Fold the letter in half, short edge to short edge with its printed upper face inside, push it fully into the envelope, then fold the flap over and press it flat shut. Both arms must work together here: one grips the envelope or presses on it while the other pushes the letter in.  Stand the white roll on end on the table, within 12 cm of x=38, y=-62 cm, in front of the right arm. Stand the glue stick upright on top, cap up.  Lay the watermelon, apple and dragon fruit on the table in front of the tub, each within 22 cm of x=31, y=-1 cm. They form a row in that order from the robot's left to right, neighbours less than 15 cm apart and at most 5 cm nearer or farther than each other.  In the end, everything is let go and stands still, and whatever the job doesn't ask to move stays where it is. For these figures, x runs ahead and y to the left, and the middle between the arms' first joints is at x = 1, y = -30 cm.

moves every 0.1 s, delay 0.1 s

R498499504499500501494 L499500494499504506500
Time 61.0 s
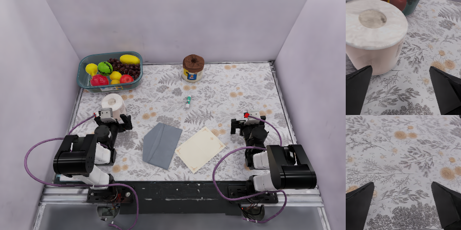C560 R575725378495517598599487507091 L426725382505515599598481499092

R495499508499500501494 L498501488498507511500
R488496520497500503489 L496501484498511516500
R481491533496501505493 L494499485498514519500
R471488544495502506488 L490503487495518516500
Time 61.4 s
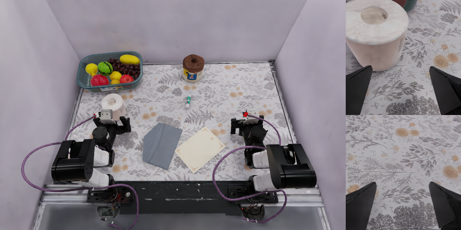C560 R573726380494520598599488508082 L424725379507517598599488495092

R466492546492503507493 L487507487492521512500
R461500543489504506488 L482510489490524508500
R459504540488506506493 L482508494490526505500
R456506536489507505488 L485507498490529504500
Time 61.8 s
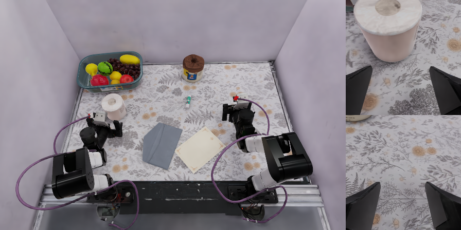C560 R561722394491524597599494511069 L415727375515525596599498485092

R454507532489507504493 L488510499489530504500
R452508528490507503488 L492513500487530503500
R450508525491507502493 L494514500487530503500
R447509521492508502488 L496512503489527502500
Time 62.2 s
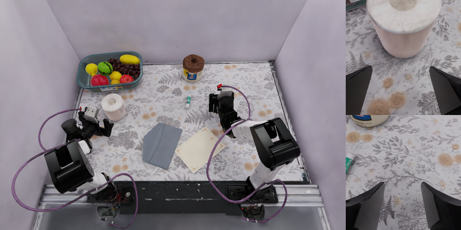C560 R544723405491533594600498510056 L406728377531536588594502466092

R445510517493508501493 L497511505490524501500
R447510512494508500488 L501509507491521501500
R450510509495508500493 L503506509492519500500
R459508505496508499495 L506503507494515500500
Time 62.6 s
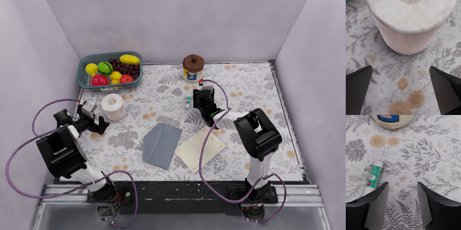C560 R525727410493539592600500508044 L401732382545547576586502449092

R467507503498507499500 L509502505496512499500
R479505501499507499500 L513503501497510498500
R487502501500506499500 L515502501498509498500
R495499502500505499500 L511499502499507498500
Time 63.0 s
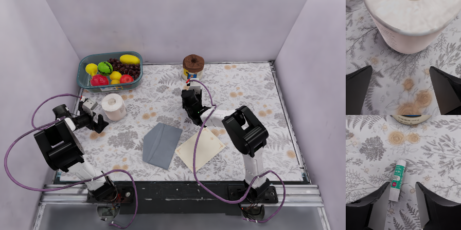C560 R513730411495542591600500505041 L401734383550552570581501442092

R498496503501504499500 L509497502500506498500
R499494503501504500500 L506495503501504498500
R498494503502503500500 L506495503501504497500
R498494503502503500500 L506495503501503497500
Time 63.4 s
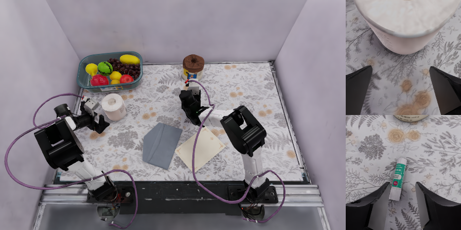C560 R513731410497543590600499503041 L402734383551553568580500440092

R497494503502502500500 L506495503501503497500
R497495503 L506495502501503497500
R498497502 L506495501501503497500
L504497500501502498500
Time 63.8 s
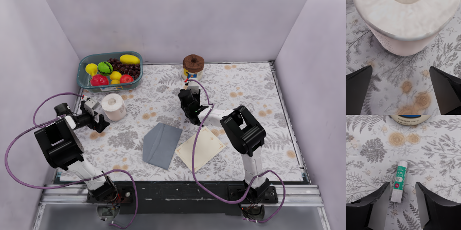C560 R512729411499542591600499502041 L402734384553552567579500438092

L503498500
hold
hold
hold
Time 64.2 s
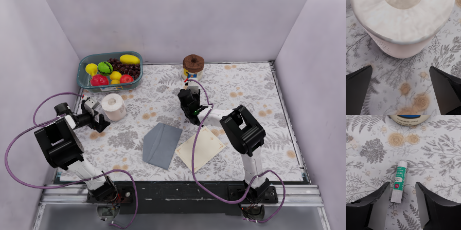C560 R513729411499542591600499501041 L403733384555551567578499437092

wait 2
R498507508500505500500 L501501501
R497514516500510500500 L502502501
R497519520500514500500 L503503502
R500523516499516500500 L503504503
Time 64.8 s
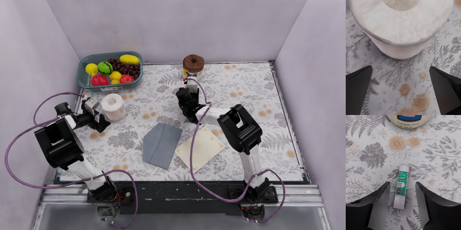C560 R511731415503541591600499497041 L404733384555550566577499437092

R504521509499513499500 L502504503
R505517506500509500500 L502505503
R506515503500505499500 L503507503
R505513503 L503508503
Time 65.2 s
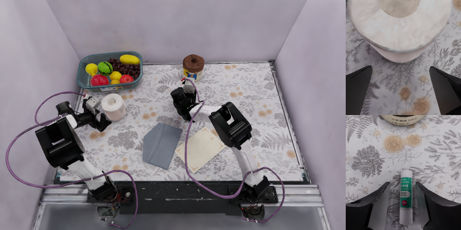C560 R511738418513542590599499486041 L405733386556550566577500436092

R503509503 L503508502
R502505504 L503509502498498500500
R502503503 L502509501498497500500
R502504503 L503510502497497500500
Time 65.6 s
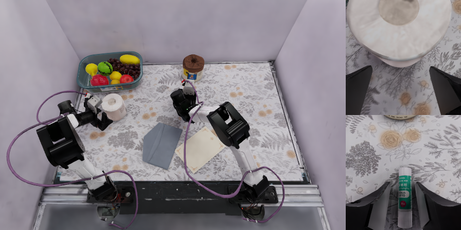C560 R511741418514542589599498485041 L406733387556549566576500435092

R503504502501501501495 L503510502497497500500
R503504502501501501495 L502510502497497501500
R503504501500500500482 L501511503497497501500
R503504501500500500485 L500510503498496502500
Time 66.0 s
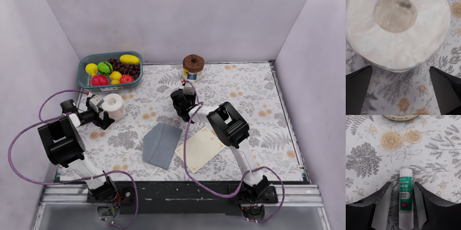C560 R511741419514542590599499485035 L408733388558548566576499435092

R503504500500500500476 L500510504498496502500
R503504500500500500485 L500510505498496502500
R502503499500500500490 L500510505497496502500
R502504499499500499491 L499511505497496502500
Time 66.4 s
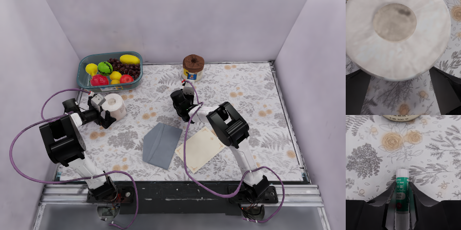C560 R511741419514541590599499485019 L410734390558548566575499434092

R502499498499500499491 L498510503497496502500
R502495498 L498508502498496502500
R502483498 L497507501498496502500
R502471498 L497506500498497501500
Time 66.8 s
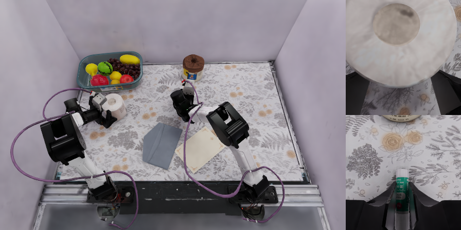C560 R511741419514541590599500485019 L410735391557549566576499435092

R502453498 L497506499498497501500
R501435498 L497506499498497501500
R499436501 L497506499498497501500
R497443503504500503490 L497506499498498501500
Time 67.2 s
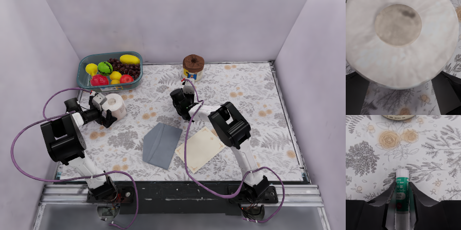C560 R512738418516544588599496485019 L410735391556549566577499436092

R499459502503500503490 L498505498
R500473500 L499503499
R500477500
R499475502502500502490
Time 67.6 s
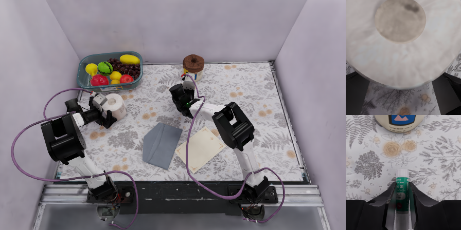C560 R512732418515544589599496485019 L410736391555551566578498437092

R498474503503500503490
R498475504504500503490
R498482503504500503490
R499493502
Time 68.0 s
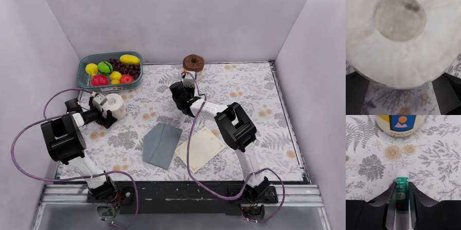C560 R511726419515542589599498485019 L410737391555551566578498437092

R500503501
R500507500
R500507500
R500507501
R500507501
R500507500
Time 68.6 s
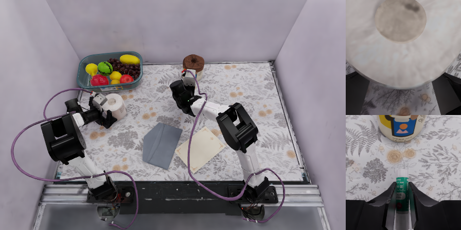C560 R511723419514541590599499485019 L410737391555551566578498437092

R501507500
R501508500
R501508499
R502509499
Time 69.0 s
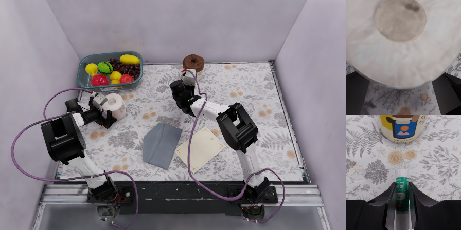C560 R511723419514540591599500485019 L410737391555551566578498437092

R502508498
R502507498
R502505498
R502503499
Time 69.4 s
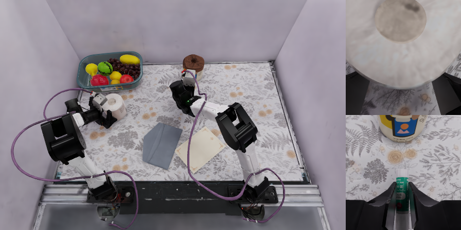C560 R511724419514541590599500485019 L410737391555551566578498437092

R501503499
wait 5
R503499501498500500490 L502499502
R506499502497501501490 L505499504500502500500
R515496505494502503490 L508499505500505500500
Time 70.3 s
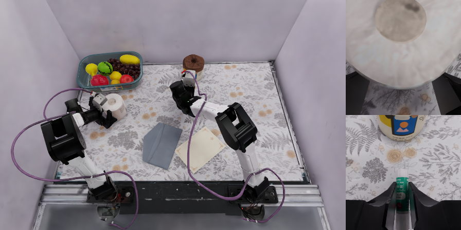C560 R511725419514541590599499485019 L410737391555551566578498437092

R523493508492504506490 L510499506501508500500
R533487511488506510490 L513499507501512500500
R539479512486508514490 L517499508501516500500
R543474509484510518490 L524499509501519499500
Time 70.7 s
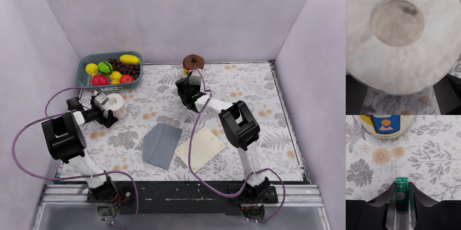C560 R520727421518550585598500479019 L412737392558552563574499433092

R547474502482512521490 L530498508500520498500
R547474493480513523490 L536499506500520498500
R546472486480514524490 L539499505500520497500
R543469480480516526490 L544498505500520497500
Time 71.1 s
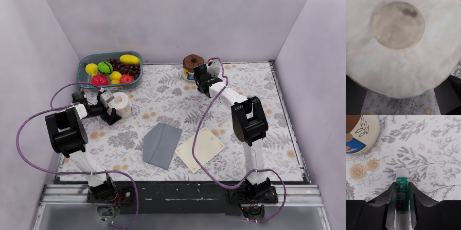C560 R538726425521567572592511463019 L418737396567553553562501421092

R541468475481518527490 L547498506499521497500
R539467470481520528490 L551498506499519497500
R537467466481521528490 L555498505499516496500
R534465462481523529490 L558498504499513496500
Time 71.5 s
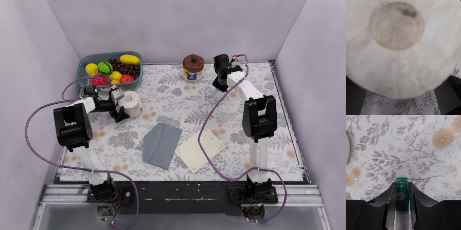C560 R554724422517583553579521442019 L432737398575553540546501411092

R531464461481524529490 L559498505499510496500
R528465458481526530490 L559498508499509497500
R525465456481527530490 L558498511499507497500
R522468454481529531490 L556498512499506498500
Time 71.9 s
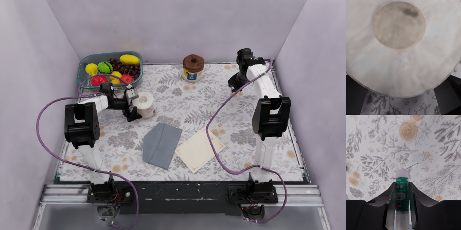C560 R569720414506593535554526420019 L450737398581552529534500406092

R519467453481530531490 L555498514500505499500
R515465455482531532490 L554498514500504499500
R513462457483532532490 L555498514501503500500
R508460462485530530490 L555498514
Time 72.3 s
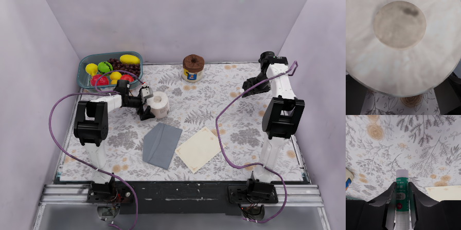C560 R581718402487598516515518403019 L470737398584551519524497403092

R505459465487528528490 L555498513501499500500
R499460470490523524490 L555497513501498500500
R495462474492520521490 L556497514502498500500
R491466478494515517490 L556497514502498500500
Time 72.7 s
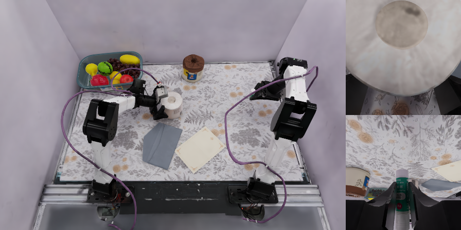C560 R587714396473596512489509401019 L485737398585551516521497402092

R488472480494511514490 L557497513502498500500
R487475483495506511490 L557497512502497500500
R487477485497504508490 L557496511502497500500
R488478486498502507490 L558496509503497500500
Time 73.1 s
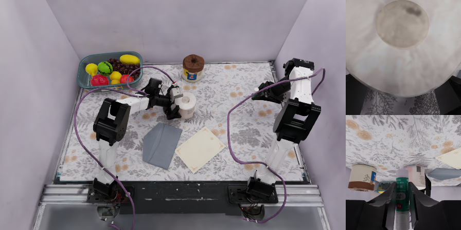C560 R587712394466593511479504402019 L502737398585552514518496402092

R489479487498502506490 L558495509503497500500
R489479487499501505490 L558495508503497499500
R490479487499501505490 L558495508503497499500
R491481488499501504490 L557496507503497499500
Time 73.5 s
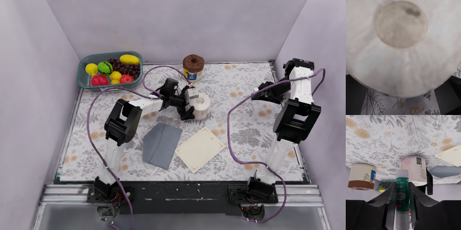C560 R586710393465593511478503403019 L520737396585552512516497401092

R493486491498501504490 L557496506503497499500
R496494494498501502490 L553496504502497500500
R498501498 L549496502501497500500
R501503501 L543498501500496500500
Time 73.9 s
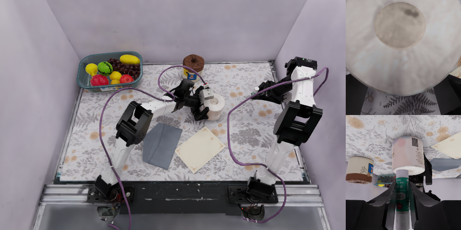C560 R584705390462592511477501403019 L537736395585551511514498401092

R501503502 L538499501500496500500
R501503502 L532500501500496501500
R501503502 L529500501500497501500
R501503502 L524500501501497501500
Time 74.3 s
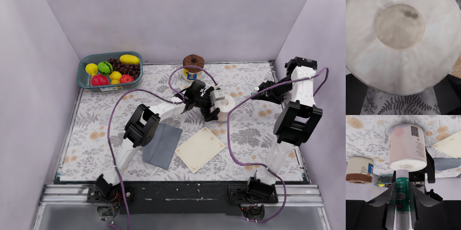C560 R584705390461592510476501403019 L548736394585551511513498401092

R501503502 L521500502501497500500
R501503502 L515500502501497500500
R501503502 L512500504501497500500
R501503502 L509499504501497500500
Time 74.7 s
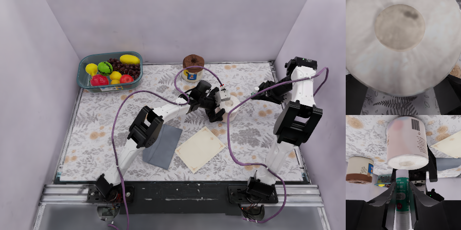C560 R584705390461592510476501403019 L553736392585552511513498401092

R501503502 L508499505501497500500
R501503501 L507499505501497499500
R501503501 L507499505501497499500
R501503501 L506499505501497499500
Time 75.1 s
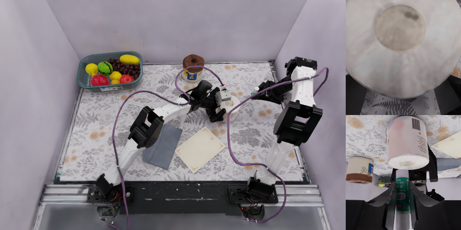C560 R584705391462592511476501403019 L553736392585552511514498401092

R501503500 L506499505502498499500
R500502500 L506499504
R500502499 L504498504
R500502499 L502498504
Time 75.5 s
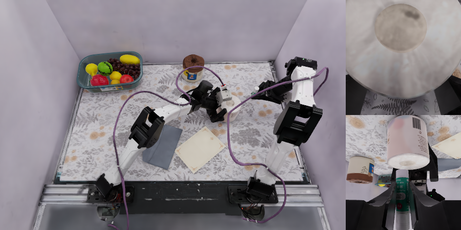C560 R584705391462592511476502403019 L555736393585552511515498401092

R500502499 L502497504
R500502499 L501497503
L501497503
L500497503
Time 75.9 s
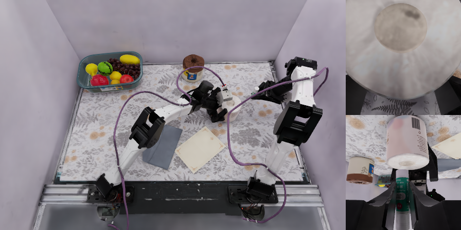C560 R584706391462592511476502403019 L555736393584552512515498401092

L500497502
L500498502
L500498501
hold
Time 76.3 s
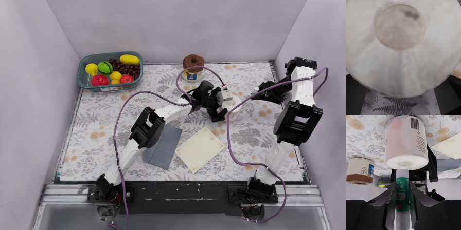C560 R584706391462592511476501403019 L555736393585552513515499401092

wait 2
L489498499
L479496498
L460490494
L445477490
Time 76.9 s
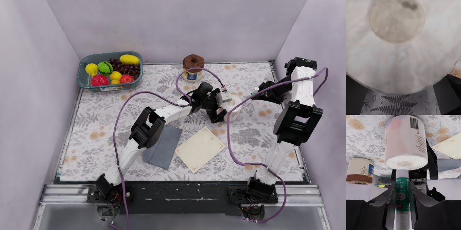C560 R584706391462592511476501403019 L553740392584553512516498401092

R497500500 L456459491500498498488
R495500501501500500490 L472457490498496497488
R489501502 L491456477492492497479
R485499503503500500490 L494465458484487499486
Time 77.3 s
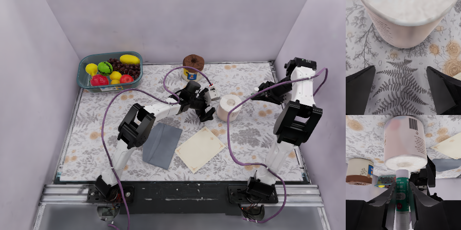C560 R584707390462592510476500403019 L540733392583553516521497402081

R478497505505500499490 L490471445477482501479
R471493506506500499490 L487468443474477501486
R468488508508500499490 L483468446474474500478
R468483509510500498490 L478473448474472500486
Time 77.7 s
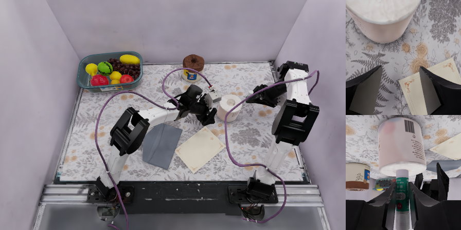C560 R578712390461592506477497403019 L539725378581555518534481408058

R469483510510501499490 L473483449473471500478
R470484509510501499490 L471490449473470500486
R472486510509502499490 L470495451474469499478
R475487509509502499490 L470496453475469498486
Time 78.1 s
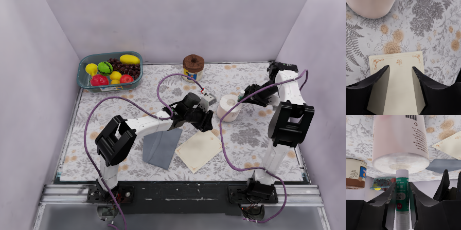C560 R569712391462592509477500403019 L534720363576560525554461426035

R480486509509502500490 L469499456477468497479
R486486508509501500490 L469500460478468495486
R491486508508501500490 L466506463479468494479
R494486507507501500490 L465510465480467493486
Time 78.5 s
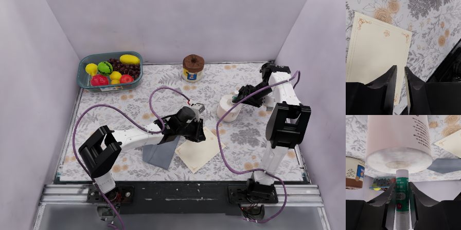C560 R564714392462592511476502403019 L524720347569564532571445456008

R494487505506500500490 L464514469482468492493
R494489504505500500490 L464517472483468491500
R494491503504499500490 L467518478485470491500
R495492503503499500490 L469518483487472491500
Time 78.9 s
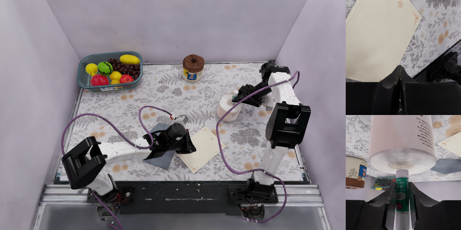C560 R564714393463592512475503403019 L515725337565566538575437482000

R495494503 L475516488490476492500
R495496503 L477514491492479493500
R495499503502499500490 L483510495494484495500
R495501502501499500490 L486508498496488496500
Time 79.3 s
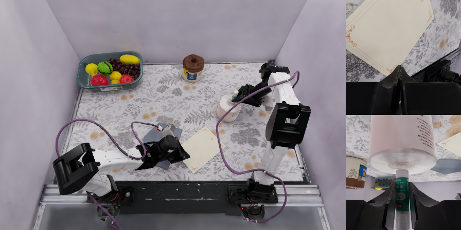C560 R564714393463592512475503403019 L508730332561566544572431504000

R495500502 L489505500498492498500
R495500502 L490505499499495499500
R495500502 L491505499499496501500
R495500502 L491505498500497501500
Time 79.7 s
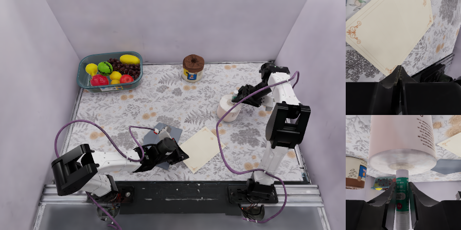C560 R564714393463592512475503403019 L508730332560565546569428511000

R495499503 L491506498500498502500
R495499503 L491506497
R496499503 L491506498
R498499502 L494504499
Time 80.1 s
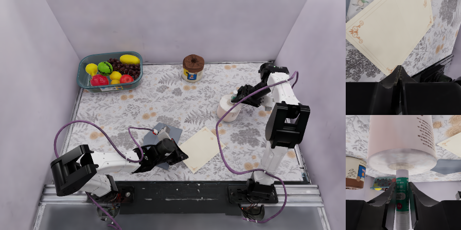C560 R563715393462592512476503403019 L507731332560564547568428512000

R500498502 L496503499
R501498502 L497503499
R501498501 L497503499
L497503498
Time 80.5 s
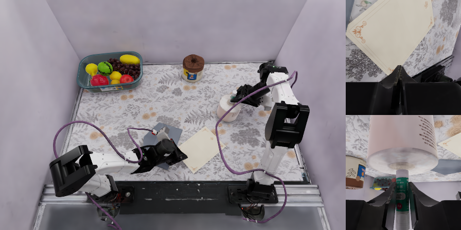C560 R563715393462592512476503403019 L506731332559564548569428512000

L498503499
L499502499
hold
hold
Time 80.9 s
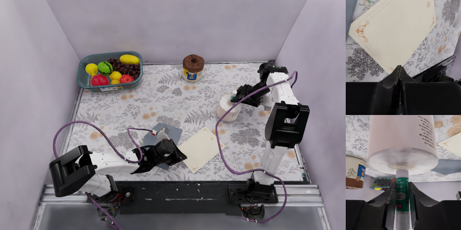C560 R563715393462592512476503403019 L505731332559565548569429512000

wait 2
R500502501499501501490
R500505501
R500508501498500501490
R500511501497500501490
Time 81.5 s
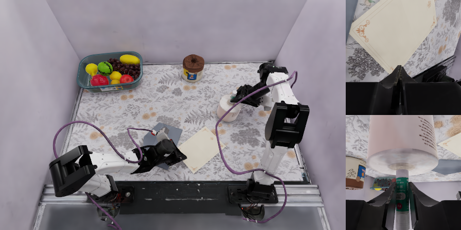C560 R563715393462592512476503403019 L505731332558566548569429512000

R500512500496500501490
R500512500496500501490
R501509500
R501509499
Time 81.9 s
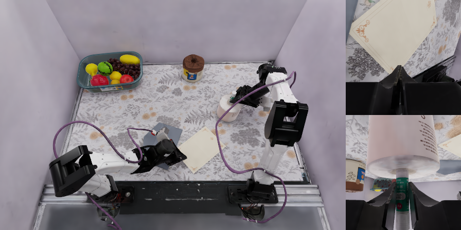C560 R563717394461592510476501403019 L505731332558566548569429512000

R502509499
R502509498
R502508499498500499515
R502508499498500499515
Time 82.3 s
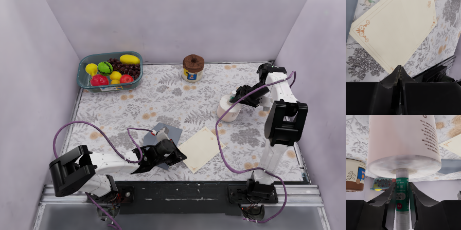C560 R562717394461591510476501403019 L505731332558566548569429512000

R502507498498500499539
R501502499500500499527
R500496499501500500519
R500495499
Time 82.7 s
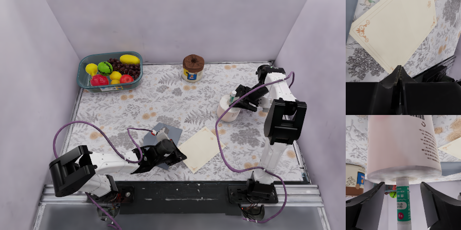C560 R563720394461592508476498403057 L505731332558566548569429512000

R507490497503500498500
R512484496504500497500
R520476493506500495500
R527468492508500493500
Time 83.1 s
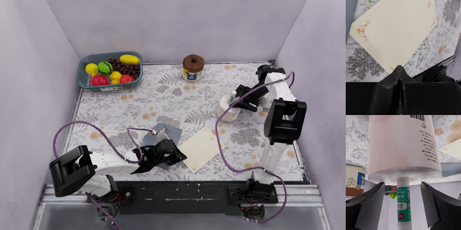C560 R564720394462592508476498403058 L505731332558566548570429512000

R532459490509500492500
R532453488511499491500
R531451488511498491500
R530453486511498491500
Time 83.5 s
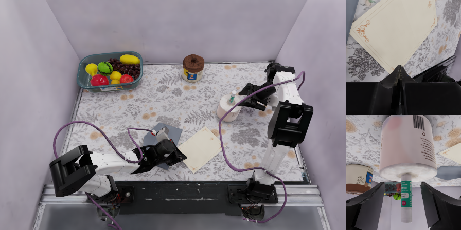C560 R573715393468594513473504404058 L505732332558566548570429512000

R527462478511493492500
R525471470511488493500
R510480464516477492500
R496488460520467490500
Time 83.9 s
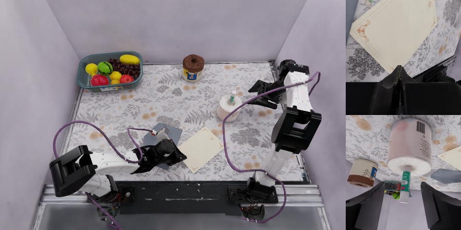C560 R582707390474594521477515404058 L505732332558566548570429512000

R483494461525459488500
R479494468531455487500
R476496473534452486500
R473499476536451485500
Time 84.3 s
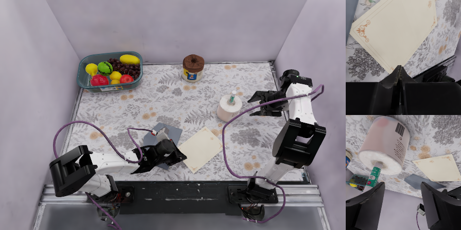C560 R579708376474593526510529405058 L505732332558566548570429512000

R472502479537450484500
R472504481537451484500
R473506484538452484500
R473507486539452483500
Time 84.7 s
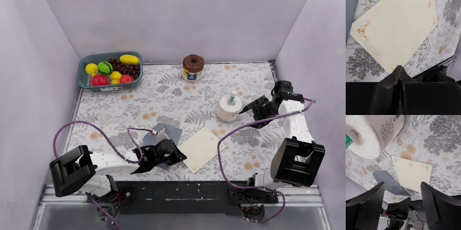C560 R570713366470587538556548433058 L505732332558566548570429512000

R473510487539453483500
R474510488540454482500
R474511491541455482500
R475513493542456482500
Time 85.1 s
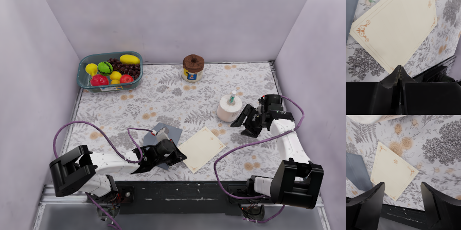C560 R563719359465581547580552470058 L505732332558566548570429512000

R475513496542457482500
R476512498542458482500
R477509502541462484500
R478506505539466485500
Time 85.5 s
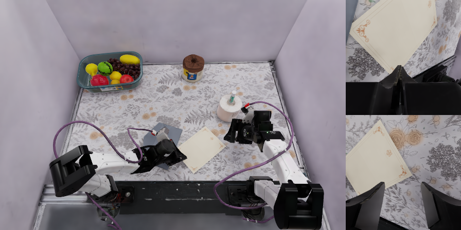C560 R556727352457573554590540517058 L505732332558566548570429512000

R479503509535472488500
R479500512531477490500
R482497516526483493500
R484495519522488495500
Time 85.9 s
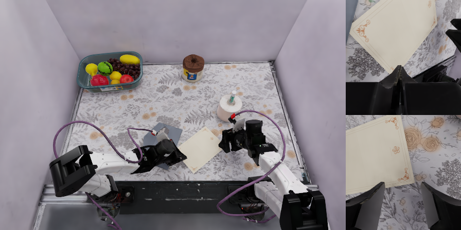C560 R549733350449565557584524549058 L505732332558566548570429512000

R490491518518493497500
R494490515514496498500
R497490511511497499500
R497490509510497499500
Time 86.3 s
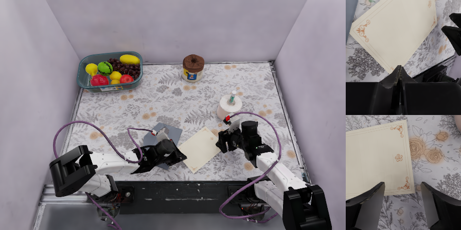C560 R547733353448561559582516555058 L505732332558566548570429512000

R497491508509497499500
R497491507509497500500
R497492506508498500500
R498494504506499500500
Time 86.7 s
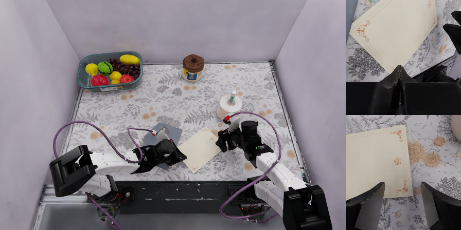C560 R546732354447559561581513557058 L505732332558566548570429512000

R498496502503499500500
hold
hold
hold
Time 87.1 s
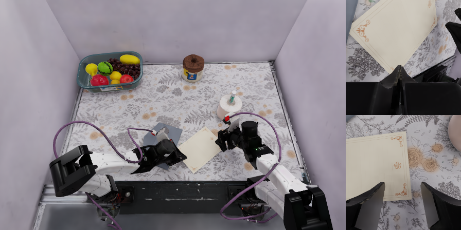C560 R546730355446556563580511559058 L505732332558566548570429512000

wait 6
R498512499 L504512499
R495524498 L508523498500499500500
R493529498 L508531498
R493526500501500501500 L505533499500497500500
R494512506504501502500 L499526502501496499500
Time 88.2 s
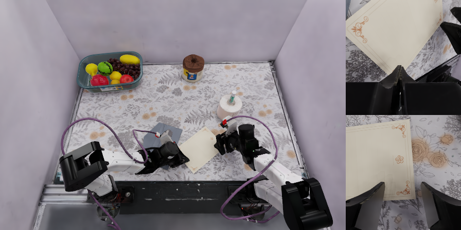C560 R545739352447561559579512560058 L509738330559567546570430512000

R494501510507501503500 L496523503502496499500
R496501506504501503500 L494520503502496500500
R497503502502501502500 L493518503502497500500
R498503500 L491514502501497501500
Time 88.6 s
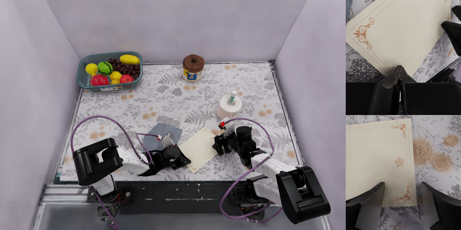C560 R544741354446557562579510561058 L511743331560565547568428512000

R499503499 L487514500500497503500
R499503498 L485514499500497505500
R500503498 L485514499500497505500
R500503497 L485514499500497505500
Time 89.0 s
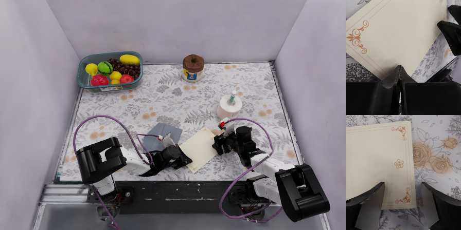C560 R543741355446556562579509561058 L512743331562563548566426512000

R500503497 L485514499499498505500
R500503497 L485514499499498506500
R500503497 L486514499499498506500
R500503497 L487514498499499506500
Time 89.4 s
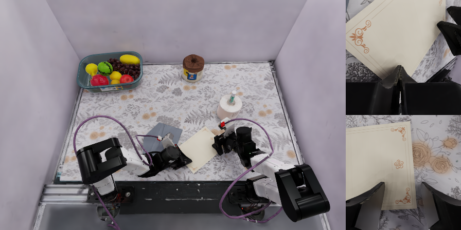C560 R543741355446556563579509560058 L511743331562562549565425512000

R500503497 L488513499499499506500
R500503497 L489513498499499507500
R500503497 L489513498498499507500
R500503497 L490512498499500507500
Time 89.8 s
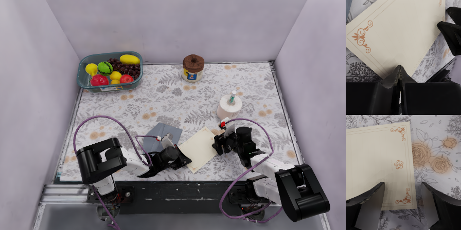C560 R543741355446555563580510560058 L511743332562561549565425512000

R500503497 L490511499499499506500
R500503497 L491511498499500506500
R500503497 L491511498499500506500
R500503497 L491511498499500506500
R501503497 L491511498499500506500
R501503497 L491511498499500506500
R501503497 L491511498499500506500
R501503498 L491511498499500506500
R501503498 L491512498499500506500
R501503498 L491511498499500506500
R500502498 L491511498499500506500
R500501498 L491511497499500506500
R498502496 L491511497499500506500
R495502493 L491511498499500506500
R493503491 L490511498499500506500
R492504489 L491511498499500506500
R493504490 L491511498499500506500
R492504490498502501500 L491511498499500506500
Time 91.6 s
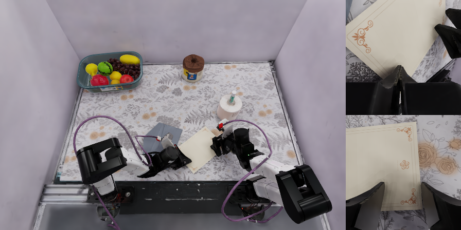C560 R541741353446555564579507561059 L511743332562561549565425512000

R493503490497501502500 L491511498499500506500
R493503490496501503500 L491511497499500506500
R493503490495499504500 L491511498499500506500
R493503490495499503500 L491511498499500506500
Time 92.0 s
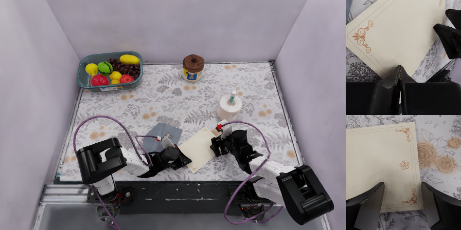C560 R541741353449555566581505558059 L511743332562561549565425512000

R493503490495498503500 L491511498499500506500
R493503490495498503500 L491511498499500506500
R493503490495498504500 L491511498499500506500
R493503490495497504500 L491511498499500506500
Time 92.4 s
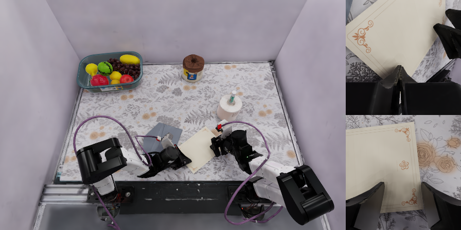C560 R541741353449555566581505558059 L511743332562561549565425512000

R494498490495497503500 L491511498499500506500
R495493491495497503500 L491511498499500506500
R494489491495497503500 L491511498499500506500
R493486493496497504500 L491511497499500506500
R490479495497497504500 L491511497499500506500
R488473497499497505500 L491511498499500506500
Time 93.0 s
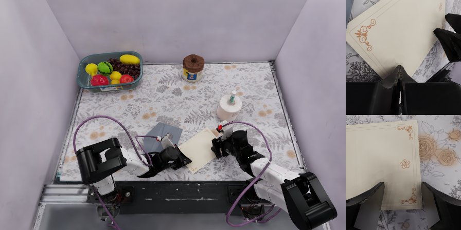C560 R543741350451559564582507557059 L511743331562561549565425512000

R485466498500497506500 L491511498499500506500
R482462498501497506500 L491511498499500506500
R478460495501497506500 L492511498499500506500
R474459493501496506500 L491511498499500506500
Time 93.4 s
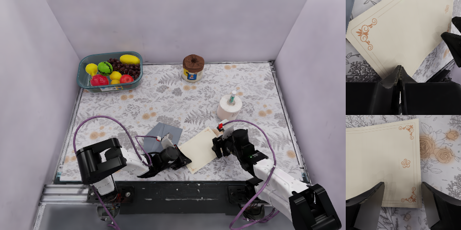C560 R542737350452560564582506556059 L511743331562561549565425512000

R470458488501496507500 L491511498499500506500
R466459485500496508500 L492511498499500506500
R461461480499496509500 L492511498499500506500
R458466477498496510500 L492511498499500506500
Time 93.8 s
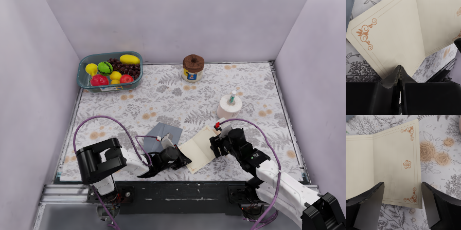C560 R538728347453560565582503557059 L511743331562561549565425512000

R460469478500498508500 L491511498499500506500
R464464488505504508500 L491511498499500506500
R464464493508507508500 L491511498499500506500
R463467496509509508500 L491511498499500506500
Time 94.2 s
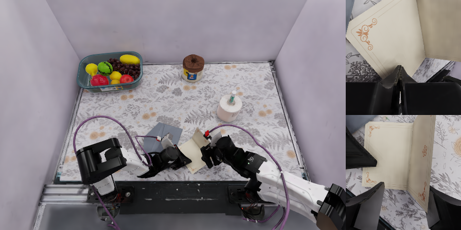C560 R527728334445564553575509566059 L511743331562561549565425512000

R467472500509510509500 L491511498499500506500
R468474503509511510500 L491511498499500506500
R471472508509511512500 L492511498499500506500
R471469511510509514500 L491511498499500506500
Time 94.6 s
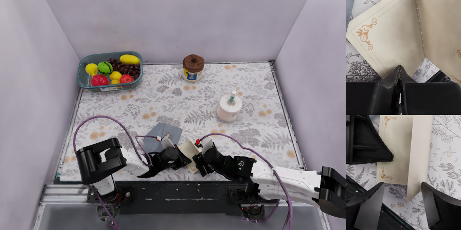C560 R521731326450568553576505565059 L511743331562561549565425512000

R472464516510508516500 L491511498499500506500
R474461518510507516500 L491511498499500506500
R478459517509506515500 L491503498499500506500
R481457515509505515500 L491495498499500506500
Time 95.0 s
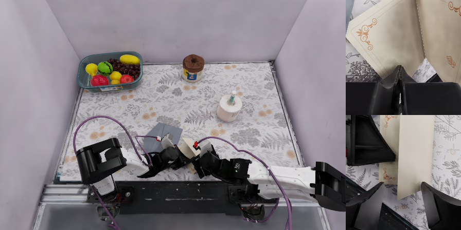C560 R520732326452567556578504562059 L511743331562561549565425512000

R485453513509504515500 L490484497499500506500
R491452511508504514500 L493473496499501505500
R495453507508503512500 L491469491
R498456504507503511500 L493463487
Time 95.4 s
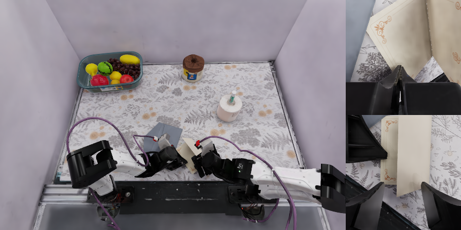C560 R520728326450565557578506562059 L505743330554568549572432515000

R502461499507503509500 L497458489500499493500
R504463495506504509500 L499458490499496490500
R506464490506504509500 L501463494496490490500
R508464488506505509500 L502467498494484489500
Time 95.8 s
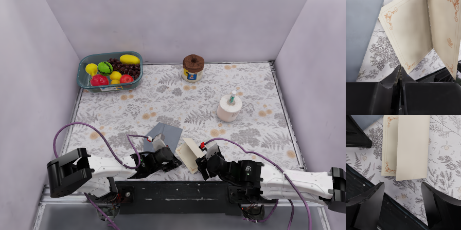C560 R524725322448564557577507563059 L499736327551570550574434517000

R505467495506506509500 L508467500494482488514
R500470504506507509500 L515462504495482485510
R496472512506508509500 L524456510497483482529
R492472512506507510500 L531452514499485479520
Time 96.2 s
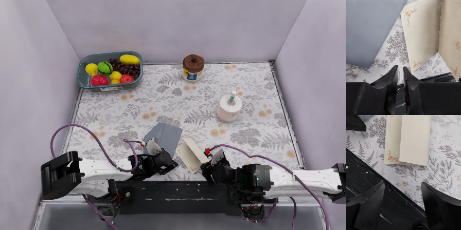C560 R527723317447563557576506564059 L494736325541575552572438532012

R490471512505506511500 L536453517500486479536
R489471511505505511500 L540455518501487479523
R489473510505504510500 L537459514501491481516
R491480507504503508500 L532463510501494482500
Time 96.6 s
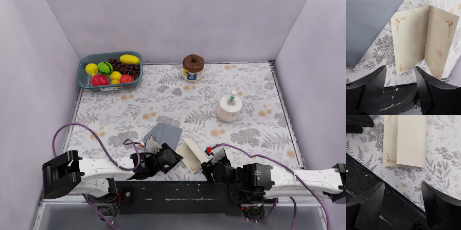C560 R527720318448561560578507562059 L497732328538573557563435542047

R493488505502502506500 L528465506502497483500
R496494502501501503500 L527466505502499484500
R497497500 L527466504502500485500
R498499500 L527466504502500485500
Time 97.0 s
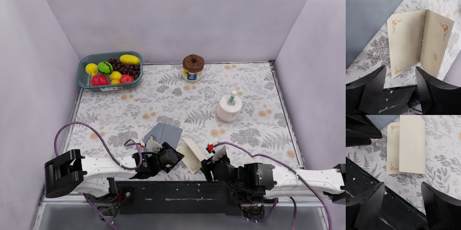C560 R526716320446556563579509560059 L498732329537572558560434544048

L525468504502500486500
L520475502502501488500
R500502499 L513483501501501492500
R500502499 L507491500500501495500
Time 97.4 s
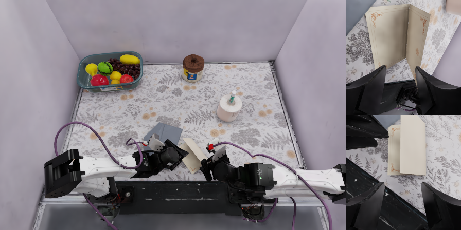C560 R525715320445555563579510560059 L503725330543568560553427544048

R500502499 L504496499
R500502499 L502499498
R500502499
hold
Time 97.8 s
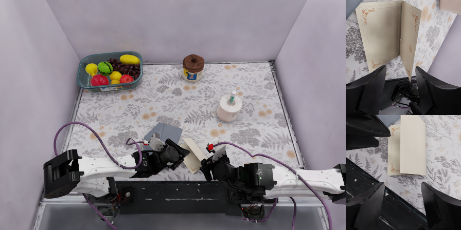C560 R525715320446555563579510560059 L504723331546566560551426543048

hold
hold
hold
L503498503497502504500
L507494507495503508500
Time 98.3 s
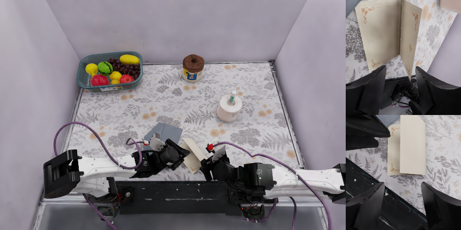C560 R525716320446556563579510560059 L505723330546566559551426543048

L510494509492504512500
L508504510490506517500
L501517506488507521500
L497523503487508523500
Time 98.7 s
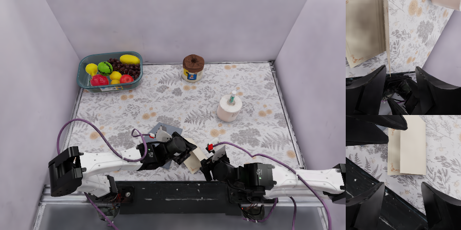C560 R525716320446556563579510560059 L512715334547570554553429546048

L497529502490507519500
L498533502493505515500
L497537501495504511500
L497537502497502509500
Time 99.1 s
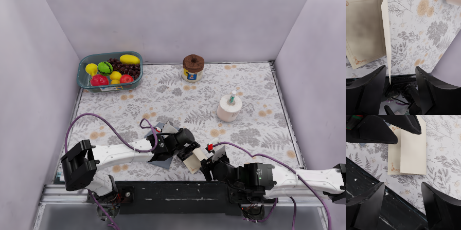C560 R525716320445556563579510560059 L515720336540579546564440548048

L497526504498502506492
L497517504500501504492
L496512503500501503493
L495511502500501503500
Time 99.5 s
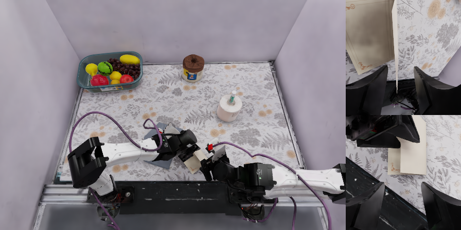C560 R525716320445556563579510560059 L515724336538581545566442548042

L494512502500501504500
L494512502500501504500
L493512501499500504478
L494510500499500504478
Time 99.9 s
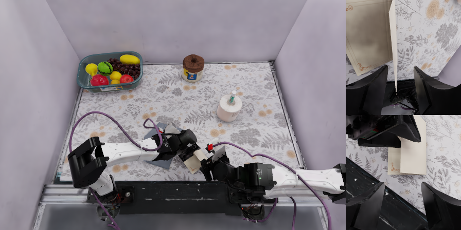C560 R525716320445556563579510560059 L515725336538581545566442548040

L495507499499500503463
L496503499499500502477
L496502499500500502486
L496502499
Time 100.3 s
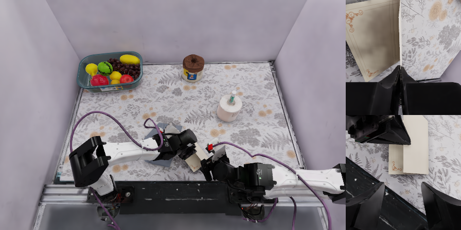C560 R525716320445556563579510560059 L515726337537582545567443548001

L496503498502500498500
L496504497504500495500
L495506496506500492500
L495505495507500491500
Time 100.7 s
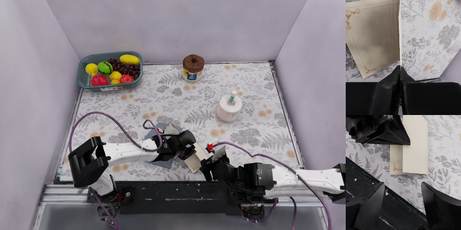C560 R525716320445556563579510560059 L514727337539580546566441547001

L495507495508499490500
L495509495509499490500
L495510494509499490500
L495511493508498490500
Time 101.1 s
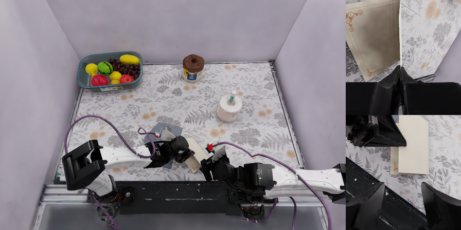C560 R525716320445556563579510560059 L513729336548571551559431542001

L495512493508498490500
L494513492508499490500
L494513492508499491500
L495512492507499491500
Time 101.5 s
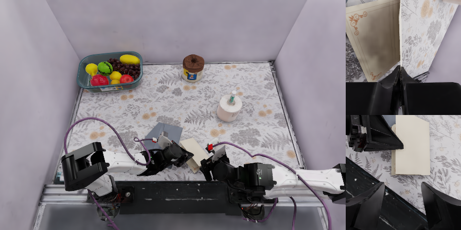C560 R525716320445556563579510560059 L512731334555560557549421536001

L496510493507499491500
L497509494507500491500
L498504495505500494500
L499500496503500497500
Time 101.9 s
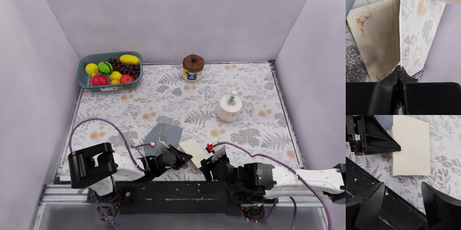C560 R525716320445556563579510560059 L511734333561550562540414530001

L499493497501500501500
L499489497500500503500
L500480497499500504500
L502472498498500504500
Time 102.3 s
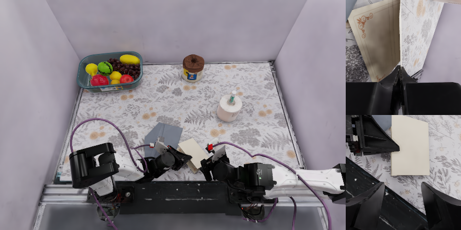C560 R525716320445556563579510560059 L510733333561550562540414530001

L505463500498500503500
L504460500497500504500
L501474498497500505500
L499488497497501505500
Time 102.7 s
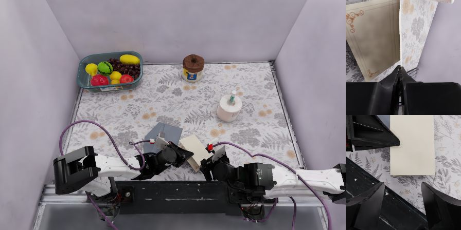C560 R525716320445556563579510560059 L512722333560550562541414530001

L497501495497501504500
L497503496498500503500
L500498497
L501496498
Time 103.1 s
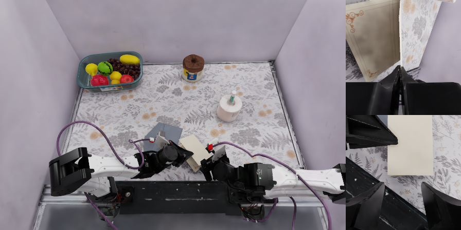C560 R525716320445556563579510560059 L511722333558554561545416531001

L501495500
L502493500
L503492501
L504492501
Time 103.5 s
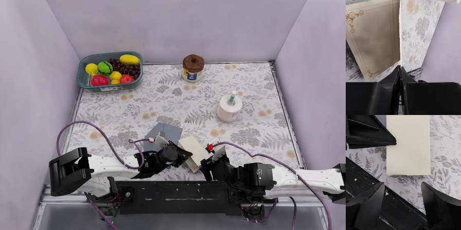C560 R525716320445556563579510560059 L510723332557555560546417532001

L503493501
L502497500
hold
hold
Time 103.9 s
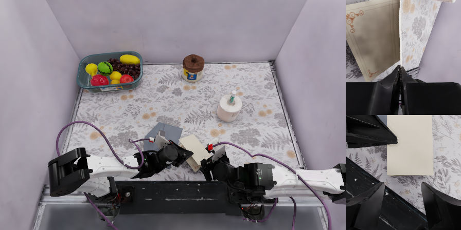C560 R525716320445556563579510560059 L511721332558554561544416532001

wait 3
L496499503500502501500
L493498504500503501500
L483496508499507501500
L474496509499512503500
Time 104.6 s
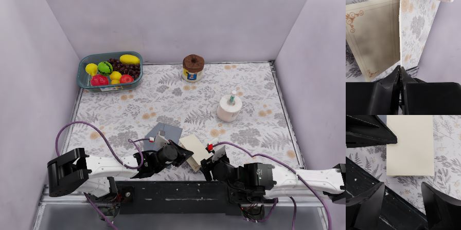C560 R525716320446556563579510560059 L511718334560552561543415531001

R498499500500499500512 L460499512498519506500
R495499500500498500511 L451507509497525509500
R487497501499496500509 L447513505496531511500
R480494502498494500500 L448517499495535511500
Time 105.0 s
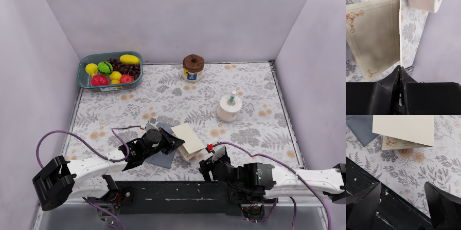C560 R525716319446557562579509560070 L499712344564551558543414527001

R467490505498491501500 L452517494495539510500
R455483506499488504500 L456509493496541506500
R443480511500484507500 L460504495497542502500
R436481514501481509500 L460505495497542500500
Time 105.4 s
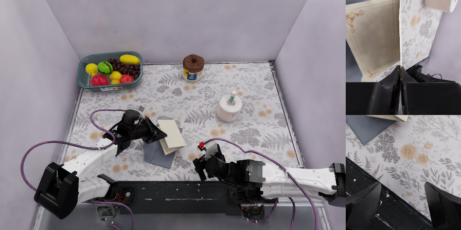C560 R519718321447562557577507563070 L482714352568559543557420520001

R432483520502478510500 L459509493497542497500
R429484524504476512500 L459509493497541495500
R430488529507474514500 L461510491497538492500
R431488532509474516500 L464510490497536489500
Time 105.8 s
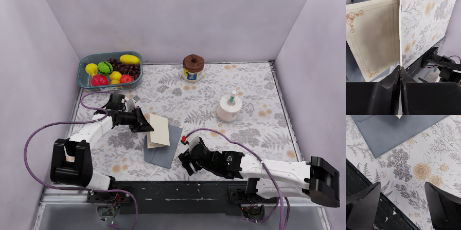C560 R503723329440566546566509574070 L465718361575564517565424501001

R435492536512473518500 L471508487496531487500
R438494540514473518500 L477506486495526486500
R445495541517474519500 L486502483495519486500
R450495541518475520500 L493498483495513487500
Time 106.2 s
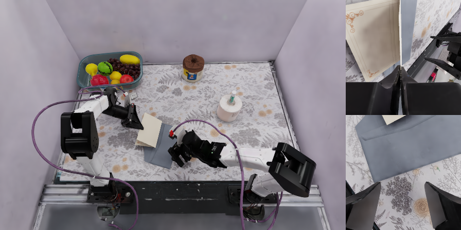C560 R493730338431562536553510584070 L456724364578563499562423487001

R457491535519477520500 L499493484496508488500
R462488531519479519500 L503490487496504489500
R468481524517483517500 L505489490495501489500
R473477519515486515500 L506490491494500490500
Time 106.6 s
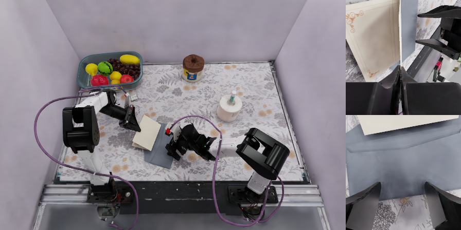C560 R486739347421554529539508592070 L454725361579561491558421480001

R477473513513490513500 L506490492494499490500
R482475509510492511500 L506491493494498490500
R485477506508494509500 L505492493494498491500
R487480505507495508500 L505493495495498493500
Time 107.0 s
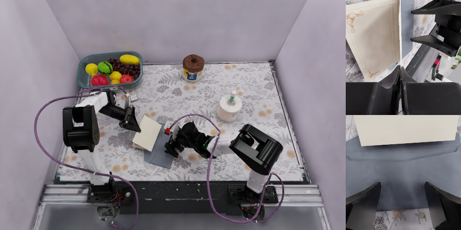C560 R482737349416547526532504595070 L454724361581558490555419481001

R489482505506496507500 L504495496496499495500
R490483505506497506500 L503496497498499497500
R491485505505497505500 L502499499
R494488504504498504500
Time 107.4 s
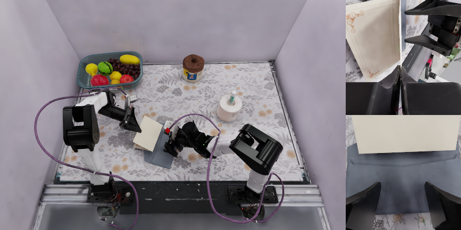C560 R480735350414543526530503596070 L455722360584553489551415485001

R497493503502499502500
R499498501
hold
hold
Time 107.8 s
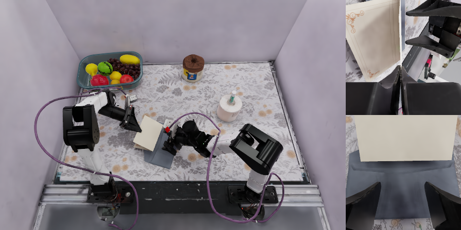C560 R479732351412540525528501596070 L455722360585552489550415485001

hold
hold
hold
hold
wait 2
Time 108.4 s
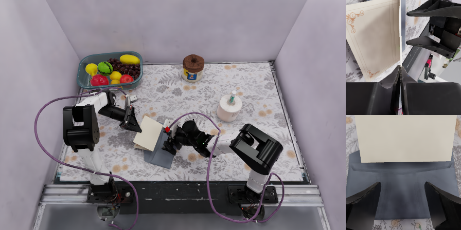C560 R479732351412540525528501596070 L455722360585552489551415485001

R501501499
R501501499
R501501499
hold
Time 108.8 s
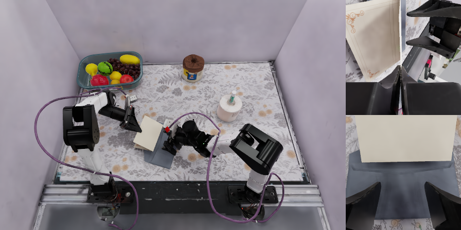C560 R479732351412540525528501596070 L455722360585552489551415485001

hold
hold
hold
hold
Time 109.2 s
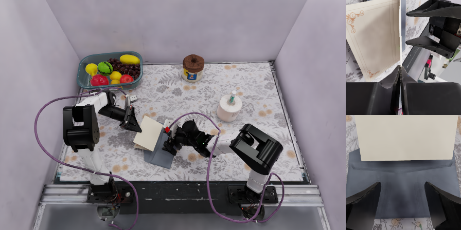C560 R479733351412541525528501596070 L455722360585552489551415485001

L497505497500500499500
L495510495499500498500
L495516495499500496500
L495519498500500495500
L497524501500500493500
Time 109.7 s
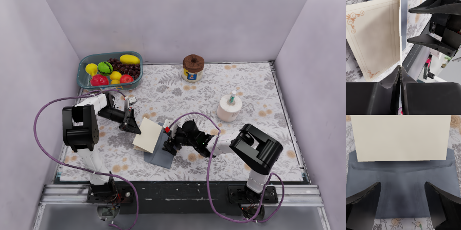C560 R479733351412541525528501596070 L454724358585552489550415487001

L499525502499500492500
L501523503500500492500
L502519503501500493500
L503514503502499493500
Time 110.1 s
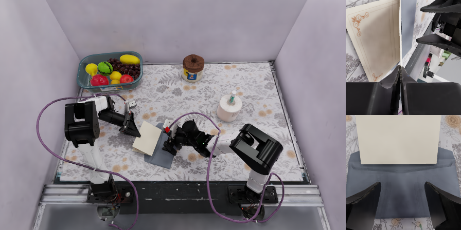C560 R479733351412541525528501596070 L453732357586549487548413489001

L503511503502499493500
L503508503501499494500
L502507503501499495500
L502506503501500497514
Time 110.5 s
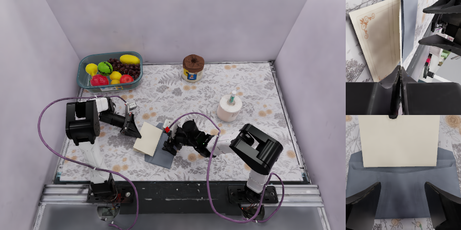C560 R479733351412541525528501596070 L453734357588546488545412488001

L501505503501500497507
L501505502501500497506
L501505502
L501503502
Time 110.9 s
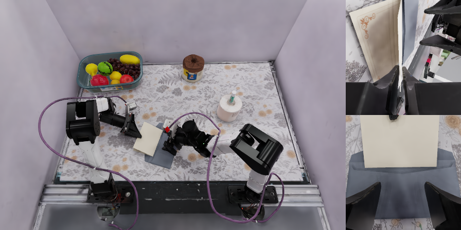C560 R479733351412541525528501596070 L453735358588546487545411488007

L501500503
L501497503
L501497503501499499509
L500498502500499499509
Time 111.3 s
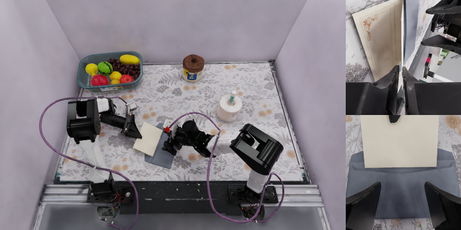C560 R479732351412541525528501596070 L454736358589544487543411488007

L500498502500499500508
L500499501
hold
hold
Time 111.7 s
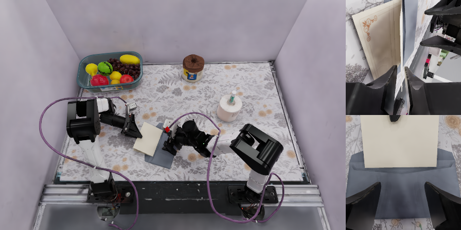C560 R479732351412541525528501596070 L454735358589544488542410488013

L495496502
L489492504
L476484507
L466478509
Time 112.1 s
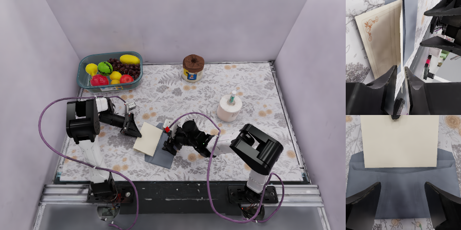C560 R479732351412541525528501596070 L451733360589544491542410487013

L473484502497502501500
L484492492495504501500
L496499484494506502500
L501502485494506502500
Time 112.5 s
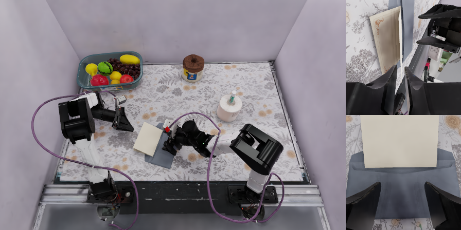C560 R479732351412541525528501596070 L444729365590543495542410487013

L500503488496505502500
L500503490496505502500
L500503491497504502500
L500502494498503502500
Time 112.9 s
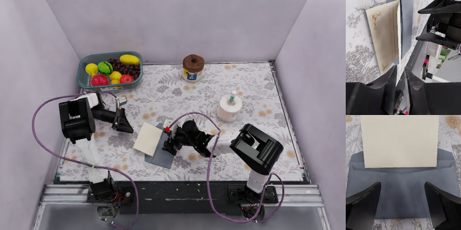C560 R479732351412541525528501596070 L444729362590543491542410488013

L500501497
hold
hold
hold
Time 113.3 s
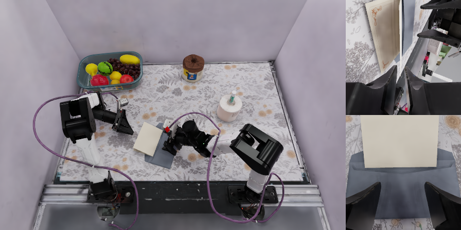C560 R479732351412541525528501596070 L444730361589544488543410488014

hold
L499492501504502500500
L498485500507505500500
L500481499517512501500
L501477498527518502500
L506477495535523502507
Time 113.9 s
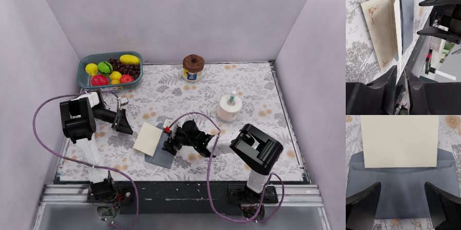C560 R479732351412541525528501596070 L444728361588545486542411481014

L508478495540527502507
R500500500500499500500 L510482495542529501510
L512488495542530500507
L513494495541531499510
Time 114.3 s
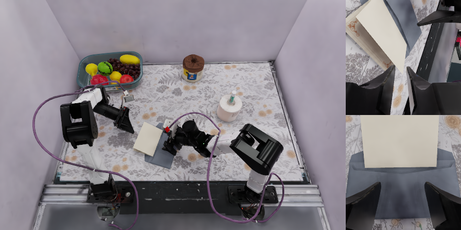C560 R479732351412541525528501596070 L447722359583552481533426441021

R500500499500498500500 L513498495541531499507
L514504497541531499510
L514507500542531498507
L515511502543532497510
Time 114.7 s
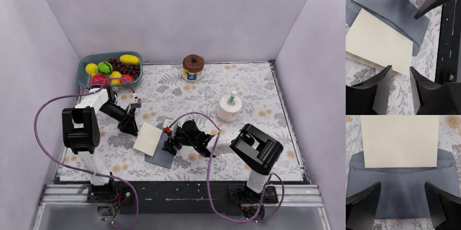C560 R479732351412541525528501596070 L452721356577559476509452413031

L515515504543532497507
R499504500501498501500 L513518506537527497506
R498508501 L511519508531522497500
R496514502501499502500 L508524510522513497500
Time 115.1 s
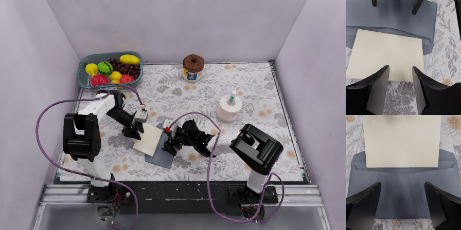C560 R479732350411540524527502596070 L457725354572565474480483403038

R495521503501500502500 L507530509515507498500
R496525502 L506533508510503498500
R497522501501500502500 L506535508507501498500
R498516500 L504532508505500498500
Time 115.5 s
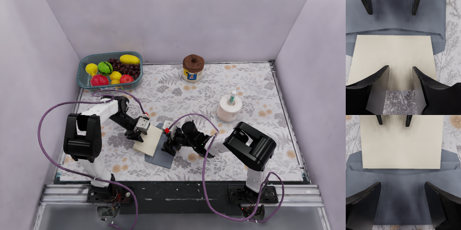C560 R478736351411539523526501597070 L459732354571566476472495404038

R499514499 L503530507503500498500
R501514498 L502522507503500498500
R502516496 L502517506503500498500
R503515496 L502512504503499499500
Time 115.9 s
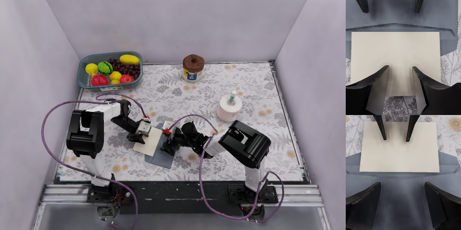C560 R476737352410536524526500597070 L459740355571567476471497404038

R504515495 L502508503
R504514495 L502506502
R505514495 L502505502
R505515494498500498500 L502505502
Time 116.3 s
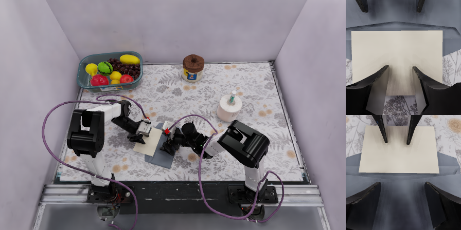C560 R476737353409535524526500597070 L459741355571567477471498404038

R505515494498500498500 L502505502
R505514495498500498500 L502505502
R504510496 L502505502
R502506497 L502505501
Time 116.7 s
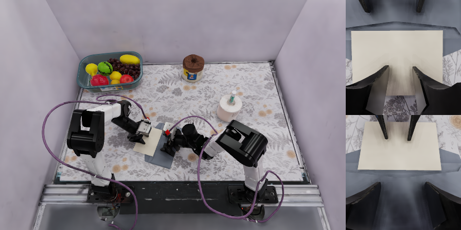C560 R476739352409535524526500597070 L459741355571567477471498404038

R503507497498500498500 L502505501
R502506497498500498500 L502505501
R503506497498500497500 L502505501
R503506497498500497500 L502505501
R503506498498500497500 L502505501
R503506498498501498500 L502505501
R503506498498501498500 L502505501
R503506498498500498500 L502505501
R503506499 L502505501
R503506499 L501505501
R502505498 L501505501
R502505498 L502505501
R502505498 L502505501
R502505498 L502505501
R502505498 L502505501
R502505498 L502505501
R503496498499500498500 L502492501
R504487498499500497500 L502480501
R505479498498500496500 L502468502
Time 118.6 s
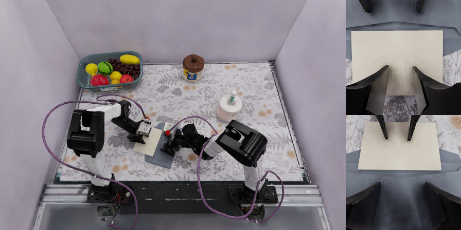C560 R477739352410535524526500597070 L459741355571567477471498404038

R505472498499500496500 L502457502
R502470501 L501456503
R497466505503500502500 L501461501
R492466509505500505500 L500475497
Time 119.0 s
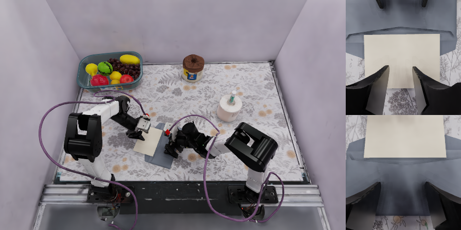C560 R481739348414546521526504596070 L460732356571567479470501405038

R489466511506500507500 L500484496497499499500
R487466513508500508500 L500489497
R486466513508500509500 L501490500
R486466513508500510500 L501490502
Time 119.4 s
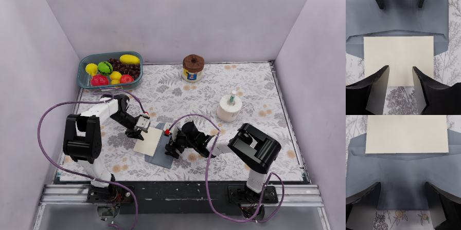C560 R482739348415549520526506596070 L460729355571567477470498405038

R486465514509500510500 L501491503
R486466513509500510500 L501491503
R486468513509500510500 L501493502
R488472512508500509500 L501495501
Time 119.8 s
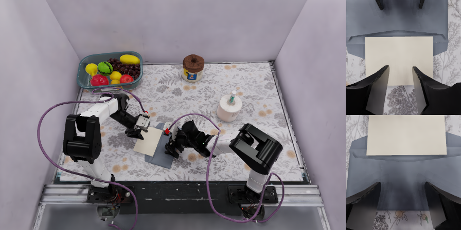C560 R481737348414547521526505596070 L460728355571567477470499405038

R491481509506500506500 L501497501
R494489506504500504500
R497494504503500502500
R499497502
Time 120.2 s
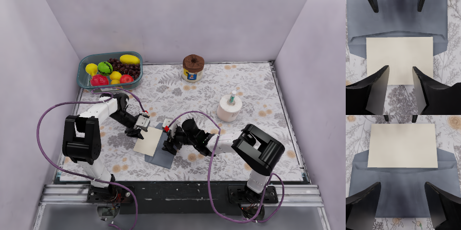C560 R479731350412541523526502597070 L460727355571567478470500404038

hold
hold
R501502500
R501502500
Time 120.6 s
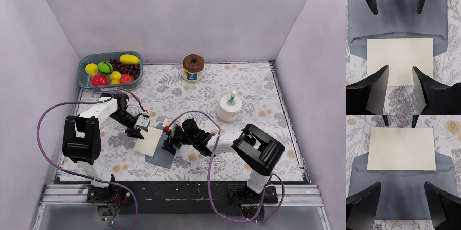C560 R478730351411540523525500597070 L460727355572566478471499404038

R501502500
R501502500
R501502500
R501502500
R501502500
R501502500
R501502500
hold
R501503500 L501504503500499501500
R501505499499500501500 L502508506
R501508499 L502513507500497501500
R501511499 L502517508500497501500
R500520499499500502500 L503523505
R500530498 L503529501
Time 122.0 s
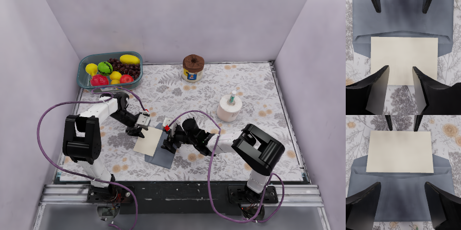C560 R478729352411538524526499597070 L460728358572566481474501404038

R501535496 L503533496
R502533495498500500500 L503534495498500500500
R501523495 L502531495
R501518496 L502528496
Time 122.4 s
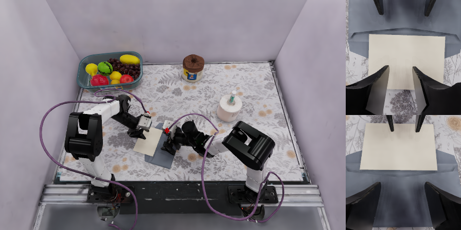C560 R477737352410537524526499597070 L461735358572567481475500403038

R501515495 L502525496
R502514494 L502523496
R503514493497500499500 L502518495
R504515493496500499500 L502514494
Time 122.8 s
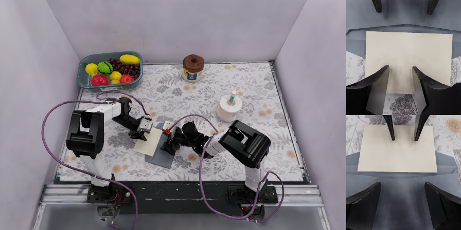C560 R477737353410535525526498597070 L461739359572567482475501403038

R504516492496500498500 L502511493
R505517492496500498500 L501510492
R505515493496500498500 L501510491497501500500
R502509495497500499500 L501510491497501500500
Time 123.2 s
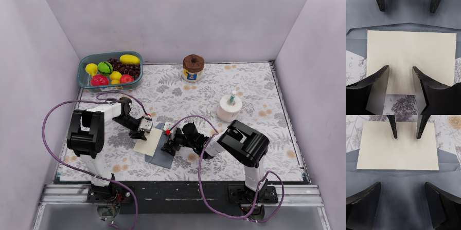C560 R477739352410535525526499597070 L461740360572567483475502403038

R501506496 L501509492
R501506496 L501506495
R502506497 L501505495
R503505498 L500505496
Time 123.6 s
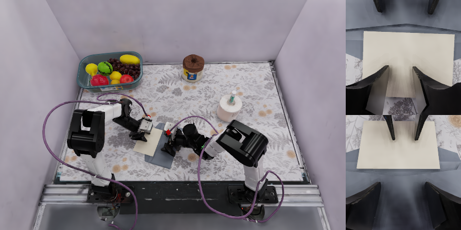C560 R477739352410535525526500596070 L461741358573566482475501403038

R503505498 L500505496
R502505498 L499505496
R502505497 L499505496
R502505498 L499505496
R502505498 L499505496
R502505498 L499505496
R502505498 L499505496
R502505498 L499505496
R502505498 L499505496
R502504498 L499505496
R502504498 L499505496
R502505498 L499505496
R502504498 L499505496
R502504498 L499505496
R502504498 L499505496
R502504498 L506505494498501499500
R502505498 L512505493498501497500
R502504499 L518505491497501495500
R502504499 L521506491497501494500
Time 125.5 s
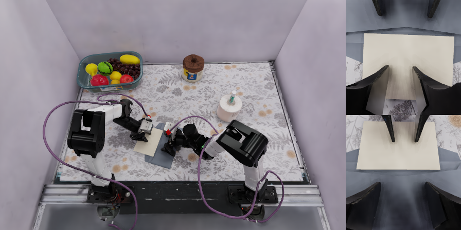C560 R477739352410535525526500596070 L463741358575564481475501403038

R501504499 L522506491497501494500
R501504499 L522507492497501494500
R501503499 L521507493497501495500
R501503499 L521508494497500495500
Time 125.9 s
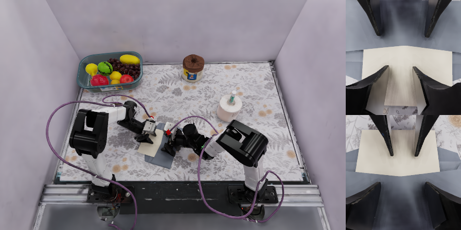C560 R477739352410535525526500596070 L471741355580556479474500403038

R501503499 L520508495498500495500
R501503499 L520509495498500495500
R501503499 L513509497
R501504499 L506509499
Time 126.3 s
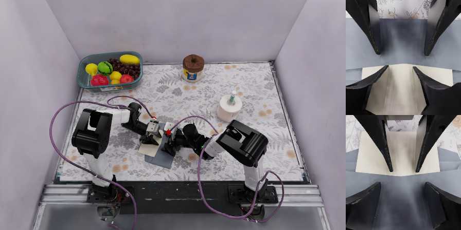C560 R477739352410535525526500596070 L477740353584549477474500403038

R501503499 L501509500
R501503499 L500509500
R501504499 L500509500
R501503499 L500509499
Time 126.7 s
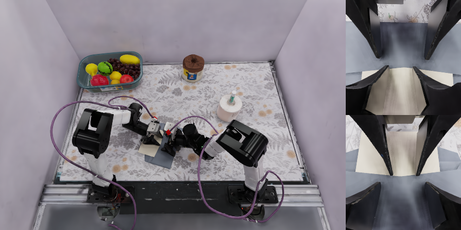C560 R477739352410535525526500596070 L477741353585548477475499403038

R501503499 L500509499
R501503499 L500509499
R501503499 L500491500
R501502499 L500474500
R501502499 L499465500
R501501499 L498456502
L487461508504500506500
L477470511505500510500
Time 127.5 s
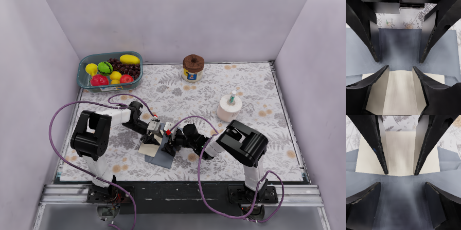C560 R477739352410535525526500596070 L478735352584548475473497404038

L461480512506500513505
L448486514507500516505
L448487514508501516507
L453488511509503517505
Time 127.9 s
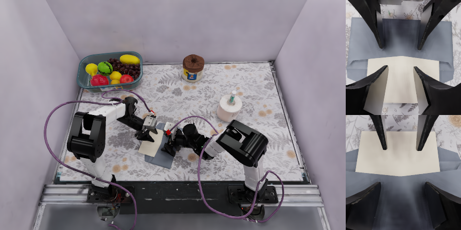C560 R477739352410535525526500596070 L470731355580556477475496403041

L469492506507504513500
L480495503506504510500
L487500504506503507500
L490504505506502505500
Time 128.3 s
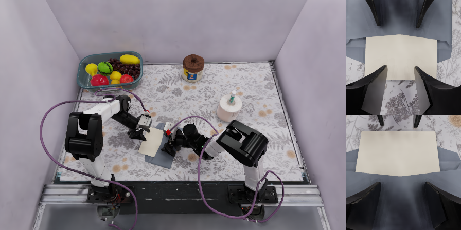C560 R477739352410535525526500596070 L462731356574563477474495403044

L491512506505501504500
L491520506505501503500
L492528506505501503500
L492534507505501503500
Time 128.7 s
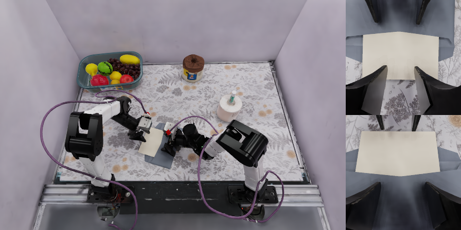C560 R477739352410535525526500596070 L462736355573564477474496404044

L493524508505501503500
L493513510506501503500
L493505511506501504500
L492505510506501504500
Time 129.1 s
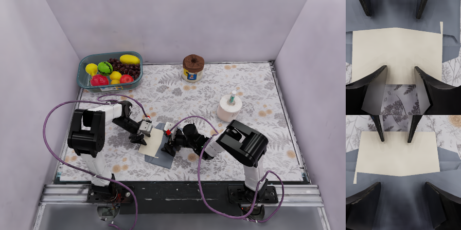C560 R477739352410535525527500596070 L461741354573564476474494404044

L492505510506501504500
L492505510506501504500
L492505510506501504500
L492505510506501504500
R501499499 L497507506505500502500
R501498499 L502508503505500500500
R501498499 L506509500504500499500
R501498499 L511509499503500498500
R501498499 L514508497502500498500
R501498499 L516508496501501497500
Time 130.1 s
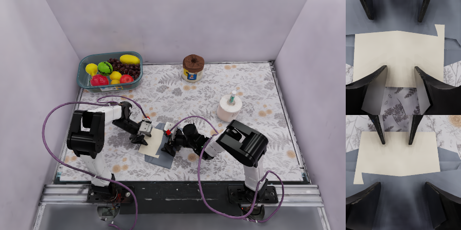C560 R477739352410535525527500596070 L463741354576561479475498403044

R501498499 L516508494500501498500
R501498499 L515508495499501498500
R501498499 L515508495499501498500
R501498499 L514509495499501498500
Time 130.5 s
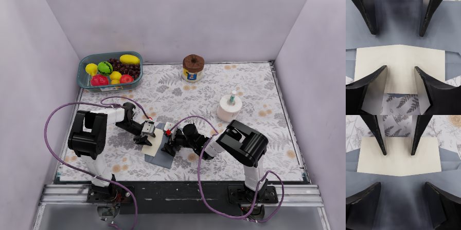C560 R477739352410535525527500596070 L469741353580556479475500403044

R501498499 L514509496499501498500
R501498499 L513509497499501498500
R501498499 L514509498499501498500
R501498499 L514509498498500498500
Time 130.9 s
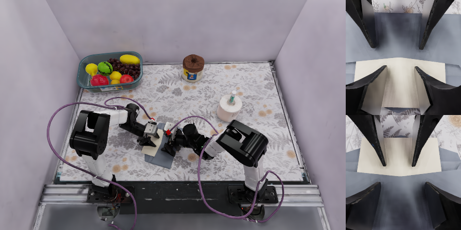C560 R477739352410535525527500596070 L474740352583551478474500403044

R501498499 L508509499
R501498499 L503509500
R501498499 L499509500500500503500
R501498499 L499509500501500503500
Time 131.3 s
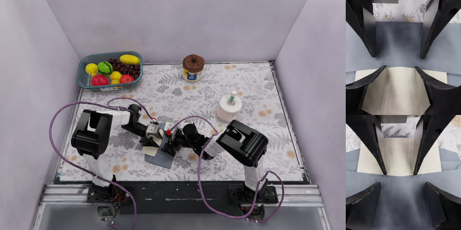C560 R477739352410535525527500596070 L477740352585548477474499403044

R501498499 L499509500501500503500
R501498499 L499509500501500504500
R501498499 L499509500501501504500
R501498499 L499509500501501504500
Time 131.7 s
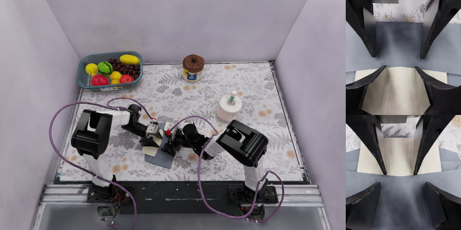C560 R477739352410535525527500596070 L477740352585548477475499403044

R501495499 L499491500501501504500
R501491499 L498474500501501504500
R501490499 L497465501501501504500
R500488500 L496457503501500503500
R499488501 L487462510504500506500
R498488501 L479472512505500509500
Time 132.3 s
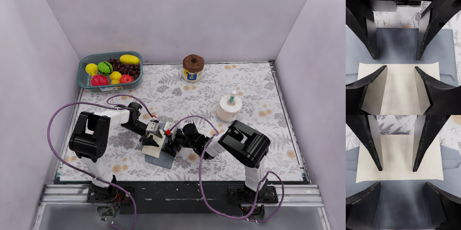C560 R478739352410537524527501596070 L477734351584548475473497404044

R497488502 L467481514506500513500
R497488502 L457486516507500514500
R497488502 L457488516508501515500
R497488502 L461489514508502515500
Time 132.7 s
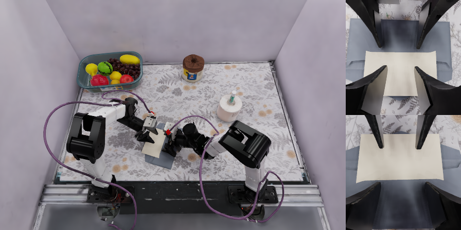C560 R478739351411538524526501596070 L470730354580555477475496403044

R497489503 L473493508507503512500
R496490503502500502500 L481496505505503509500
R496490503502500503500 L488502504505502506500
R495490504502500503500 L490507505505501505500
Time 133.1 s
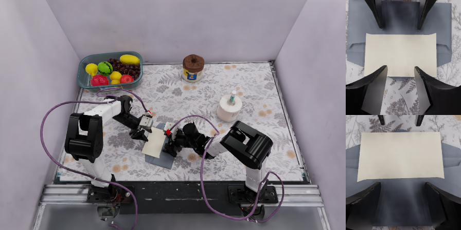C560 R479739351411540524527502596070 L464730355575562477474496404044

R495492504503500503500 L491515506505501504500
R495494504503500503500 L492523505504501504500
R495497504503500503500 L492530506504501504500
R495500504503500503500 L493534508504501503500
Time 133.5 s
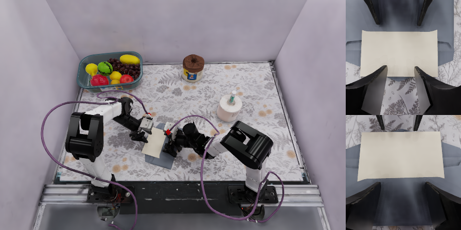C560 R479739351411540524527502596070 L464735354575563477473496404044

R495499504503500503500 L493524509505501503500
R495499504503500503500 L493513511506501503500
R495499504503500503500 L493505510507501503500
R495499504503500503500 L492505510506500504500
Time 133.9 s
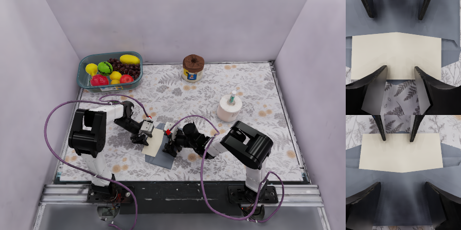C560 R479739351411540524527502596070 L464741354575562476474494404044

R495499504503500503500 L492505510506501504500
R496499503502500503500 L492505510506501504500
R497499502 L492505510506500504500
R498499501 L492505510506500504500
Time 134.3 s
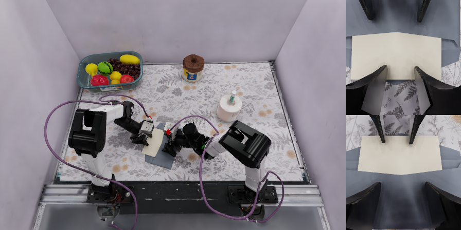C560 R478739352410537524526501596070 L464741354575562476474494404044

L492505510506501504500
L492505510506501504500
L492505510506500504500
R500498500 L497507506506500502500
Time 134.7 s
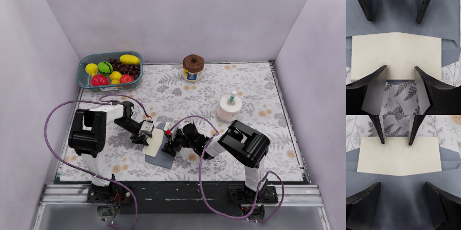C560 R478739352410537524526501596070 L464741354575562476474494404044

R500497500 L501508503505500501500
R500497500 L506508501505500499500
R500497500 L510508499503500498500
R500497500 L513508498502500498500
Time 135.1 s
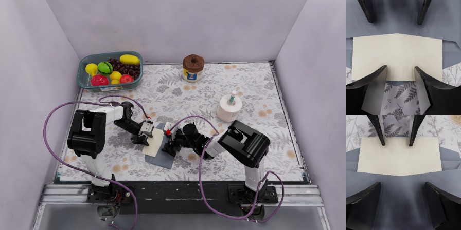C560 R478739352410537524526501596070 L465741354577560478475497403044

R500497500 L515508496501501498500
R500497500 L516508495500501498500
R500497500 L515508495500501498500
R500497500 L515508496499501498500
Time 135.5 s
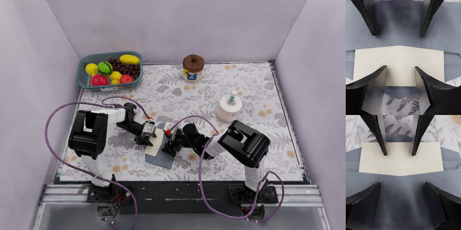C560 R478739352410537524526501596070 L470741353581555479475500403044

R500498500 L515508496499500499500
R500499500 L515508497499500499500
R500501500 L515508498499500498500
L509508500
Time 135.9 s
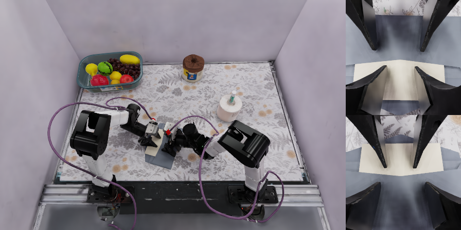C560 R478739352410537524526501596070 L475740352583550478474500403044

L504508501
L500508501
L498508501500500504500
L498508501501500504500
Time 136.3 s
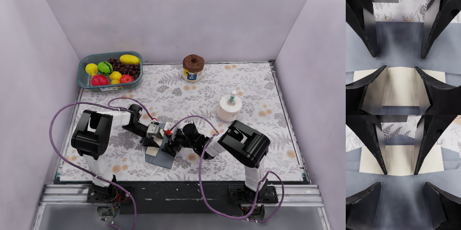C560 R478739352410537524526501596070 L477740351585548477474499403044

L498508501501500504500
L498508501501500504500
L498508501501500504500
L498491501501500504500
L497473501501500504500
L497464502501500504500
L496456503502500503500
L487462510504500506493
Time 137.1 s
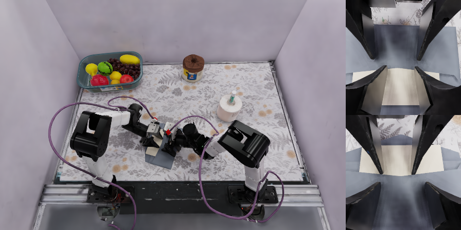C560 R478739352410537524526501596070 L477737350584548476474497403044

L478473512505500510493
L464483516505500514487
L453487519507500515491
L453489519508501516486
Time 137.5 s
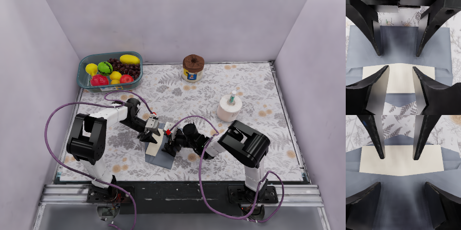C560 R478739352410537524527501596070 L474730353581553477474497403035

L458492515507502517491
L472498507505504514493
L481501504504503510500
L487506503503502507500
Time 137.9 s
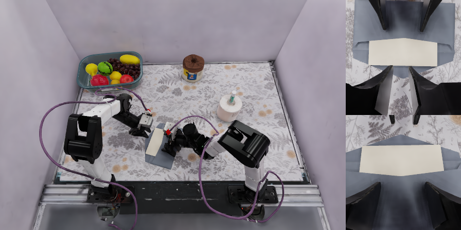C560 R478739352410537524527501596070 L464729357575563480475498403026

L490511504503502505500
L491519504502501504500
L491526504503501504500
L492532505504501503500
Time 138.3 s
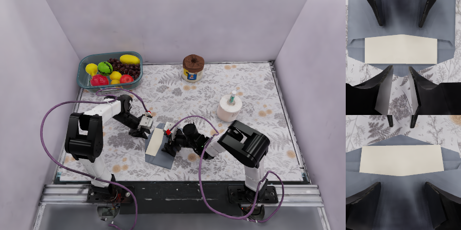C560 R478739352410537524527501596070 L463733356573564478474496403026

L493534507505501503500
L493524510506501503500
L493513511506501503500
L493503512507501503500
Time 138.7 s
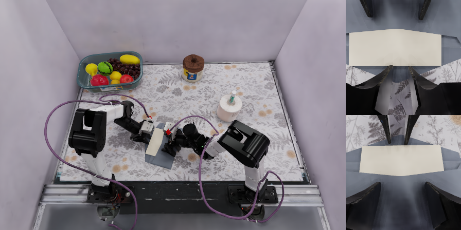C560 R478739352410537524527501596070 L463741354573564476474494404026

L493503511506501503500
L493503511506501503500
L493503511506501503500
L493503511506501503500
L493503511506501503500
R500501500 L502503508506501501500
R500502500 L512503505505500499500
R500503500 L520502502504500497500
R500503500 L526502500504500495500
R501503500 L527503498502501494500
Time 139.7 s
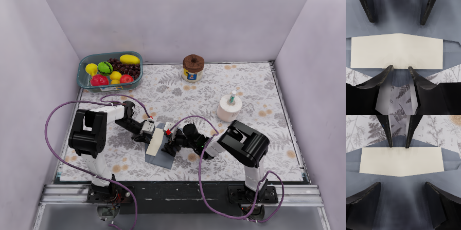C560 R478739352410536524527501596070 L466741354575562478474496403025

R501503500 L523503498501499494500
R501503499 L520503498500499494500
R501503499 L516503497499499494500
R501503499 L511503498499500495504
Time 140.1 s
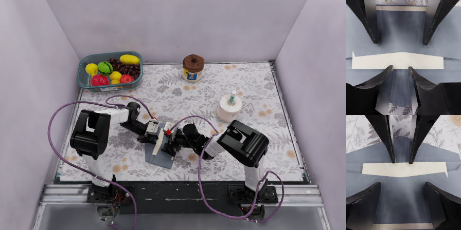C560 R478739352410536525526501596070 L472741354579557478475498403025

R501503499 L509503498500501495500
R502503499 L508503498500501496514
R502503499 L507503498500501497513
R502503499 L506503498500501498510
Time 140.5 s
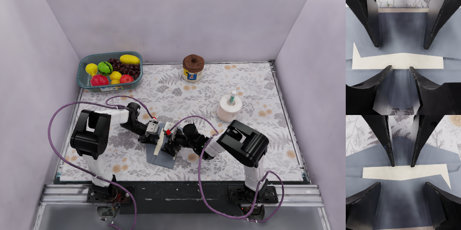C560 R477739352410536525526500596070 L474741353582554479476499403032

R501503499 L505503498
R501503499 L504503498
R501503499 L504503498
R502503499 L504503498500502500513
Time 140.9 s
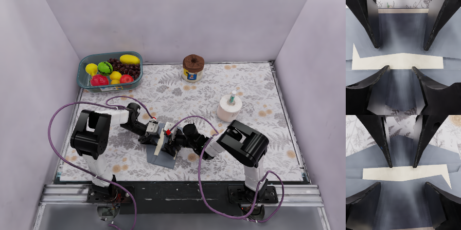C560 R477739352410536525526500596070 L474741353582553479476499403036

R502503500 L504503498500502500513
R501503499 L504503499500502500511
R501503499 L504504500
R501503499 L504504501
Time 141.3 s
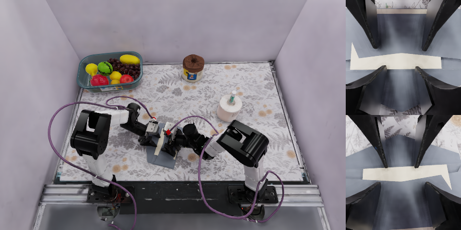C560 R477739352410536525526500596070 L474741353582553478476498403047

R501502499 L504504501
R501503499 L504504501
R501502499 L501489502502502501500
R501502500 L498475503502502502500
R501502499 L493463505503502504500
R501502500 L489452506504502505500
R502494499 L485457509501496506490
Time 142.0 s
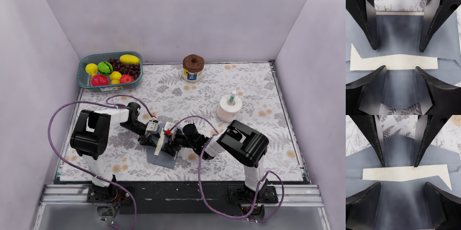C560 R477739352410536525526500596070 L474738352582553476475495403047

R502485499 L482468509496490506490
R502471498 L475481508484478508478
R502458498 L470487511476469510485
R502458499 L468488514471462510477
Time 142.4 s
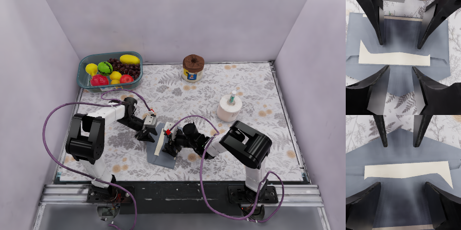C560 R479739351412540523526502596070 L471730354582554480484487402032

R498456502504499505500 L469488513469459509485
R499458505507499508500 L470491513468458507476
R502460505508499509500 L471494513467458506485
R505461505509499510500 L472496514466457504492
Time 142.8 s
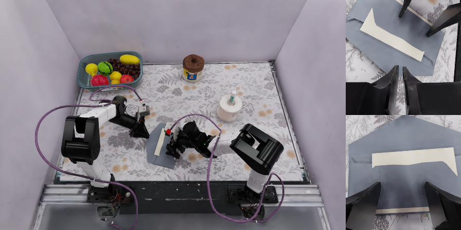C560 R483738347415548520527507596070 L463729356584554493521456413004

R509462506510499510500 L474498516467457503500
R506463509511499510500 L474501516467457501500
R503463510511499510500 L475502518468457500500
R495465511512498511500 L478502519473463499500
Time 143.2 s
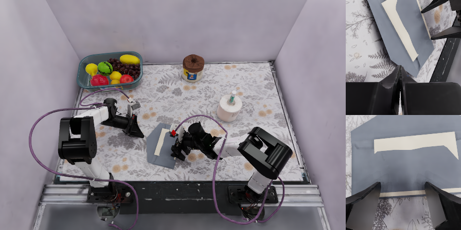C560 R490738345416551520527508596070 L456731357584555505550429450000

R491467513512498511500 L481502519479469500500
R488471514512498512500 L486504517488479501500
R487473515513498512500 L490509513494487502500
R487478515513499512500 L493515510499493503500
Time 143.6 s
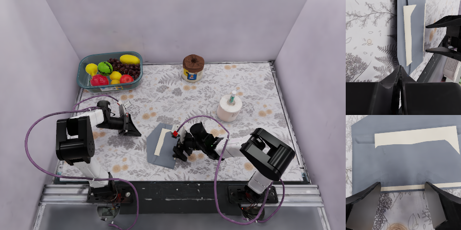C560 R491739344416552519527509596070 L453732360582555515557420482000

R485481517513499512500 L494519509501496504500
R486480516512499512500 L496524509503497504500
R488479515511499510500 L498527510504497504500
R490479513510500509500 L497520511505497505500
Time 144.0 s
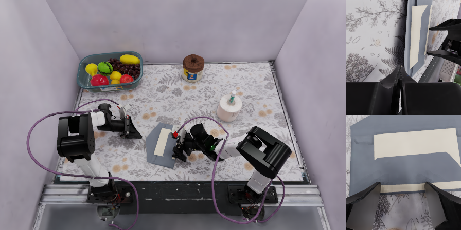C560 R490739345415548520526507596070 L453738359582555516557418488000

R491479512509500508500 L496511512506498505500
R491479512509500508500 L494503514507499505500
R491479512509500508500 L493500513506499504500
R491479512509500508500 L493500511505499504500
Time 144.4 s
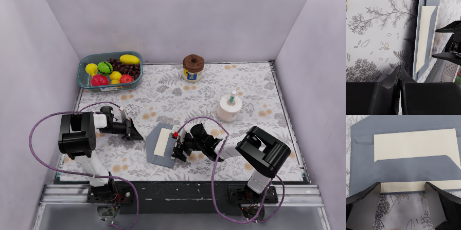C560 R490739345414548520526506596070 L454742359582555517557419488000

R491479512508500508500 L494500511505499504500
R491480511507500508500 L494500511505499504500
R492482509506500507500 L495499510504499503500
R493485506505499505500 L496497508503499502500
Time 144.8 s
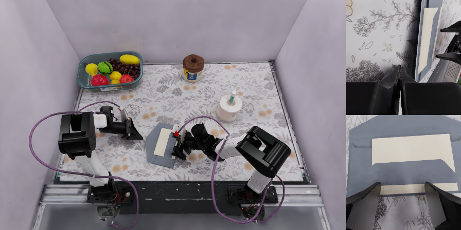C560 R490737346413545522526503596070 L453742360581556518559420487000

R495489503503499504500 L498496506
R496493501502499502500 L499496504
R497494501 L500497503
R498496500 L500497502
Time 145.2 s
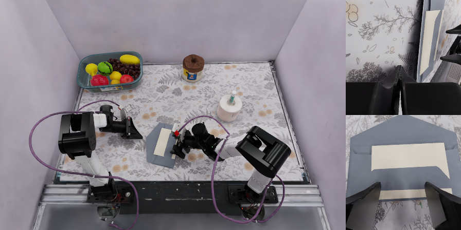C560 R488735348412541523526501597070 L452743361580557519560421486000

R499497500 L500497501
R499497500 L500497500
R499497500 L500498500
R499497501
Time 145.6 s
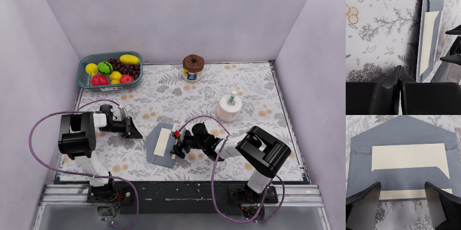C560 R488735347412541523525501597070 L452742362580557519560421485000

R499498500
R499498500
hold
hold
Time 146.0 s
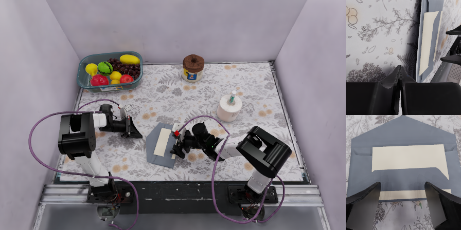C560 R488734348411540523525501597070 L452742362580557519560422485000

hold
hold
hold
hold
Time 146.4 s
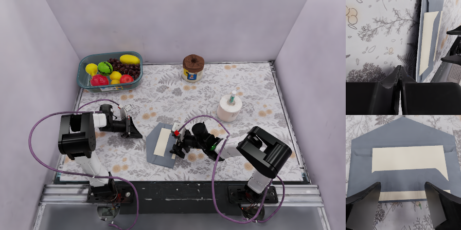C560 R488734348411540523525501597070 L452742362580557519560422485000

hold
hold
hold
R503510502 L505500498500498500500
R506520503500499500500 L510500497500495500500
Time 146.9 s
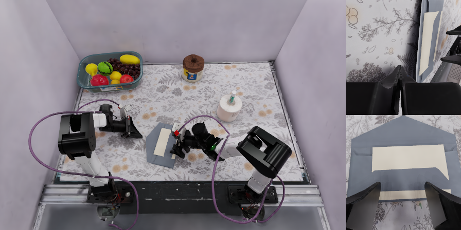C560 R488734348411541523525501597070 L452742362580557520560422485000

R507527503500497500500 L514500496500496500500
R510533503499497500500 L516500495500497500500
R509528501499497500500 L519499497
R507518498500497501500 L519498496
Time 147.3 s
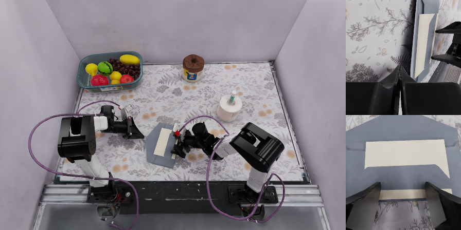C560 R489739350411540521524501597070 L455741361580556522559421488000

R507516495 L521494494
R508516494 L523489495
R509516494498499498500 L526487494
R509516494498499497500 L528488494
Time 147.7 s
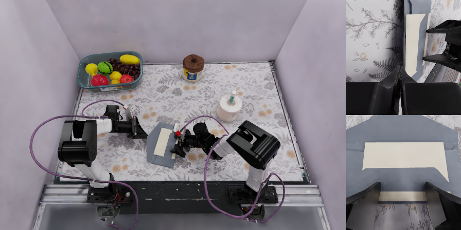C560 R488739350410538520522500598070 L462737360580556522559420487000

R509516494498500497500 L530494492500497502500
R509516494497500497500 L531500493499497502500
R509515494497500496500 L531508493499496502500
R508515495496500496500 L530512496500496502500
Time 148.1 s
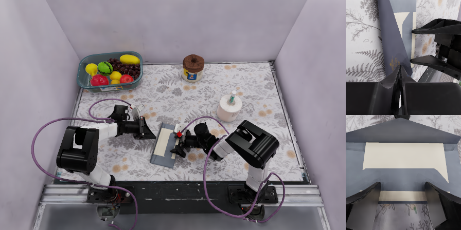C560 R488739350408535520521498598070 L473734356580557520559421487000

R508515495496501495500 L525518499501496502500
R508515495496501495500 L521523501502496501500
R508515495496501494500 L514527503502496501500
R508515495496501494500 L510529502501496502500
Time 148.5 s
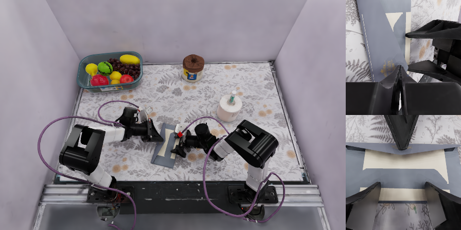C560 R488739350408534520520498598070 L480738355580557520559420488000

R508501495496501494500 L506524503502497502500
R508487495496501495500 L504521503503497502500
R509475494496501494500 L500510502503497503500
R508465496496501494500 L497501501502497503500
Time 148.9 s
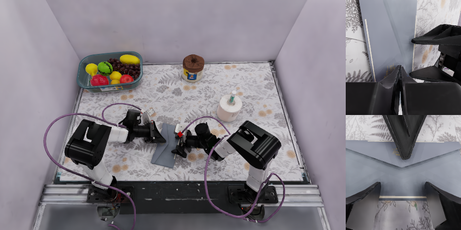C560 R490739349409538519520500598070 L482740355581555521558420488000

R505458500499501497500 L494489501502498504500
R501452506502501499500 L491478501501498504500
R499452509504501500500 L488470503502499503500
R500454510504501500500 L486467506502499503500
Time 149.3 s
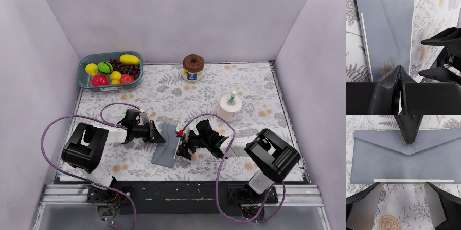C560 R495735345414548516520505598070 L481736354580556522559420489000

R497461510505501502500 L486475512503499504514
R494466511506501504500 L488485514503498505511
R491469511506501506500 L485484532508496508522
R488468513507501507500 L479479551512493512513
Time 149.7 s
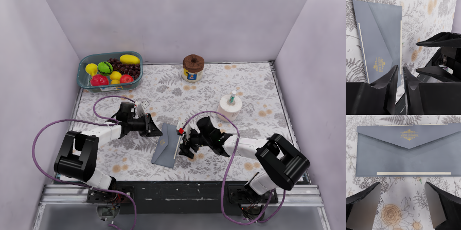C560 R498733344416553514521507598070 L477727359578557526561422488011

R486466515508501508500 L469472571517489516522
R485464516509501509500 L462472580519487519514
R486466515509501509500 L454482578517486521521
R489474511507501507500 L449489574515485523514
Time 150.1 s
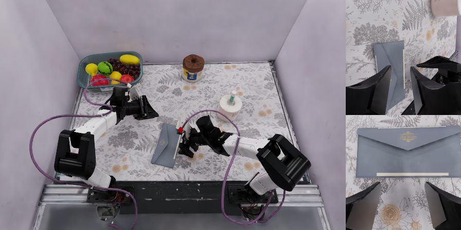C560 R497729346416552515521505598070 L470714380569558544570430482034

R493486506504500505500 L444493572514484524522
R496495503 L440492571514484524514
R498499501 L435493570513484525521
L431495568513483525514
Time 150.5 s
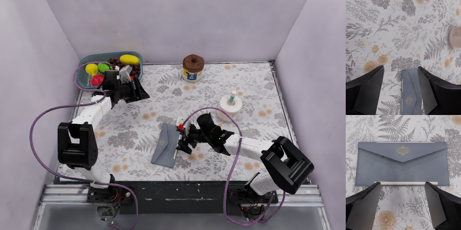C560 R495724348413546518521500598070 L455708401550561561583447485056

R500502499 L426498564512483526522
R500503499 L424500559511483526514
R500503499 L420502555510482526521
R501503498 L417503552510482527514
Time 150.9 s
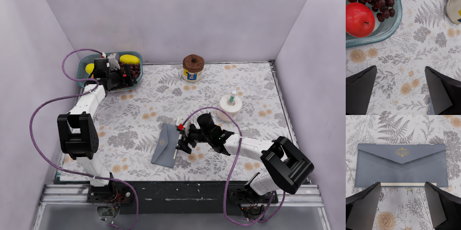C560 R495723348413545519521500598070 L435705419527561574594466494079

R501504498 L421506545509483525510
R500504498 L425505541509484524500
R500504498 L436503534509486521500
R500503498 L444500530509488519500
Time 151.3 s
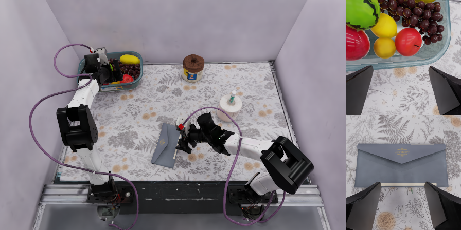C560 R495724348413546519521501598070 L413708430503561579599485508089

L458497524508491515500
L468495521507493513500
L479494517507495510500
L486494515506496508500
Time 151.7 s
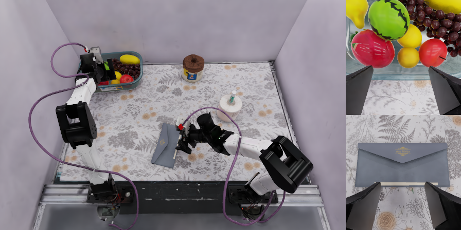C560 R495724348413546518521501598070 L403709434492559580599495514089

L490495513506497506500
L491496512505497505500
L492496512505497505500
L492497511505497504500
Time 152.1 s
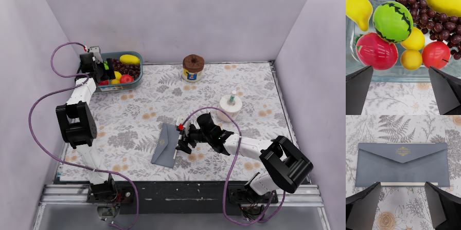C560 R495724348413546518521501598070 L401709435490558581599497515089

L493497511504497504500
L496496508503498503500
L498496505502499502500
L499496502
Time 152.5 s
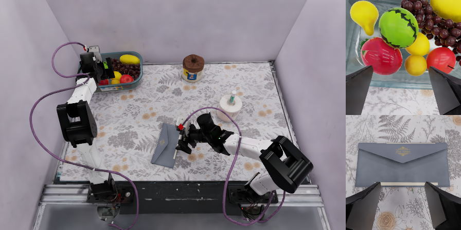C560 R495724348413546518521501598070 L399709437486555582598500517089

L500498500
hold
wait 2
L499506507
L497512516
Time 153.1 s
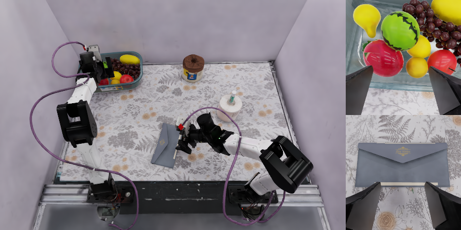C560 R495724348413546518521501598070 L399708437485554583598501518089

L494522529
L493534535
L494537534
L496533529
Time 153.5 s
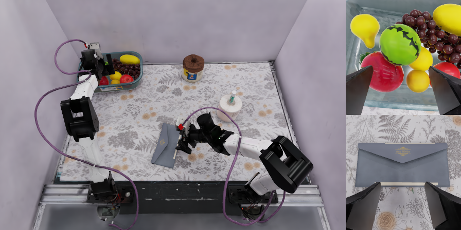C560 R495724348413546518521501598070 L397713447485553583598500518089

L497524523
L497517520
L498516517
L498519514
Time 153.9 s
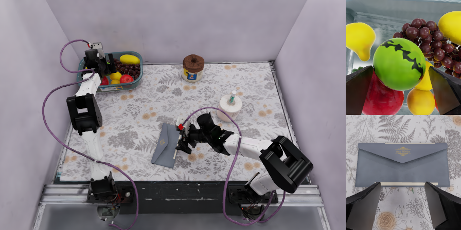C560 R495724348413546518521501598070 L395719456485552584598501518089

L500520506496501499500
L501519499495501498500
L502514494495500498500
L501509495496500499500
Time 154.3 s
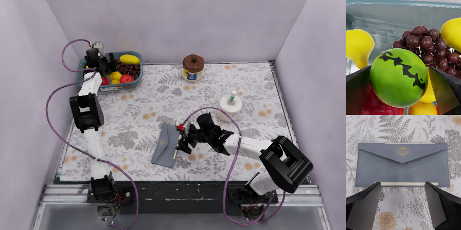C560 R495724348413546518521501598070 L395722460485552584598501518089

L501508495497500499466
L502508495497500499466
L501508496497501499474
L501507496497500499475
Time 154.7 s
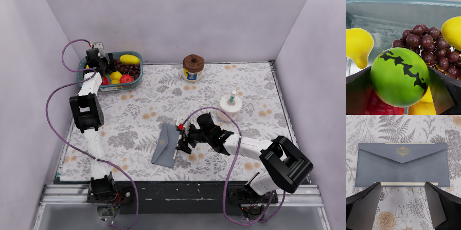C560 R495724348413546518521501598070 L395722459485552584598501518081

L501507496497500499475
L501507496497500499475
L501507496
L501507496
L501497496
L501488497
L501475496
L500464498
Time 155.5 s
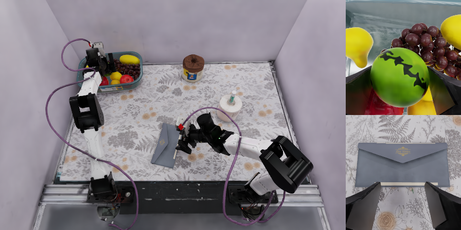C560 R495724348413546518521501598070 L395722458485555582598501518081

L501453496508500501490
L502444493516500502490
L502444489520500503490
L501429494525500504490
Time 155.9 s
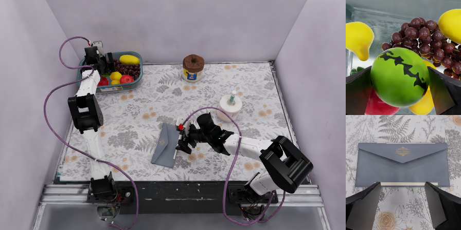C560 R495724348413546518521501598070 L396719454486558580598500517081

L499431504524500504490
L497438511522500504490
L497449512518500503490
L498460509514500502490
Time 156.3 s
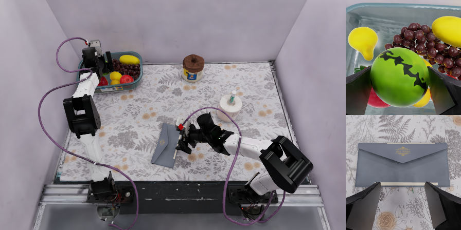C560 R495724348413546518521501598070 L396711452485550586598500517081

L498463507512500502490
L498463506512500502490
L498464506511500502490
L499467505510500501490
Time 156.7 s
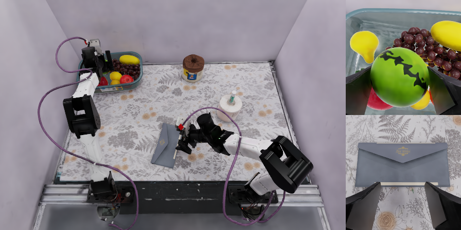C560 R495724348413546518521501598070 L396709452485547587598500517081

L499476506508500501490
L499489504504500501490
L500502502
L500509500
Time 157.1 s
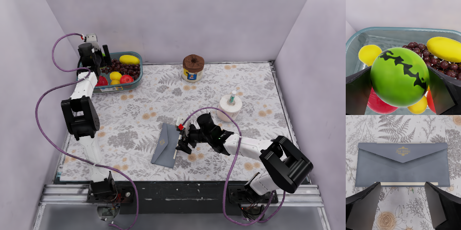C560 R495724348413546518521501598070 L396699454484538591598500517081

L500509500
L500509500
L500509500
L500509500
L500509500
L500508500
L500508500
L500508500
L500508500
L500507500
L500504500
hold
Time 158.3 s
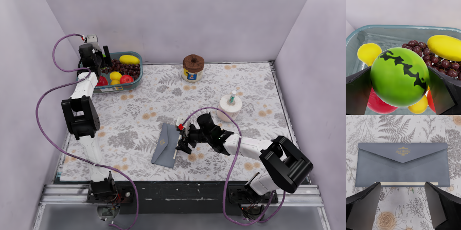C560 R495724348413546518521501598070 L396701454484539590598500517081

L500498501
L500497501
L500496501
L501497488499499499490
L502497475497499499490
L503498445492498498490
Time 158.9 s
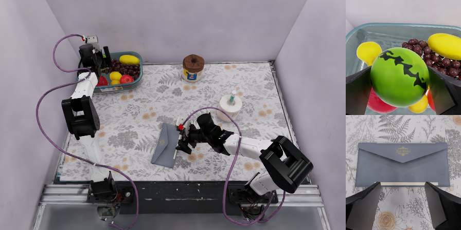C560 R495724348413546518521501598070 L396703453484541590598500517081

L504491420489497497490
L504476404489497497490
L504468401490496498490
L504488405489496497490
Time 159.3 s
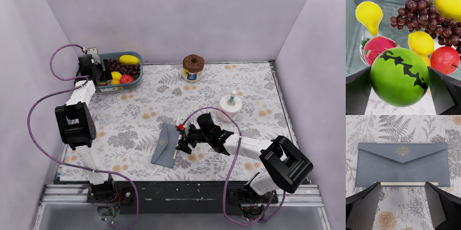C560 R495724348413546518521501598070 L397706431484554582598500519081

L506517408485496496490
L505554431486497497490
L503575453488498497490
L502579476494499498490
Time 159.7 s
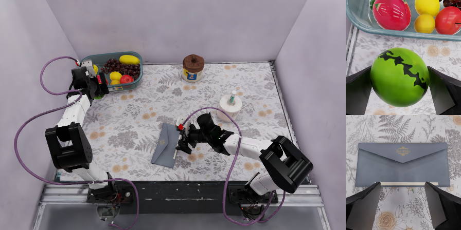C560 R495724348413546518521501598070 L399709406483563575598501522081

L499571493
L498549504505499501490
L498532508506499501490
L498516509507499501490
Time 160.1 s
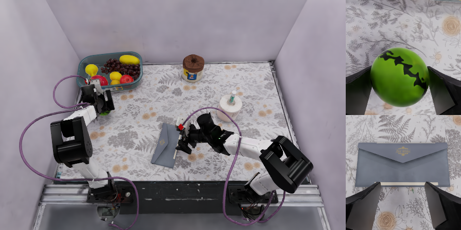C560 R495724348413546518521501598070 L399734400484570569598501522081

L498509509507499501490
L499508504505499501490
L500509499
L501505497501499500514
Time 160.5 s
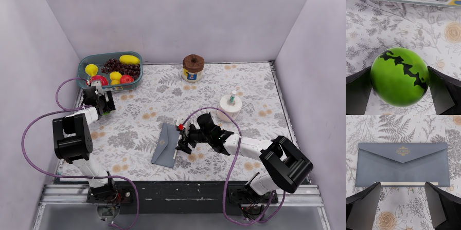C560 R495724348413546518521501598070 L399735403483566573598501522081

L501501497501499500511
L501502496500499500510
L501502496
L501494495
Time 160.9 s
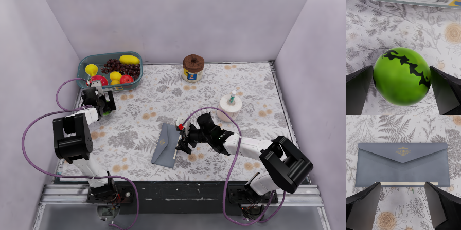C560 R495724348413546518521501598070 L399735403483566574598501522089

L501486494500500499500
L502466492500501499500
L503446490499502499500
L505427497500504499500
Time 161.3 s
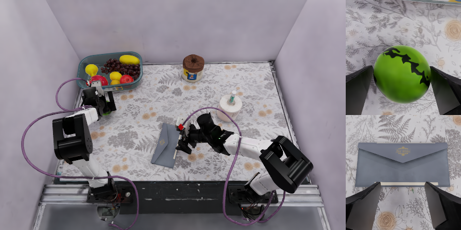C560 R495724348413546518521501598070 L399734401483567572598501522089

L508419504501505499500
L521444522496511496500
L534473535489517494500
L543500547485521492496
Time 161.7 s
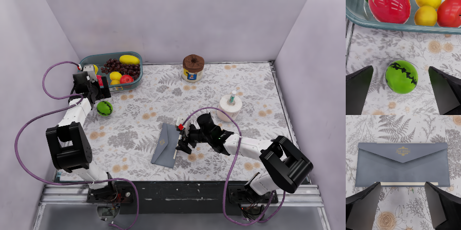C560 R495724348413546518521501598070 L399709409486562577598500518089

L551520550483524492500
L549525542483522492495
L544517537486520493500
L537507532489517494495
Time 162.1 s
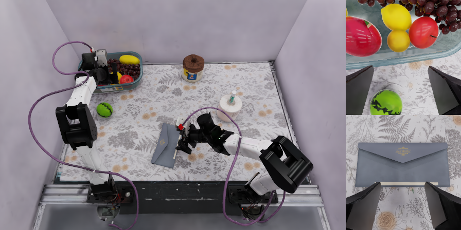C560 R495724348413546518521501598070 L411711429504570571600495499087

L534503527491516494500
L527504514491513495506
L523507503491510496500
L517509492491507497500
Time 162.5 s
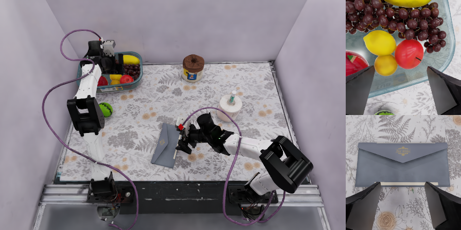C560 R495724348413546518521501598070 L417711442515572568599491487084

L513506489493505498500
L511503490495504498500
L510500492496504498500
L510499494497503498500
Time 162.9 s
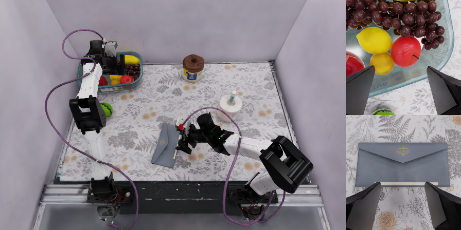C560 R495724348413546518521501598070 L419713441518575564598489485084

L510499495498503498500
L509501496498503499500
L507502496
L503501498
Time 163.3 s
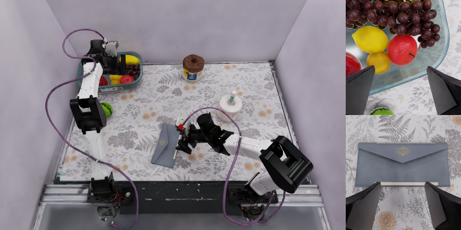C560 R495724348413546518521501598070 L421713440520576562598488483084

hold
hold
L498500501
L498500501
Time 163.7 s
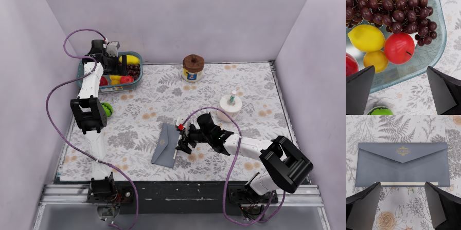C560 R495724348413546518521501598070 L422713439521576561598487482084

L498500501
L498500501
L498500501
L498500501
hold
L500509503
L501518506500499499500
L503533510499498499500
L504547513497498499500
L505549512497498499500
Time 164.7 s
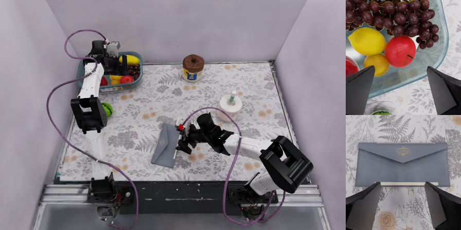C560 R495724348413546518521501598070 L422716441521576562598488482084

L506543510498498499500
L507531509
L506522511
L505524510
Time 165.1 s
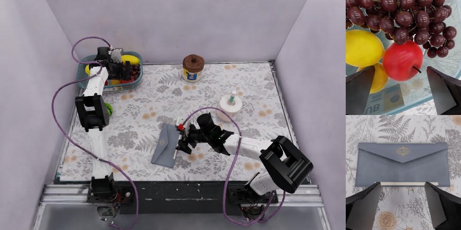C560 R495724348413546518521501598070 L422728444522577560597487482084

L505528508
L504522505
L504515501498498499500
L502511498497497499500
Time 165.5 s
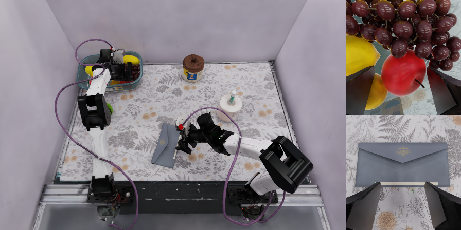C560 R495724348413546518521501598070 L423732447522575562597487481083

L501509497497497499500
L501509496497497499490
L501509496497497499490
L501509496497498500465
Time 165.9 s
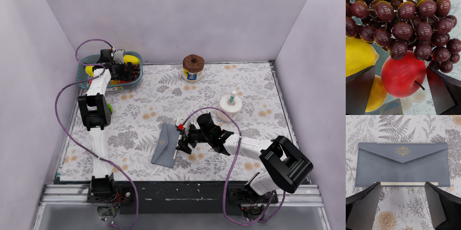C560 R495724348413546518521501598070 L423733447522575562597487482079

L501508496497498500470
L501508496497499501478
L501508496497500501482
L501508496497500501482
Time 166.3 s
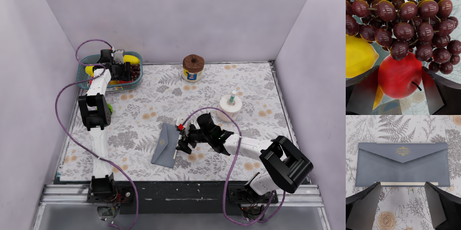C560 R495724348413546518521501598070 L424733447521575562598486484065

L501507496497500500482
L501507496
L501507496
L501500496
L501493496
L501482496
L501472496
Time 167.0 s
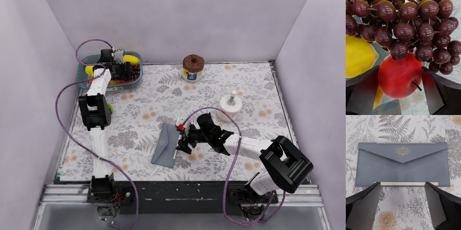C560 R495724348413546518521501598070 L424733447521576561598486484065

L500461496502501500490
L500450498507501500490
L500440498514501500490
L500425499521501500490
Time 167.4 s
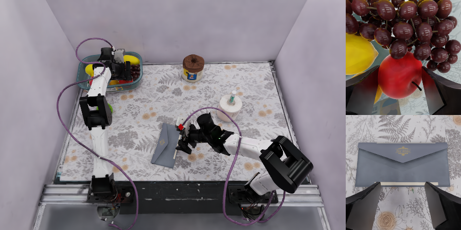C560 R495724348413546518521501598070 L424732446520578559598486485065

L500406502529501500490
L500390510536501500490
L499392516537501500490
L499401519535501500490
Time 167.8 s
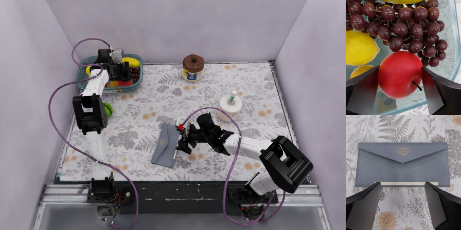C560 R495724348413546518521501598070 L424722441520572566598488484064

L499422518528502499490
L499440515521502499490
L500450511516502499490
L499453509514502499490
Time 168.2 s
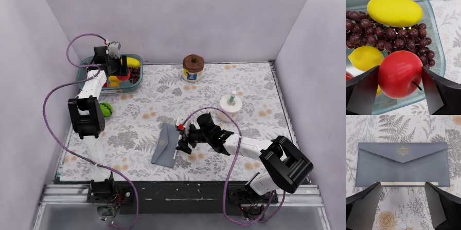C560 R495724348413546518521501598070 L424712444519562576598491482064

L500454508513502499490
L500454507513502499490
L500456506512502499490
L500460505511501500490
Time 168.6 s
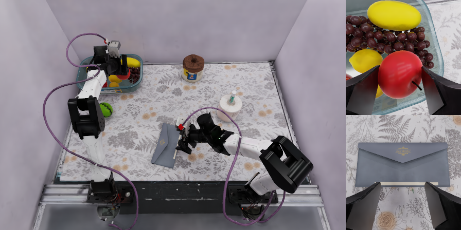C560 R495724348413546518521501598070 L425709445520559578598491481064

L500471504508501500490
L499487503504500500490
L499503501
L498511500497499500490
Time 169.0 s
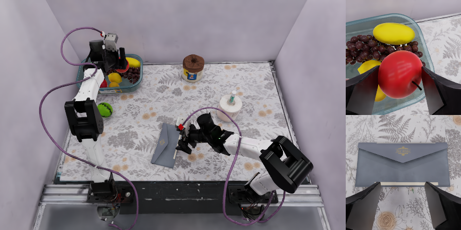C560 R495724348413546518521501598070 L425697446522550584597493479064

L498511500497499500490
L498511500497499500490
L498511500497499500490
L498511500497499500490
L498510500497499500490
L498510500497499500490
L498509500
L498505500
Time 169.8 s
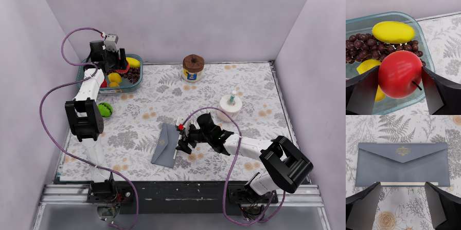C560 R495724348413546518521501598070 L425699446522551583597492479064

hold
L499496501
L499496501
L500497500
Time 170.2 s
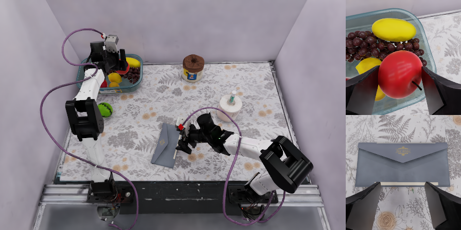C560 R495724348413546518521501598070 L425700446522552583598492479064

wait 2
L502500488498500501490
L503500477497499502490
L507501449493497503490
L510496424490495505490
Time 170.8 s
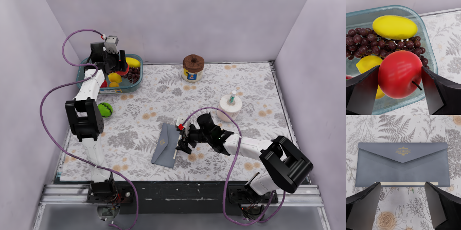C560 R495724348413546518521501598070 L424703443520555581598492481064

L512484409490494507490
L516477406491494507490
L516497412491494507490
L512526416488493507490
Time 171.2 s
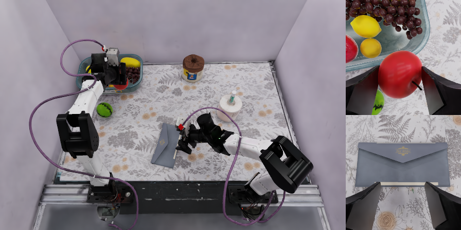C560 R495724348413546518521501598070 L427700418512564576599496487064

L505558440488494505490
L502576462491496503490
L500574485496497502490
L500566498
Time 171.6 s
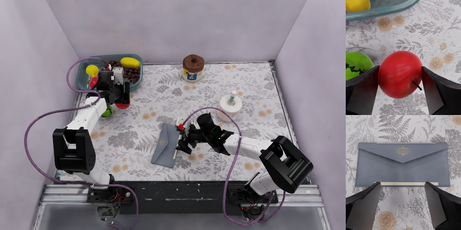C560 R495724348413546518521501598070 L429715398506574567600499492064

L502546507505499501490
L503532509506500500490
L504519508506501500490
L504515507505501500490
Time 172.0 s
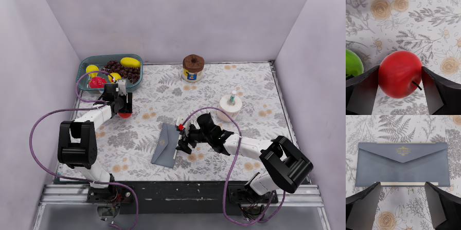C560 R495724348413546518521501598070 L429731398504574567600500494064

L504513502503501500490
L504513498
L504509496500501500528
L504506496500501500528
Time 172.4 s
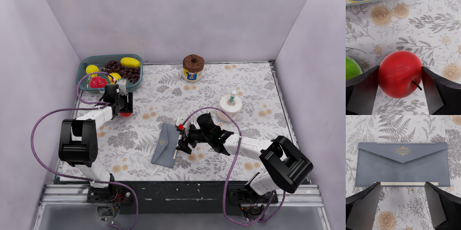C560 R495724348413546518521501598070 L429732400504572570600500494065

L504506495500501500525
L504507495
L504498494
L503489492
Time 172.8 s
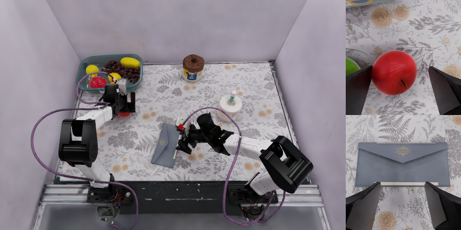C560 R495724348413546518521501598070 L429732400504571570600500494089

L503467490
L503445488500500500500
L494429498502497500500
L484428505504495500500
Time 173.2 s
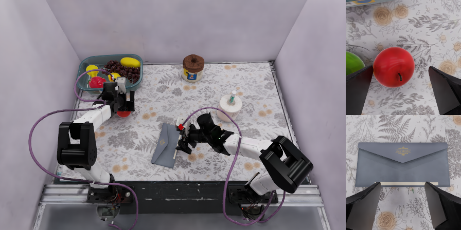C560 R495724348413546518521501598070 L429724399504571570600500494089

L466463516502491501500
L452499522499488501500
L445527528498486500500
L447539535499486500500
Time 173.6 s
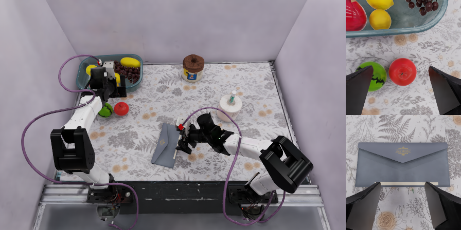C560 R495724348413546518521501598070 L419708407498566575600500503089

L465536532502491500500
L479525528505496501500
L492516522507499501500
L497514518507500501500
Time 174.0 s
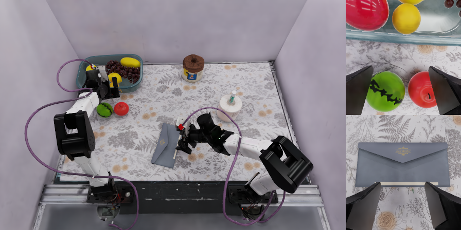C560 R495724348413546518521501598070 L407722413490569571599500514089

L500510512505501501500
L502509506503501501500
L502508501
L503508499
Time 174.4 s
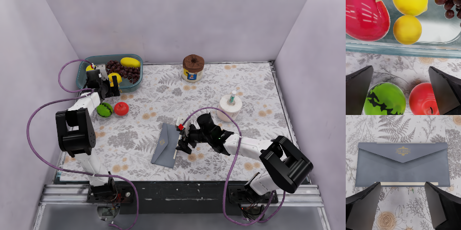C560 R495724348413546518521501598070 L406723417490565575599500514089

L502509498
L503510497
L502509496
L501507497
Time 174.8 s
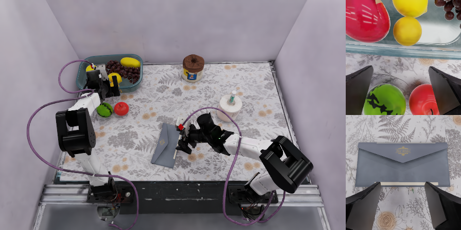C560 R495724348413546518521501598070 L406724418490565575599500514089

L501504499
hold
hold
hold
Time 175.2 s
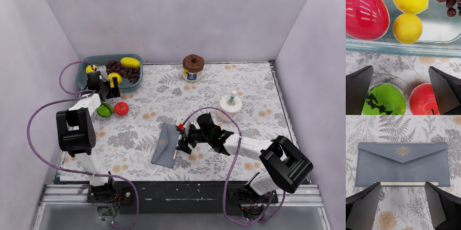C560 R495724348413546518521501598070 L406725417490565575599500514089

hold
L500500506
L499500513
L499499517
L498494521
L498488520
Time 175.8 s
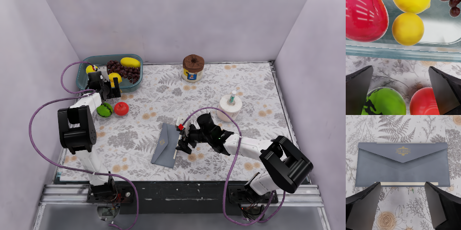C560 R495724348413546518521501598070 L406728419490567574599500514089

L499487518
L499489516
L499489517
L499488515
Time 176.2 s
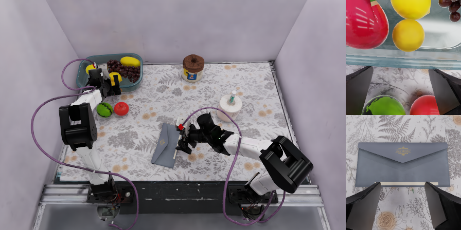C560 R495724348413546518521501598070 L405728423490567574599500514089

L499487512
L499486509
L499486508
L500482503
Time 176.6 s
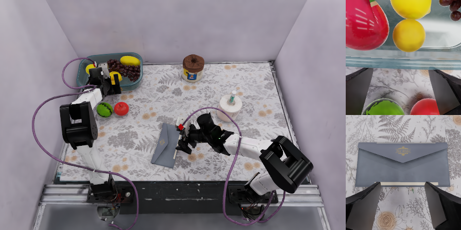C560 R495724348413546518521501598070 L405728424490567573599500514089

L500478497
L500466495502495502500
L500452493502490504500
L493443504502482508500
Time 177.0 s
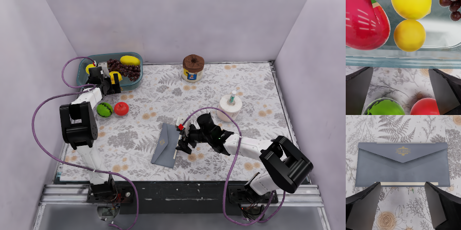C560 R495724348413546518521501598070 L405727424488568573599501515089

L486440516503475511500
L475453528502469512500
L466479529498466512500
L464510521492467510500
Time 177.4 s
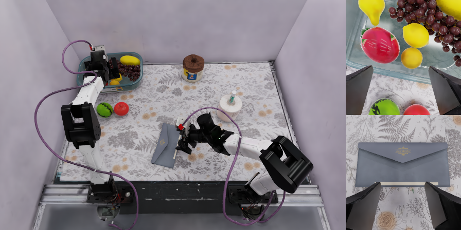C560 R495724348413546518521501598070 L403705435468558575594509533089

L466525511488469509500
L474519500489475507500
L481506496493481506500
L488499489495487504500
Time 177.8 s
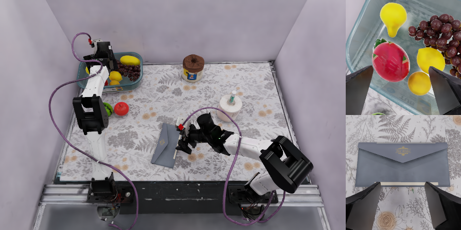C560 R495724348413546518521501598070 L395710444446558561582518554089

L492498488496491502500
L495501489496494501500
L497504490496496501500
L497507491496496501500
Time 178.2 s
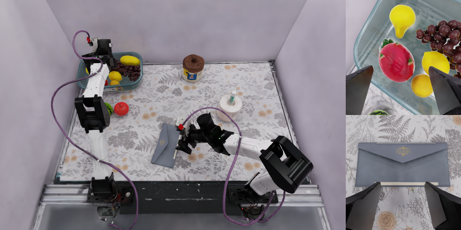C560 R495724348413546518521501598070 L393708443441557557578520559089

L498507492497497500500
L498506493497497500500
L499505495
L499504497
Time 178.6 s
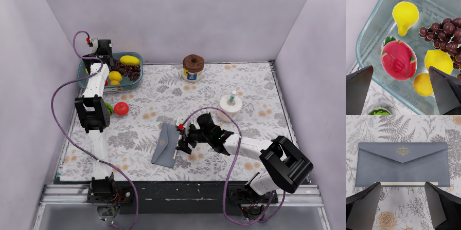C560 R495724348413546518521501598070 L392708442440558555576522561089

L500502499
hold
L500498501
L500498502
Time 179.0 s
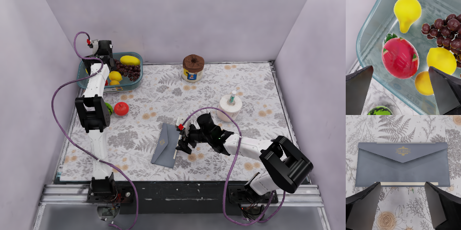C560 R495724348413546518521501598070 L392710441439559553576523561089

L500498502
L500498502
L500498502
L500498502
L500498501
L500498501
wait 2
R490501503500501497492 L498508501499500502500
R480502505499501495492 L496517502496499504500
R472504509498501493486 L492532503492498507500
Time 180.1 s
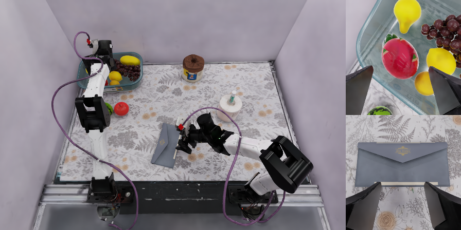C560 R494724348413547518521501598066 L392710441439559553575523561089

R467507510498501492491 L488546502488496510500
R472512509497502491486 L487545501490497508500
R476515508497502490491 L487536498493498506500
R479516507497502490486 L486522498497499504500
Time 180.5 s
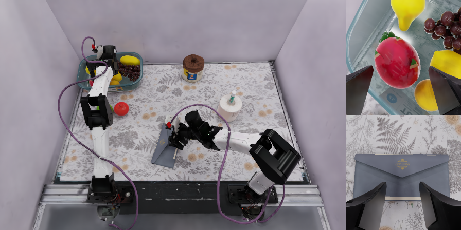C560 R485725350416552517520500598050 L390723443434560546572532561089

R480516507497502490491 L484515500500499503500
R483517505497502490486 L483517500
R485518504497502489491 L484520499
R488520503497502491493 L486520497
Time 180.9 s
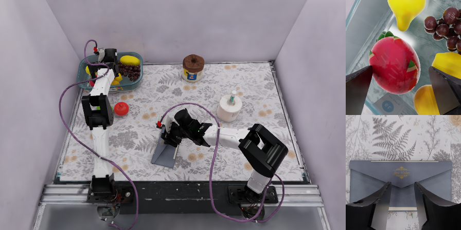C560 R479729352421559517521500598035 L389727444432557547571534561089

R489522503497502492500 L490519496497501499500
R492525502498501493500 L493513497
R493525502498501494500 L496510498
R494523502499501496500 L497510497497501499466
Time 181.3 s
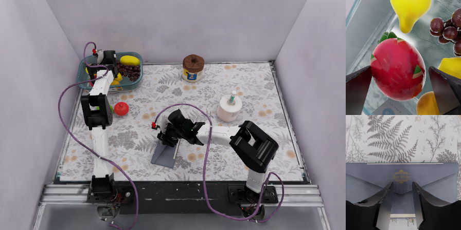C560 R477735353425565516522501598031 L386729444432557546570535562089

R494520502 L497509497497501499466
R494517502 L497509497498501499474
R495518502 L497508497498501499477
R497518500 L497500496498501499478
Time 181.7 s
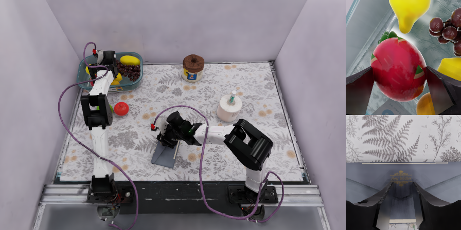C560 R476739353426566516522501598031 L386729444432556547571535562079

R499517499 L498492494497500499478
R501516497 L499481494497500498490
R502516496498500497500 L499469494497500498490
R502516496498500497500 L499458495502500500490
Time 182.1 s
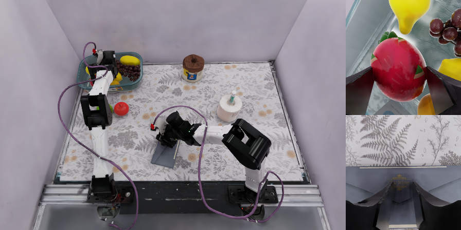C560 R475739354425565517522500598031 L386728444432557547571535561079

R502516496498500497500 L501453497508499502490
R502515496498500497500 L502451494513499503490
R503513496498500497500 L502435497520500505490
R504512495498500497500 L501413502529499507490
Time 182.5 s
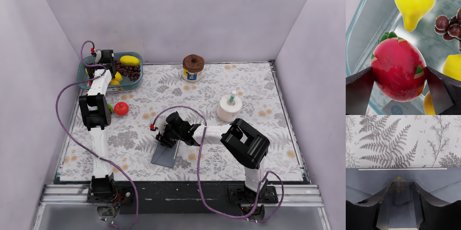C560 R475740354425564517522500598031 L385727441433558546572535560079

R505511495498500497500 L500400506534499508490
R505511495498500497500 L499406508533498508490
R505510495498500497500 L499418508530498507490
R505510495498500497500 L500439506522498506490
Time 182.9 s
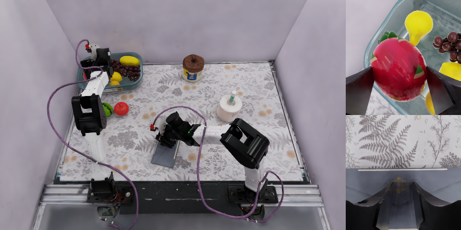C560 R475740354425564517522500598031 L385710441431544557571525566079

R505510494498500496500 L501455504515498504490
R505510494498500496500 L502463502510498503490
R505510494498500496500 L503465501509498502490
R505510494498500496500 L503467500508498502490
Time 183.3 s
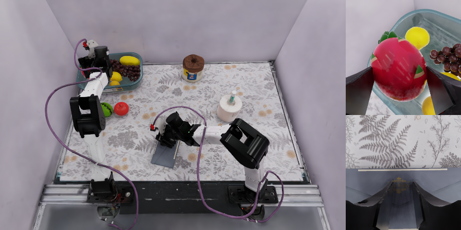C560 R474740354425564517522500598031 L384705442430537561570521568079

R505510494498500496500 L503467500508498502490
R505510494497500496500 L503468500507499502490
R505510495498500497500 L503471500506499501490
R505510494498500497500 L501479500505499501490
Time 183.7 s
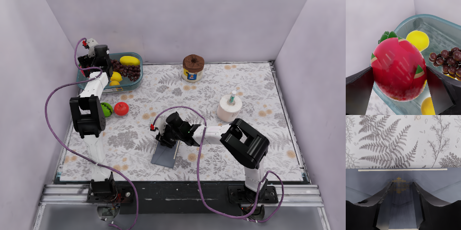C560 R474740354425564517522500598031 L385701442429534561569519570079

R505510494498500496500 L500490501
R505510494497500496500 L499500502
R505510494497500496500 L500505502
R505510494497500496500 L500505502
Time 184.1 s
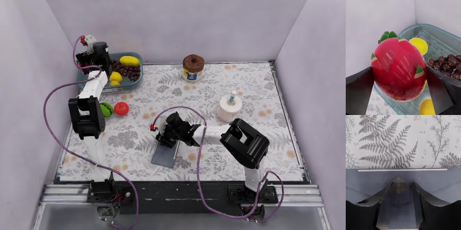C560 R474740354425563517522500597031 L385696442428530562568517571079

R505510494497500496500 L500506502
R505510494497500496500 L500508501
R505510494497500496500 L500509501
R505510494497500496500 L500510501
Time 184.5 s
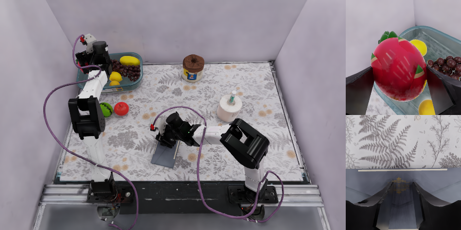C560 R474740354425563517522500597031 L385694442428530562568516571079

R505510494497500496500 L500510501
R505510494497500496500 L500509500
R505510494497500496500 L500509500
R505510494497500496500 L500509500
R505510494497500496500 L500508500
R505510494497500496500 L500506500
R505510494497500496500 L500504500
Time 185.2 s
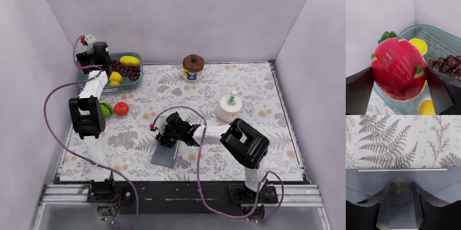C560 R474740354425563517522500597031 L385696442428530562568517571079

R505510494497500496500
R505510494497500496500
R505510494497500496500
R505495494497500496500 L508501495498504500490
R505480494497500496500 L515501490497507500490
R506468494497500496500 L537501475493517501490
R506456494498500497500 L557491463493526503490
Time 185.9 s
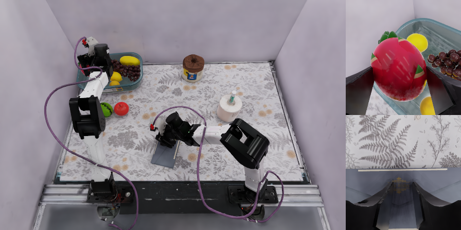C560 R475740354426565517523501597031 L386702440429534562570520568079

R503449497 L575472456495534503490
R498444501 L583456458499538503490
R500449502503500505507 L583461459498539503490
R504456500503500506507 L581475457495540504490
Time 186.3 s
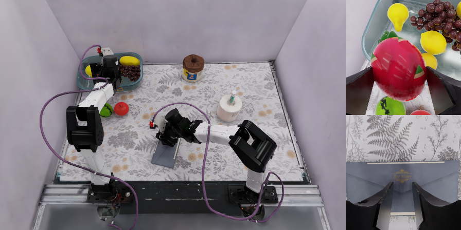C560 R477733353429568515523502597031 L407701426450543575586529541079

R512461498503500508514 L579489454492539504490
R519464497503499509509 L580496450489540504490
R528469493502499510514 L579500448487540505490
R532470495503499511508 L577503447487541505490
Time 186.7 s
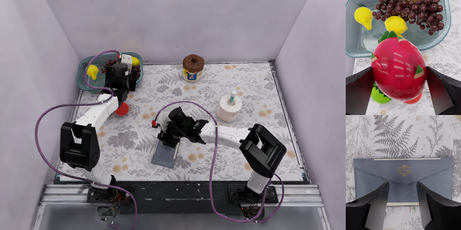C560 R481727350427566516523502597046 L431698413480548585594533504079

R535471495504499512513 L564522453489534504490
R535471495505498513508 L551540458490527504490
R522473498506497511506 L530558471493517503490
R508476501506496509500 L517563485498509501490
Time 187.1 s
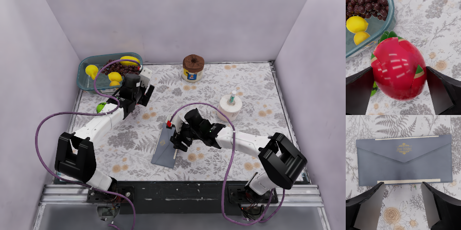C560 R493724348424562517526505597060 L451705399505559581589535470079

R497479503506495507500 L508555499503504499490
R495484503505496506500 L506550507506502498490
R496485503505497505500 L508533510507502497490
R497485503505497505500 L508518510508502497490
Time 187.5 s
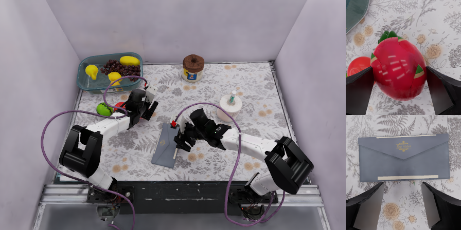C560 R495722347422559517524504597060 L452727394506565576587534464079

R498486503504497504500 L508506511509502497490
R499488503503498504500 L506506508507502497490
R500492502502499502500 L505507503505502498490
R499496501 L504505501503502499490
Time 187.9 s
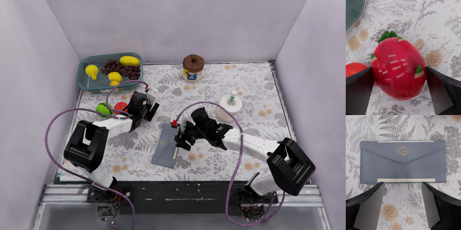C560 R494719348419556517522502598060 L453730397508560580587535465079

L502503498501502500514
L502502498501502500514
L502502497500502500513
L502502497
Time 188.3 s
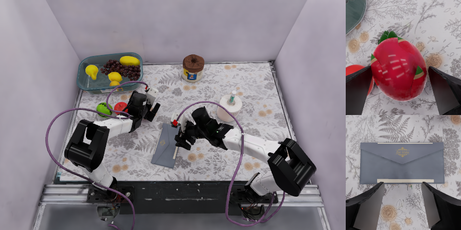C560 R494718348419555517521501598060 L453730397508559581587535466089

L502493494
L501483490
L500464484
L500444480
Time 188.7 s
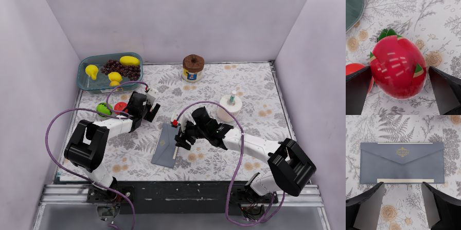C560 R494718348419555517521501598060 L453730395508561579587535465089

L501429479503501499500
L501425479503501499500
L500431476
L496439472
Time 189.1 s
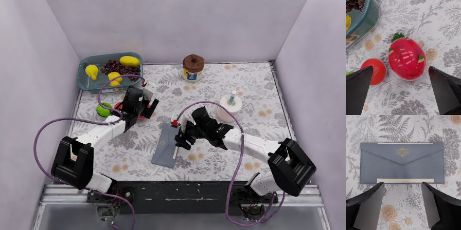C560 R494718348419555517521501598060 L454710391511556582587535465089

L494453474496499501500
L494462477496498501500
L494479483497498501500
L496491487497498501500
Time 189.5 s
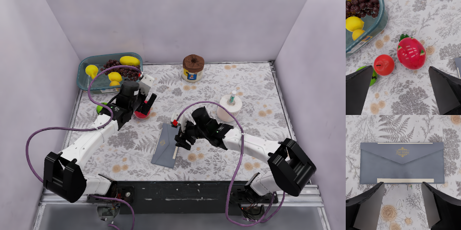C560 R494718348419555517521501598060 L453694386511557582586535464089

L497496491
L498494495
L499491497
L500490499503499498500
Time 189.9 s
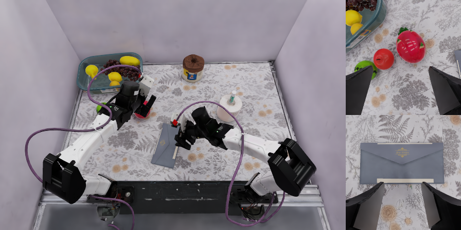C560 R494718348419555517522501598060 L452695384510561579586535462089

L500489499503499498500
L500490500503499499500
L500493501
L500498501
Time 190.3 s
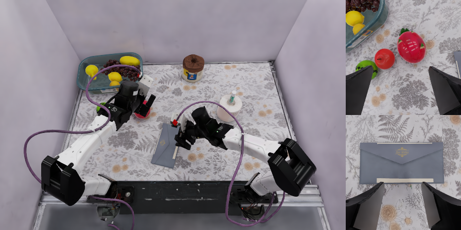C560 R494718348419556518522501598060 L452693383510559580587535464089

hold
L500502500
L500502500
L500502500
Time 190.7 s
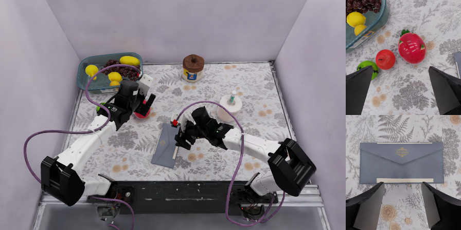C560 R494718348419556518522501598060 L452692384510558581587535465089

L500502500
L500502500
L500502500
L500502500
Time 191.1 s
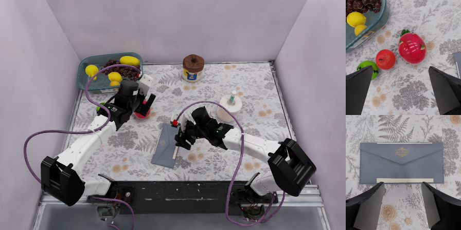C560 R494718348419556518522501598060 L452692384510558581587535465089

L500502500
L500502500
L500502500
L500502500
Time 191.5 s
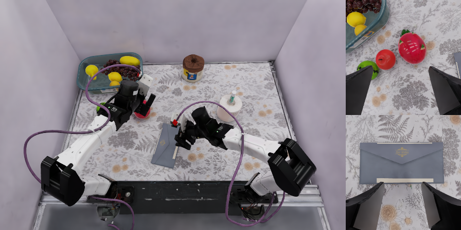C560 R494718348419556518522501598060 L452692384510558581587535465089

L500502500
L500502500
L500502500
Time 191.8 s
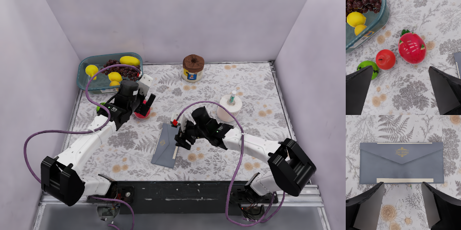C560 R494718348419556518522501598060 L452692384510558581587535465090

hold
L500502500
done
